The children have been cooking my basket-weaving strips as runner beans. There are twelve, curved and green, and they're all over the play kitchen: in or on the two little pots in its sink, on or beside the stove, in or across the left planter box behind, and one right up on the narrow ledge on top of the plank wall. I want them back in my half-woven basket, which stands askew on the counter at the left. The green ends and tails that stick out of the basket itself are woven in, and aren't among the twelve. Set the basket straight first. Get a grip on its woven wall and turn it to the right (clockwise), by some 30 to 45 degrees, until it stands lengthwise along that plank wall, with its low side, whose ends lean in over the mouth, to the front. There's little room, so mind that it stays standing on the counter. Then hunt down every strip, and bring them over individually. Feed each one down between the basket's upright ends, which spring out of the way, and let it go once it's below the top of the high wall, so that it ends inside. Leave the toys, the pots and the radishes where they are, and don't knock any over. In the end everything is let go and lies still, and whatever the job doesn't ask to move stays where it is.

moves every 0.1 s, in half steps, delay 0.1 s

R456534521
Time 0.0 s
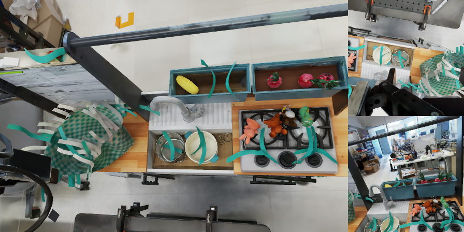C568 R431584253502600490401500485090e446514142

R411568539503502501500
R371596551506504501494
R351610552504506502494
R348612548504506502493
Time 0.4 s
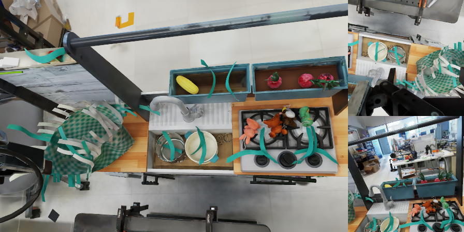C568 R414597259502600493401501485083e444514150

R352606546504506502500
R356602548504506502500
R358600549504506502500
R360596555506506501500
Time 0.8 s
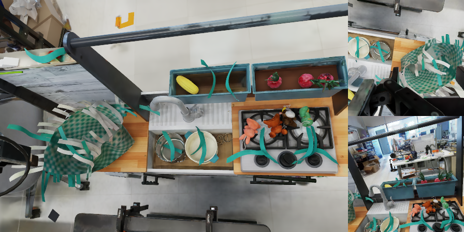C568 R392613264500600494401500487081e440516163

R358596559506506501500
R357596562506506498493
R355598563504506500493
R352598565504504500492
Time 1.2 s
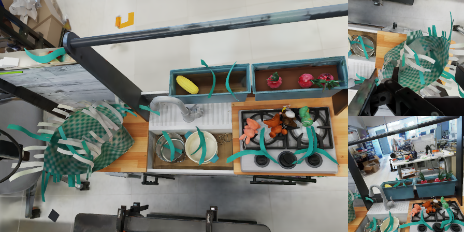C568 R372628269501600497401500489074e434522178

R348600567506504501500
R364610565506506501500
R379618560506506501500
R424628541504504500500
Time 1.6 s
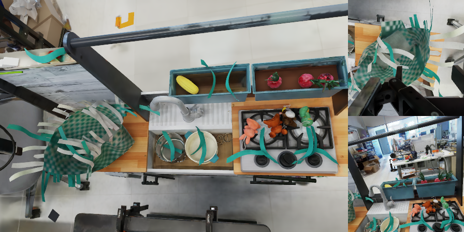C568 R354642274500600498401500490072e428531191

R461634525
R486594519
R495550518
R496510517
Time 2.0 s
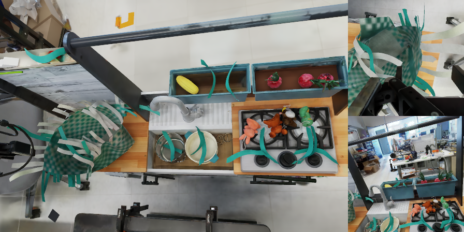C568 R350660275500600497400499490072e423539199

R496488517
R495486515
R496488512
R498492508
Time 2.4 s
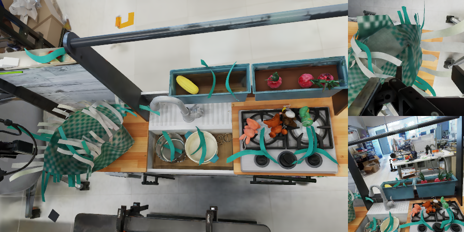C568 R349660277499600499400499491072e422540200

R500496504
R504498502
R504498500
R504498500
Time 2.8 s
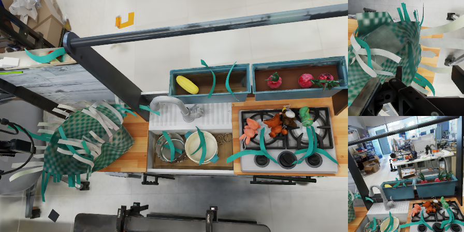C568 R349659277500600500400500491072e421541200

R503498498
R502498496
R502498496
R502498496
R502500496
R502500496
R502500496
R497530499
R490558504
R485580507
R484602508
R483612511
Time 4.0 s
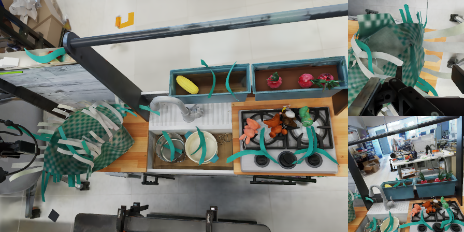C568 R350668276502600499400502491072e420544202

R485598514
R487586513
R487578513
R488562510
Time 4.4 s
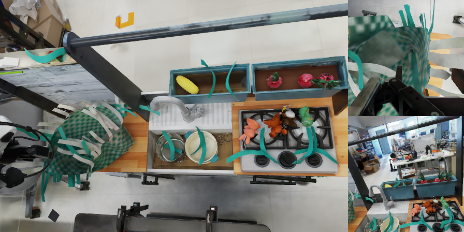C568 R350678275502600499400502491072e418548205

R488552510
R488538510
R488528510
R487520513503502505460
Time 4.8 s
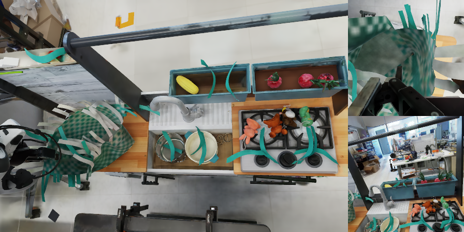C568 R351683275502600499400502491072e417551207

R487516513503502505460
R486516511502500503460
R488516510502500503460
R488516510502500503460
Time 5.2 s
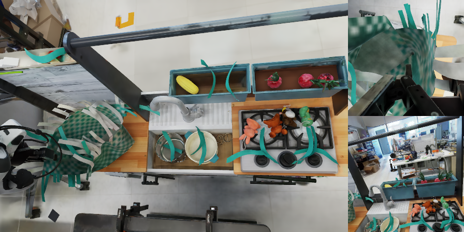C568 R350684275502600499400501491032e417552207

R489514512502500503462
R492512510502500503473
R494506506501500502483
R499502503500500500493
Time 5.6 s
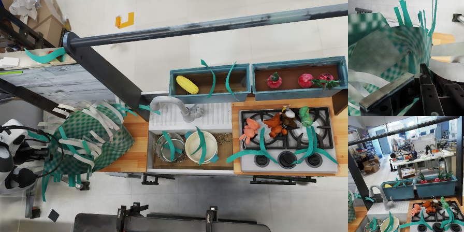C568 R349685276500600500400500491007e416553208

R500502500500500500493
R500502500500500500493
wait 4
R494504506500506500493
R489506512500512500493
R484506520500518500493
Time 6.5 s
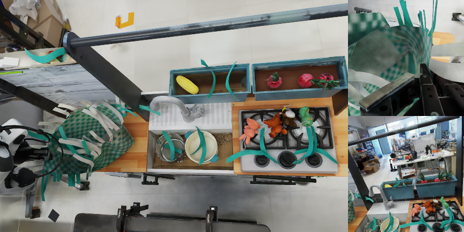C568 R348685277500600500400500493007e416553208

R480506524498522501493
R478506528497526499493
R474506530496530500493
R474506533494534499493
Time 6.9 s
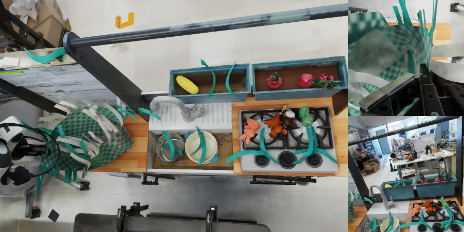C568 R345685282500600502400500507007e413557209

R472506534493536500493
R473506536493538500493
R473506536494538502493
R474506538494540502493
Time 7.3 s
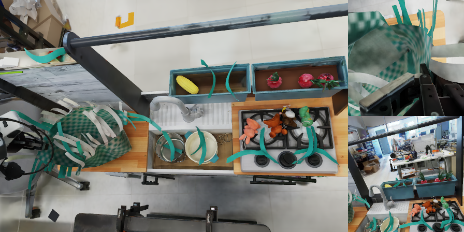C568 R342685287501600502402500522007e411562210

R475506539494540502493
R477506538494540502493
R479506537494538502493
R482506535494536502493
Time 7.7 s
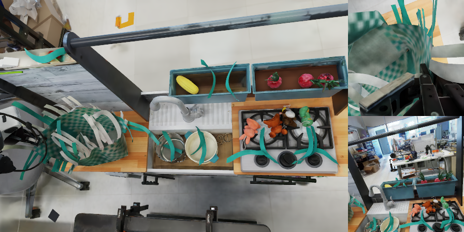C568 R339685294501600503409500542007e407568211

R484504531492532503493
R486504523492526503493
R490504518493522504493
R491504515495520503493
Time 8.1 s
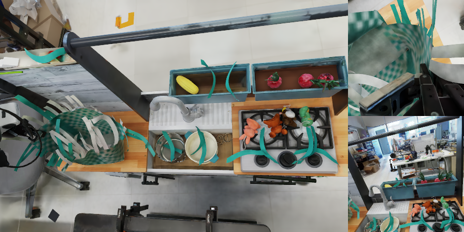C568 R337685298501600502415500552007e406573212

R492504514495520503493
R492504514492520503493
R494502513492520503493
R494502509492516503493
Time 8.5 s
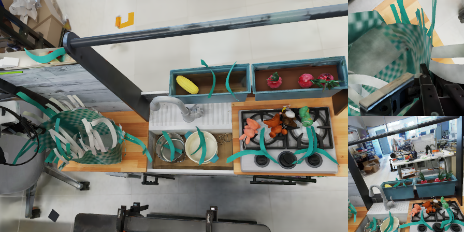C568 R337685301501600503420500560007e405576212

R495502503493510504493
R496502498493506504493
R497502495493504504493
R498502494493504504493
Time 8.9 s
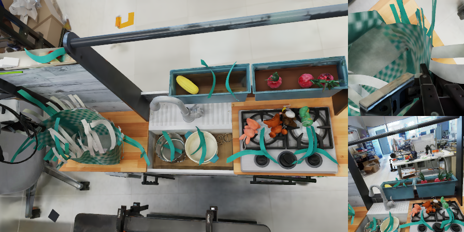C568 R336685302501600503422499562007e404578213

R497502492492504503493
R497502492494502502493
R496502490
R495504489
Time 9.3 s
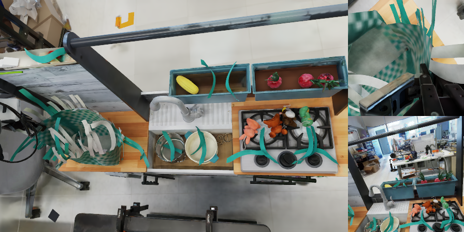C568 R336685303501600501423500564007e404579213

R495504489
R499502491
R500502493
R502502496
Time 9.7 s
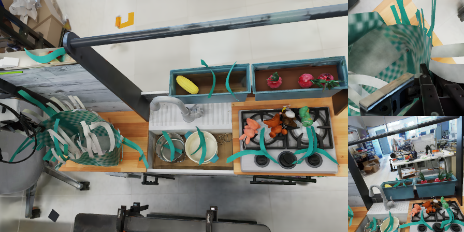C568 R336685302500600500423500563007e404579213

R502502496
R503502498
R503502498
R503502498
R503502498
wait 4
R503502498500500500540
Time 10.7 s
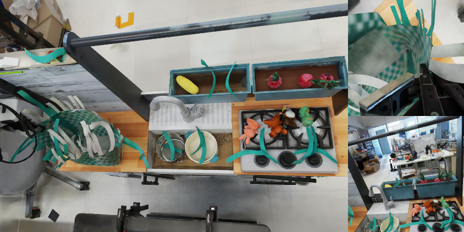C568 R336685302500600500422500563007e404580213

R503502498500500500540
R502502499500500500540
R498490508503500501533
R495478515504500502524
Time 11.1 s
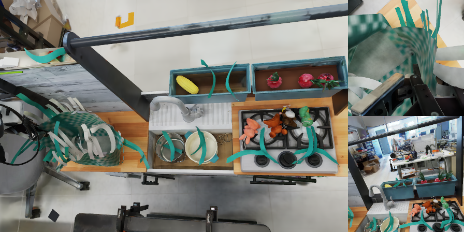C568 R337689299501600498423502563038e404580213

R493476516504500502514
R494478513
R496484509
R500492504
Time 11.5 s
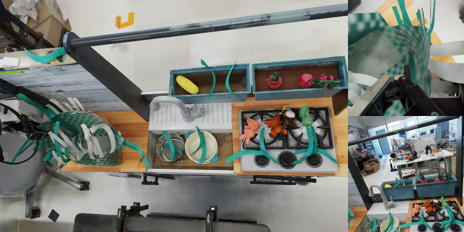C568 R336686301500600500423500563052e404580213

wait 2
R502504499
R501504497
R501504497
R509452487
R517402478
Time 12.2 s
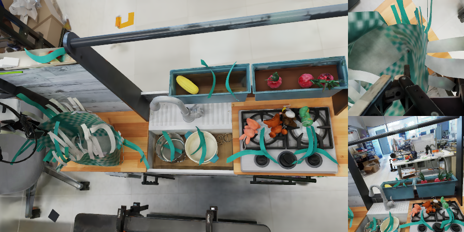C568 R336685302500600500423500563052e405577212

R519352474
R523320469
R536310463
R545316460
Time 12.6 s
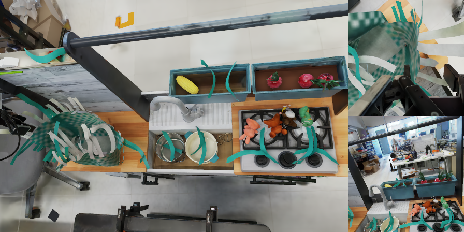C568 R336662302499600502422498563052e407565209

R574338467496508498500
R598356479497514499500
R623376489498518501495
R638390494498522501495
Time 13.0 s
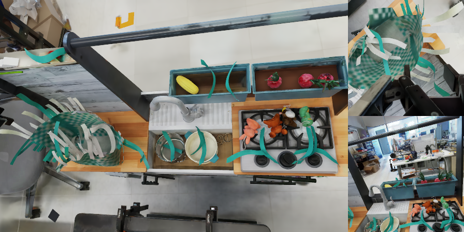C568 R346638302499600503425498566051e414550204

R645396494498522501494
R645398494500522500500
R642396496500524500500
R638396498501526502500
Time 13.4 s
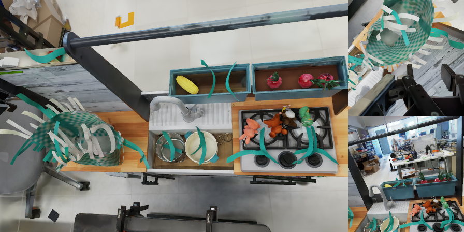C568 R367622305500600504433496574045e424538199

R634396506499524503495
R632398514499522503495
R624402531499520503494
R616404550499520503500
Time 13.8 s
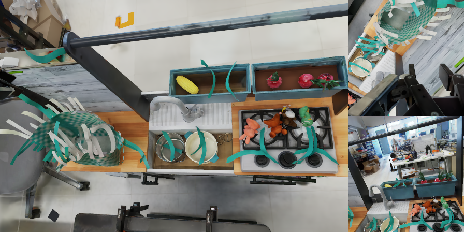C568 R388606309500600506442495581040e431532195

R607406577500522504500
R602410599502522503500
R581466595502518503500
R562526586500514504500
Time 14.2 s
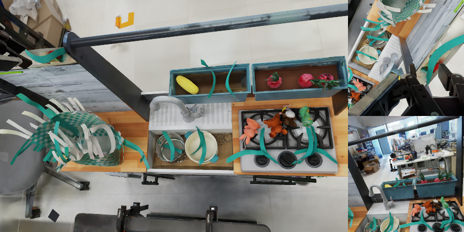C568 R406591318500600508451493587038e435534198

R529548562499508503500
R507542541
R494516528
R489498521
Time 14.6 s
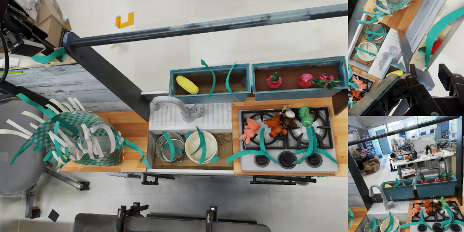C568 R411598324500600506453494588038e436538203

R490492518
R491492515
R493498511
R496504509
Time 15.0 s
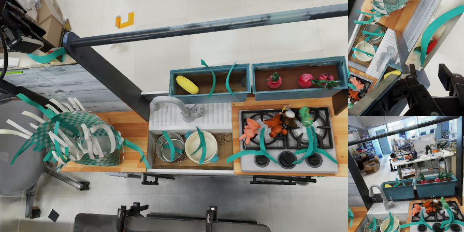C568 R410597325498600508453492588038e436539204

R499506506
R501504502
hold
hold
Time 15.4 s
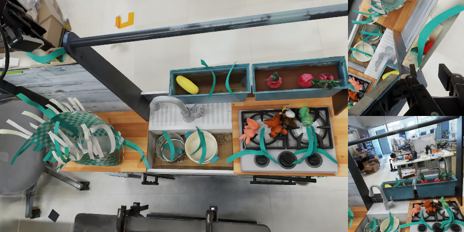C568 R409598326499600508454492588038e435540205

R501496497
R501498497
R500500496
R501500494
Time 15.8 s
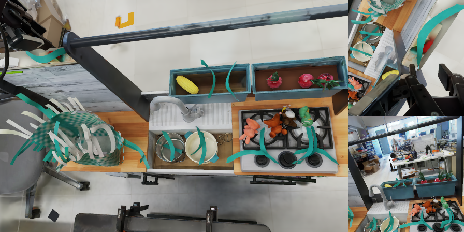C568 R409597326499600508454492588038e435541205

R501500494
R501500494
R501500494
R498512494497504502500
R496524493495506503500
R496542498495506503500
R498556501
R499560503
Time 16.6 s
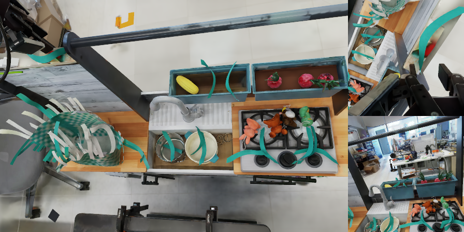C568 R409602325498600505455495589038e435541206

R500556504
R499546506
R500538504
R499530503
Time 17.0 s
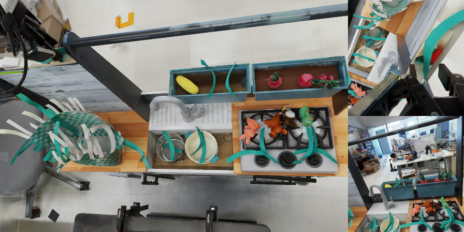C568 R409608326498600504456495589038e435542206

R499526503
R501520502
R500516500
R500510500
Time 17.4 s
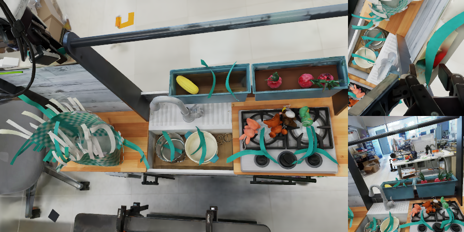C568 R409611326498600504456495590038e435542206

R500506500
R500504500504500502462
R500504500504500502462
R501502497503500501464
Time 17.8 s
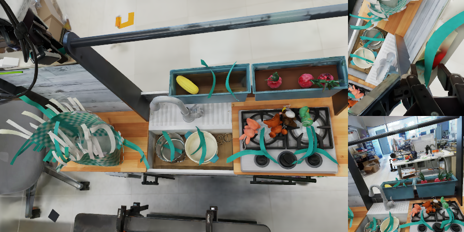C568 R409611326497600506456494589025e435542206

R502500492501500502475e504486488
R502500492501500502486
R504500491500500500495
R502500492500500500495
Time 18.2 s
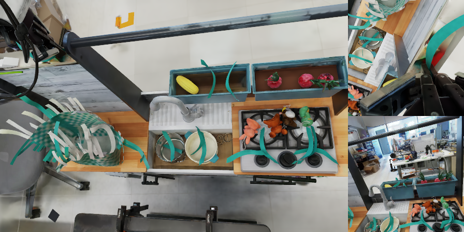C568 R409611326497600506456493590005e435541205

R501500494500500500495
R502500496
R502500496
hold
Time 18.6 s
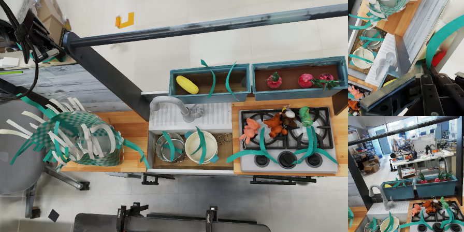C568 R409611326497600506456494590005e435541205

hold
R502488492
R505476485
R504456481
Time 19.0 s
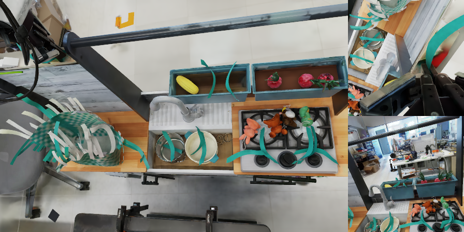C568 R409611325497600506456494590005e436539204

R506440475
R504412488
R501392502
R500414507
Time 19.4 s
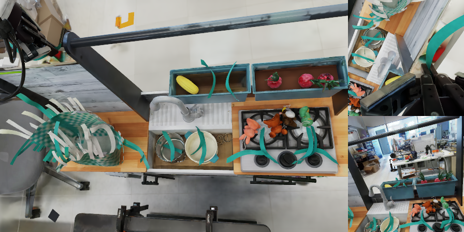C568 R410598323497600507456492589005e436537202

R499448513
R500482514
R500502514
R500506514
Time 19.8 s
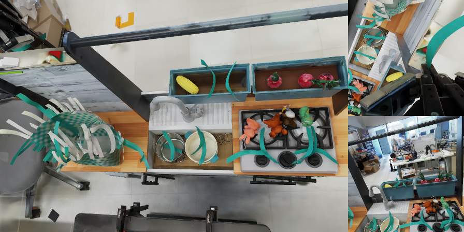C568 R409593323497600507456492589005e436537202

R500504514
R499496517
R499486517
R498476515
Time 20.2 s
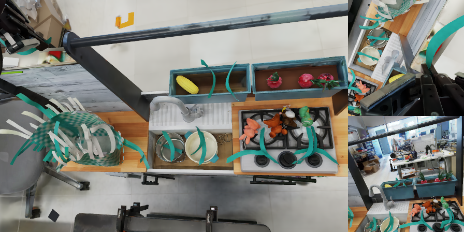C568 R410597323498600504456496590005e436539204

R499474510
R499478506
R501488502
hold
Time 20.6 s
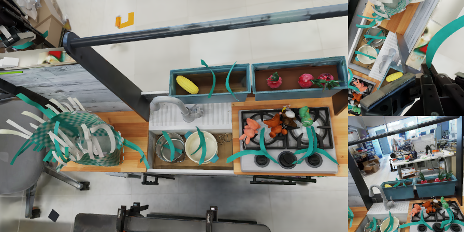C568 R409593325497600506456493590005e436540205

R501504497
R501504497
R501504497
R501504497
R501504497
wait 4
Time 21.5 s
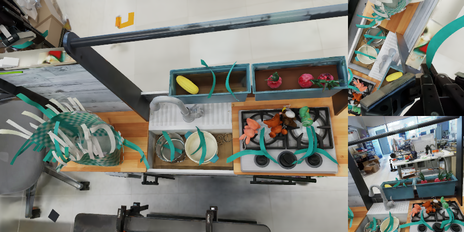C568 R409594325497600505456494590005e436540205

hold
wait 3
R479500456502500496495
R459506412503502493495
R442526371501504487495
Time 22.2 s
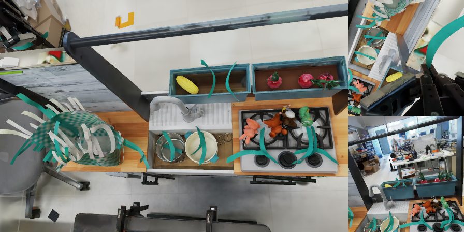C568 R407595322497600506456493590005e435537201

R435542345501504483495
R439574347503504482495
R446602359504504483495
R458634392504504483495
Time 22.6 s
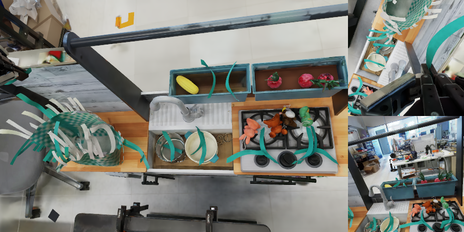C568 R393606301504600506457497590005e433527188

R464654421505506485495
R469666463505506485495
R470668493505506485495
R469666529505504485495
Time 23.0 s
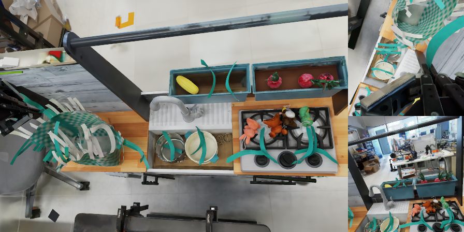C568 R389627292510599506459499591005e431527186

R466664555505504485495
R468662565505504485495
R470658569506504487495
R477648562505502490495
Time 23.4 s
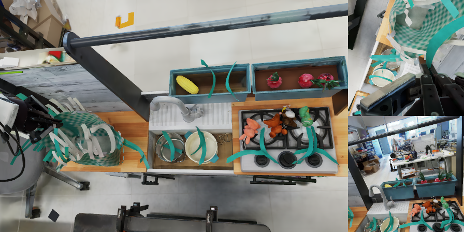C568 R385652295516599506460501592005e425535195

R484640553505502492495
R490634544506502494495
R493630538506500494495
R493628530506500494495
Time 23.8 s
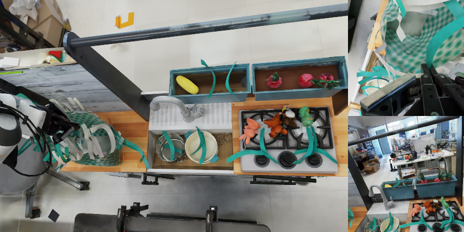C568 R384673297517598506461501592005e420546204

R493626523506500494495
R496626509506500494495
R500626496506500494495
R501590502506498494495
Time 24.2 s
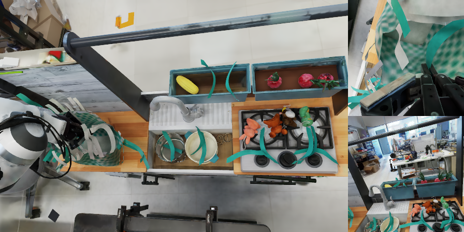C568 R384694294517598506462501592005e416555209

R499552510506498494495
R499520517507498496531
R498500523507500496531
R499496522505500497530
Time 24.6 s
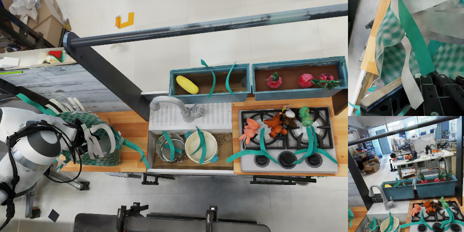C568 R384699294517598506462501592021e415559211

R501498521504498495519
R499500517504498495509
R499502513
R499506506
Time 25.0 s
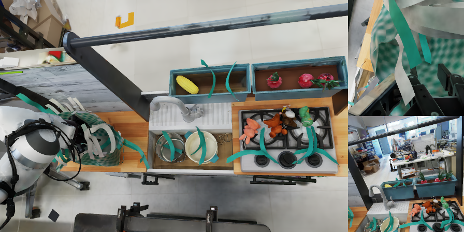C568 R383697296518598509461499592035e414559211

R499508503
R503508501
R504504500
hold
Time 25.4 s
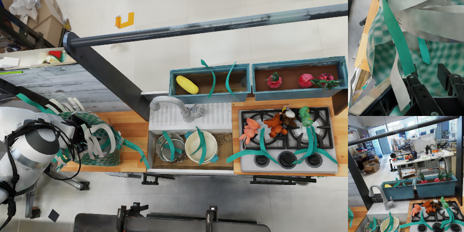C568 R383699296519598509461499592035e414560211

hold
R499496498
hold
hold
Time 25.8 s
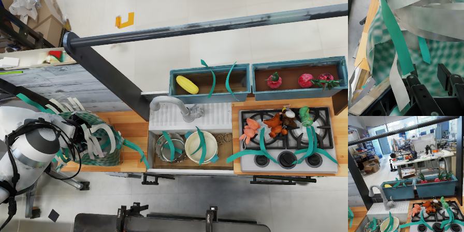C568 R384699296520598508461500592035e414560211

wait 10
R506450491
R511404484
R512358485
R511330484
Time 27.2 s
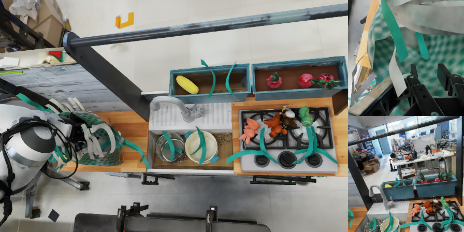C568 R383690297520598509462499592035e415555208

R521322484
R531328485
R573370485498476501500
R609412486500458500500
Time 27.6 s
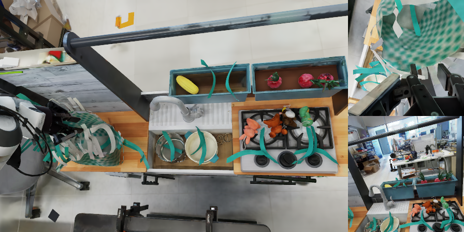C568 R387663299521597511460499591035e421542201

R646458484500446500500
R661486486504442500500
R666508490504440500500
R663518492505440497500
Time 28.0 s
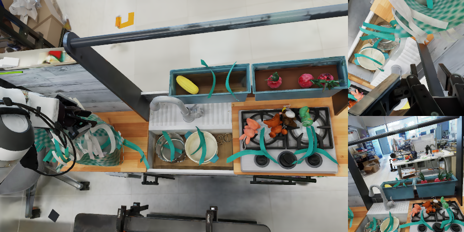C568 R413659299520597517435500576035e432533196

R656530496504438495500
R652536501505436492500
R648546506504436491500
R647552512504436491500
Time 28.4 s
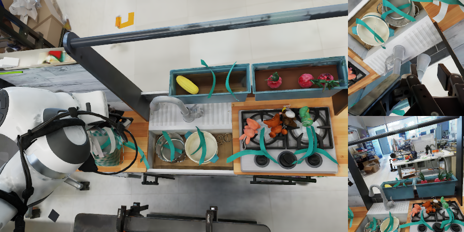C568 R438664300518596523415504553035e442532197

R644554523504434491500
R642558534503434489500
R639550552503434489500
R633542568504436488500
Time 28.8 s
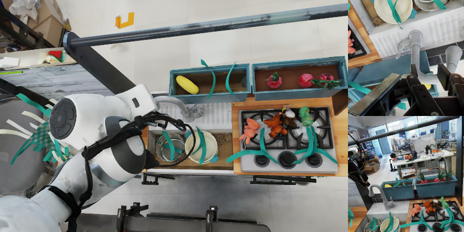C568 R462671303517595527404510524035e452535201

R623522597503438486500
R615508619505438485500
R606498641505438485500
R603496652504438483500
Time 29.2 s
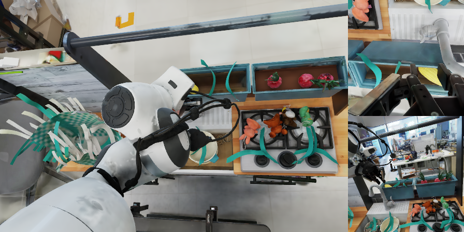C568 R480670317515593533402518494035e464542206

R587522639503452486500
R568552623502468492500
R537556585502480496500
R516550559503488501500
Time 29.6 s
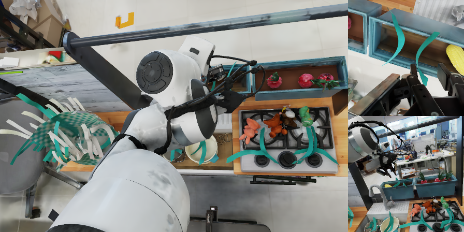C568 R490672330514593535405522480035e471550210

R505532537503492501500
R504514526
R506506520
R505504516
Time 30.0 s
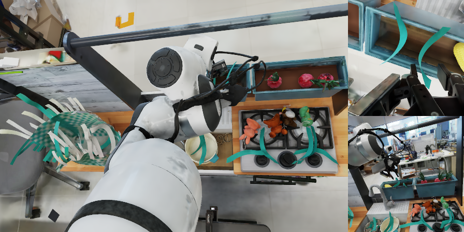C568 R490675333513592536405523478035e473556213

R505506511
R503508505
R501508502
R498504501
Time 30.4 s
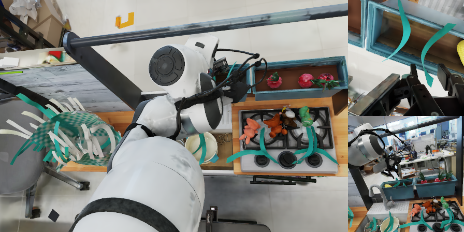C568 R491676334513592536405523477035e474557213

hold
hold
hold
hold
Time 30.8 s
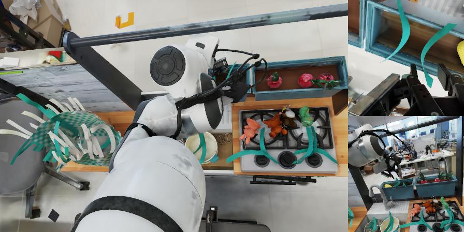C568 R490676335513592536405523477035e474559214

hold
R502524515
R505548530499500503500
R507564533
R507572533
R505562527
R503546524
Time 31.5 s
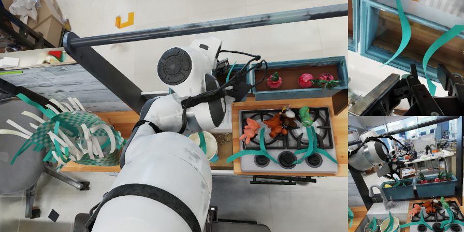C568 R492686338512593536405521476035e475566217

R499530522
R497520518
R497514514
R496510509
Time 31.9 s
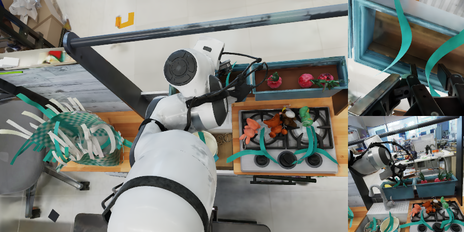C568 R492689339512593536405521476035e476570218

R495506508
R496504505
R496504505500500500464
R496504505500500500464
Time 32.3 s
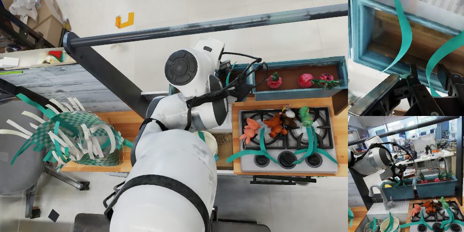C568 R492689340512592536405521476027e476571219

R496504505500500500467
R497504502500500500478
R500502500500502500489
hold
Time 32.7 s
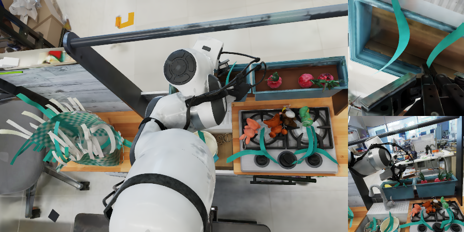C568 R491689340511592536405521476003e475571219

hold
hold
hold
hold
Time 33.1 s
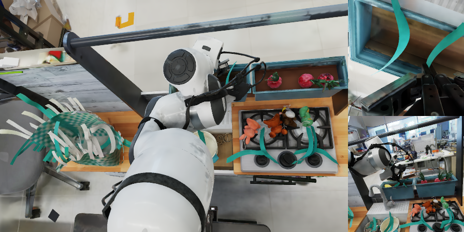C568 R492689340512592536405521477003e475570219

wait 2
R499490487
R496478474
R492460460
R487444449
R482418441
R480398435
R482396445
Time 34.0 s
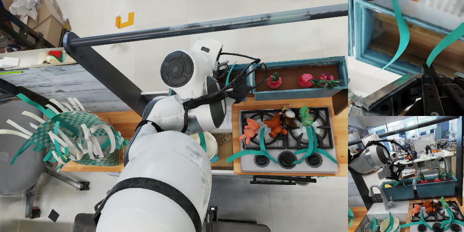C568 R491681336512592537405522477003e474563216

R486400455
R487430464
R486458466
R485480469
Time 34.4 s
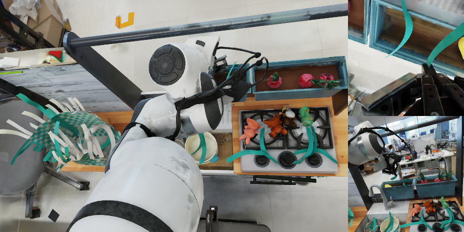C568 R491672334513592538405523477003e473556213

R486490474
R488490477
R488486481
R492486484
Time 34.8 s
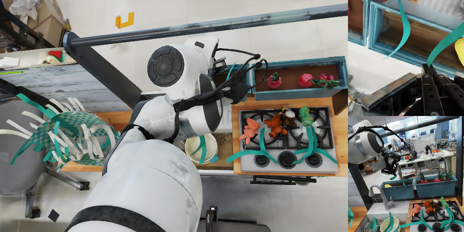C568 R490672332512592537405521477003e473554211

R494486487
R496492490
R500496496
hold
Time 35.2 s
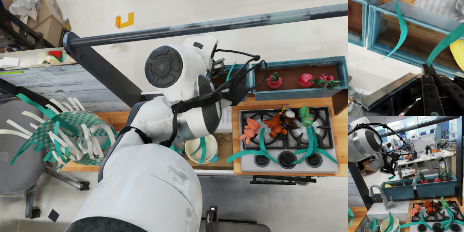C568 R489670331512592536405521477002e474552210

R501504502
R502504503
R500504504
R502502506
R502502506
R502502506
R502502506
R502502506
R464500469498490497498
R427496433497480495498
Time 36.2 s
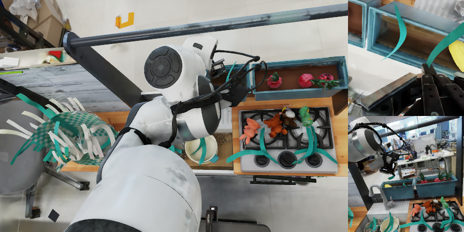C568 R487671329511593536405521475002e472550209

R389494400496472493498
R368486377495468492498
R360472368493468493498
R359462367493468493498
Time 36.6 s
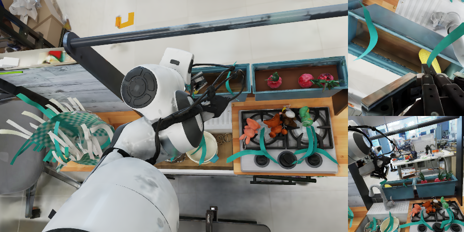C568 R470672318508594534410522462002e468544206

R362450374492468495498
R362442382493468497498
R361432396492466498498
R365428406491466496498
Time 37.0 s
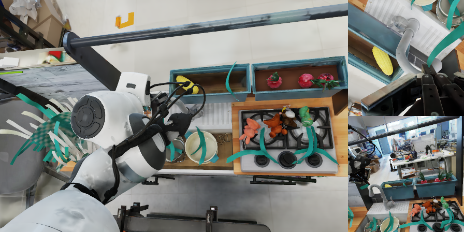C568 R447667304503595531417520448002e461534198

R363430421489464497498
R362434431489464497498
R356448449488464500498
R353460462487464501498
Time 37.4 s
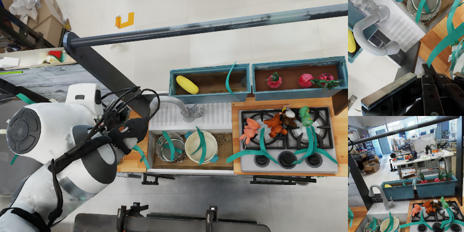C568 R421657294498597525429516431002e455528191

R348476484487464506498
R341488506486462509498
R334504529486462511498
R326520546485464514498
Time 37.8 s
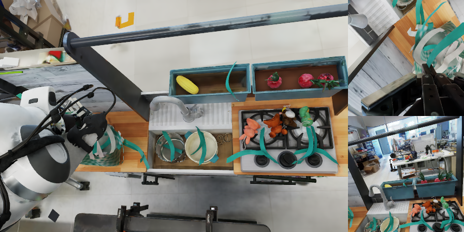C568 R400653292493598520441512420002e452529193

R326542558485464517498
R329560563483464518498
R368590557486472516498
R406614550490482511498
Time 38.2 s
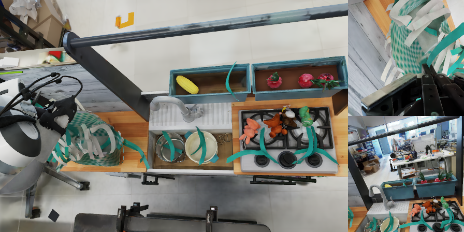C568 R377658297485598511454503411002e448540205

R449636539495490508498e464606577
R475644532499494503498e463598566
R485642528504494502498
R487636525506494501498
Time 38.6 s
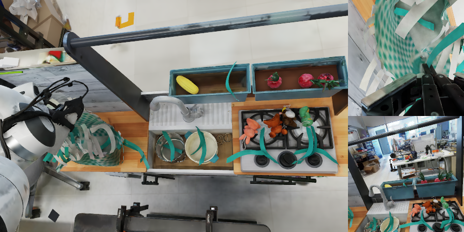C568 R372678299482598506456497410002e445553215

R493630516506496501498
R498628508506496501498
R496590509507496500498
R494554513507498500498
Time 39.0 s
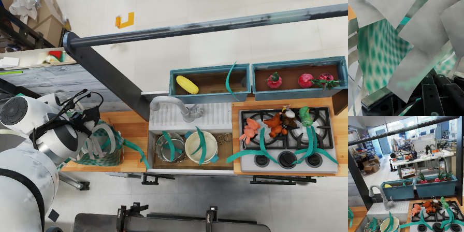C568 R373697297481598505457497410002e442562220

R492520517507498500534
R491502520507498500534
R493498519507498500531
R493500516506498498521
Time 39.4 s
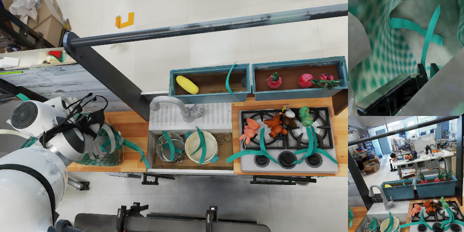C568 R372699298481598506457497410025e441566222

R497504511506498498511
R497506507
R499504503
hold
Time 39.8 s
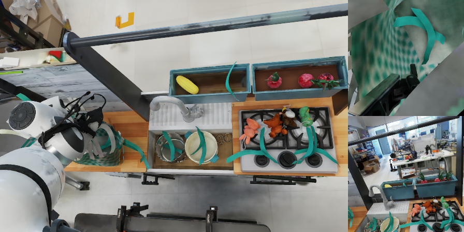C568 R371699300482598509458500409036e440566222

hold
hold
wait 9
R505450490
R511398476
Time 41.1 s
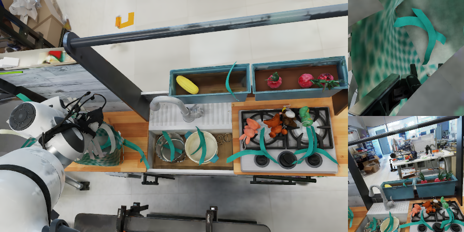C568 R371699300481598509458500409036e441564221

R513348475
R520316471
R540306463494504494500
R555310456493506493500
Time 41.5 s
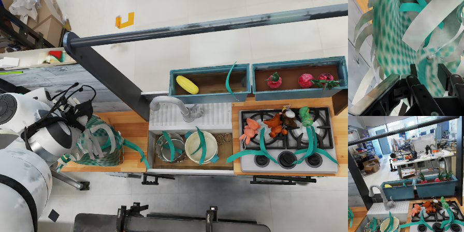C568 R371673303479597512456502410036e446552214

R597352444493520493500
R634392432496532493500
R666438426496542493500
R679466425497546492500
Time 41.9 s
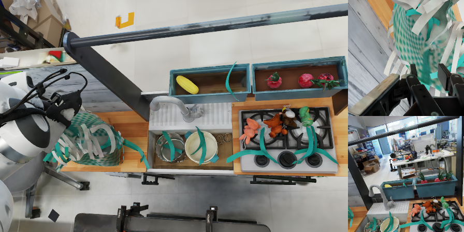C568 R388657300483597515443502418036e451538204

R682488440500550496500
R680500455501550497500
R678514475501554502500
R674524492500556504500
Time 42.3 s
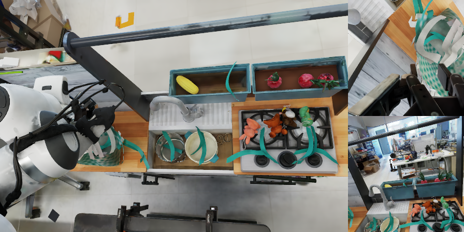C568 R415658298488597520424504436036e457532196

R668532508500554504500
R662538516500552507500
R654540526500552507500
R649544534501552509500e529526524
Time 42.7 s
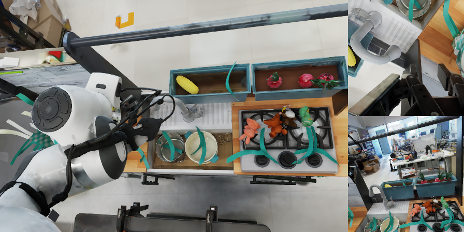C568 R439663301492597524411504455036e461532196

R646540545502552511500
R646536555502550511500
R644528563501550513500
R645524569502548515500
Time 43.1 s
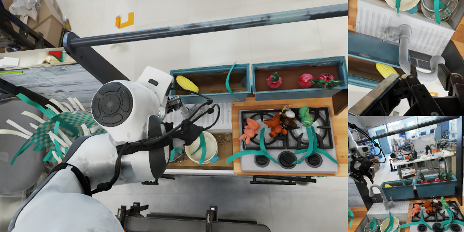C568 R463668307496596527402501480036e467537199

R647516575502548515500
R646512578502548515500
R645510584501550516500
R644510589501550516500
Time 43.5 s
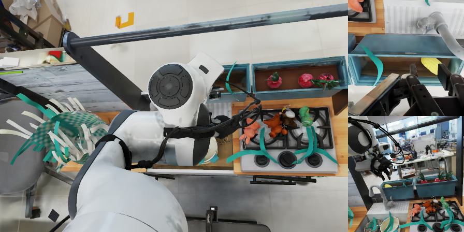C568 R487669318498595531400497504036e475544204

R612536583500540514500
R580562575499528513500
R538560552497516511500
R511544533496510509500
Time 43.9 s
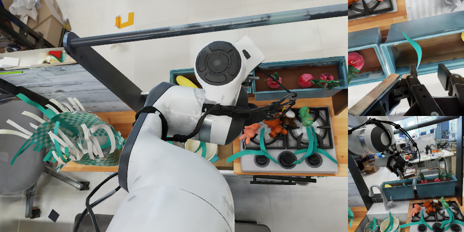C568 R503674327500595533402493521036e479554209

R498522520497506507500
R495504510496502505500
R492496505496502505500
R493494500496502505500
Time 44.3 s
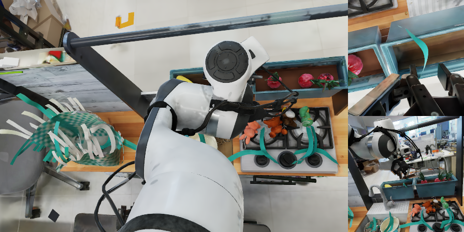C568 R503677330499595533403491523036e481559211

R494496499
R498500497
R500502496
R501502494
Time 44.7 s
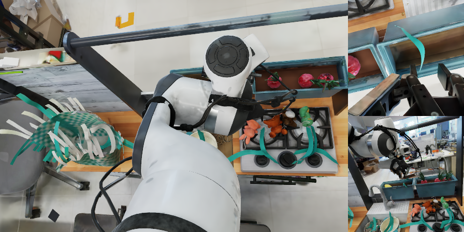C568 R502677330498595531404490524036e480559212

hold
hold
hold
hold
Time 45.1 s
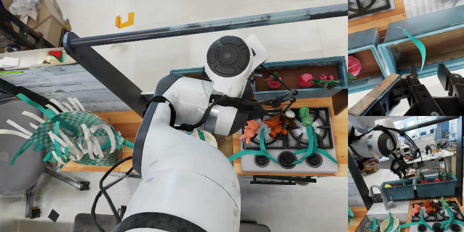C568 R503677330498595531403490523036e480559212

hold
R498520508
R498542520500502500500
R499558524
R499566529
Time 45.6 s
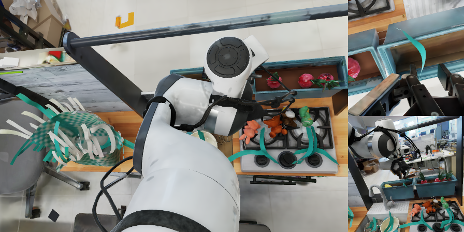C568 R502682330498595530403490523036e480562213

R502560529
R504548528
R505532527
R506522525
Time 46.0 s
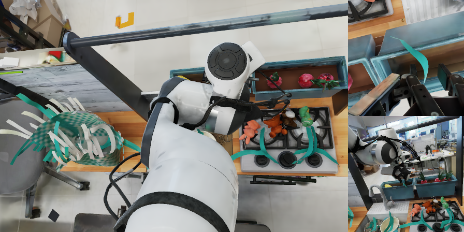C568 R501689331497596529403490523036e480567216

R507514522
R505512518
R505508516
R505506516
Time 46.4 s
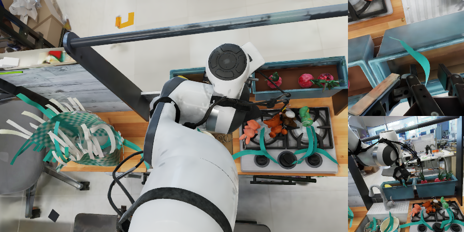C568 R501690332497596529403490523036e480569216

R505504516504502500464
R505504516504502500464
R505504516503502498467
R503506512503502498477
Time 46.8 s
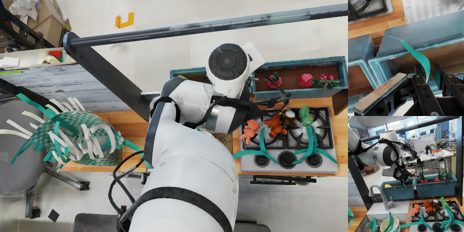C568 R502690333497595530403490523008e480570217

R504504510503502498488
R503504505
R503504501
R501504497
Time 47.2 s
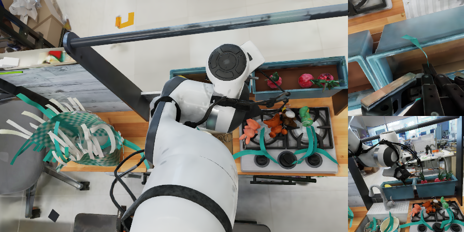C568 R502690334498595532403490524003e480570217

R501504497
R501504497
R501502497
R501502497
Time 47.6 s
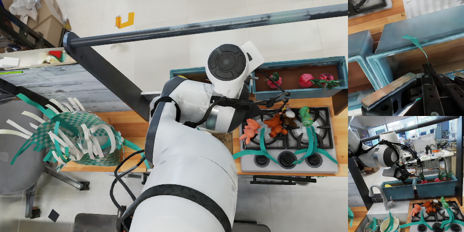C568 R502690334498595532403490524003e480571217

R500490486
R498478475
R496460464
R495442451
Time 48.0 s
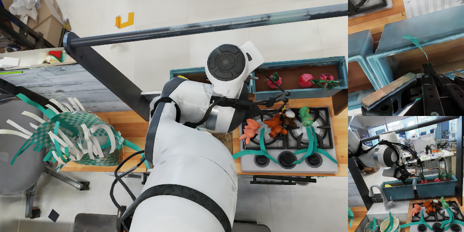C568 R502690334499595532403490524003e480569216

R495414444
R497390438
R497386447
R495390458
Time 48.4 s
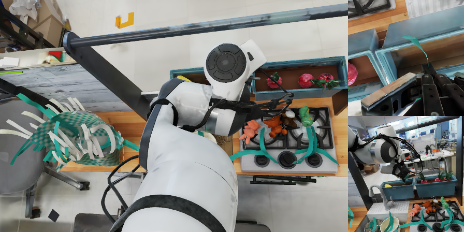C568 R504678331500594533403492524003e480561213

R491422463496498505497
R486450466494498506497
R484472467494498506497
R484484470494498506497
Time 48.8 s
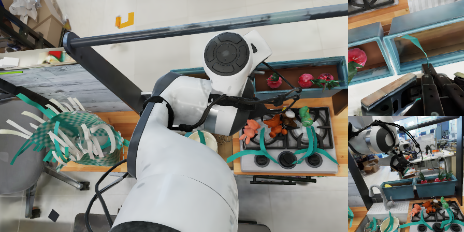C568 R505672330500594533403492524003e479556210

R485484472496498505497
R485482476496500505497
R489480479
R492482484
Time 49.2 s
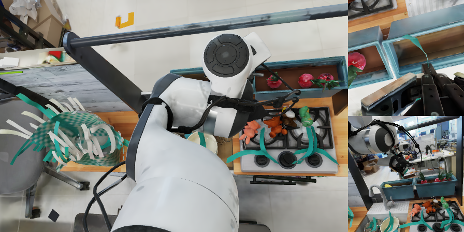C568 R503672328499595531403491524003e479554209

R494488490
R497496495
hold
R499506503
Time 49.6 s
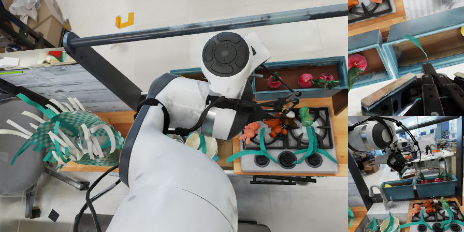C568 R502670326498595530404490525003e479552208

R502504506
R502504506
R503502508
R503502508
R503502508
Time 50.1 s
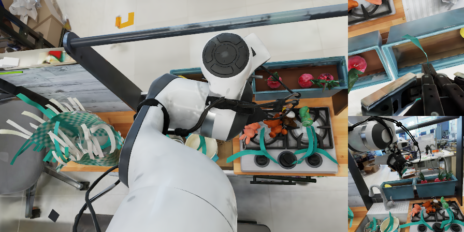C568 R502670326498595530404490525003e479552208

R503502508
R503502508
R456490483498508501497
R407478457495518503497
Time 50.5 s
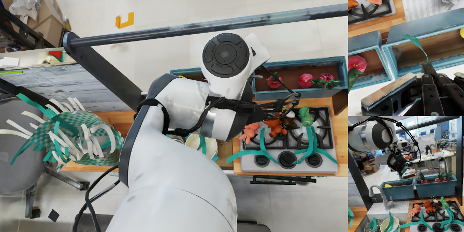C568 R502670326498595530404490525003e477551208

R364472434492528505497
R341462416489532505497
R339458403489536505497
R347456396488538503497
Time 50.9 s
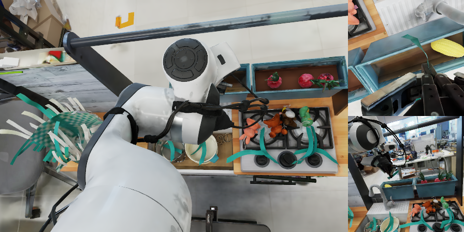C568 R479668320497597526408487536003e469544206

R353458394488540503497
R355460398488540503497
R355460402486540504497
R353462406486540504497
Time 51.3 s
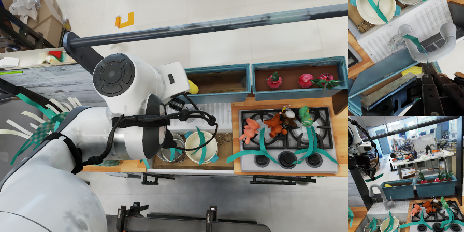C568 R454664309497598521416487552003e456535200

R353460413486540504497
R354460419487538501497
R354460429486538500497
R355460435487538499497
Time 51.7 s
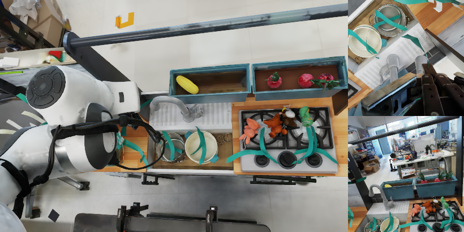C568 R425658298497599514428488568003e445530195

R355460447486538497497
R356460459488540496497
R355464476486544497497
R350470491486546497497
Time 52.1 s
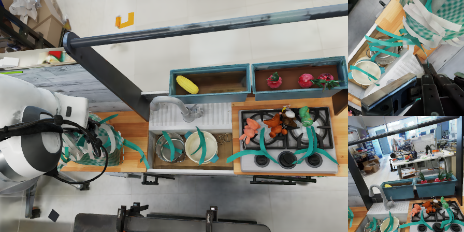C568 R400653292497600507441493581003e437529193

R349490519486542497497
R347514547488538496497
R379564567488532496497
R413606579491526496497
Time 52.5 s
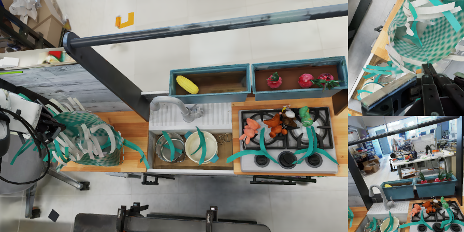C568 R380651293498600503453497588003e430535197

R454638567492520495497
R483650551497514495497e453608575
R495650534498510494497e458596557
R492642521502508496497
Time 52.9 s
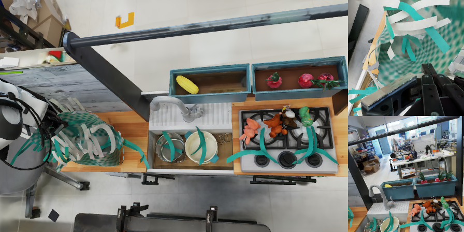C568 R375674299499600498459501591003e424550208

R483630511503506498497
R477624505503506498497
R479620492503506498497
R480620484505506497497
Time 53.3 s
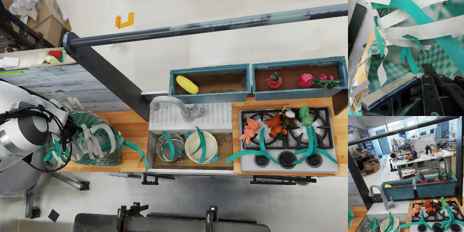C568 R373691298499600498459501591003e420559213

R486586490505506497497
R493550500505506497497
R498518508505506497533
R501498516505506497533
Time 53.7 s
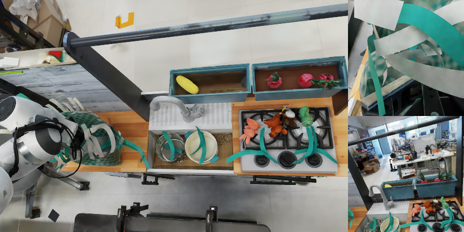C568 R371702295498600498459501591004e417565215

R501494513505504497531
R502498511502504496521
R503500505502504496511
hold
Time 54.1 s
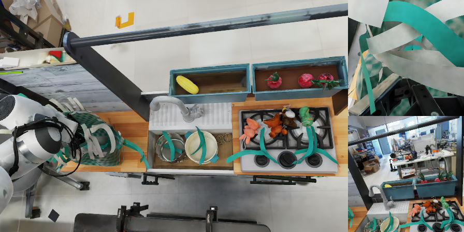C568 R371701296499600499461500592036e417565215

R503504501
hold
hold
hold
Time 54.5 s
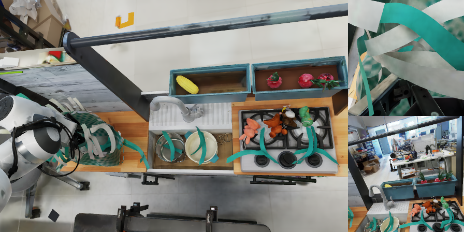C568 R371701296500600500462500592036e417565215

hold
hold
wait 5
R511450491
R520400483
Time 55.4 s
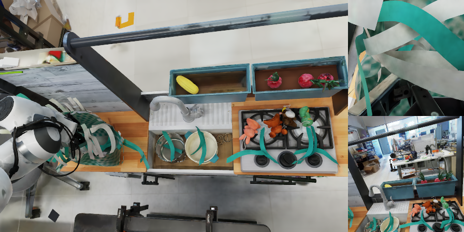C568 R371702297500600500461500592036e417564214

R523350483
R525316480
R525300472
R524300466
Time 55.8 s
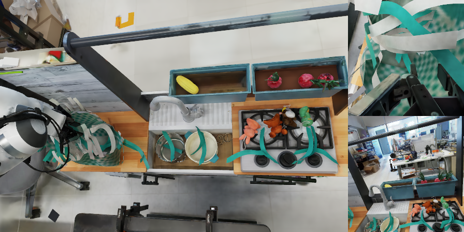C568 R372680300501600502462498593036e420554210

R557334452495496503500
R593366441496494505500
R633414433497494507500
R656448428496494509500
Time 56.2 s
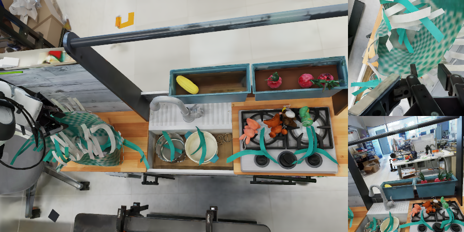C568 R385657298501600503462498592036e428539201

R662482426497494511500
R660504432501494513500
R655528435501492513500
R653542439504492514500
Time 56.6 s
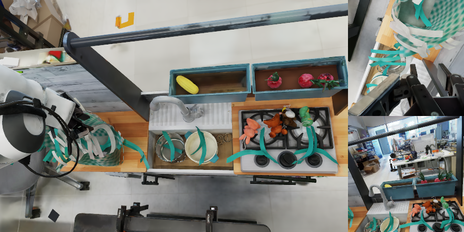C568 R408658294499600502460498592036e437532196

R650554446506494513500
R648560449505494511500
R644562452505494511500
R642564455506494510500
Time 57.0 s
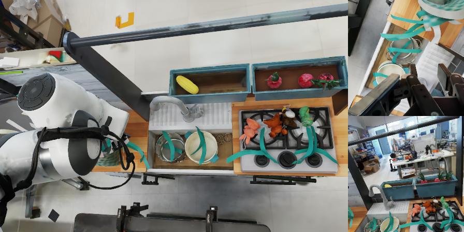C568 R435669288495600503458495591036e447531196

R643568460506494510500
R643574464506494510500
R641578465506496510500
R639580469506496510500
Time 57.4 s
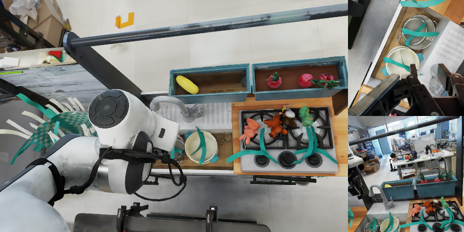C568 R456678284492600504457493590036e455534199

R636582471508494509505
R635582474508494509505
R635582478508494509505
R637582485508496509500
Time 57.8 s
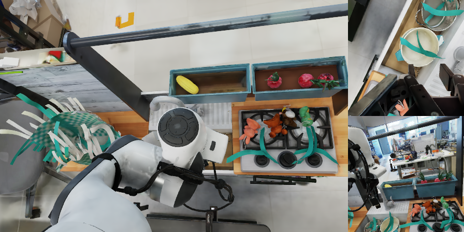C568 R482692278489599505455490589041e469541203

R636586490509496511500e593572524
R634590496509496511500e595580520
R595602497510496508500
R557614497509498506500
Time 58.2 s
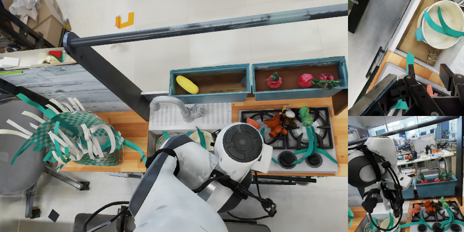C568 R502705275486599507454487588042e481551206

R519588504508498505500
R499554510507498503500
R493520516507498503500
R495498515506500501500
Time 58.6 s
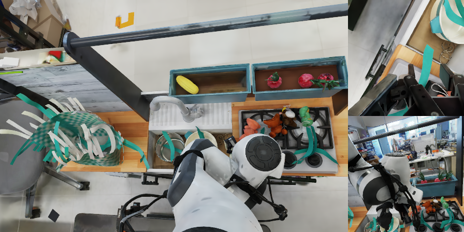C568 R503715274484598507454486588042e486559208

R499490510
R499492506
R498494501
R497494499
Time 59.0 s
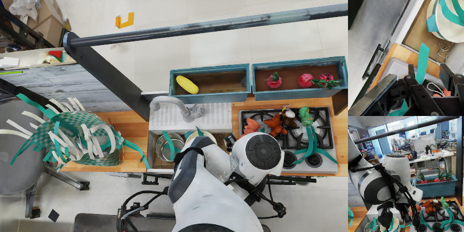C568 R503714276484598509454484588042e486559209

R498496497
R497496495
R498496494
R498496494
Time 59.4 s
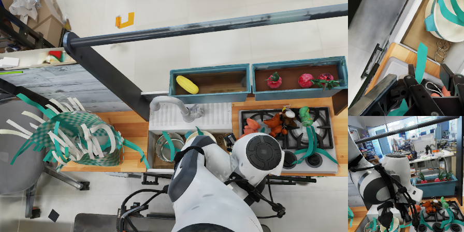C568 R503714276484598510454484587042e486559208

R498496494
R498496494
R498496494
R498498497
hold
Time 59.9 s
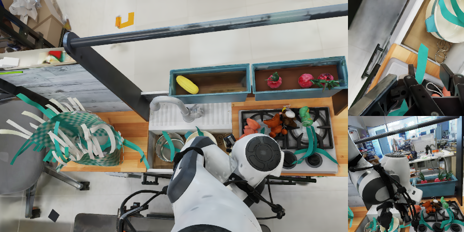C568 R503714275484598509454484587042e486559208

hold
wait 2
R499526510502506499500
R497550518501510497500
R495568518501510497500
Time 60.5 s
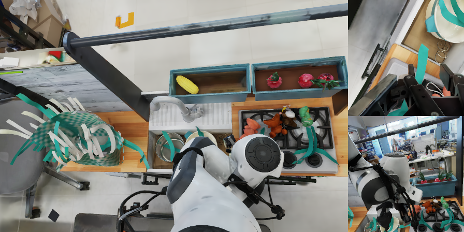C568 R503715275485598510455484588042e486560209

R491580515499508498500
R493576516499506498500
R499568517
R505554518
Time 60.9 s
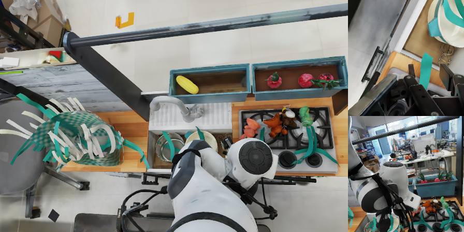C568 R500722275485598510456484589042e486564211

R505544518
R506534517
R505530516
R505524516
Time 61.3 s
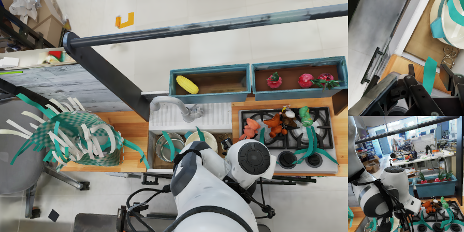C568 R500726275485598510457484589042e487568212

R505522516
R505520516499504498460
R504520514499504498460
R505520511499502498461
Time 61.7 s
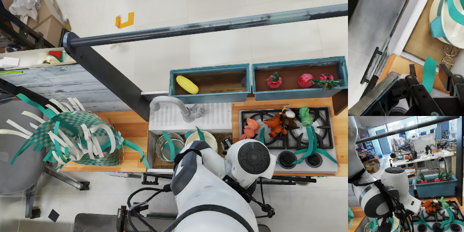C568 R500726276485598510457484589028e487569213

R504516507499502498472
R505510504500500500482
R504506502500500500483
R504506502500500500483
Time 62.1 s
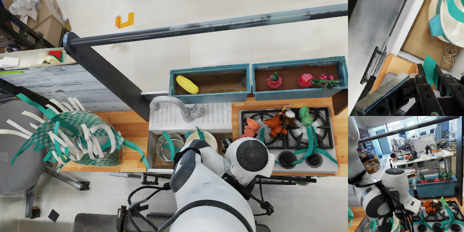C568 R500728277486598510458485589017e486569213

R503506501
R503506501
R503506501
R503506501
R501494494
R500482488
R500462486
R500442481
R500412481
R497384481
R498374489
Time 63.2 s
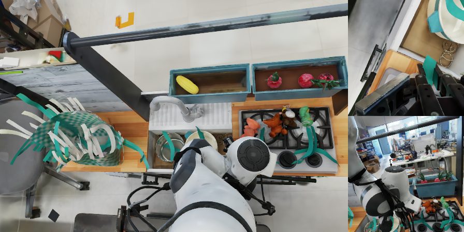C568 R502723278487598512458484589017e485566212

R498374494
R495406484
R491436475495498503490
R487464468495498503490
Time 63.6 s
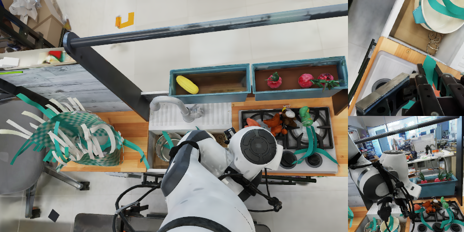C568 R504710282487598513458483589017e484558209

R485478465495498503490
R486482466495498503490
R488480470
R490478476
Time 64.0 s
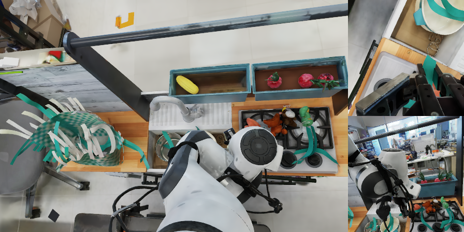C568 R503709279486598511458484589017e483556208

R493480481
R495484489
R498492494
hold
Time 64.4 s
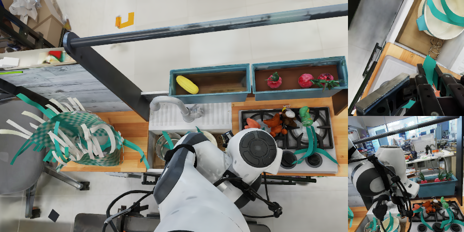C568 R502706277486598510458484589017e482554207

R501506502
R502508503
R502506506
R502506506
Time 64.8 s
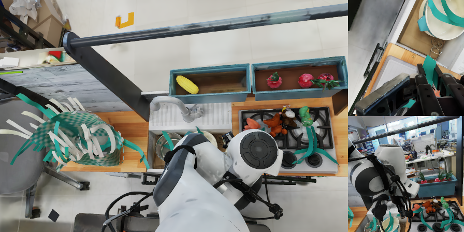C568 R502706277486598510458485589017e482553207

R500506507
R500506507
R500506507
R502506506
R502506506
R503504505
R503504505
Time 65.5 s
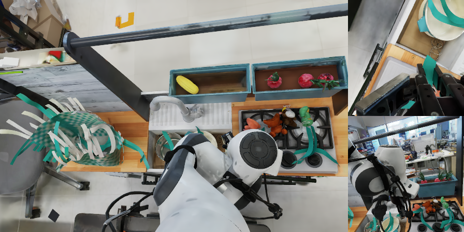C568 R502707277485598510458484589017e483553207

R503502505
hold
hold
hold
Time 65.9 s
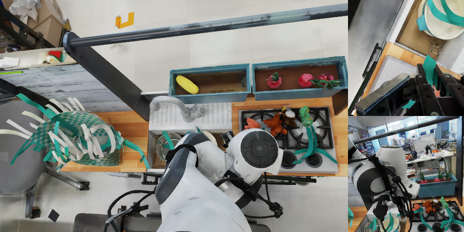C568 R502707278485598511458484589017e483554207

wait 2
R455470488499504498490
R409438479498506497490
R371412472495508496490
R350392469494510494490
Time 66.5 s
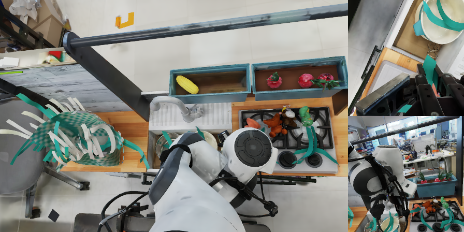C568 R494704278485598510458484589017e478550206

R345382468495512492490
R354382464495514492490
R361386463495516492490
R363392463493516493490
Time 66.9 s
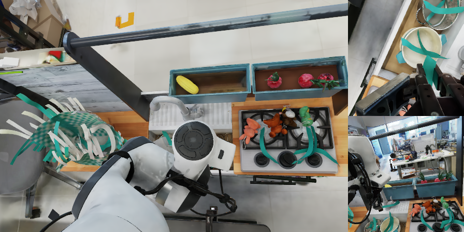C568 R470690279487599509460487591017e463539202

R365398467493516493490
R364400472493514493490
R366404478493514493490
R366408483493514493490
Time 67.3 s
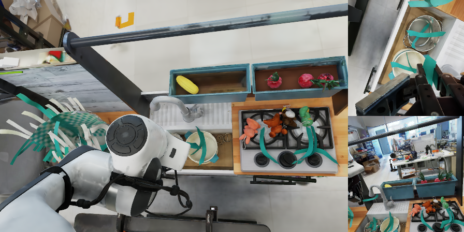C568 R447677279490599507464490593017e450530195

R366412490493514493490
R366418497493514493490
R364424513493514493490
R364430524493516493490
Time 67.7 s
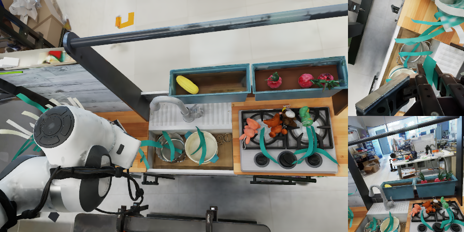C568 R424666280492600505468493594017e442527189

R363442537493516493490
R360452548493514493490
R357472562495514492490
R354490573495514492490
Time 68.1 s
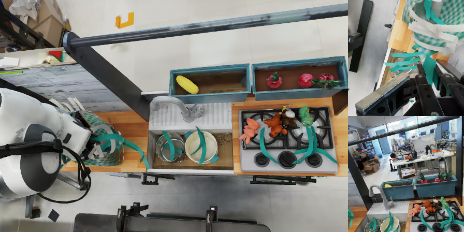C568 R402656285494600503472495596017e435528190

R353508586495514492490
R353522597495514492490
R363544601495514492490
R370564601495512492490
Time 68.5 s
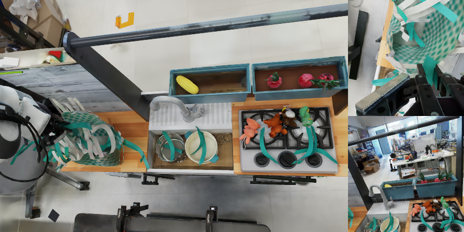C568 R378657297496600501477498597017e425540200

R406592580495510492490
R439614560497508492490
R469628536498506494490
R485630517501506494490
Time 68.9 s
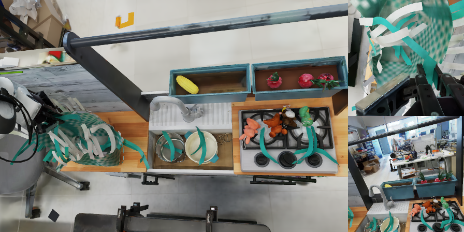C568 R369671304498600499479501598017e419553209

R486622504502504496490
R484614493505504497490
R485610476505504497490e464550506
R484608460505504497490
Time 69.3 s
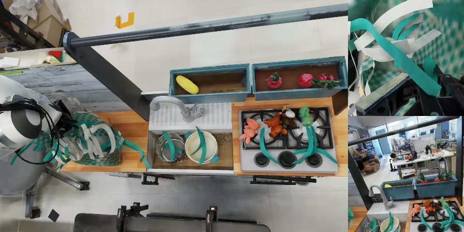C568 R368690302498600498479502598017e415563213

R489574467505504497490
R492540476503504498490
R496508490503506498519
R499490498502506499519
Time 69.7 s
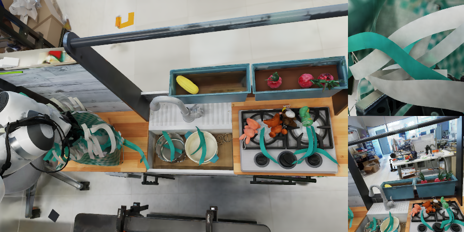C568 R367701298500600499478501598021e413568214

R499488498503506501519
R496488498503506501511
R497488495
R497490492
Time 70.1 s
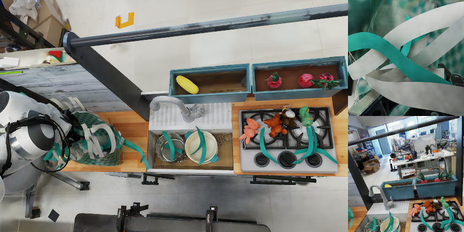C568 R367700299500600500480500598036e412568214

R501494490
R504496491
R506500494
R503500498
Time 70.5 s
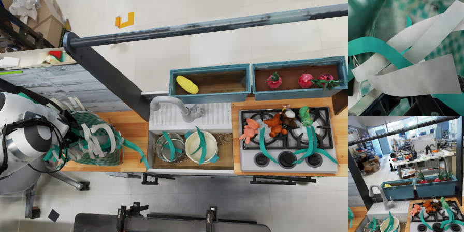C568 R367699298500600500481500598036e411567213

hold
hold
hold
hold
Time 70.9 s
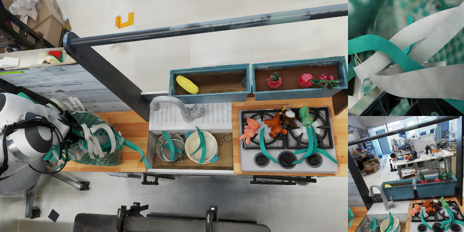C568 R367699298500600500481500598036e412566213

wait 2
R508452497
R516402495
R517354497
R518324495
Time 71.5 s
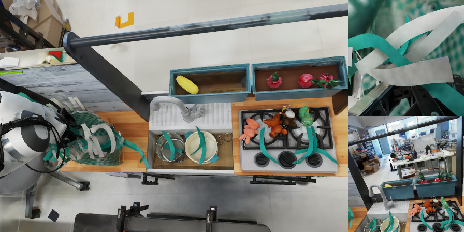C568 R367691300499600502482498598036e413561210

R529314489
R539318483493500497500
R583364467493506497500
R623408455492512498500
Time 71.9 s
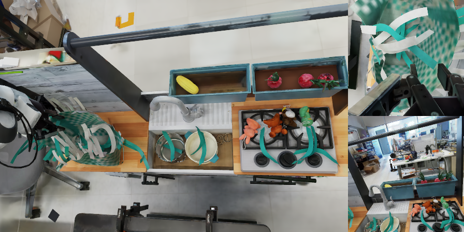C568 R370663300499600502484498599036e419546204

R655450442492516498500
R670474433490518499500
R671484430491518501500
R666486433494518502500
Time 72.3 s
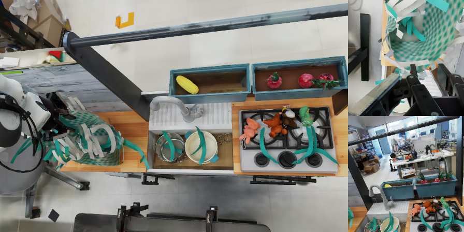C568 R397657293500600497496503600036e428534196

R664492441497518502500
R661498448497518502500
R662510457497518502500
R660520465498518501500
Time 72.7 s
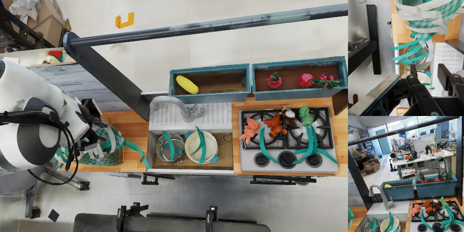C568 R419657287500600495506505600036e436529192

R659532475498518501500
R659540482498516501500
R657548491498516501500
R657554498498516501500
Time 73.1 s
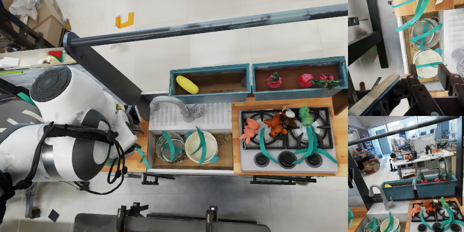C568 R445662282499600493518507598036e443528192

R657564505497516499500
R656572508496516500500
R658576511496516500500
R660578517497516499500
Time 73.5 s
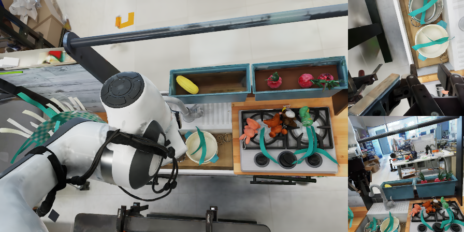C568 R469670279498600491529509595036e449531196

R660580522496516498500
R661582524496516498500
R661584524496516498500
R661586524496514498500
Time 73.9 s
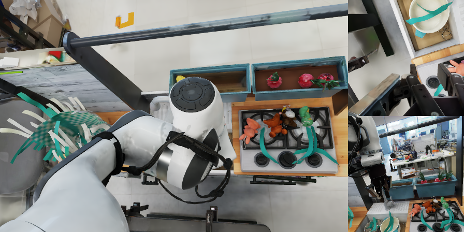C568 R496681277497599490541511591036e458540204

R663590522496514498500
R665592521494514499500
R663594522494516499500
R662598521493516500500
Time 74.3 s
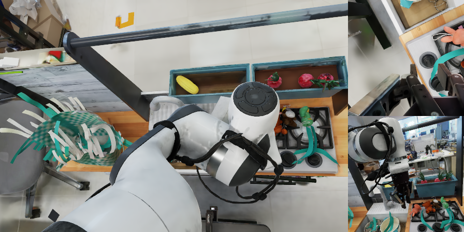C568 R520692276498599489551511585036e468551211

R623610512494510502496
R584622502494504502500
R541598505
R516566514
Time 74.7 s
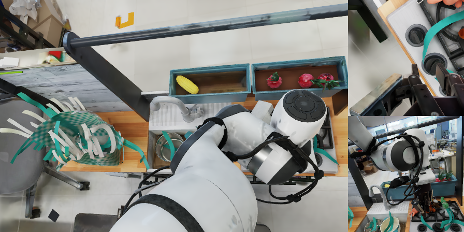C568 R533705273498599486556513582032e475561215

R504536526
R504516528
R504510526
R505510518
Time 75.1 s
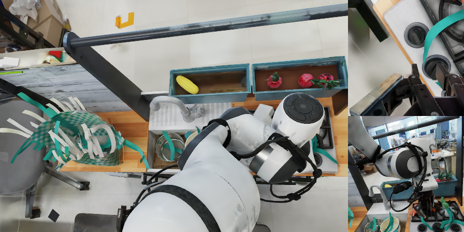C568 R533707275498599486555513582032e476566217

R503512512
R502512506
R501510502
R502504499
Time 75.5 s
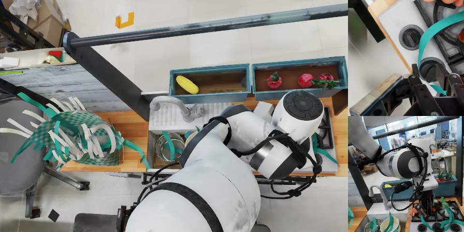C568 R533709277498599486554513583032e476568217

hold
R499496498
R497494499
R496496498
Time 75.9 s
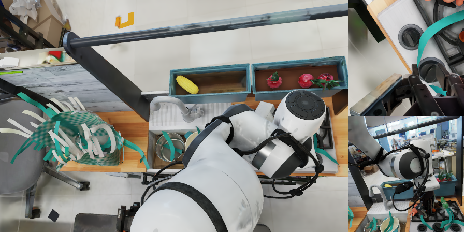C568 R534709277497599486554513583032e477569218

R496496498
R496496498
R498496497
R498496497
R498496497
R498518497498504501500
R495538496496506500500
R496556493496506500500
R499570491
R504568495
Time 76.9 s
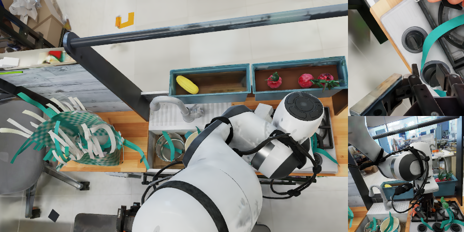C568 R532714275495599484554516583032e477571218

R507560500
R510546505501502494500
R513536509504502495500
R511528510504502495500
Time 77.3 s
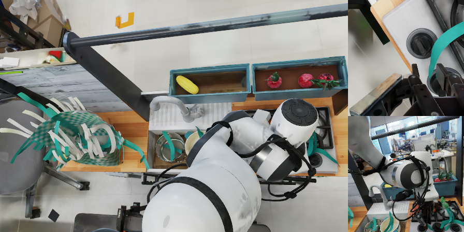C568 R531720273495598482554518582032e478575219

R511524510504504495500
R511520510504504495500
R512518511504502495500
R512516511504502495468
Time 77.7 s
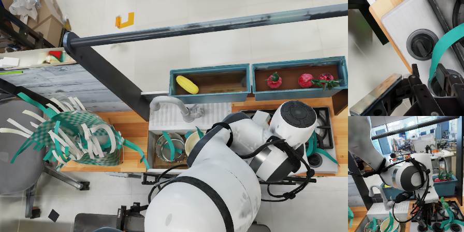C568 R531721273495598483554518582030e478576219

R512516511504502495468
R512516511504502495471
R510514508502502496481
R506510506501502497492
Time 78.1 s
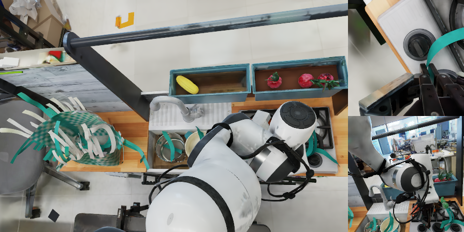C568 R532721274496599484555516582004e478576219

R504510502
R506512501
R504512500
R506512498
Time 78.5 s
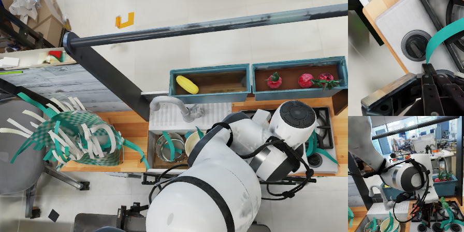C568 R531721274496599484556515582003e478576219

R506512498
R506512498
R506512498
R502500492
R500486486
R499468479
R498448475
R500418474
R501390471
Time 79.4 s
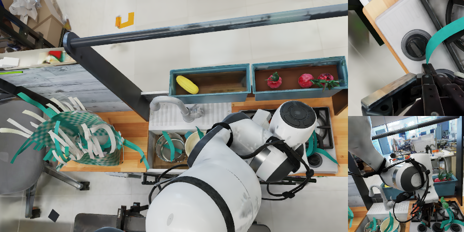C568 R533718274496599485557514581002e478573219

R503378482
R501376487
R494406483494496502498
R487436475494494502498
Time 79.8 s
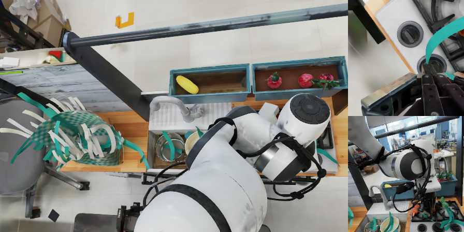C568 R536705277497599488558512581002e477567217

R482462468491494501498
R481476467491494501498
R482478468491494501498
R486476471493494500498
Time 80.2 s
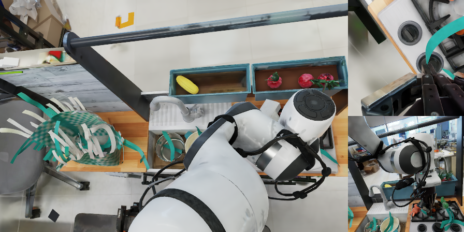C568 R535705275497599486557513581002e477564216

R488474477494496502498
R489478483
R494484490
R498494494
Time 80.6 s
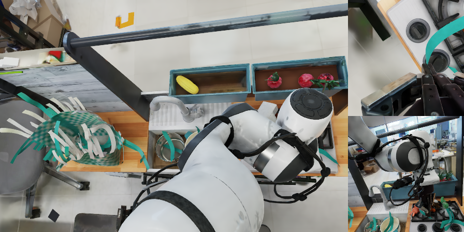C568 R533701273496599484555515582002e475562215

hold
R503506501
R502506503
R503506505
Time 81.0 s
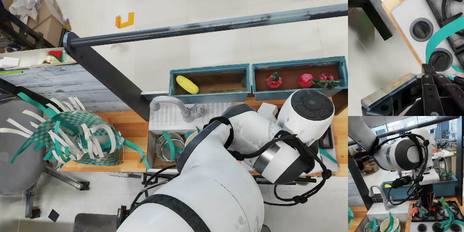C568 R533701272496599484555516582002e475561215

R503506505
R503506505
R503506505
R503506505
R503506505
R456480509503494498498
R406454512505486497498
R365430519506480494498
R338412517507476496498
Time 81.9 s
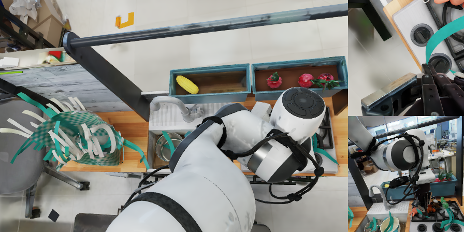C568 R522698276498599485549514586002e469556214

R332402511508478495498
R337400504508480495498
R345404498508480495498
R349408496508480495498
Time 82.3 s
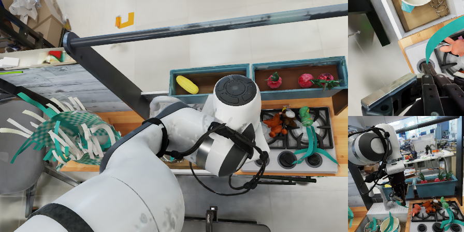C568 R500687281502599487538511592002e458546210

R351412497508482495498
R351414500508482495498
R352418501506482494498
R351420504506482494498
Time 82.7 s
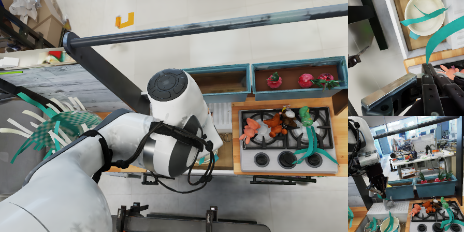C568 R477676284506599491526507596002e448537203

R351422504506482494498
R350422502504484495498
R350426502504482495498
R348428503504482495498
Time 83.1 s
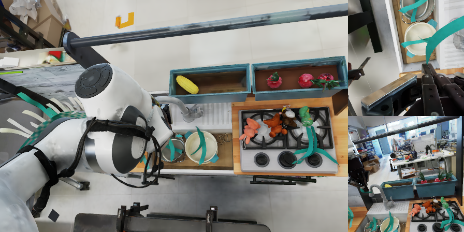C568 R454666288510599495515503599002e440532196

R348434506503480493498
R347438512503480493498
R346446519503482493498
R346454526500482493498
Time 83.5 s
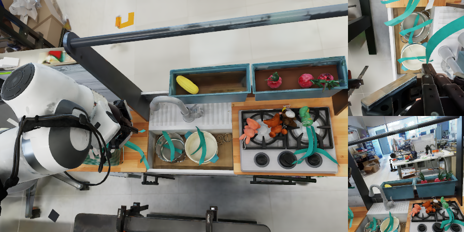C568 R430658290513599499501501600002e434529192

R345468532500484493498
R342480538501484490498
R340496546501482490498
R337508553501482490498
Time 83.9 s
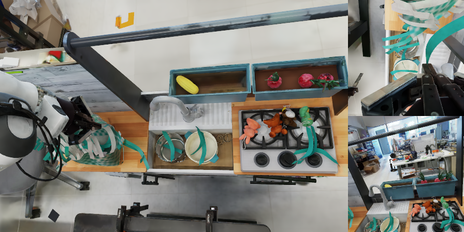C568 R405652293516599502490500599002e427532192

R353538555501484490498
R370564556501486490498
R416598546500494493498
R452620537500500493498
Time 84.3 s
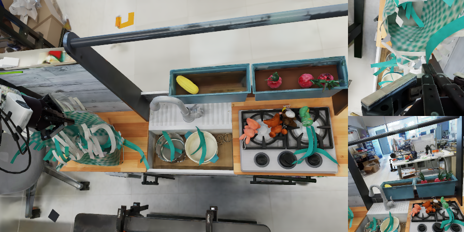C568 R384661298519598504480500598002e417543199

R479632527
R491634523
R491630515
R492624510
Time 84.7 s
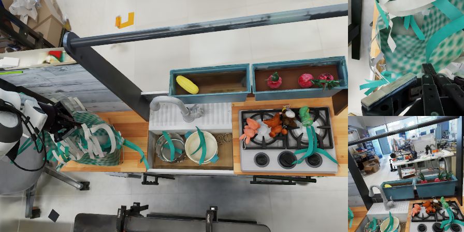C568 R383681299521598502480502598002e412554206

R495620496
R498620482
R496582486
R495546492
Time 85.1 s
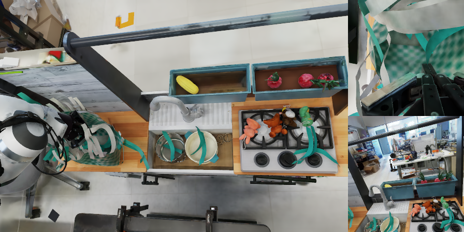C568 R384697296522598503480502598002e409561209

R493514497504502502534
R492496503504502502534
R492492503504502502531
R493492500502502503521
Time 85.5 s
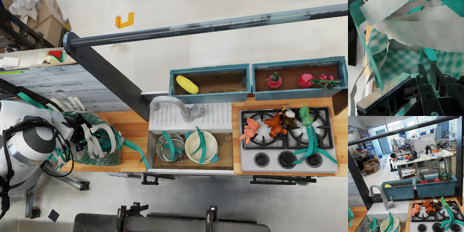C568 R383699296521598504480501598024e409563210

R496494498501502502511
R500494496
R502498496
R504500495
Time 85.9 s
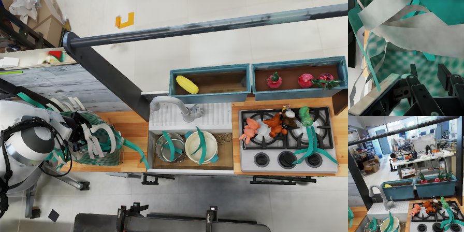C568 R382698297520598504481500598036e409563209

R504500495
R504500495
R502500496
hold
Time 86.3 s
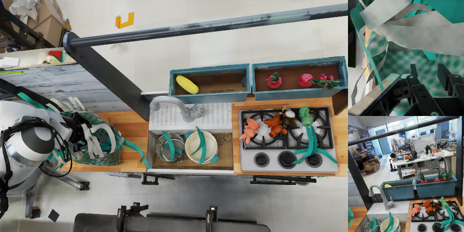C568 R383699296521598504481500598036e409562209

hold
hold
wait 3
R506452494
R510404486
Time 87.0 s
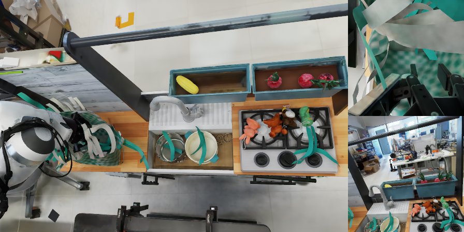C568 R383698296520598504481500598036e410560208

R509356487
R510326486
R522316482
R533320477
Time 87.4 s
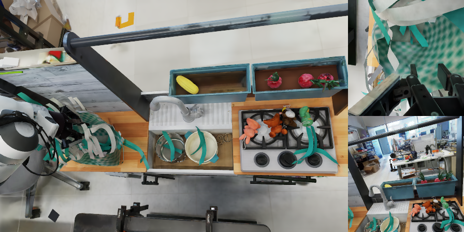C568 R383673297519598506482498598036e415547202

R572356464494496499500
R608390453496494500500
R640426440496492500500
R655446431497490502500
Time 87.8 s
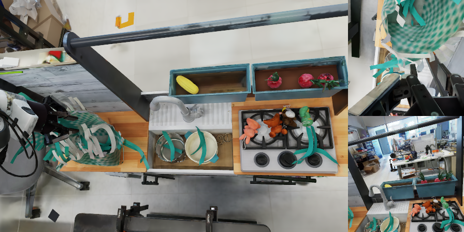C568 R395656294519598506481498598036e422535194

R656456428498490504500
R652458426499490506500
R649464429499490506500
R650468434500490507500
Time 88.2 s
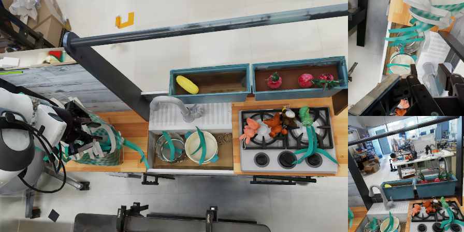C568 R419651285518598505478499598036e433525185

R652480442502490506500
R654492448502490506500
R656508456502490506500
R655520461502490506500
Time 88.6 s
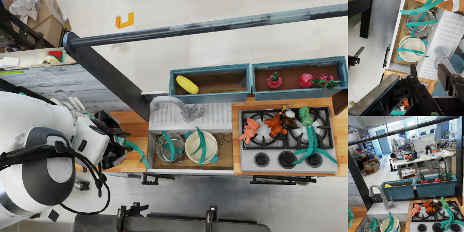C568 R446650276515599506475498597036e443520177

R653536470502490506500
R652548475502490506500
R650558483502492506500
R650566491502494506500
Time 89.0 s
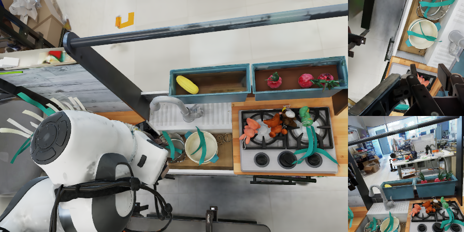C568 R467655271513599507471497596036e449520176

R652572501502494506500
R655578506502494503500
R658582514502492503500
R658586518502492503500
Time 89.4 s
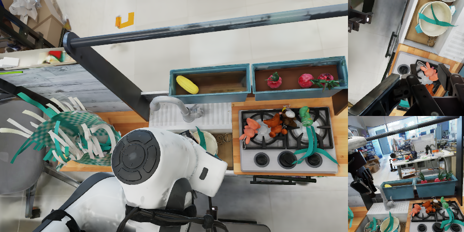C568 R492666266510599509468495595036e455524184

R660586529502492503500
R662588535501492502500
R664592539499492503500
R663594541500492504500
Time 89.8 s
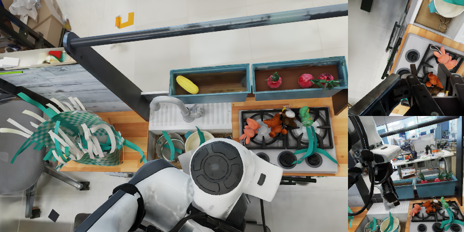C568 R514677266508599509465495594036e466532193

R664596543503494505500
R664598543503494505500
R663602544503492505500
R658606545502492506500
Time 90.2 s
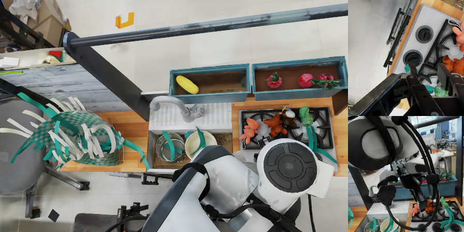C568 R537688267507599510462493592036e479543200

R622616539502494506500
R585624534502496506500
R545598531502496506500
R522568531
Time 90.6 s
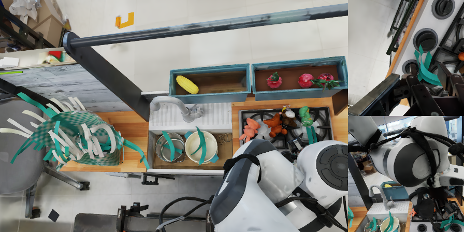C568 R549700268505599510461493592036e489553203

R515536531
R513516528
R514510522
R512512516
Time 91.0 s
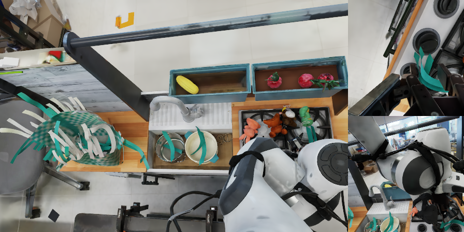C568 R550703270505599511461492592036e491559205

R509514511
R506514506
R506510501
R504504500
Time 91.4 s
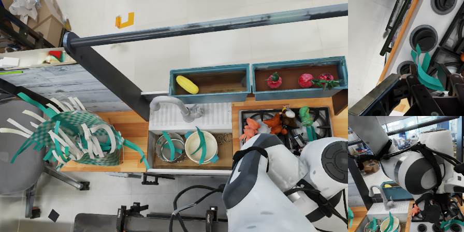C568 R551705272504599511460491591036e492560206

hold
R501496497
R498494497
R496496498
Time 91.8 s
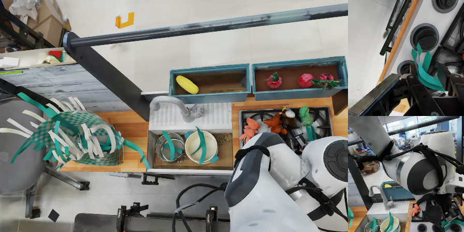C568 R551705272504599511460491591036e492561206

R496496498
R496496498
R496496498
R496496498
R498496497
R498496497
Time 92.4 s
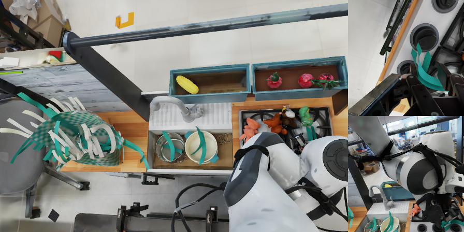C568 R551706272504599511461492592036e491562207

R498496497
R505524504501506497500
R511552514503512493500
R514556515503512493500
R514568519503508493500
R517572520504506495500
R517564520504504495500
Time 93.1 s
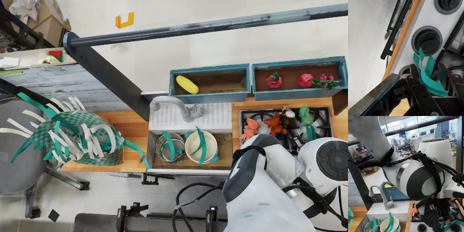C568 R551712272505599510463492593036e492566208

R517558520506504494500
R516546518506504494500
R514538519507504496500
R512530519505504497500
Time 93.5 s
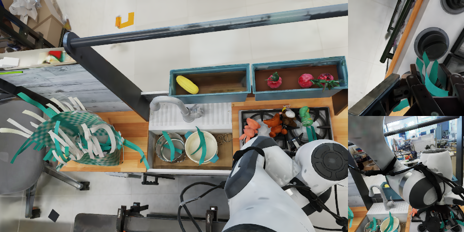C568 R551717272506599510463493593036e493570210

R512526519505504497500
R511522517505504497500
R511518517505504497500
R510518515505504497464
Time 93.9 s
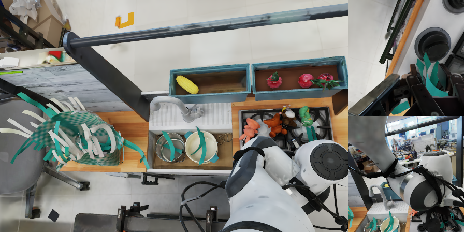C568 R551719272506599510463493593034e493572210

R510516515505504497464
R510516515505504497467
R507516515505502497477
R505512511503502498488
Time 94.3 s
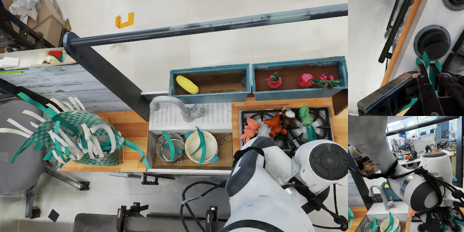C568 R553719273508599511464492593004e493573210

R502508506
R496508505
R493506504
R492506503
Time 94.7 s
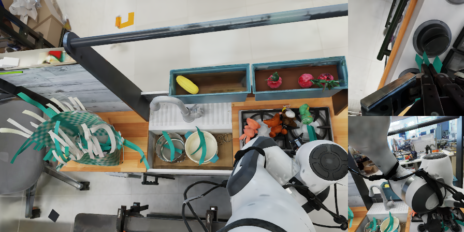C568 R554720274509599512465492593004e493574210

R491506501
R491506501
R491506501
R489492493
R484480486
R483460480
R480442475
R479412471
R486386466
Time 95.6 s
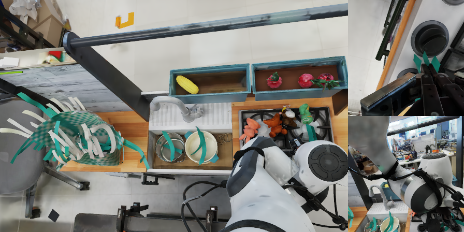C568 R552716274508599514465490593004e493570209

R499376472
R504376476
R501406471493498504496
R499436465492498503496
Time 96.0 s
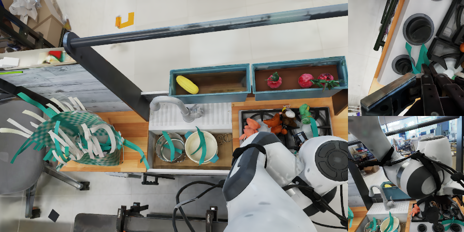C568 R554704277509598516465488593004e491563207

R494462461492498503496
R493476459491498501496
R494480461491498501496
R496476464493498500496
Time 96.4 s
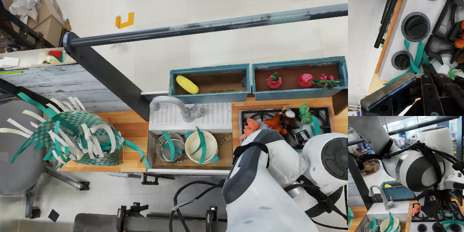C568 R554703275508599514465489593004e491560206

R498474471494498502496
R496478479
R495484489
R495494496
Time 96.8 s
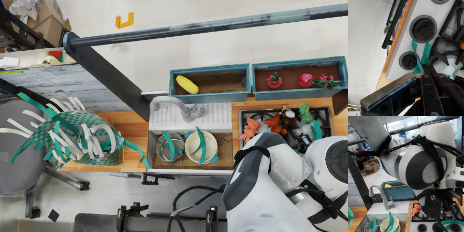C568 R553699272507599512465491593004e490558205

hold
R499506503
R502508503
R503506505
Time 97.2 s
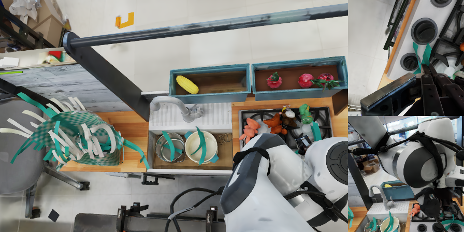C568 R553699271507599512464491593004e490556204

R504506507
R504506507
R504506507
R506506506
R506506506
R506504506
R506502506
R506502506
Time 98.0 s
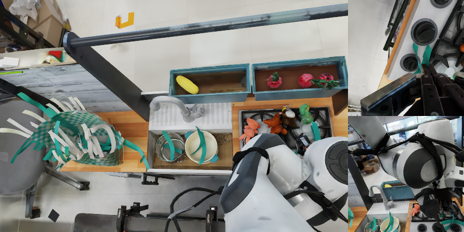C568 R553699271507599512464491593004e490557205

R505500504
hold
hold
hold
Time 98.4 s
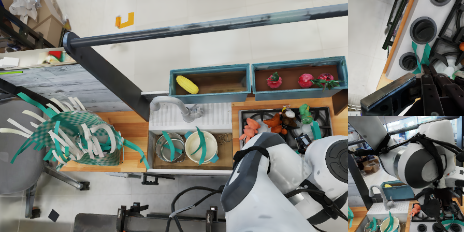C568 R553699272507599512464491593004e490557205

hold
R446478494499482498496
R393458492498466497496
R343442488497450495496
R312426484495442496496
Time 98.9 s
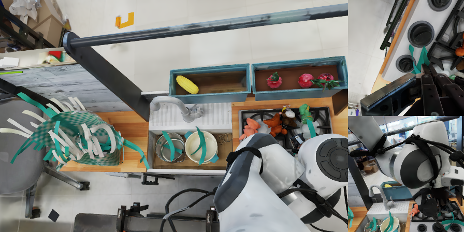C568 R542697274508599512451493587004e485552204

R304418474493438497496
R307416468493436497496
R315418461495436496496
R319420460494436494496
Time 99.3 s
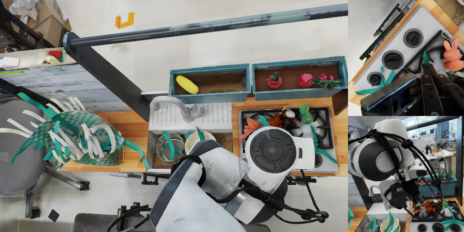C568 R515689275506599511427497568004e473541201

R321422459494436494496
R322424461494436494496
R323426463495438496496
R326426463495438496496
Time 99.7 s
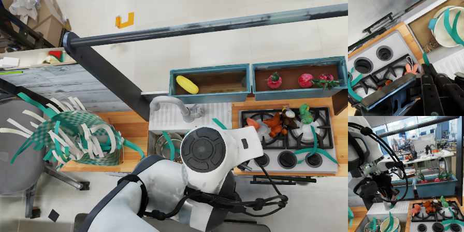C568 R492681275506599511412500547004e464533196

R329428461492436495496
R332430462491436494496
R333432464491434494496
R334436465491434494496
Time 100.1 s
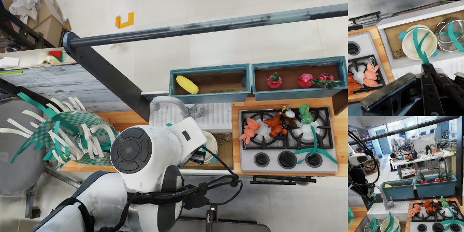C568 R462672275505599511401504513004e454526189

R336442464490434495496
R338446468490434495496
R339452469490436495496
R342458474491438494496
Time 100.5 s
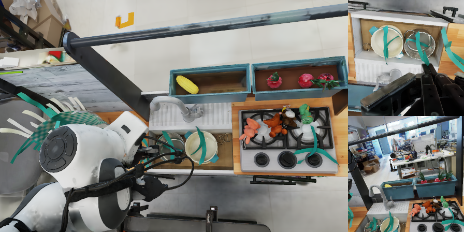C568 R439666274504600509401505486004e448523185

R341464480492438495496
R339470485491438496496
R339476493491434496496
R339480500490430495496
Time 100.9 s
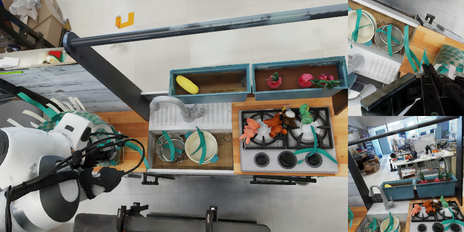C568 R409661272502600508412505453004e441524184

R339486519488428496496
R343488535488424496496
R362482577487428499496
R380476613488432500496
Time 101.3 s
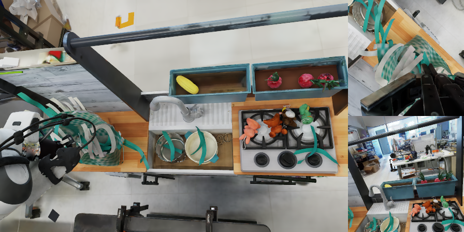C568 R388658276502600505430505428004e437527189

R410498642488438500496
R429524654489442502496
R450572616491458501496
R465612576491474501496
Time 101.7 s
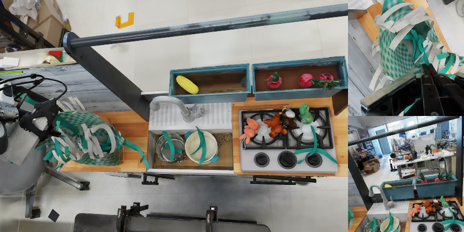C568 R377657295500600503452502412004e434538202

R476636537493484500496
R482640516494490499496e467588556
R488634510500492500496e468578544
R492626510501492502496
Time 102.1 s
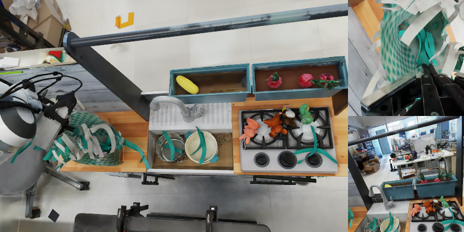C568 R376681299500600499455499411004e430554213

R503620501503492501496
R512616493503492501496
R508578495503494501496
R502542499501494502496
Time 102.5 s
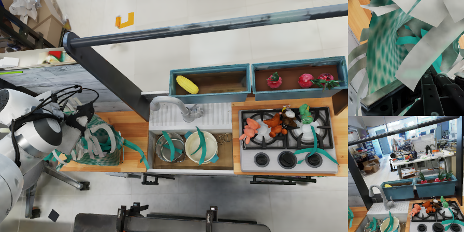C568 R378698297500600499455499410004e429561217

R495508503502494499532
R493490507502494499532
R494486506502494499530
R497490502502494499520
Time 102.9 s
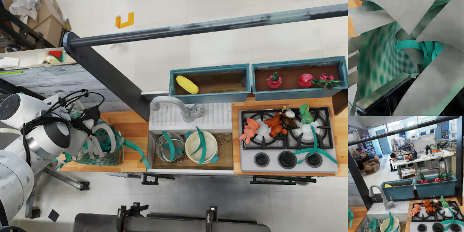C568 R378700298500600499456499410025e428564218

R499492498500494500510
R501494497
R503494498
R503494498
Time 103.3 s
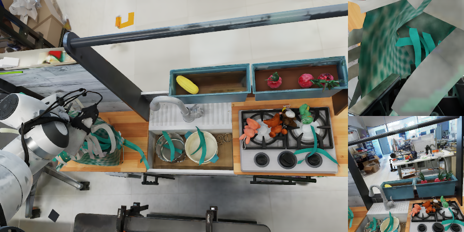C568 R377699298500600500458500409036e428564218

R503494498
R502496496
R501498494
R501498494
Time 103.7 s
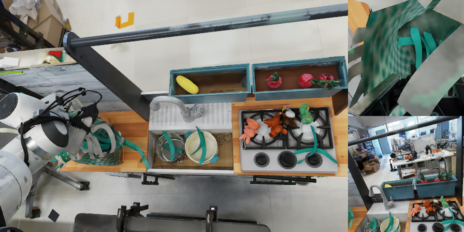C568 R377699298500600500458500409036e428563218

R503500493
R501500494
R501500494
R501500494
R500500496
hold
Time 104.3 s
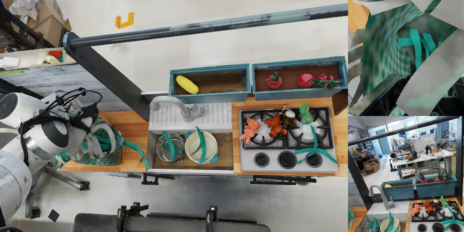C568 R377699298500600500458500409036e428563218

hold
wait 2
R501448487
R504396476
R505348478
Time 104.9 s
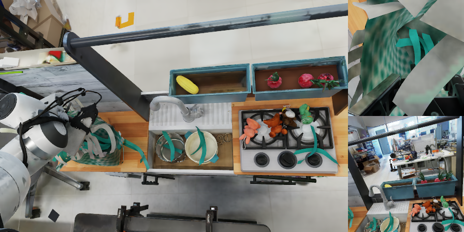C568 R377695297500600500458500409036e429559216

R504316481
R515316467500504500500
R521330451501508502500
R538394410502518503500
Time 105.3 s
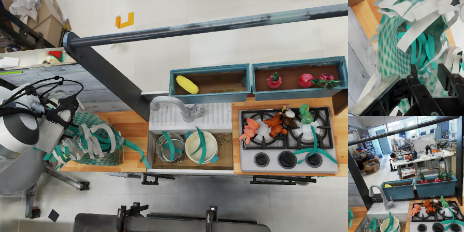C568 R378665294500600501456501410036e432543205

R550450376504528502500
R586500366505534504500
R610524371508534505500
R641528402509540506500
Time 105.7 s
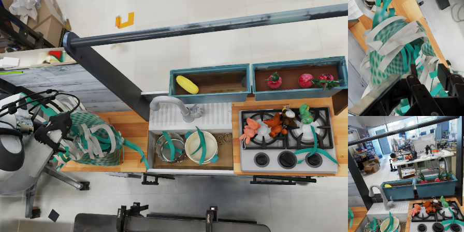C568 R387663278500600501445500416036e437531195

R661524429511548507500
R668518455511548507500
R669514472510548508500
R664512486510544508500
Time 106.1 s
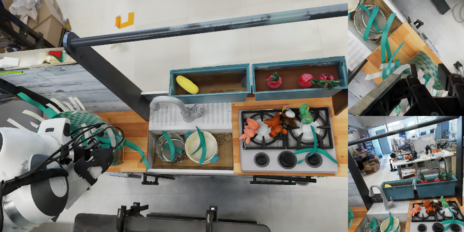C568 R414668268498600503427501432036e443525187

R662512497509540506500
R660516506509536506500
R658518511509534506500
R659522516509532506500
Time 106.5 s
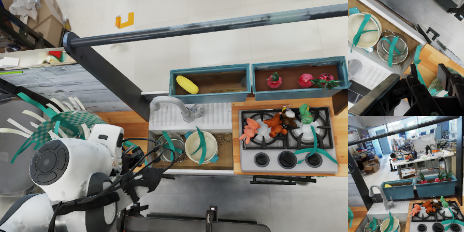C568 R443672266496600506413500451036e451523184

R659524520510532505500
R660530525509532506500
R660538529509532506500
R662544535506532506500
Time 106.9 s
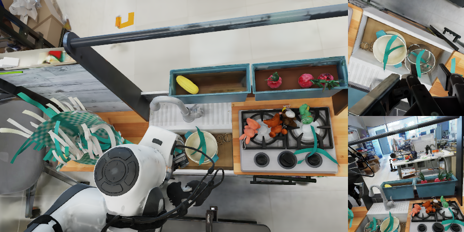C568 R466674265496600509406499466036e458524185

R663550544506532506500
R663554553505532508500
R666558556505532508500
R667560558505532508500
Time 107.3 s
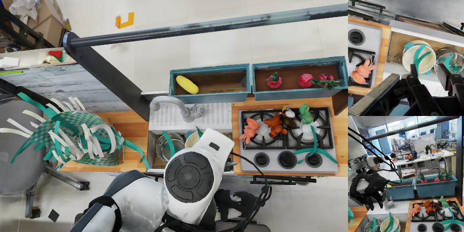C568 R491679265495599511401497484036e468529188

R669562559504534507500
R668564557504532510500
R668564557504532510500
R671564558504532510500
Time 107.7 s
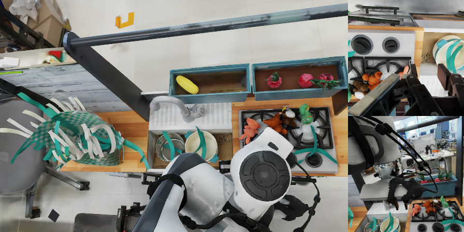C568 R516685268495599513400494503036e480537193

R673566557504532510500
R676568557504534510500
R677568556504534510500
R679570560504536510500
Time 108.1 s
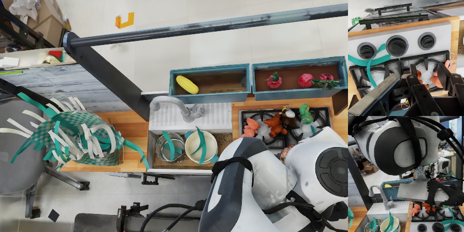C568 R541691271494599515402491520036e491548196

R682574563504538510500
R643594559503530508500
R604614553503522505500
R559600545502514503500
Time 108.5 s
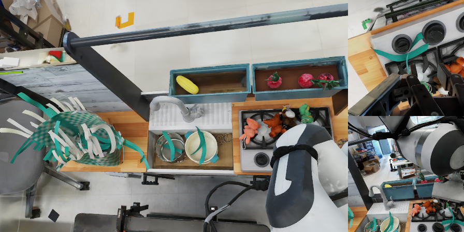C568 R564700275493598516407487535036e501563199

R532576539501510502500
R519544533501506502500
R515522528
R512512523
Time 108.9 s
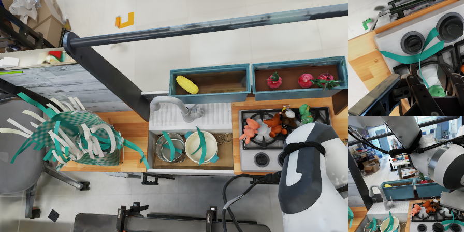C568 R566706277492598517408487536036e504571201

R509514518
R508516516
R507514512
R505508508
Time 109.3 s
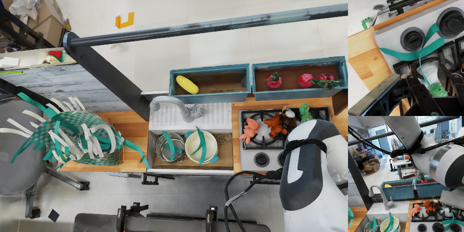C568 R566708278492598517408486538036e504573201

R504502502
hold
R501494497
R498494497
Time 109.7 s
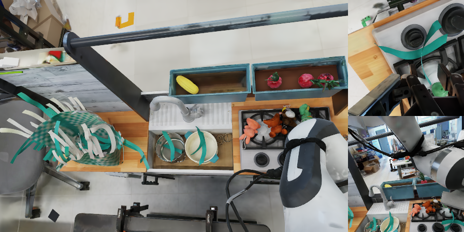C568 R567708279492598517408486538036e504575202

R498496497
R497496495
R497496495
R497496495
R497496495
R497496495
R498518504
R499540513496500500500
R498558515
R500572519
R505570516
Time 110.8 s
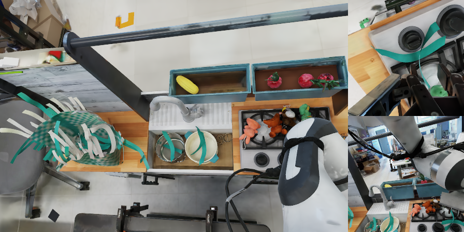C568 R565712280490598516409485538036e504578203

R509562514
R513548513
R515536512501500494500
R515528512500500493500
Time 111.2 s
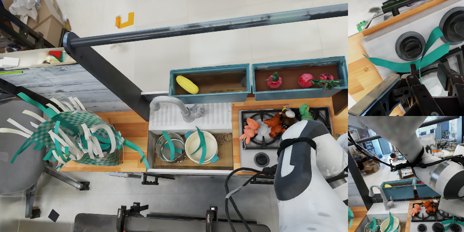C568 R564719280490598515409484538036e504583204

R514524510500500493500
R515520512500500493500
R515518512503500493500
R515516509503500493464
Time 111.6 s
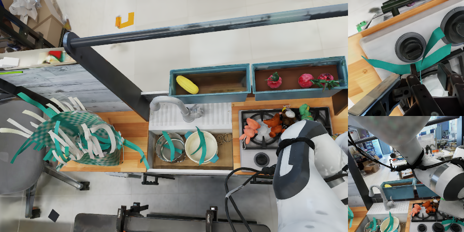C568 R563720280490598515409485538036e504585204

R515516509503500493464
R515516509501500494467
R513514509501500494478
R509512506500500496488
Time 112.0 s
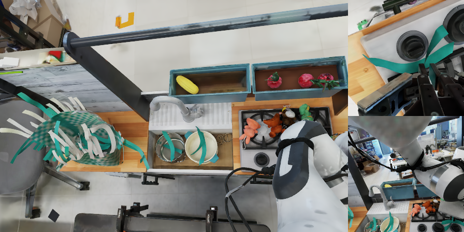C568 R565721281491598515409486538004e504585204

R508508505
R504508502
R500508500
R499508498
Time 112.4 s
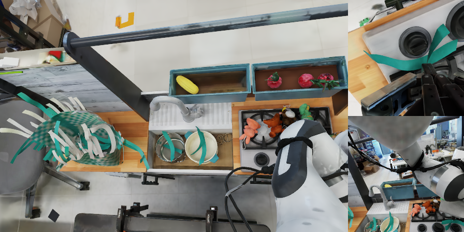C568 R566721282492599515408487538003e504586205

R499508498
R499508498
R499508498
R494496490
R489484483
R488464477
R485446469
R483416466
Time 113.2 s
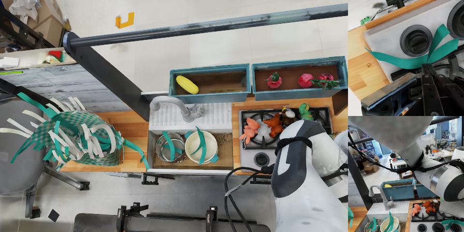C568 R566720282494599516408488538003e504585205

R480388465
R487376475
R491378482499500506497
R483408477497500507497
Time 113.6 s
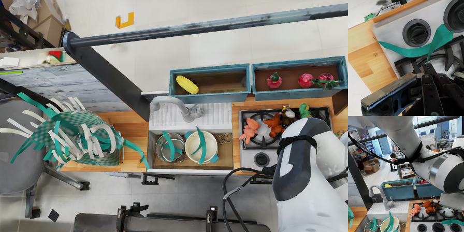C568 R569708282496598517408490538003e503578204

R478440473496500509497
R474464469495500510497
R474476469496500509497
R475478471495498508497
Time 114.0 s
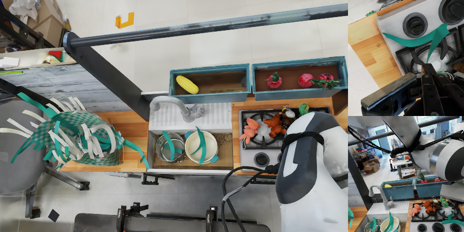C568 R569704282496598517408489538003e502573203

R476476473495498508497
R478474476497498507497
R481478481499498506497
R485486488
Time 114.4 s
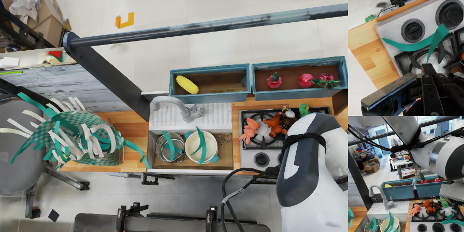C568 R567701279494599516409488539003e502570202

R489496493
R493502500
R498506504
R503506505
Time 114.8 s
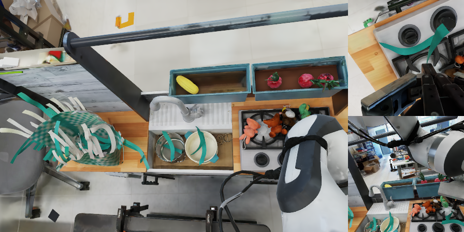C568 R565700278492599515409487538003e502568201

R506504506
R506504506
R506504506
R506504506
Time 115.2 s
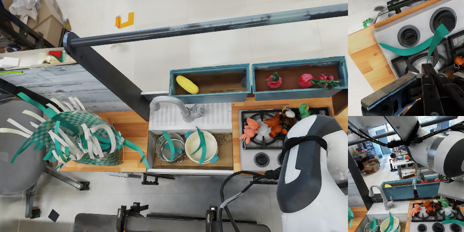C568 R565700278492598515408487538003e501567201

R506504506
R506504506
R504504507
R451480498498512501497
R400454487498520504497
R352436480496530505497
R322418468494534506497
R311408459493538507497
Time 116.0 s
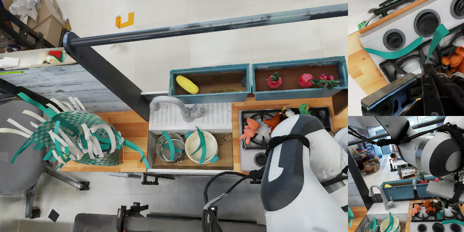C568 R548695281491598516413484548003e494557201

R310406447491538508497
R318408440490540506497
R325412436492540505497
R327414436492540505497
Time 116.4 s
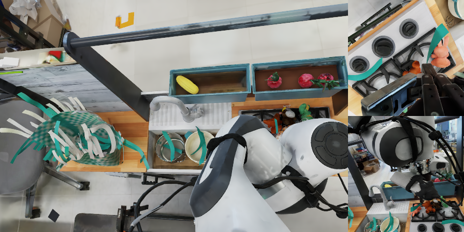C568 R524685279490598515422483560003e482544199

R328416438492542505497
R329420442492542505497
R329422447494542506497
R328430452494542506497
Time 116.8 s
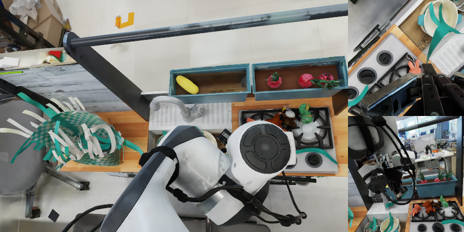C568 R495675275489599513435483574003e467531192

R330434456494542506497
R331442460494542506497
R331450465494542506497
R332458469492540505497
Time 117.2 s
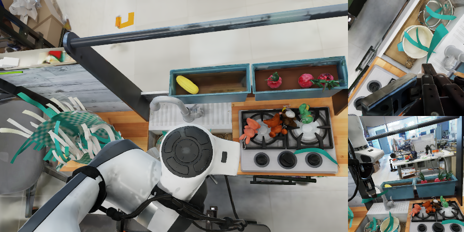C568 R472668273487598512448483584003e457525186

R334464472492540505497
R335472479492540505497
R335480481492540505497
R335486486490538504497
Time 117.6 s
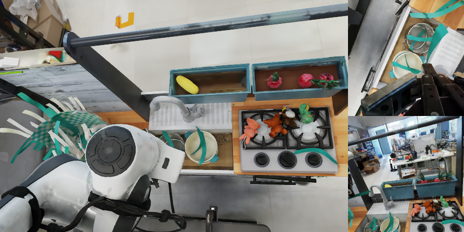C568 R444664273485598511464485592003e449522182

R335492490490538504498
R335494497490540504497
R334494507490542506498
R337494520490544506498
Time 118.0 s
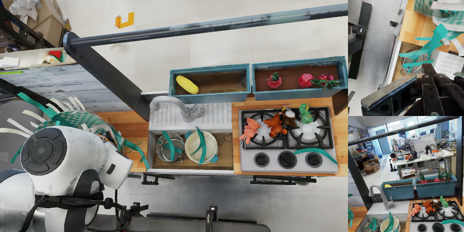C568 R417663272484598509481488597003e442523182

R338498529487546506498
R344494544484542505498
R347490554484538505498
R361476583486536504498
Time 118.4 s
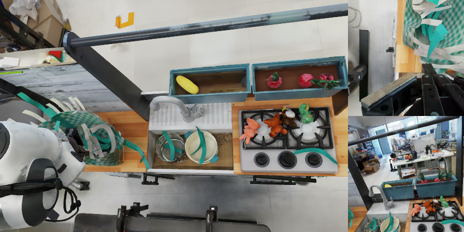C568 R392660277481598509501491600003e435525186

R374466608485536502498
R391488623485534502498
R405518631484532501498
R438572601487524499498
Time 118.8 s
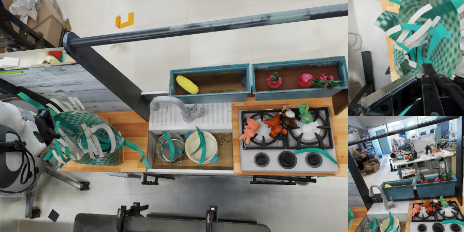C568 R373654292478597507516496599002e429533194

R464616570491516496498
R485644536492510495498
R491650520495506496498
R493644511498506497498
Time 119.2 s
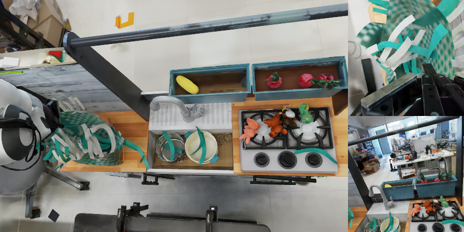C568 R369672299479598504521500598002e423545205

R493634507
R494628494
R498626482
R496586486
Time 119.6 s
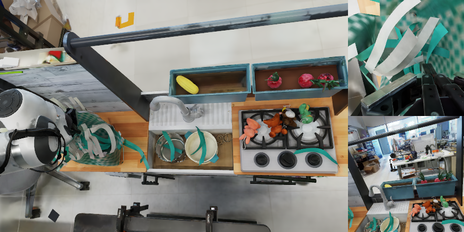C568 R370692297480598504522500598002e420555211

R495548492
R493514500501502502534
R492496505501502502534
R490492504499502503531
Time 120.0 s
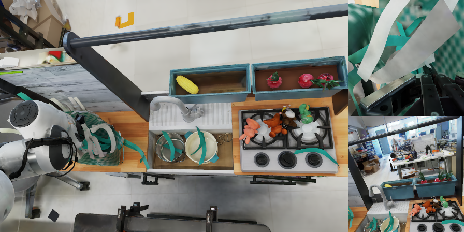C568 R370699296480598505522500598019e419560214

R493494500499502503521
R496496498498502501511
R498498497
R500500496
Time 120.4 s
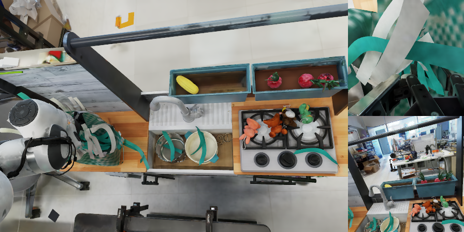C568 R369698297479598505523500597036e419560213

R502500496
R505500497
R506500498
R506500498
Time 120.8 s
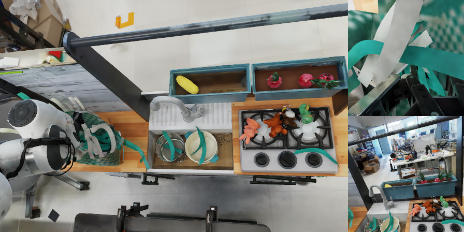C568 R369699297480598505523500597036e419560213

R503500498
hold
hold
hold
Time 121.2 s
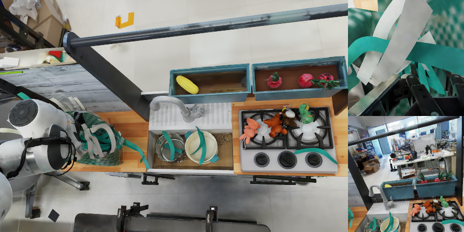C568 R370699296480598504523500597036e419560213

hold
hold
hold
R505446490
R512396481
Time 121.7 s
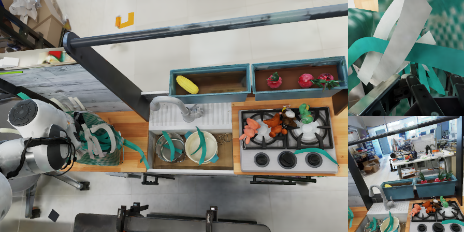C568 R369698297480598504523500597036e419558212

R512346481
R512316478
R526312467
R542320454499506498500
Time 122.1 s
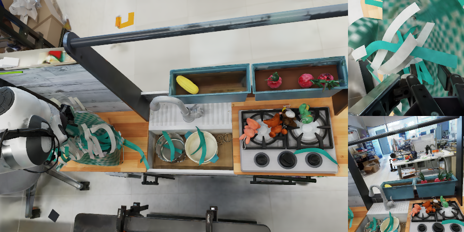C568 R370671298479598505522500598036e423545204

R580370428497510495500
R613414405494516494500
R637456388494518494500
R650478377494518494500
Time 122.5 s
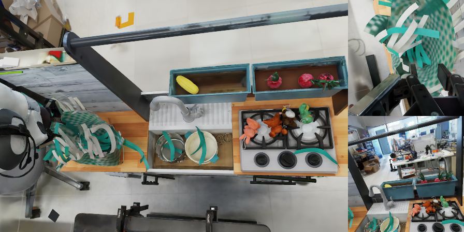C568 R381656290480598504526502596036e429532193

R658492386495518496500
R663498399498518497500
R668506422501518497500
R673516436503518498500
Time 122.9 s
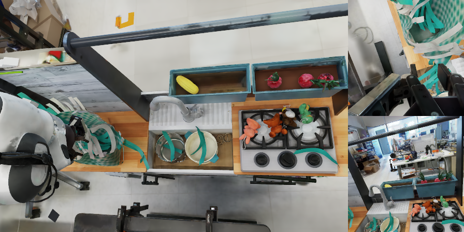C568 R408656275483599500537506593036e437524183

R673524455503516498500
R673532467502516496500
R671538479502516496500
R670542488502516496500
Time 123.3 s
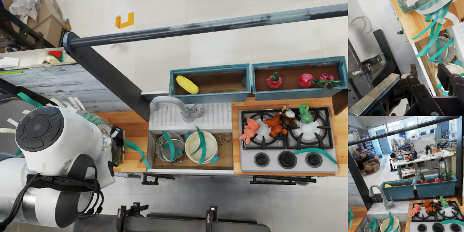C568 R431660271484599500545507589036e443521180

R668546496502514496500
R669552502501514494500
R670558507501514494500
R671562513500514493500
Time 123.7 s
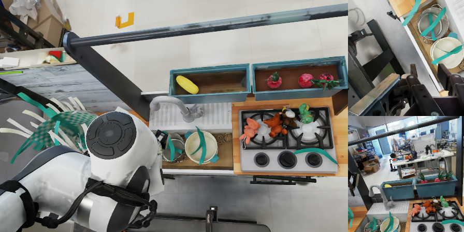C568 R460666268485599500553508584036e450523184

R673564519500514493500
R675564522500514493500
R676566524498514494500
R678568523497512492500
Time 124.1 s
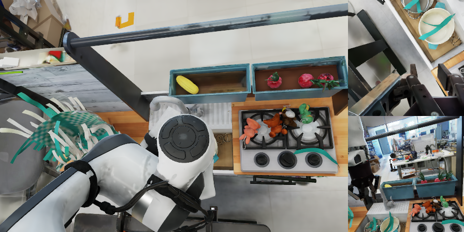C568 R482671268487599501560507580036e455527191

R676570521496512493500
R674572521497512495500
R674574521497514495500
R675574519495514496500
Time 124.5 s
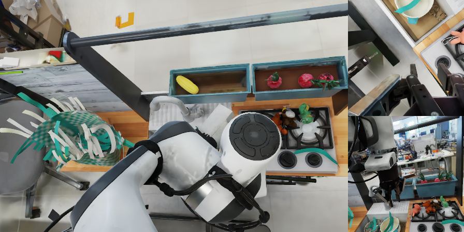C568 R511680269491600500567506574036e464537200

R675576519495514496500
R676578521495512496500
R678580523496512498500
R679580522496512498500
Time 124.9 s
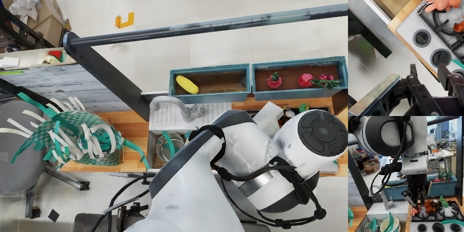C568 R536687270492600499573506568036e474549207

R679582522496514498495
R681582521497514495495
R682586522497514495500
R683588524497516495500
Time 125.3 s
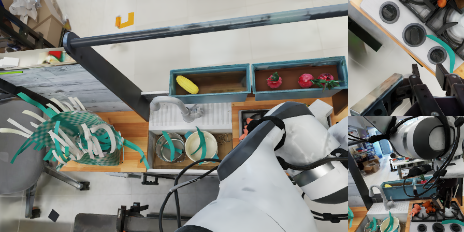C568 R558693271494600498577506563031e485563210

R644606518496514498500
R605626509498510497500
R561608507499506498500
R531580509
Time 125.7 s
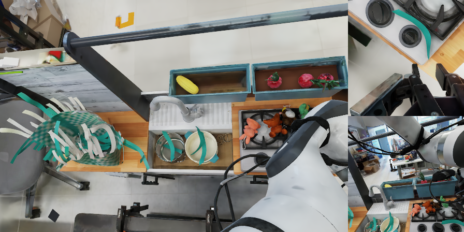C568 R575707271495600497580506560031e495581211

R516546511
R512522511
R513512506501506502500
R511512498
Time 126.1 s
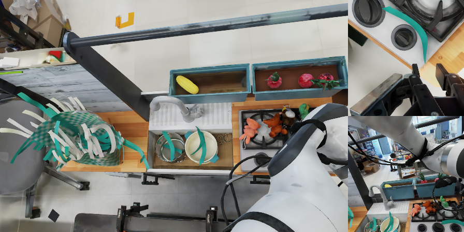C568 R576709274495600497581506559031e497588211

R508514495
R503514493
R500510496
R497504499
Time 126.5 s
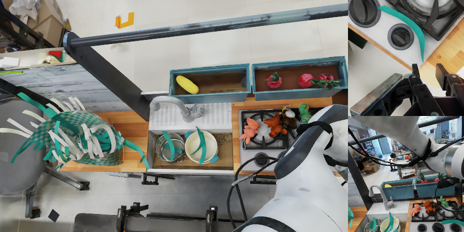C568 R577711273494600498582506557031e498589210

hold
R500496500
R501496497
R500496496
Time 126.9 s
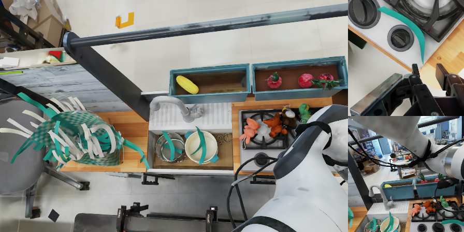C568 R577711273494600498581506558031e498590210

R498498497
R498498497
R498498497
R498498497
R498498497
R500520500
R504544502
R501562502
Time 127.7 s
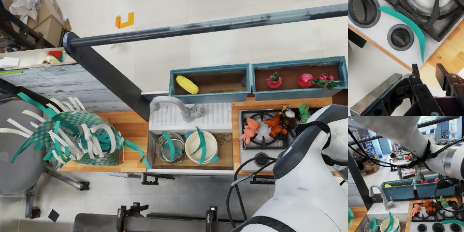C568 R577713273494600497581507558031e498592210

R502574503
R505568504
R509556506
R513540509506500498500
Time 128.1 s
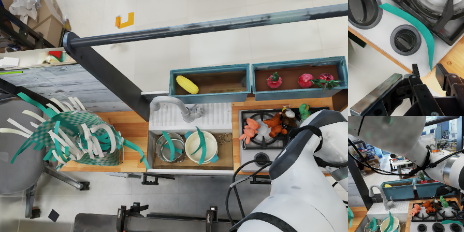C568 R575722271494600494581508558031e498597210

R514530510506500498500
R512522511506500498500
R511518510506500498500
R511514510506500498500
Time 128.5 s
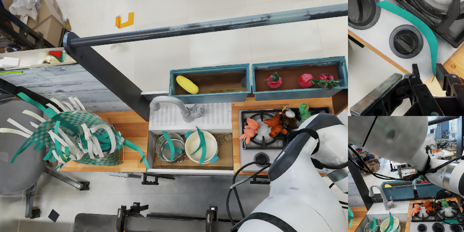C568 R575724271494600495581508558031e499599210

R511512510506500498500
R511510510506500498469
R511510510506500498469
R510510508504500500472
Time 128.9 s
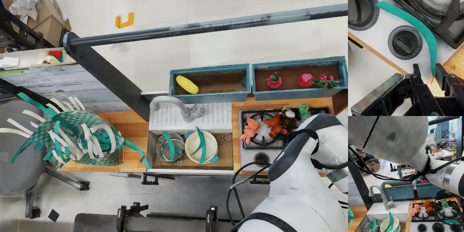C568 R575724272494600496581507558017e499600210

R508508505503500501483
R505506504503498501493
R499504498501498502495
R493504497498498501495
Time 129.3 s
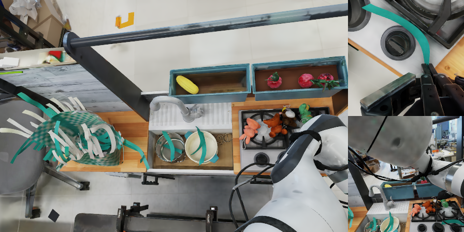C568 R577725273495600498582505557005e500601209

R493504497
R493504497
R493504497
R493504497
R493504497
R490492492
R486480490
R485460488
R485442488
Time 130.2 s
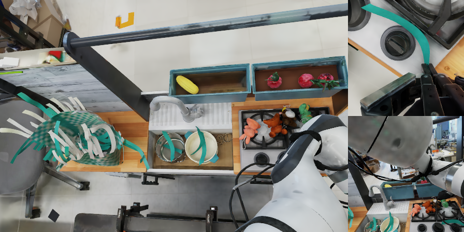C568 R576725273495600498581506559004e499600209

R491412489
R499384491
R509374499
R512374504
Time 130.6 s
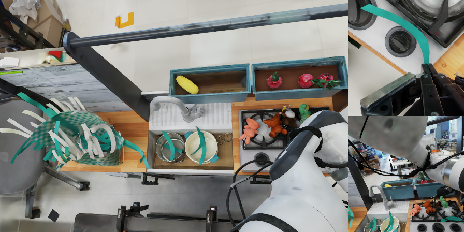C568 R577716274496600498580505560004e499595210

R509406499
R503438493
R500464488
R498476485
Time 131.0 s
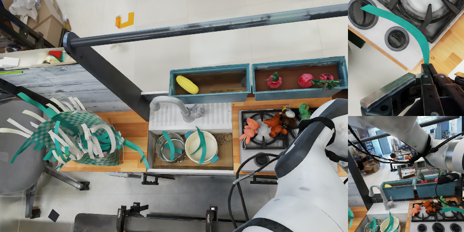C568 R578707276494600498580506559004e498589210

R499476487
R500476488
R497478492
R497486495
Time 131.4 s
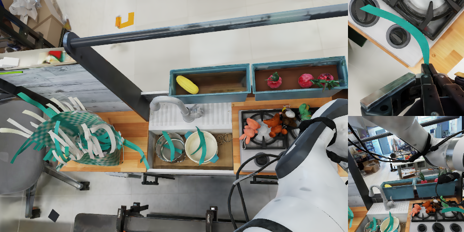C568 R578704274495600497580506559004e498587210

R497494495
hold
R500506500
R504506502
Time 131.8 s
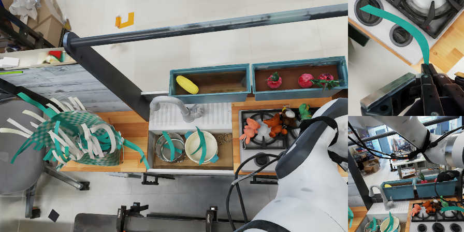C568 R578704273494600497581507558004e498585210

R505504504
R505504504
R505504504
R505504504
R505504504
R505504504
R453486508502496499496
R402470510502490499496
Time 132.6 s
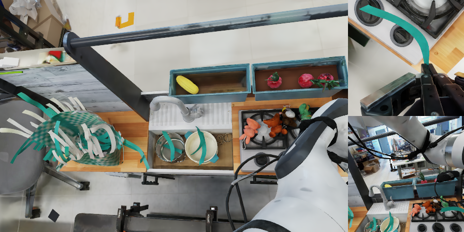C568 R577704274495600497581506558004e495583211

R352458513503486501496
R319444510501484502496
R307438501502482503496
R308436491502482503496
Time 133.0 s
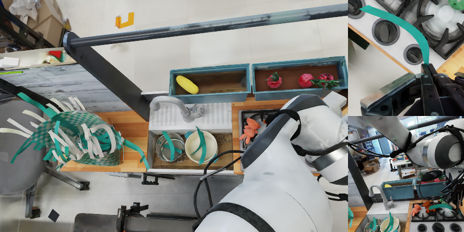C568 R558700280497600497577504564004e485572214

R312438484502484503496
R316440481500484504496
R318440482500484504496
R322442487502484503496
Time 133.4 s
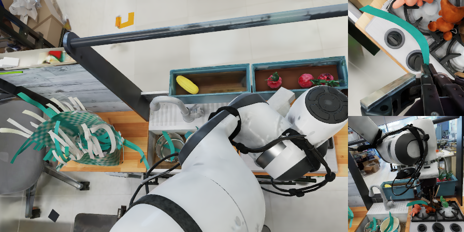C568 R532694282497600497571504571004e471557214

R325442489502484503496
R327442491504486502496
R328444490503486501496
R328444490503486501496
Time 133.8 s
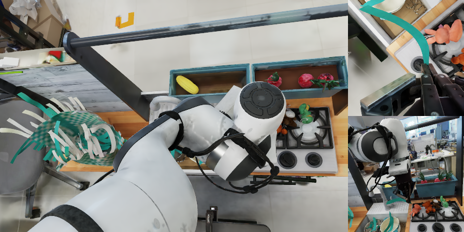C568 R506687284497600498565504576004e459547210

R329446487503484501496
R331446486503484501496
R334448484503484501496
R337448482501486502496
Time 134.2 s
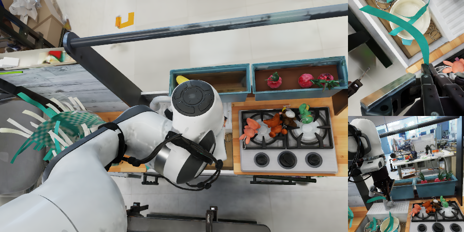C568 R477681285498600498557503582004e447539204

R338450479501486502496
R339450476503486501496
R339452474503486501496
R338454472503486501496
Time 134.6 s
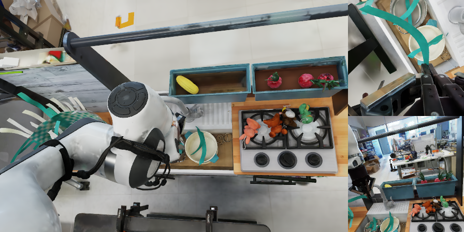C568 R455676284499600498551502586004e440534199

R339456469502484503496
R340456468501484502496
R344458466501484502496
R343458464501486502496
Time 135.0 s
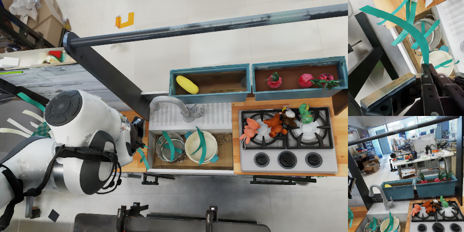C568 R426670281499600500542501591004e432530192

R344460466500484500496
R344460471500484500496
R346460481497482499496
R346458496497482499496
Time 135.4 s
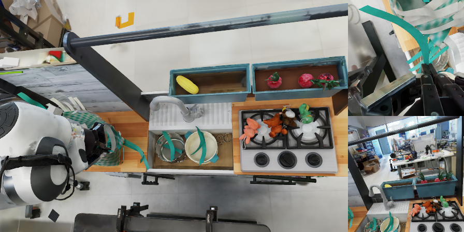C568 R401666277499600501534499594004e427529188

R355454532497484499496
R362456566497486499496
R387478609496486498496
R409504640498486497496
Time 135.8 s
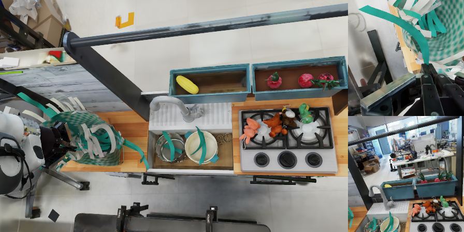C568 R383659282498600502527499596004e422532189

R440558623497490495496
R463602594495492496496
R480634558493494497496
R485644533494494502496
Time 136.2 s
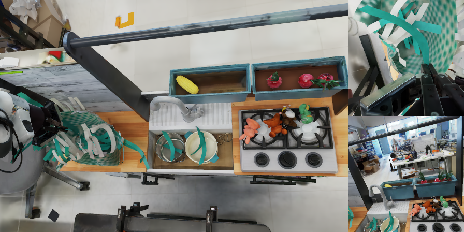C568 R376668295502600501524498597004e415543198

R483638525498496504496
R478630518497496507496
R478622509497498507496
R478620499498498508496
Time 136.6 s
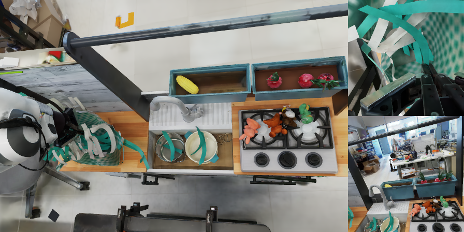C568 R376690296504600501523499597004e410556206

R481584503498498508496
R484548505498498508496
R483516511498498508532
R484498512499500510532
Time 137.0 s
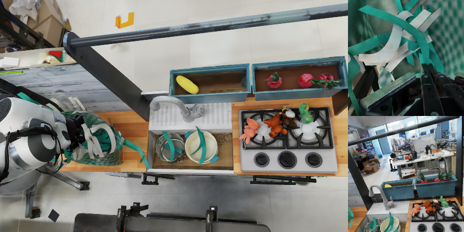C568 R376699295504600501523498597005e408561208

R485496510499500510530
R488498507498500508520
R492500505497498507510
R495502503
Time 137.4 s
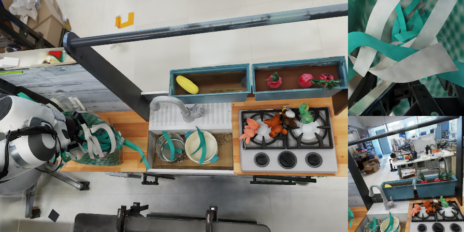C568 R374698296501600501523499597036e409562209

R497504499
R498504497
R498504497
hold
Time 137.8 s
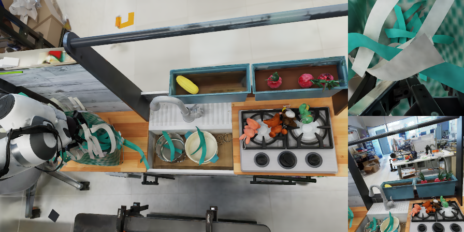C568 R374698296500600500522500597036e409562209

hold
hold
hold
hold
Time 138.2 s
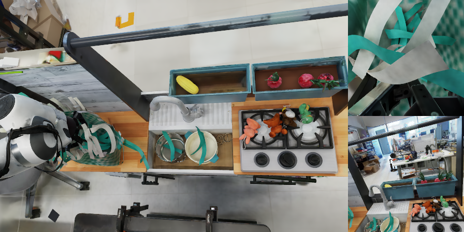C568 R374699296500600500522500598036e409562210

hold
hold
hold
R510450489
R518402477
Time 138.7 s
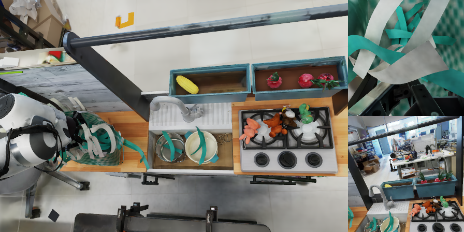C568 R374698296500600500522500598036e410560209

R518354477
R518322472
R525310468
R535312466499496498500
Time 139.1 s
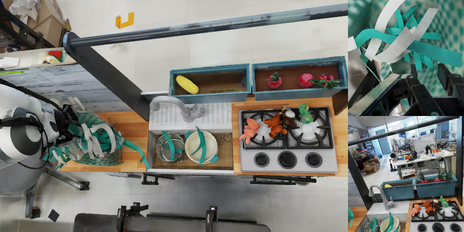C568 R374678298499600500523500597036e413551204

R580356454500480496500
R620398446500464493500
R655448438499454491500
R672476432497450492500
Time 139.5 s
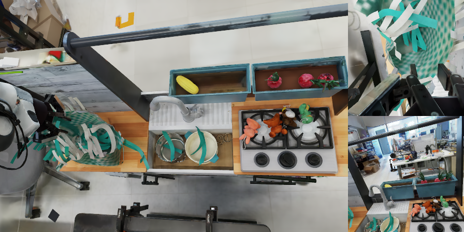C568 R388658294500600499507501600036e421537196

R676504441498448494500
R672522453501448494500
R662546471502446496500
R654566486502446496500
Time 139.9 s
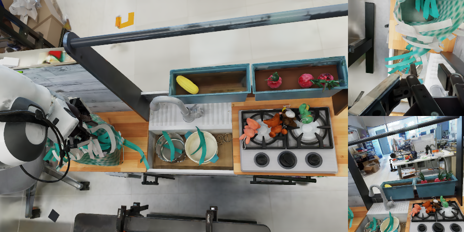C568 R411661290502600497486504599036e429533195

R643586498502448496505
R633600508501450494505
R624614514501450494505
R618622518501448494500
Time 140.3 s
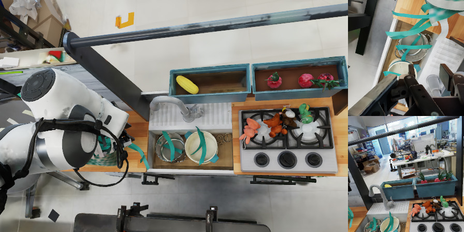C568 R435676290504600496460505591041e436538202

R614626520500448496500
R612626524500446496500
R610628528500446496500
R608630529500448496500
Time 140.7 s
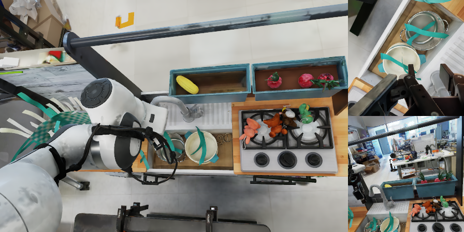C568 R453694291506600495438508578042e442548212

R603634528501448497500
R598638528501446497500
R573636515501460497500
R553632505503474498500
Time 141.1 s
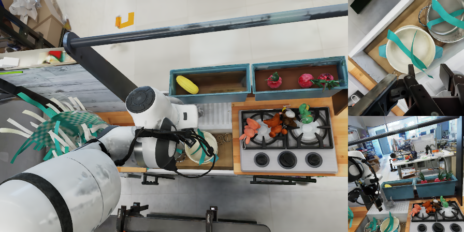C568 R469713291508599494423510563042e449561220

R522592505504484500500
R504554510506490498500
R495520515506492498500
R495500518506494498500
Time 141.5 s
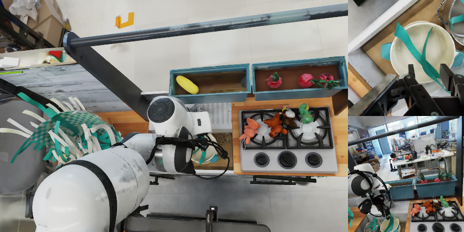C568 R471724290508599494421510561042e451569223

R497494514504494500500
R499494510504494500500
R498498504
R500498500
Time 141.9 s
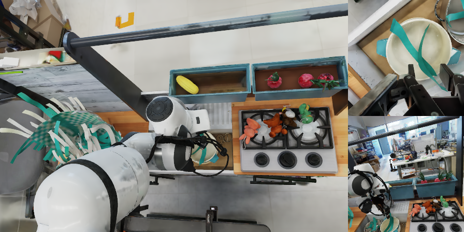C568 R470723293509600496420509559042e451570223

hold
R501498494
R498500494
R498498494
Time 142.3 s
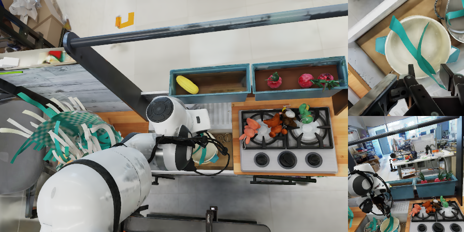C568 R471723293509600497419509559042e452570223

R498498494
R500498496
R498496497
R499496498
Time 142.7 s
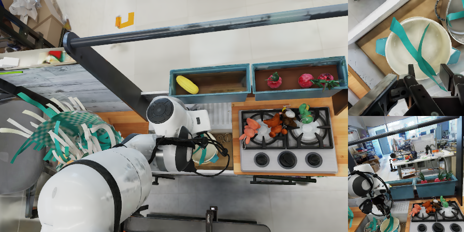C568 R471723292509600497419509559042e452570223

R499496498
R500496500
R502522503501504497500
R505548508501504497500
R508566505
R509580506
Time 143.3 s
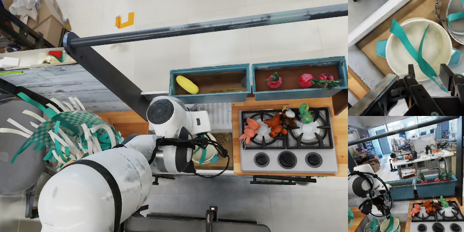C568 R470726291509600496421509560042e452572224

R510576508
R510568512
R510554515
R511544517
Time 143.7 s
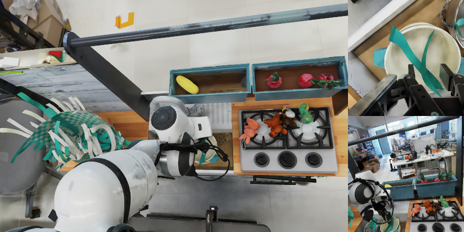C568 R470733290509600496421509560042e452577225

R511534517
R511530517
R510526515
R510522515
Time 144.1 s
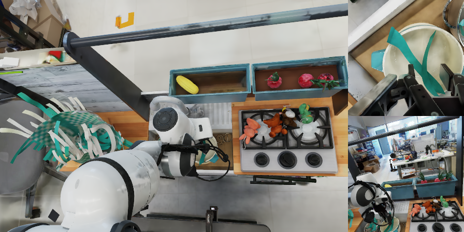C568 R471735290509600496421509560042e452579226

R510522515501502497460
R510520515501502497460
R510520515501500497461
R507518512501500497472
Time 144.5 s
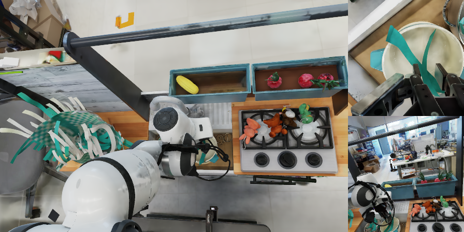C568 R471736291509600497421509560018e452580226

R504514507502500499482
R500508504500500500492
hold
hold
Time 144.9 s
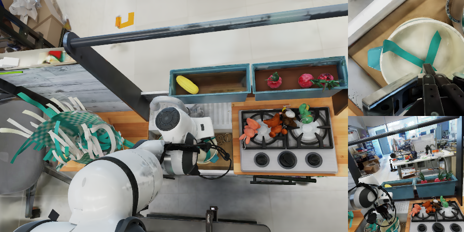C568 R472738292510599497421510560000e452583226

R497494499
R498496497
R498496497
R500496496
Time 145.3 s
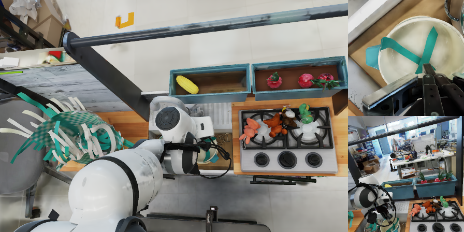C568 R472738292510599497421509561000e452583226

R500496496
R501484490
R502474485
R505454485
R507438484
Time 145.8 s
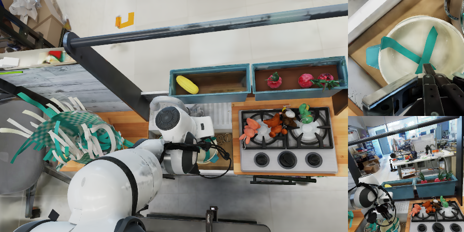C568 R473736292510599498421509561000e452580226

R508414486
R508396486
R508392495
R508394505
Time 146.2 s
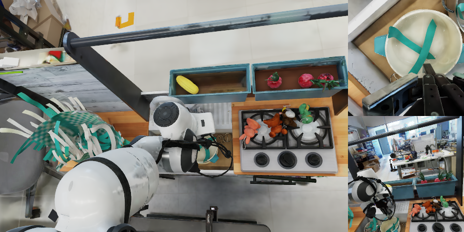C568 R474726294510599498422509561000e452574224

R504424500
R501454490
R500480481
R499494479
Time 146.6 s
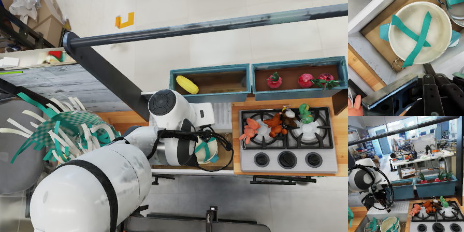C568 R475717296510599498422509562000e452567222

R499496479
R499494484
R500492488
R500492493
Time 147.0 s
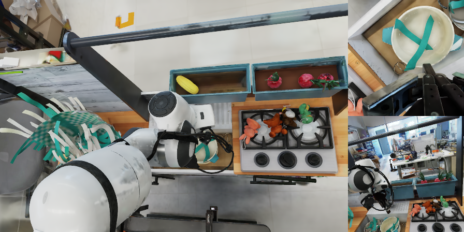C568 R475718294510599497421510561000e452567222

R501492497
R500496500
hold
hold
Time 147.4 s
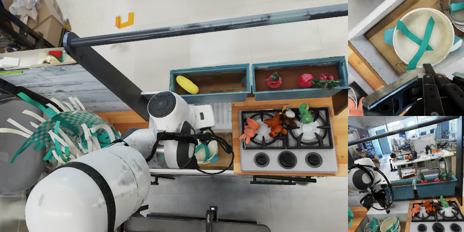C568 R475716294510599497421510560000e453566222

hold
hold
hold
R497502502
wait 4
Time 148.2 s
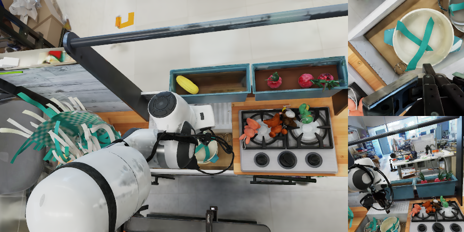C568 R475716294509599497421510560000e453566222

hold
R513500501502474506514
R523498502502448515506
R534494502504428521510
R545488507506418525500
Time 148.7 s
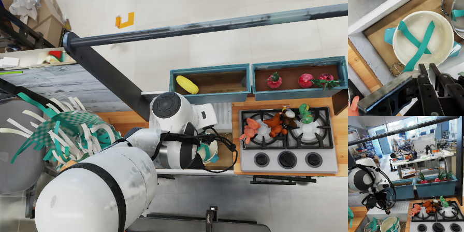C568 R477717293501600497408502539010e462565220

R550484508510414524512
R547484511514412522506
R542486511516410521511
R537490510517410520506
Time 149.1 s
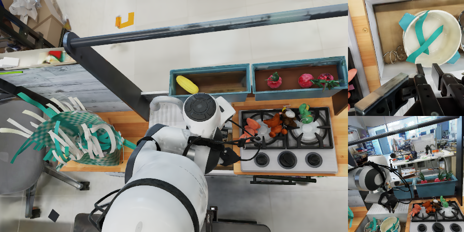C568 R483714294490599502401490501019e478565215

R535500514519410519512
R533510519522412519508
R520548516517430515508
R504580514514450510500
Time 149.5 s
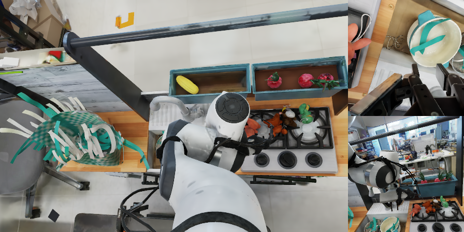C568 R489712295477597504411481458032e491568210

R496580512508470505500
R490564514504484502500
R493540516504492500500
R501522516
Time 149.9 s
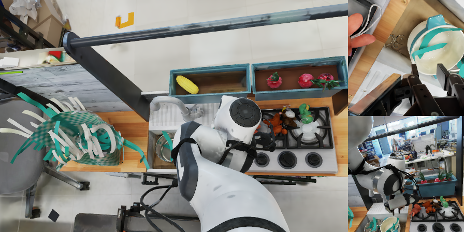C568 R487720295473596504418479447033e496575209

R506514513
R506514510
R505514508
R503514505
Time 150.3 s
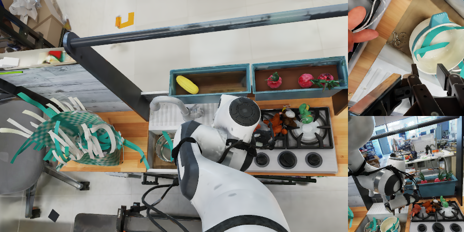C568 R488721296474596504419480445033e496577210

R500510504
R499504503
hold
hold
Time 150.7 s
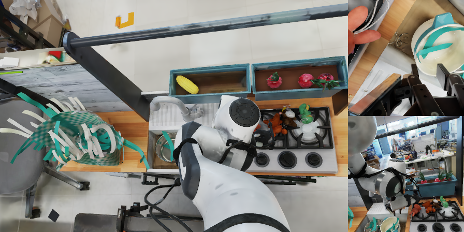C568 R488722296474596505418481446033e496578210

hold
hold
hold
hold
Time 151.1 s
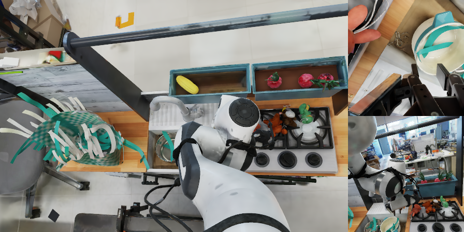C568 R488722297474596505418481446033e495578210

R457490473500504496500
R414484450499510491500
R375484425498512489507
R360484406496514486507
R361490418495512484508
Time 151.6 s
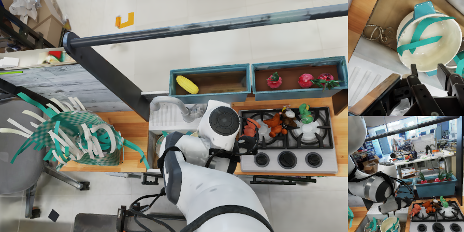C568 R472723292476597508415483451040e489574213

R366498433495512484500
R377512485498514485505
R387524531499516484500
R418548542500514488500
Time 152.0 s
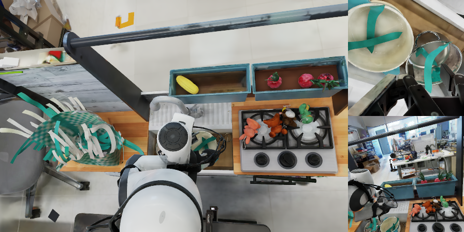C568 R447725289484598508411489457046e471572220

R443572541499510491500
R478568526500508496500
R504556514501506497500
R517536508
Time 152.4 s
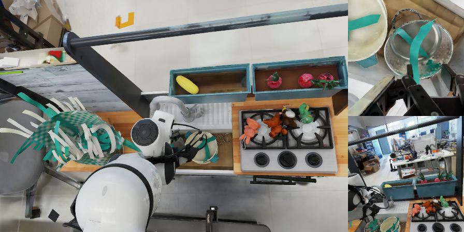C568 R440732292487599508409491458046e462575224

R519518507
R513508506
R509506504
R506506501
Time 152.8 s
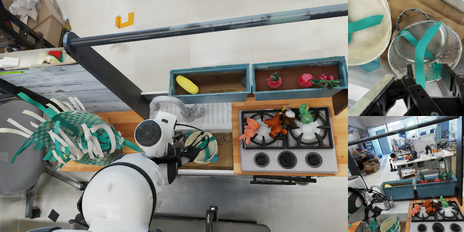C568 R442733293487599509409492460046e461578225

R503506498
R501506497
R499504498
hold
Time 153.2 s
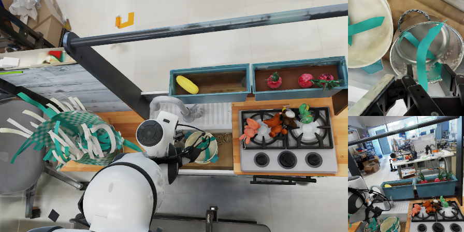C568 R442734293487599509408492461046e461578225

hold
hold
hold
hold
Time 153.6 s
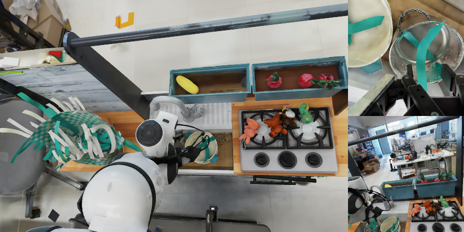C568 R442734293488599509409492460046e461580225

hold
R500524507
R499550513
R496566512
R494574509
R493564507
R493552507
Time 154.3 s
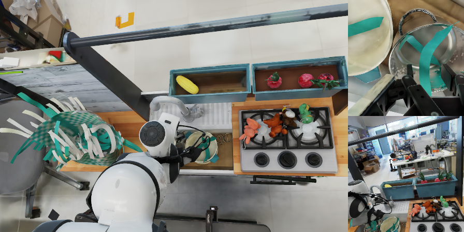C568 R442743293488599508409492460046e460586226

R495536508
R496524509
R498516508
R499512506
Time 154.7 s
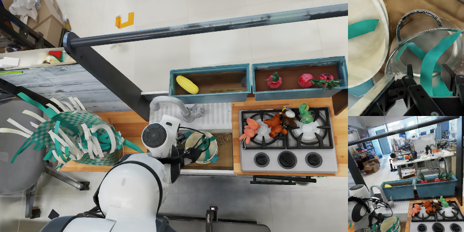C568 R441748294488599508409492460046e460591227

R500508504
R499504503
R499502503500502500460
R499502503500502500460
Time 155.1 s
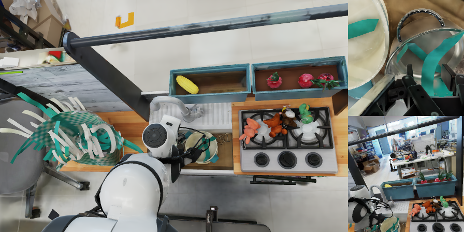C568 R441748294488599508409492460043e459592227

R499502503500502500460
R499502503500500500468
R500502500500500500478
R500502500500500500483
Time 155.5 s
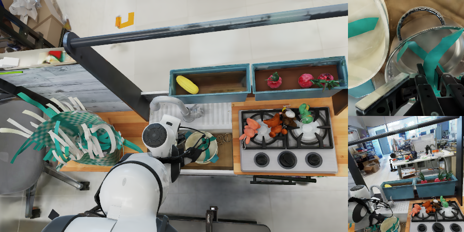C568 R441748294488599508409492460017e459592227

R500502500500500500483
R500502500500500500483
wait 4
R501488490
R502476480
R502458470
R503438460
R506410456
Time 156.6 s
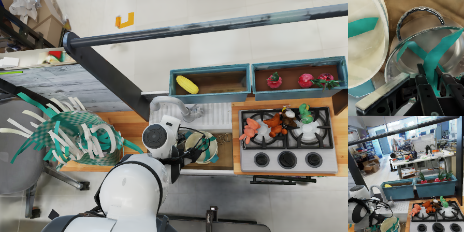C568 R441747293488599510409492460017e459589226

R507386455
R507378470
R506378480
R505408478
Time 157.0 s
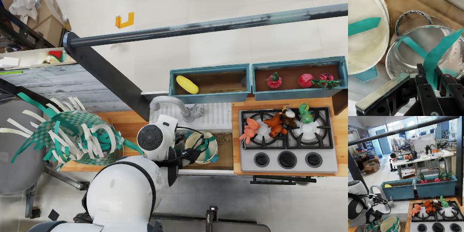C568 R441736293488599511409494459017e459581225

R502436473494502502490
R499460468492504503490
R498474466492504503490
R497478469492504503490
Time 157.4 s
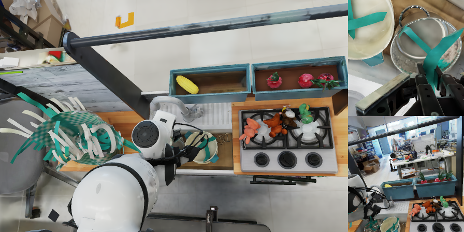C568 R442731293489599511409494459017e460575224

R497478473492502503490
R499476479495502503490
R500480486
R502486492
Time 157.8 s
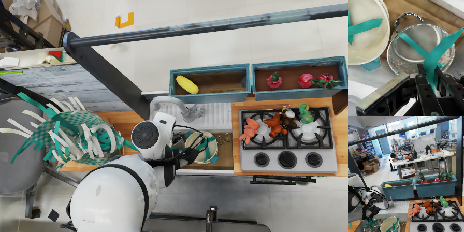C568 R442728290488599508409492460017e461573223

R500496496
hold
R497506502
R498506504
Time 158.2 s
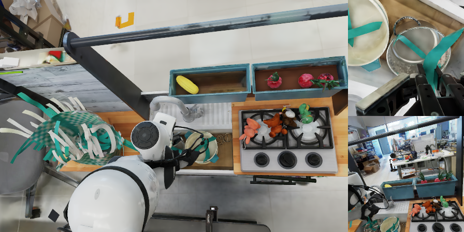C568 R441727289487599508409491460017e461569222

R500506504
R500506504
R500506504
R500506504
R500506504
R500506504
R492454498502490499490
R486402492503482498490
R478352495504472500490
R477314493503466498490
R477298491503462498490
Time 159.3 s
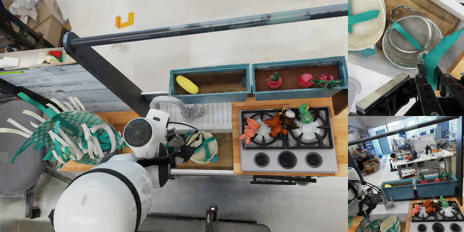C568 R436711293485598510413492451017e462560217

R480298487502460496490
R473306484502460496490
R467316481502460496490
R450328484502464496490
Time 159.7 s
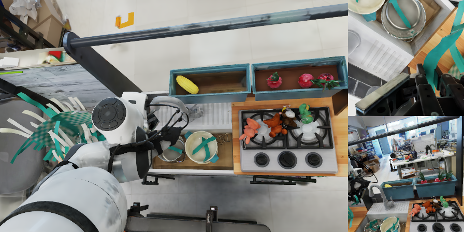C568 R430683296483598509423493436017e462543207

R437336486502466496490
R410358488502468496490
R389376489503466498490
R366410497503466498490
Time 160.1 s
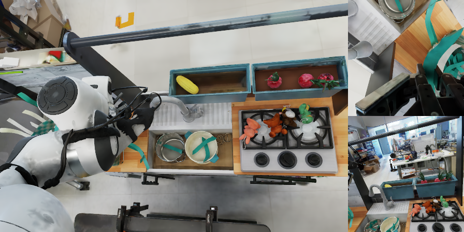C568 R417664296483598509432495426017e458535200

R351436507506464498490
R339468514504464500490
R333492520506464498490
R342528526505466497490
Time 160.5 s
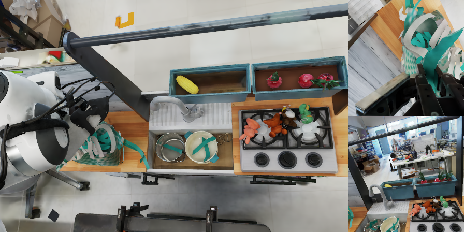C568 R392655296482598509446498416017e451534200

R353558533503470498490
R399596535503480498490
R440622536502490499490
R476638534
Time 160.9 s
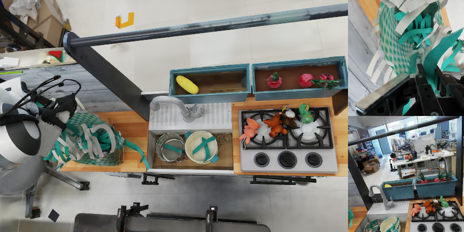C568 R373665297481598507457498410017e444543208

R494642532
R497638528
R494632525
R495626515
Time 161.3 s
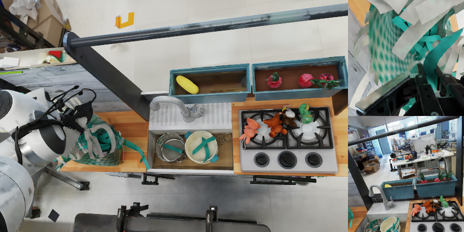C568 R374688298481598506457497410017e441556217

R500624507
R498586508506500498490
R499548513506500498490
R496514519506498498519
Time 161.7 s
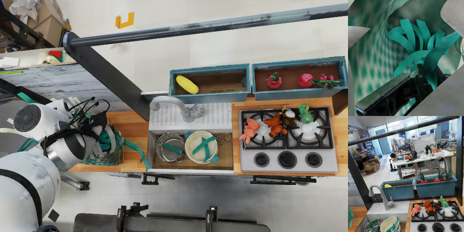C568 R374702296481598506457497410017e439564220

R497496521506498498519
R498492520506498498519
R498496515506498498511
R499498510
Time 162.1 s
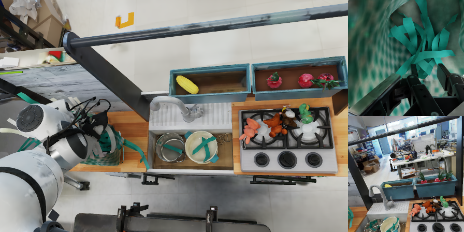C568 R373701298481598507458499409036e438565221

R499500506
R501502502
hold
hold
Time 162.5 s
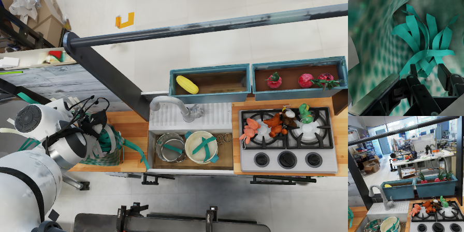C568 R373701299481598508458500409036e438565221

hold
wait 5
R506450487
R510398475
R512348474
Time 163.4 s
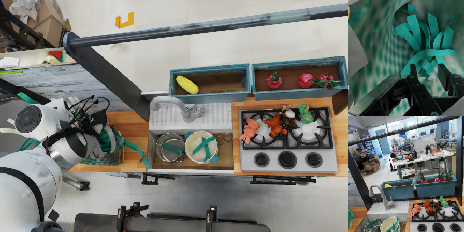C568 R373699299481598510458500409036e439562219

R517314470
R530300469495500496500
R539300468492500495500
R579332464491504496500
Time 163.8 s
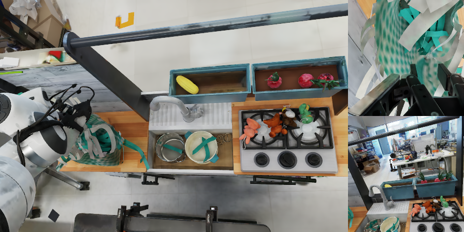C568 R373672301480597512457502410036e443549212

R615364461487506499500
R651410459488508500500
R670442459487508501500
R673482459488508503500
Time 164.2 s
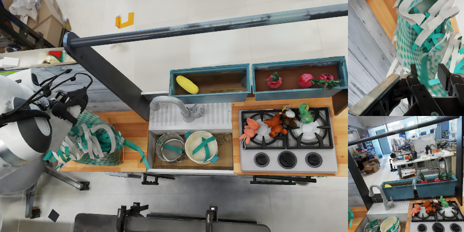C568 R391655300481598511451500413036e451537202

R668510463488508503500
R656540466488508503500
R647558471489508505500
R638574479490508506500
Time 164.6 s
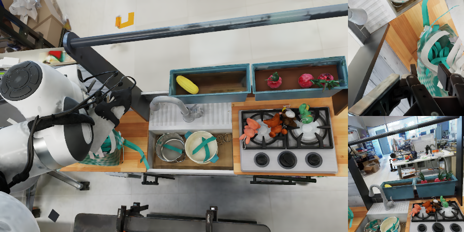C568 R419660298483598507445496417036e460534199

R632586488493508507500
R627596495494508509500
R625602499495508510500
R624606505495508510500
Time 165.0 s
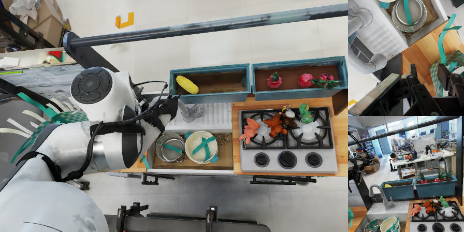C568 R441674296483598504439493421036e468539201

R623606512495508510500
R624606521494508509500
R623608526495508508500
R622610529495508508500
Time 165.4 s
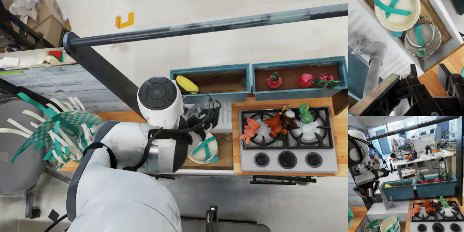C568 R465692295481598502434488426036e479551206

R624612531495508508500
R624616531495508508500
R622620529495508508500
R586624517495504508500
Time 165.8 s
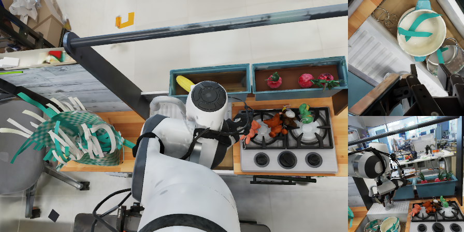C568 R482706297480598501429487431036e485563210

R550630504495502508500
R517594504497498507500
R499554510499496506500
R498518515
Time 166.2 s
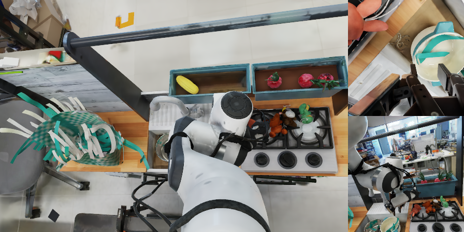C568 R488723295478598499428483433036e490575213

R500498519
R498492515
R497494511
R494496506
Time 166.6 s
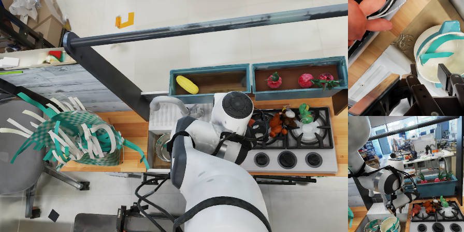C568 R489723298479598501428485432036e490578214

R496498500
R496500498
R496502498
hold
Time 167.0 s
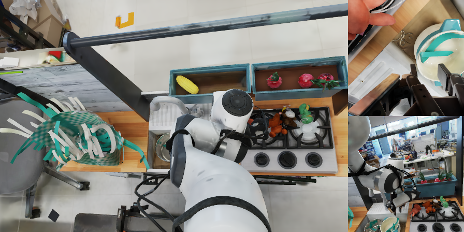C568 R488722298478598500429484431036e490578214

hold
hold
hold
hold
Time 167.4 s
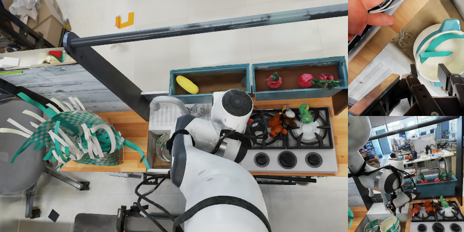C568 R488723298478597500429484431036e490579214

hold
R496522505502502503494
R492546510503500505494
R486562509503500505495
R484570508
R485562507
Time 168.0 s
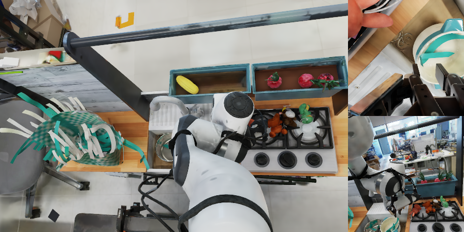C568 R487729297475597499430481431030e491583214

R489550509
R493536511505502497500
R496526512505500497500
R499518513505500497500
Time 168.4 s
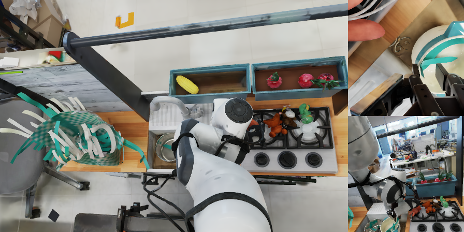C568 R485735297473596499430480432030e491589215

R497514511504500495500
R499510510504500495500
R499506510504500495500
R500506512504500495469
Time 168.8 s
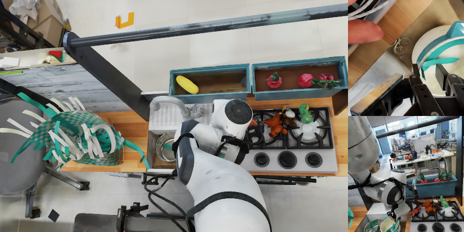C568 R485736297473596499430480432030e491590215

R502504511504500495469
R501504509504500495472
R502506506504500495483
R501506502502500496494
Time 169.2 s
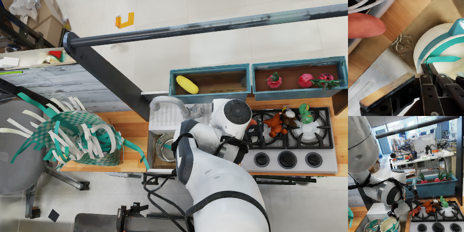C568 R484736298474597501430482431005e490590216

R503506498
R505506497
R505506497
R505504497
R505504497
R504504495
R504504495
R501492487
R501480478
R499460472
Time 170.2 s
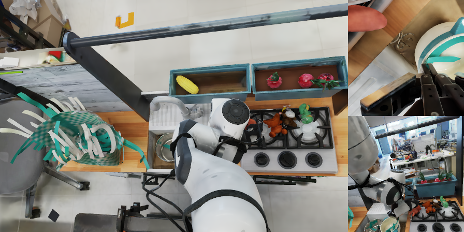C568 R484736298475597502430483431005e490589216

R496442464
R495414463
R494388461
R497380473
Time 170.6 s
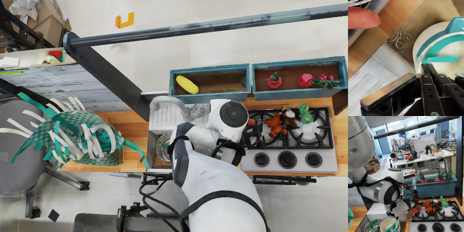C568 R484731297476597503430485430005e490584215

R498380485
R494410483493502504496
R490440476492502505495
R486464471492502505495
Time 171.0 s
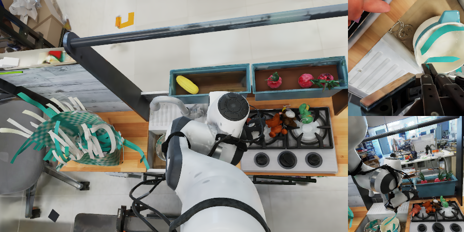C568 R486719299478597504430487430004e490575213

R485476469492502505496
R486478471494502506496
R488478474494502506496
R492476479496502505496
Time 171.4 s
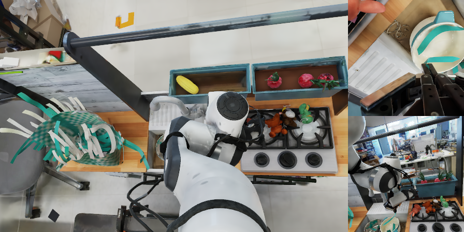C568 R484718297477597503430485431004e490573212

R496480486
R497486492
R498494497
hold
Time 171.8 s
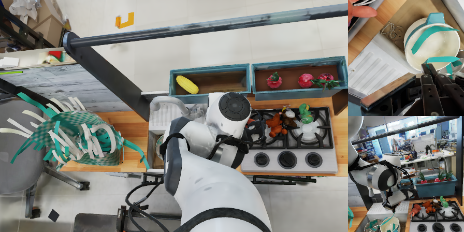C568 R484715295475597502429483431004e491570211

R499504503
R500506504
R500506504
R502506506
R502506506
R500506504
R502506506
R502506506
R468460490502496499496
R434416473503492498496
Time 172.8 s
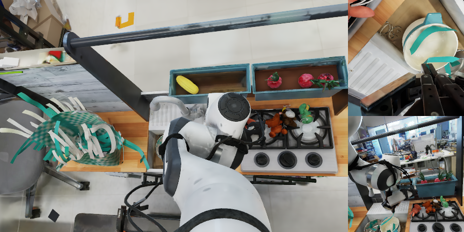C568 R482714295475597502430483431004e490567210

R406374467505488497496
R396344462506488494496
R397332456505488492496
R401334451505488492496
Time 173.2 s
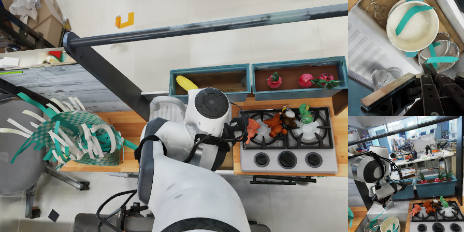C568 R468698295474596503434484427004e485557207

R401342449504486491496
R402348446504486491496
R398356444504486491496
R397360445504486491496
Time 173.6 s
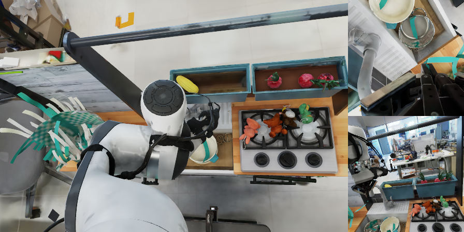C568 R450676293474597505439488422004e476540199

R392368445504488491496
R390374446503488489496
R384388450503488489496
R375398456503488489496
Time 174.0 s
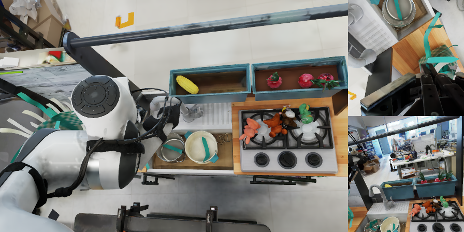C568 R430657289475597506444491418004e465529190

R367414473504488491496
R362426488504488491496
R358440511504488491496
R356448534505488492496
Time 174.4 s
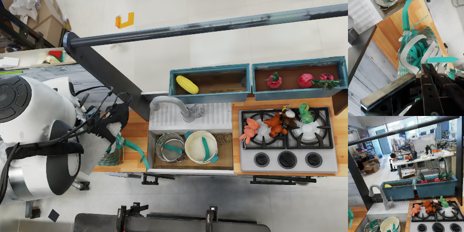C568 R407646286477597506449494414004e456525186

R355456563506488491496
R355466585505488492496
R364504595503488493496
R371536600502490496496
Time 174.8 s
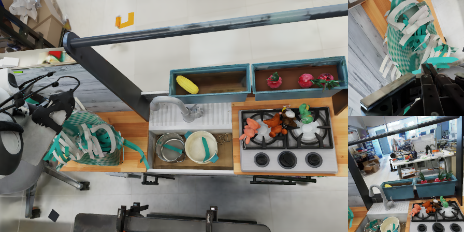C568 R383638293480598509455499411004e449528192

R415586582501494497496
R452622563
R484642546
R497646537
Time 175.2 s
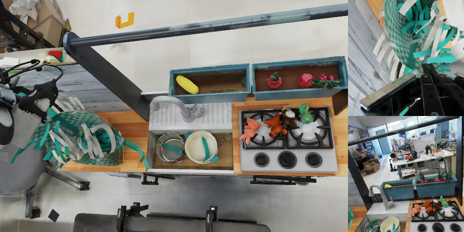C568 R372654300480598507457497410004e445541206

R500642531
R497638525505498497496
R496634519505498497496
R494632513506498498496
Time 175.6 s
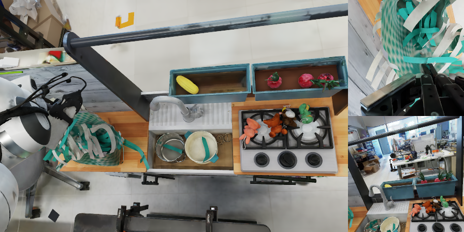C568 R373676301480598506457497410004e443551214

R499630498506498498496
R504630483508498497496
R503590489508498497496
R502550496506498498496
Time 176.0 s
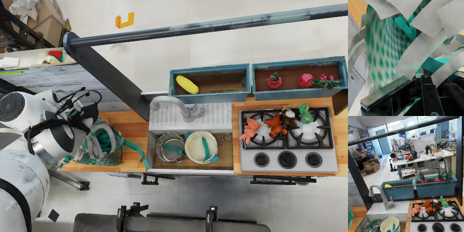C568 R373692298480598506457497410004e442559218

R500514504505498497532
R504496510507498496532
R503492512507498496530
R504492510507498496520
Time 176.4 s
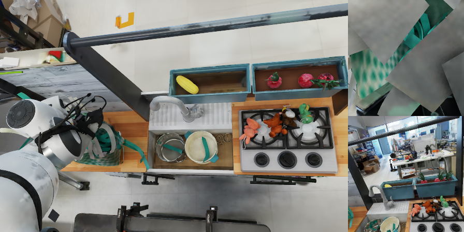C568 R373695298480598506457497410031e441561220

R505494508505498497510
R505496504
R504496502
hold
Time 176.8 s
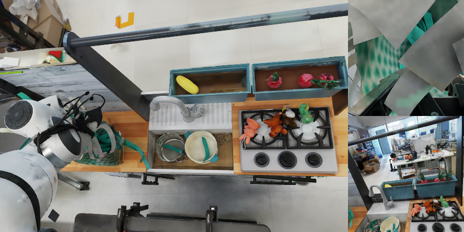C568 R373694299481598508458499409036e441561220

hold
hold
hold
hold
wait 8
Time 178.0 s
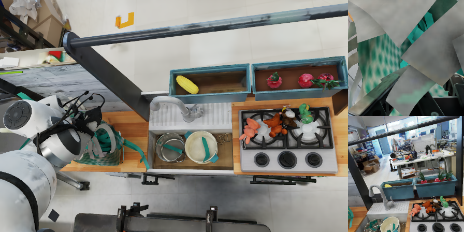C568 R373694298481598508458500409036e441561219

hold
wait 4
R506450494
R513400487
R511350488
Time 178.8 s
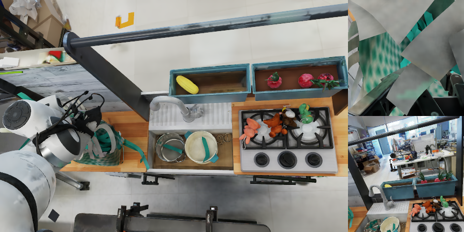C568 R373691299481598509458500409036e442557217

R515318486
R543322475496494498500
R571338462496486498500
R612386448496474498500
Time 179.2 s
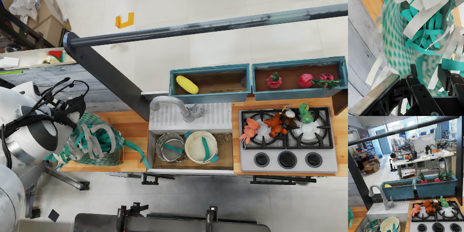C568 R378662299481598511460502408036e448542207

R640424440496468498500
R656470440499464498500
R661498444500462500500
R654526452501460502500
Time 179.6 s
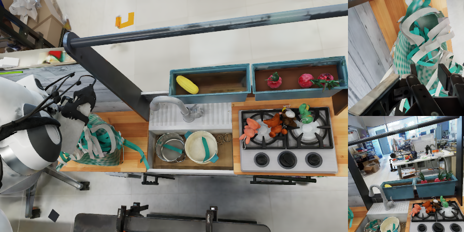C568 R403657292482598508475503403036e458533198

R646544465502458503500
R636560476503460505500
R628570486504460507500
R621582493505462508500
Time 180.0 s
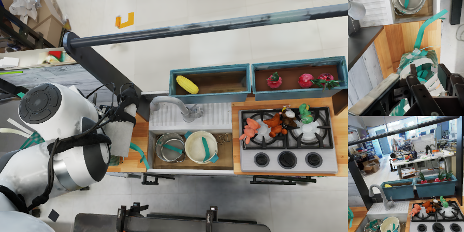C568 R425665287483598505491503400036e468533195

R620592500507462507500
R619602501508462509500
R617608502508460509500
R614614501508458509500
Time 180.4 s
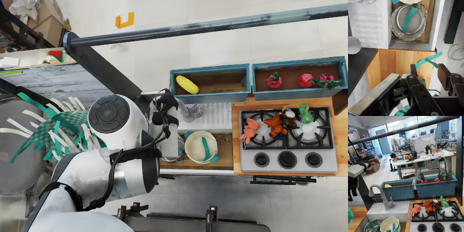C568 R448681283482598502510504401036e480540196

R614616504509458511500
R613618511511460510500
R616620515511462510500
R614624516510462508500
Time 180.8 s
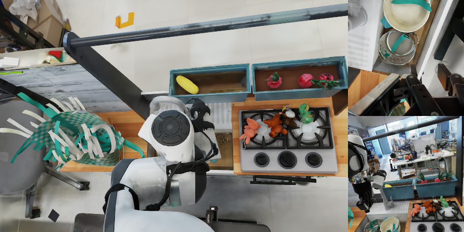C568 R465695279480598501526506404036e491549197

R612630517510460508500
R575636514510468508500
R541642509507478507500
R510608515507486507500
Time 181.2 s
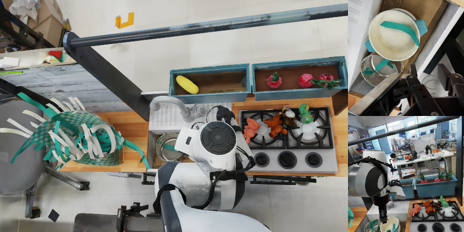C568 R480712275479598500540508409036e501561198

R495570522506490506500
R495536529507494503500
R500516533506494501500
R503510531504494500500
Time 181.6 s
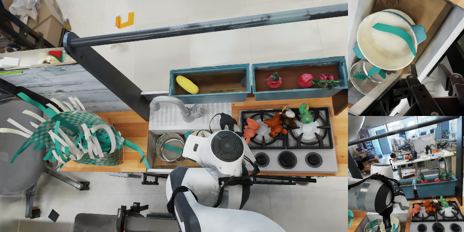C568 R479720275476597500541510410036e503569200

R503510527504494500500
R500512519
R499512510
R499510503
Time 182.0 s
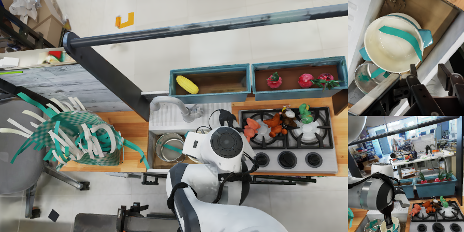C568 R479720278477597502544512411036e503570201

R500506500
hold
hold
R502496499
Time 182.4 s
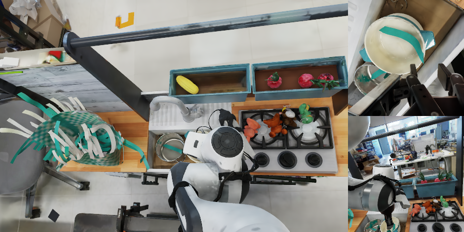C568 R479721278476597502544512411036e503572202

R501496497
R501496497
R501496497
R501496497
R501496497
R501496497
R496518500499496498500
R490540504501490497500
R486558504501492497500
R482570505
R483566506
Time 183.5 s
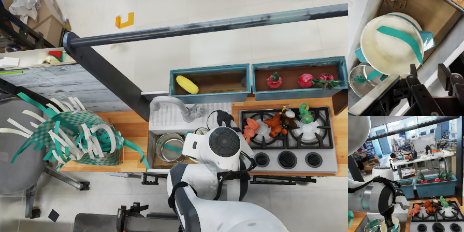C568 R478727277478598499548510413036e502575204

R485558510
R490546511
R493536511
R495526510
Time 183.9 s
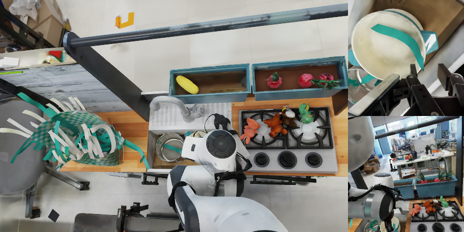C568 R476732277478597499548510413036e501579206

R495522510
R496516509
R496514509
R496512509503502501464
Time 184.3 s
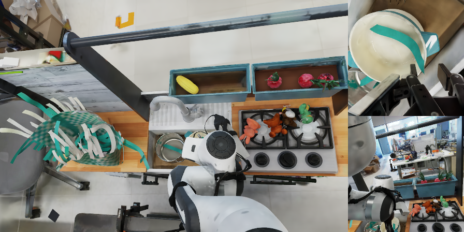C568 R476733277478597499548511413036e501580206

R496512509503502501464
R496512509503502501467
R496512509503502501477
R497510507502502499488
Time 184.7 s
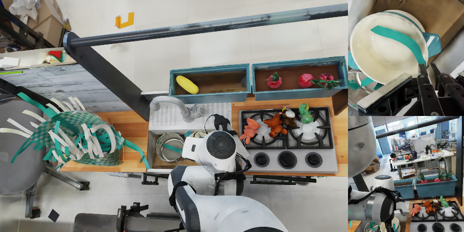C568 R476734278478597501548512413005e501581206

R499506503500502500495
R499506503500502500495
R500506500500502500495
R500506500
R500506500
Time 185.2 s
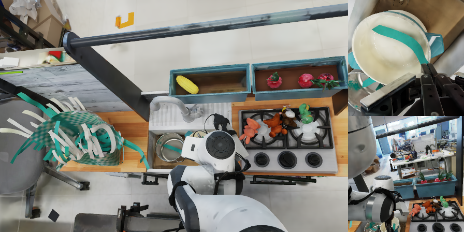C568 R476734278478597501548512413005e501581206

R500506500
R500506500
R500494496
R499482491
R500462488
R500444488
R501414490
R500386493
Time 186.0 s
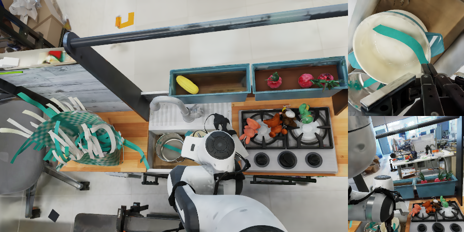C568 R476732279478598502547512413004e501579206

R503374498
R506372501
R505400492494498502496
R501428487
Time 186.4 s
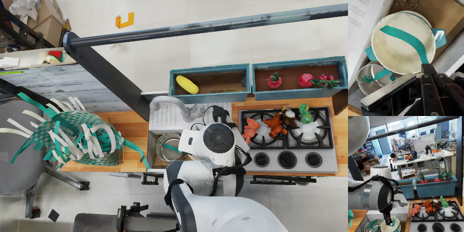C568 R477719282479598502548512413004e502572203

R498450485
R495462482
R493468478
R492468476
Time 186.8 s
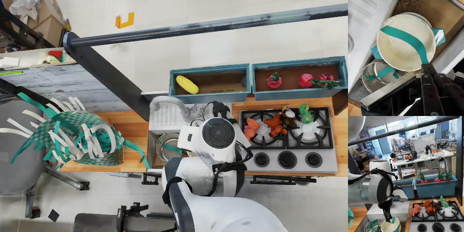C568 R477717283479598503547513413004e502569202

R495472477
R497476481
R500486486
R500494493
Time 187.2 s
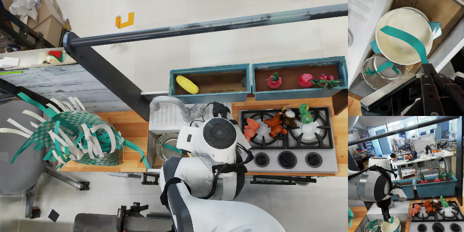C568 R477713280477597501548512413004e502567201

hold
R499504503
R500506504
R500506504
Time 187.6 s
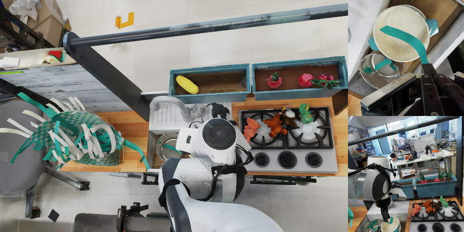C568 R477713280477597500548511413004e501565200

R500506504
R500506504
R500506504
R500506504
R500506504
R475474490494530499496
R450442477487558499496
R425414474483582499496
R414392472479590497496
R410382474477594493496
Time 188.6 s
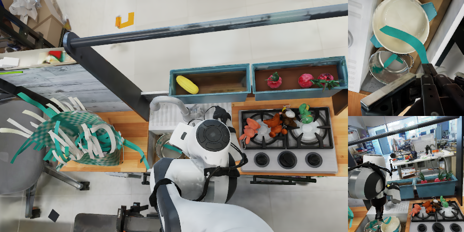C568 R468707279474597500517505402004e497559200

R411380476476596492496
R413386479477598491496
R416394482477600491496
R419402487477600491496
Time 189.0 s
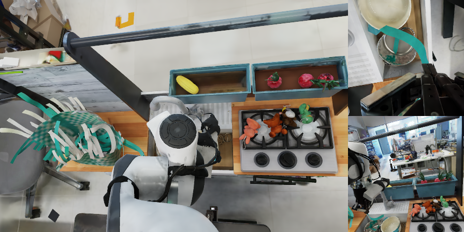C568 R453692278474597499469491405004e484546199

R421410491477600491496
R421414495477600491496
R420416496477600491496
R419418499476600492496
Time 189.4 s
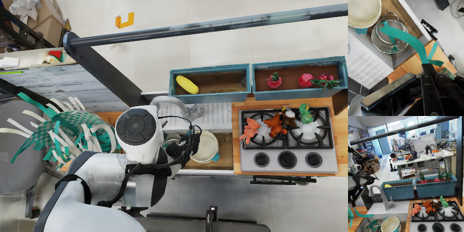C568 R439681279475597501428482433004e471536197

R418420502476600492496
R416420506477600493496
R413420512477600493496
R410420519477600493496
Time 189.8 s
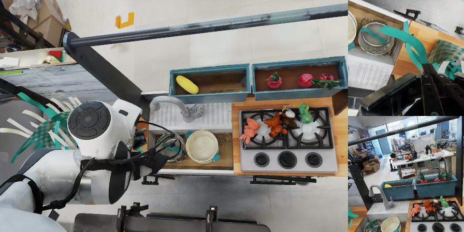C568 R424671279476597501405477478004e459531194

R409420524476600496496
R412424525476600496496
R414428526476600496496
R420432527476602496496
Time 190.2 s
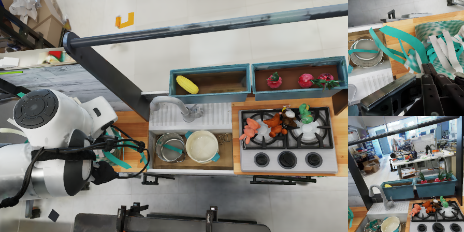C568 R408660283477597501407478528004e450528192

R422436526476602496496
R426442525477602498496
R429446523476602499496
R419440530477594498496
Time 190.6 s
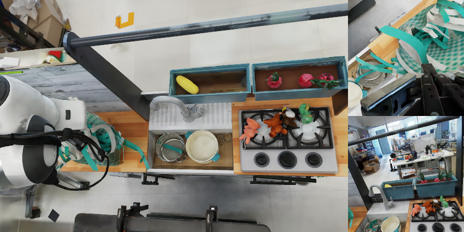C568 R395652286478597501432484571004e444528191

R405434536479588497496
R392434554479588497496
R386440570479592497496
R400484577479584497496
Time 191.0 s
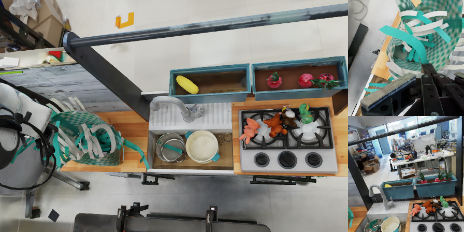C568 R378641291477597501469492595004e438529193

R417524583481576496496
R451580569487552494496
R476618555491530494496
R494640539496516493496
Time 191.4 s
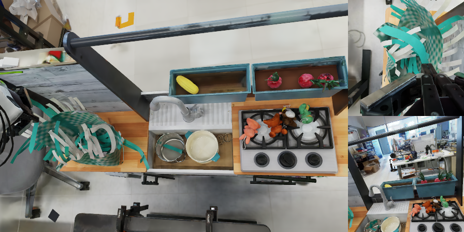C568 R367649298476597498498501600004e431538201

R500644533501510494496
R501642528503508493496
R501638523505506492496
R505632518506504494496
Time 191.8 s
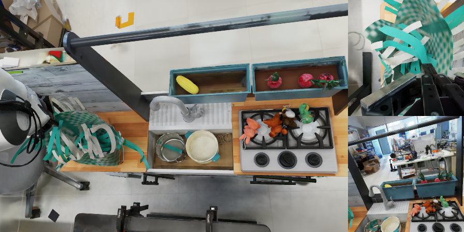C568 R367670299477597498501503600004e429548209

R510630515506504494496
R525626503506502494496
R538624493506500494496
R533586496504500495496
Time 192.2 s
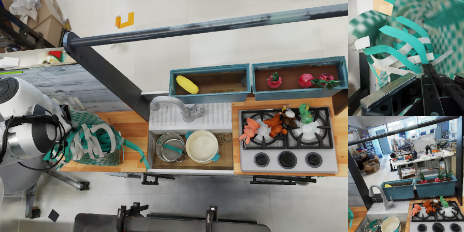C568 R370689298478597498502502600004e427556214

R522548498504500495496
R511514503505500497532
R506496506505498497532
R506492506505498497531
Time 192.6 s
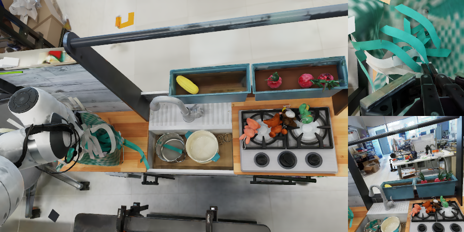C568 R371694297478598499502502600015e427559216

R508494505503498498521
R507494503503500498511
R507494500
R506496498
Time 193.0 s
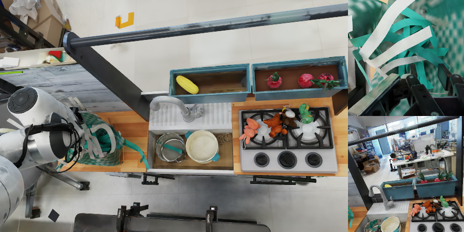C568 R371694298478598500501500600036e427559216

R507498496
R506498494
R504500495
hold
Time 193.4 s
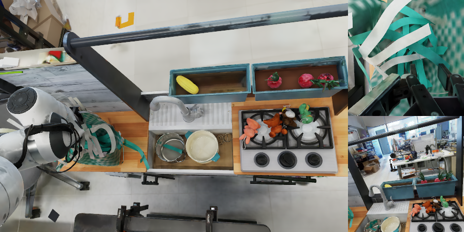C568 R372693298479598500502500600036e427558216

hold
hold
hold
hold
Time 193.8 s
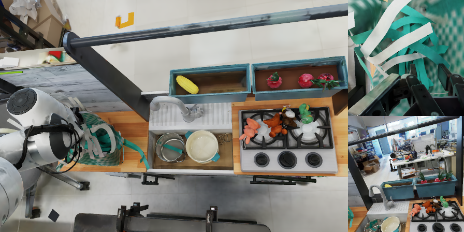C568 R372693298479598500502500600036e428557215

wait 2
R497450492
R498400482
R501350483
R506318480
R538322471497488499500
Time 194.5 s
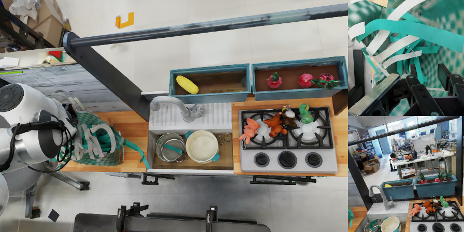C568 R372678299479598503502498600036e430549210

R570338461498478501500
R609384448499462503500
R634422439502450503500
R646468439503444505500
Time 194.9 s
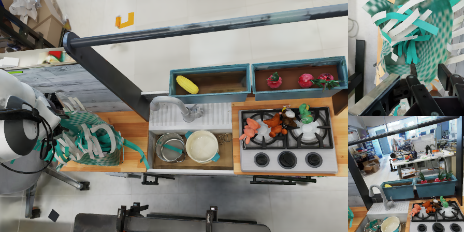C568 R386656296480598502488495599036e436535200

R648498442503442508500
R643532453505438508495
R636556464507432512495
R626578479510432512494
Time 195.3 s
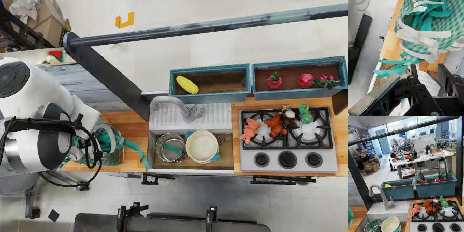C568 R414660288480598498455493589031e447531195

R618594492513436513500
R609610504513436513500
R602622511513436513500
R596632517513438513500
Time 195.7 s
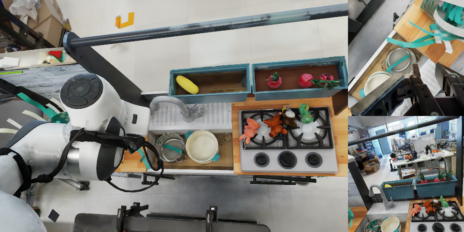C568 R435675285478597496430487570029e457535200

R595638523513438513500
R589646532513440513500
R584654539515442512500
R572664542515442512495
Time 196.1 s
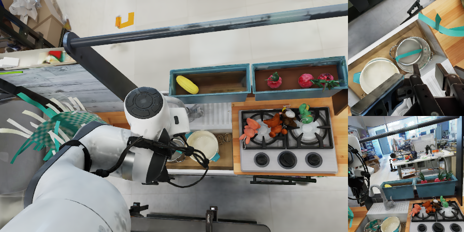C568 R451695284476597494414481547029e467547208

R559672541515440512495
R531668527514454510500
R507664515511470510500
R492616514507484507500
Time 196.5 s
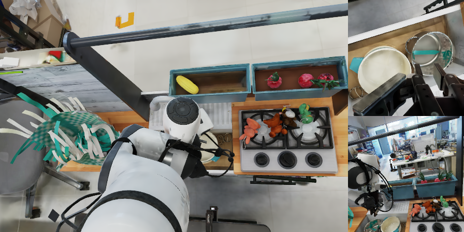C568 R458717283474596493407477527024e474562215

R489572521506490506500
R494532528505494504500
R500512531504496502500
R500506526
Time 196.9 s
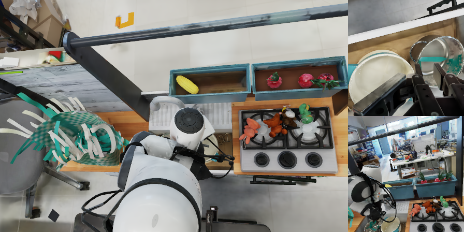C568 R457722284473596494406475525024e476569218

R501508521
R499512513
R497514507
R497512502
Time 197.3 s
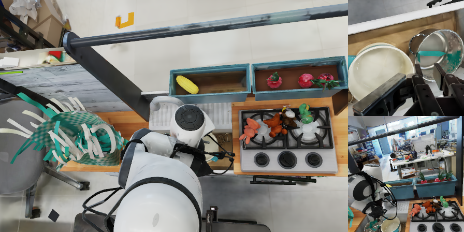C568 R457723286473596495406475524024e476569218

R497506499
hold
R499496498
R499494498
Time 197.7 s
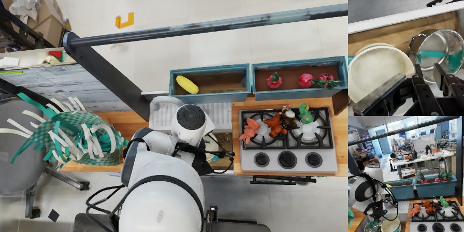C568 R457724286472596494406474524024e476571219

R499494498
R501496497
R501496497
R501496497
R501496497
R501496497
R498506497509502499500
R497518495515506498500
R492536495513504499500
R486550492510504501500
R485556495507502500500
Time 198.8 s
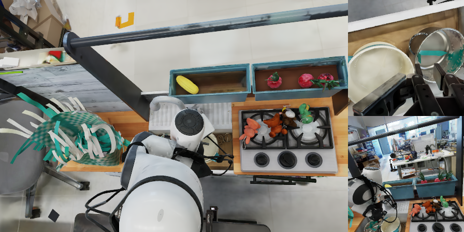C568 R456726286473596498406474524024e476572219

R486556500507502500500
R486552504507502500500
R489548509506502498500
R494542513
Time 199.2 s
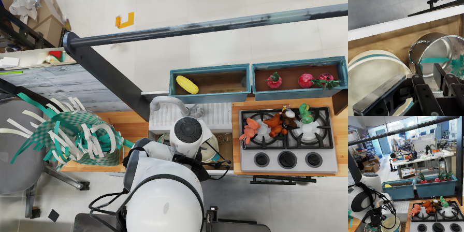C568 R453732284472596498407474524024e476576220

R499536513
R500530512
R502526511
R504522510
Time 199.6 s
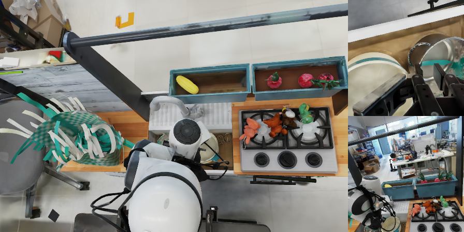C568 R452735284473596498406474524024e476579221

R505520511
R505518511504502500476
R505516511504502500476
R504516510504502500479
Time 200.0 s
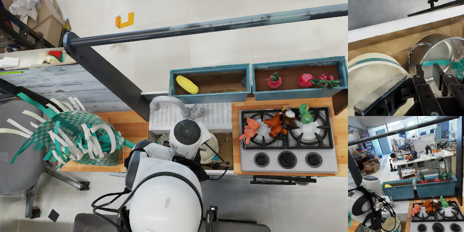C568 R452735284473596499406474524011e476579221

R504516510504502500489
R503514508
R500512507
R499508506
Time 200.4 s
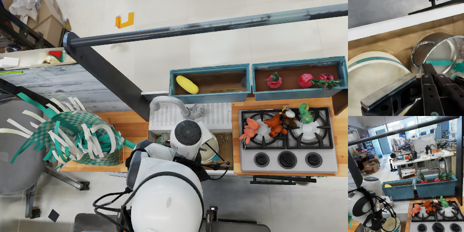C568 R453737285473596500406474524003e476580221

R499506506
R498506504
R498506504
R498504504
R497494499
R495482496
R492464495
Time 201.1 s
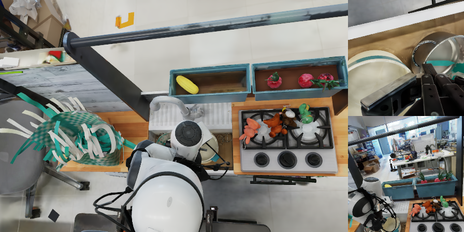C568 R453737285473596501407474524003e476580221

R492444495
R491416496
R489386497
R490374504
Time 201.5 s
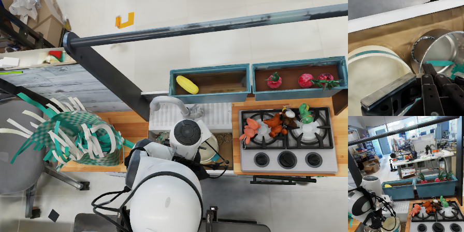C568 R452733288473596503407473524003e475577221

R493372507
R496400493493500500497
R495428482491500501496
R492450476493502500496
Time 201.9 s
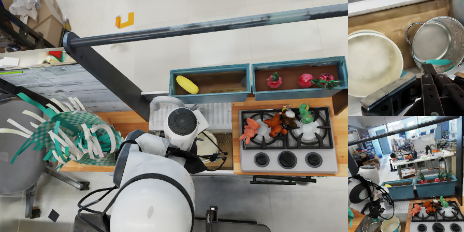C568 R453721292473596503406473522003e474570219

R492462476493502500496
R492464476494502502497
R492464476494502502497
R493466478494500502497
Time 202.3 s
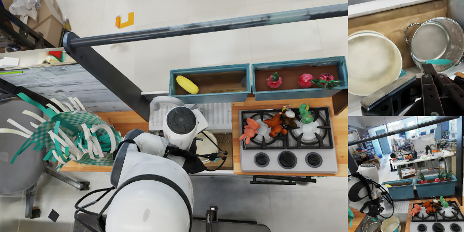C568 R451720291473596502407473524003e474567218

R498472482
R504482488
R508492490
R507502496
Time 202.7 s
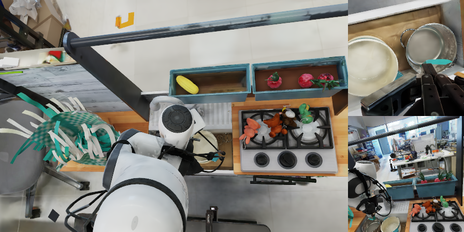C568 R451716289473596501407473524003e474564217

R504508500
R501508502
R499508506
R497506507
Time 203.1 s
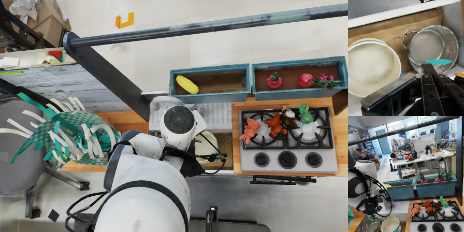C568 R452716288473596500407473525003e474564217

R497506507
R499508506
R500508504
R502506506
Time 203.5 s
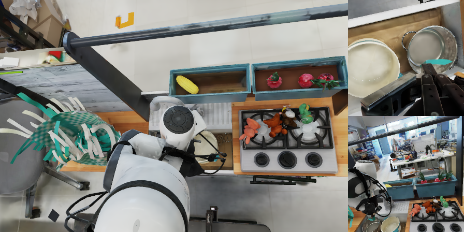C568 R451716288472596500407473524003e474564217

R503504508
R503504508
R503502508
R502502503
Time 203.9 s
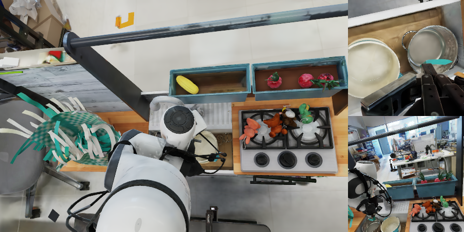C568 R451716289472596500407473524003e474565217

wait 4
R504500495
R506500491
R510500486
R513500483
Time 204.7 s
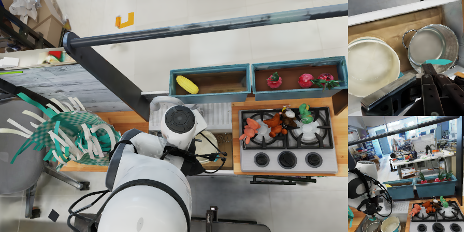C568 R452717289472596501407473524003e475565217

R512502478
R510502475
R506500480
R502498485
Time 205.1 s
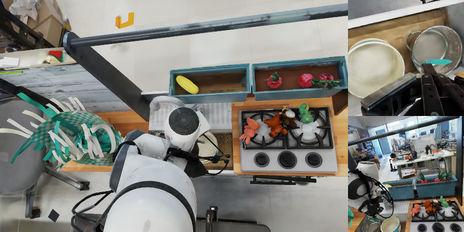C568 R454718287472596500407473524003e476565217

R500496488
R498496489
R498496489
R498496489
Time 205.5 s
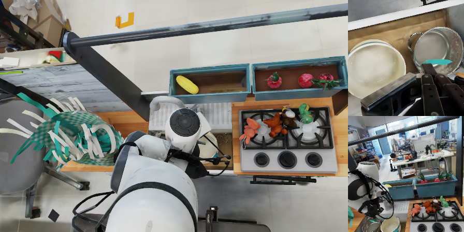C568 R454718287472596500407473524003e476565216

R500494493
R501492494
R503492498
R503492498
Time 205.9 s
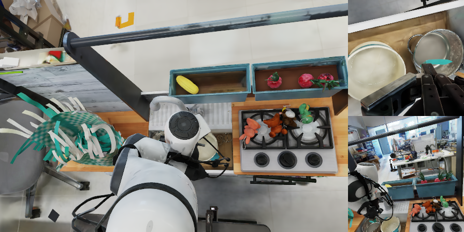C568 R454718286472596501407473524003e476565216

R502494499
hold
hold
hold
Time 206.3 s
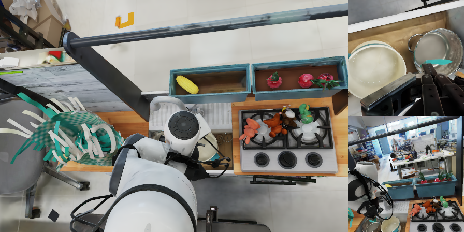C568 R454717286472596501407473523003e476563216

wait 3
R498448475503488498497
R500394451508474497497
R496346441514462496497
R499316439516454495497
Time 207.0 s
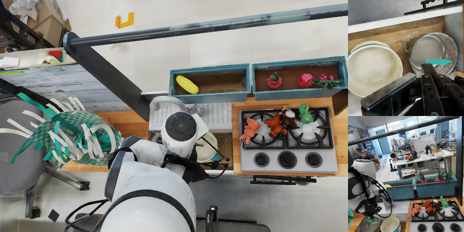C568 R452705283472596502405472511003e476553209

R492308439516450492497
R485310439515446490497
R466320443514444491497
R452330450512446490497
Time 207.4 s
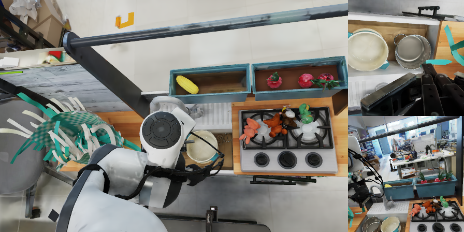C568 R449681278474596504404475486003e473537196

R429344462514450491497
R409356475514452491497
R385374487513452494497
R371390498513454494497
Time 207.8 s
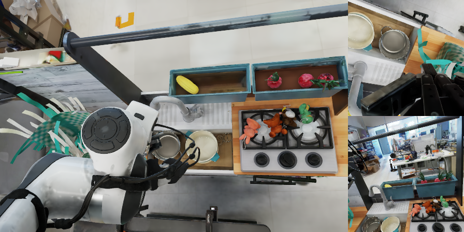C568 R434658275478597504412482457003e462524182

R360404515514454496497
R353414529514454496497
R347422549513452499497
R343428566513452499497
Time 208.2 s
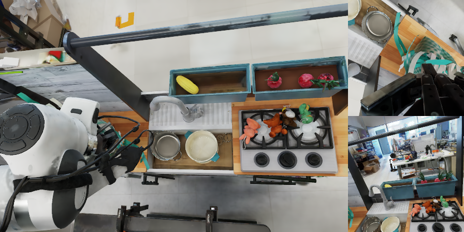C568 R412646277481598506424489436003e453521178

R345438584512452497497
R340450599510454501497
R337462612508456502497
R335474625507456503497
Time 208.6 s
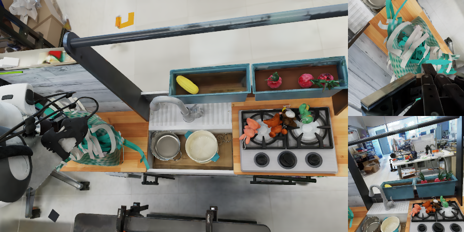C568 R393638285484598509441498419003e450524184

R354516621504464502497
R370554613502470503497
R411600587498482504497
R445628563496492505497
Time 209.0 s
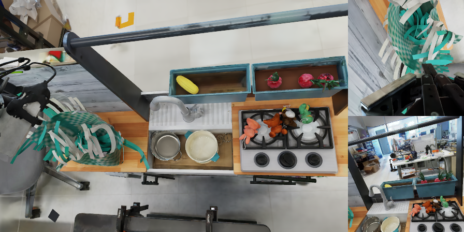C568 R374640298483598510457502410003e448533199

R471644547496500505497
R480644539
R481642533
R479640530
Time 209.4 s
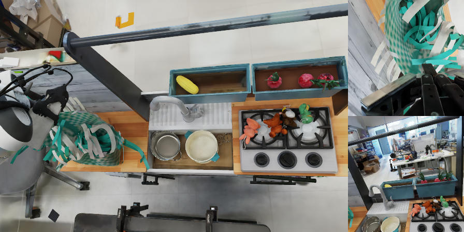C568 R373664300483598507459500409003e446546211

R480638524
R483638522
R495636510
R503636501
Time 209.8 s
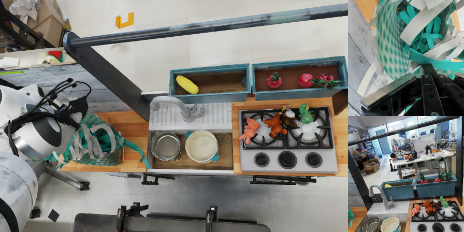C568 R374684299482598507459499409003e445555217

R500596504
R496558509
R491524515503504501533
R488506519503504501533
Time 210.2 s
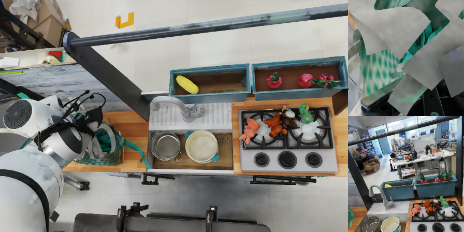C568 R375693297481598507459498409010e444560219

R489504521504504500531
R490504518503504501521
R492506514503502501511
R495508510
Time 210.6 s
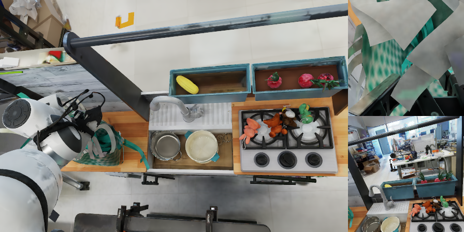C568 R374692299481598508458499409036e444561220

R497510507
R498508504
R498506501
hold
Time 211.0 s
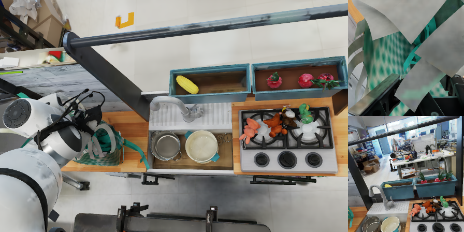C568 R374694299481598509458500409036e443562220

hold
hold
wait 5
R504450491
R505400482
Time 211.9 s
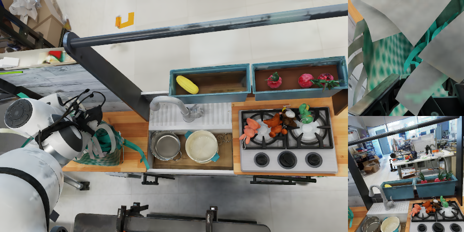C568 R373693300481598509458500409036e444560219

R510352482
R520322476
R552324462493500493500
R580338450492500491500
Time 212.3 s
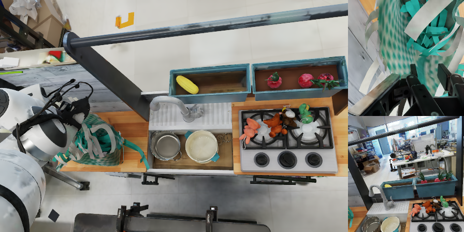C568 R373668302480597511457501410036e448549212

R617380434491500489494
R643418424489500490494
R662464419488500489491
R668496422488500489500
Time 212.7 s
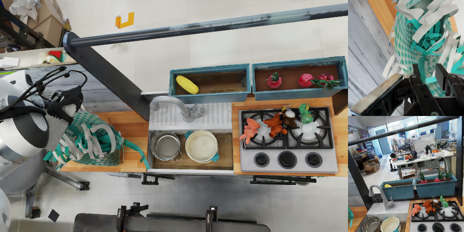C568 R391656298484598510456502410028e454537203

R665532432489500490491
R655556442489500490495
R641580458490500492491
R631598472493500493500
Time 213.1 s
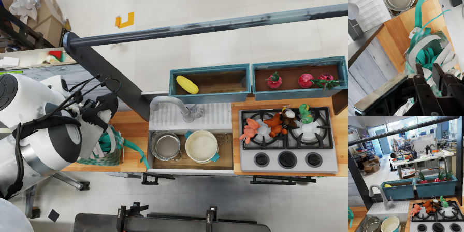C568 R413662293489599505455500411020e460535199

R617614483496500493493
R605630490496498493500
R587646495497498495492
R571656500495498496500
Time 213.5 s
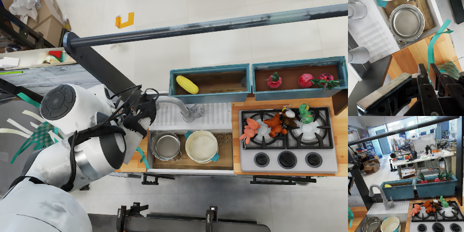C568 R433682290495600503453500412010e464542205

R552662507494500494492
R540666515496500493500
R531670516496502493492
R527672516497502492500
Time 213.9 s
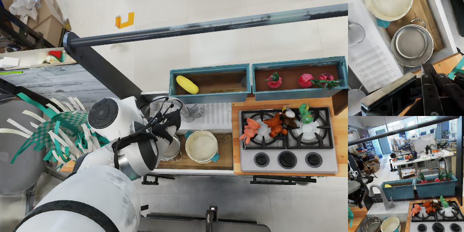C568 R441705290498600500454499411001e465556215

R519662504498502494500
R513652494
R507604496
R504560502
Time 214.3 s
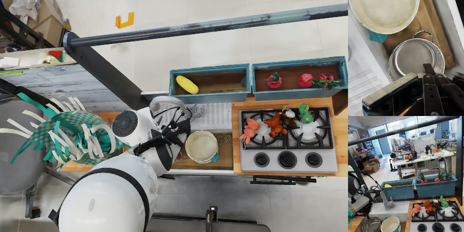C568 R443725288500600499454499411000e464567221

R504524510
R503504512
R503498508
hold
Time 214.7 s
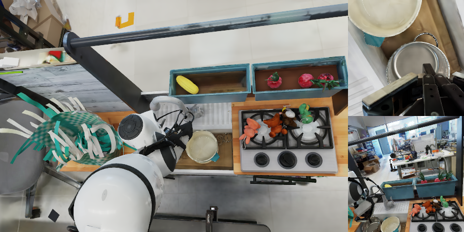C568 R443727289500600500454500411000e463572223

hold
R503502498
hold
hold
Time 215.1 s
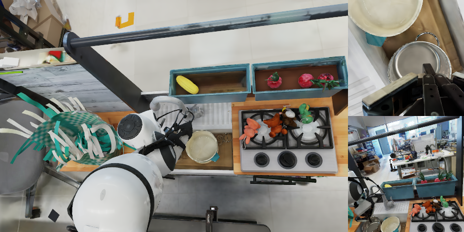C568 R443727289500600500453500412000e463572223

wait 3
R499530506
R500558514
R500586512
R499598510
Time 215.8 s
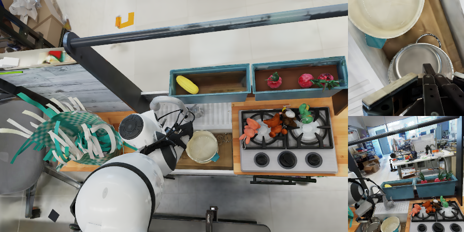C568 R443734289501600499453500412000e462577224

R498582508
R503568505
R507554503
R508534505
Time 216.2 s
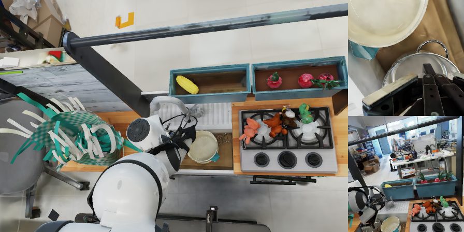C568 R444744288501600498453499412000e462585226

R510520501
R513510499
R515504498
R518502495
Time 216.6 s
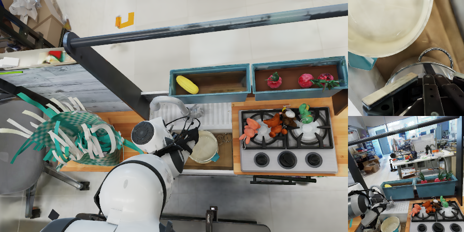C568 R446745288502600499453500412000e462587226

R511500495
R512500493
R512500490
R512500490
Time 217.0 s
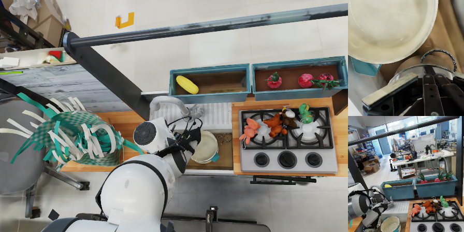C568 R448746288503600499453501412000e462588226

R515500486
R514500484502500506500
R512500485502498506500
R508498486500498507500
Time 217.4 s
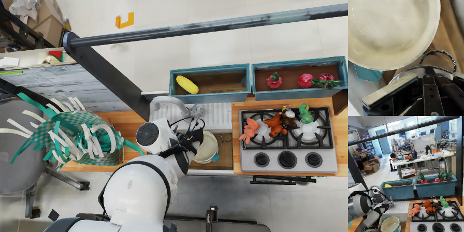C568 R450746287503600500452501412000e463588226

R504498488499498506500
R500496488499498506500
R498496489499498506500
R498496489499498506500
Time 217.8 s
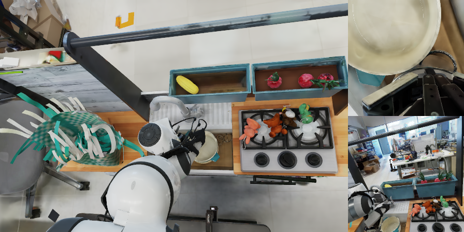C568 R451746287502600500452501412000e465588225

R498496489499496506500
R496496490
R497496492
R497496495
R496496498
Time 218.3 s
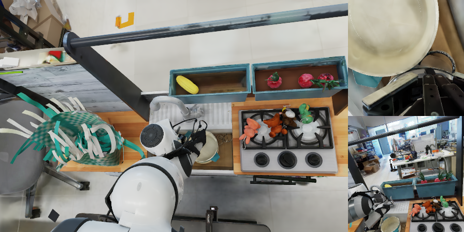C568 R451746286500600499453499412000e466587225

R497496499
R498496501
R500496500
R501496502
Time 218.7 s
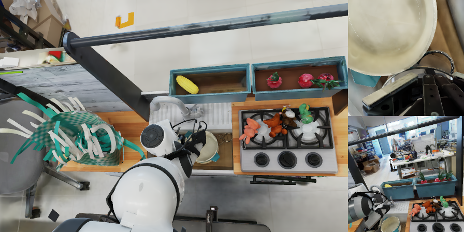C568 R450746286500600499453499411000e466587225

hold
hold
hold
hold
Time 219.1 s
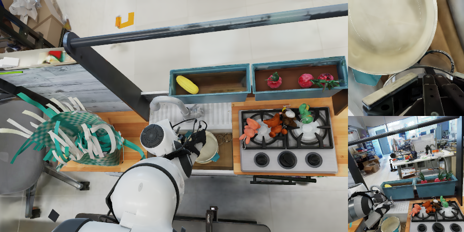C568 R451746286500600499454499411000e466587225

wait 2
R492502495
R484502493
R485468488
R486432485
R491400486
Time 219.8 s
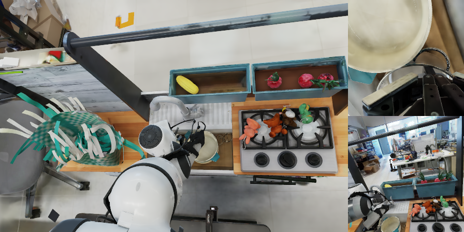C568 R449742285500600499455499411000e465582224

R494380487
R495366477
R495358463
R499354446497506499500
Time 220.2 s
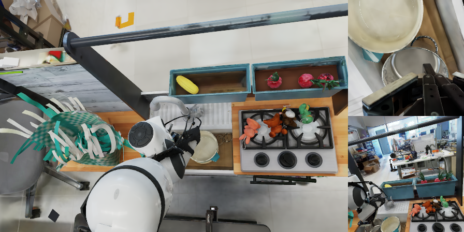C568 R448727285500600501455501411000e465569221

R501352438497506499500
R502350435496506498528
R502350435496504498528
R502350440496504498540
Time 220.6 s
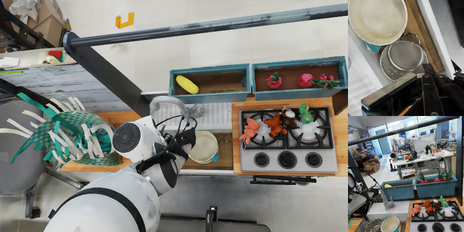C568 R447704277499600501453500412017e466549210

R503350441496502498540
R504352462498500497540
R507354481499500498540
R507394493499498498540
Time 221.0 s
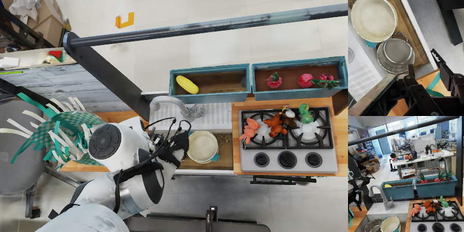C568 R446686273499600500452500412052e465536200

R508436497499498498538
R506472498499498498528
R502492499500500500518
R500498504498500501508
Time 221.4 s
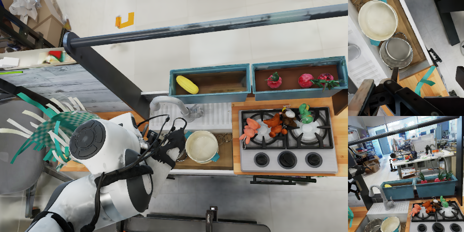C568 R447678271500600500453500412090e464530193

R503496508
R502496511
R502496511
R499496510
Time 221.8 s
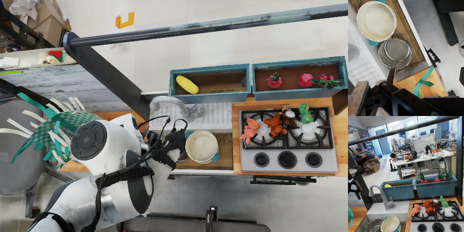C568 R447678271500600500453500412090e464530192

R498498508
R497500507
R498502504
R499504503
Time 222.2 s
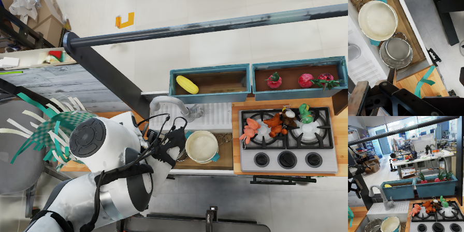C568 R447677272500600500453500412090e464530192

R498504501
R498504501
R498504501
R498504501
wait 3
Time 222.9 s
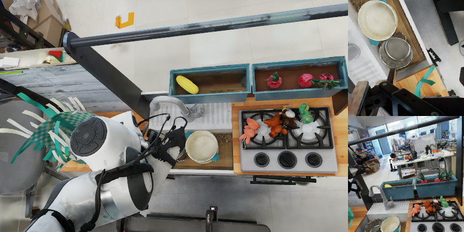C568 R447678272500600499453499412090e465530193

hold
hold
hold
hold
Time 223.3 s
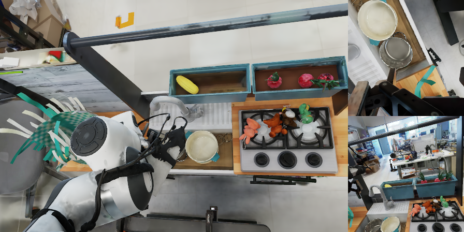C568 R447678272500600499453499412090e465531193

hold
hold
hold
hold
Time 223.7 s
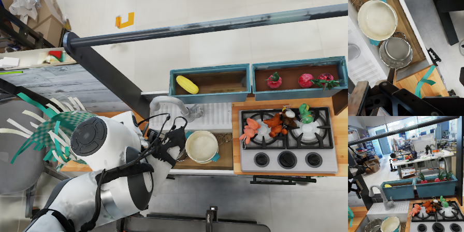C568 R447678272500600499453499412090e465531193

done
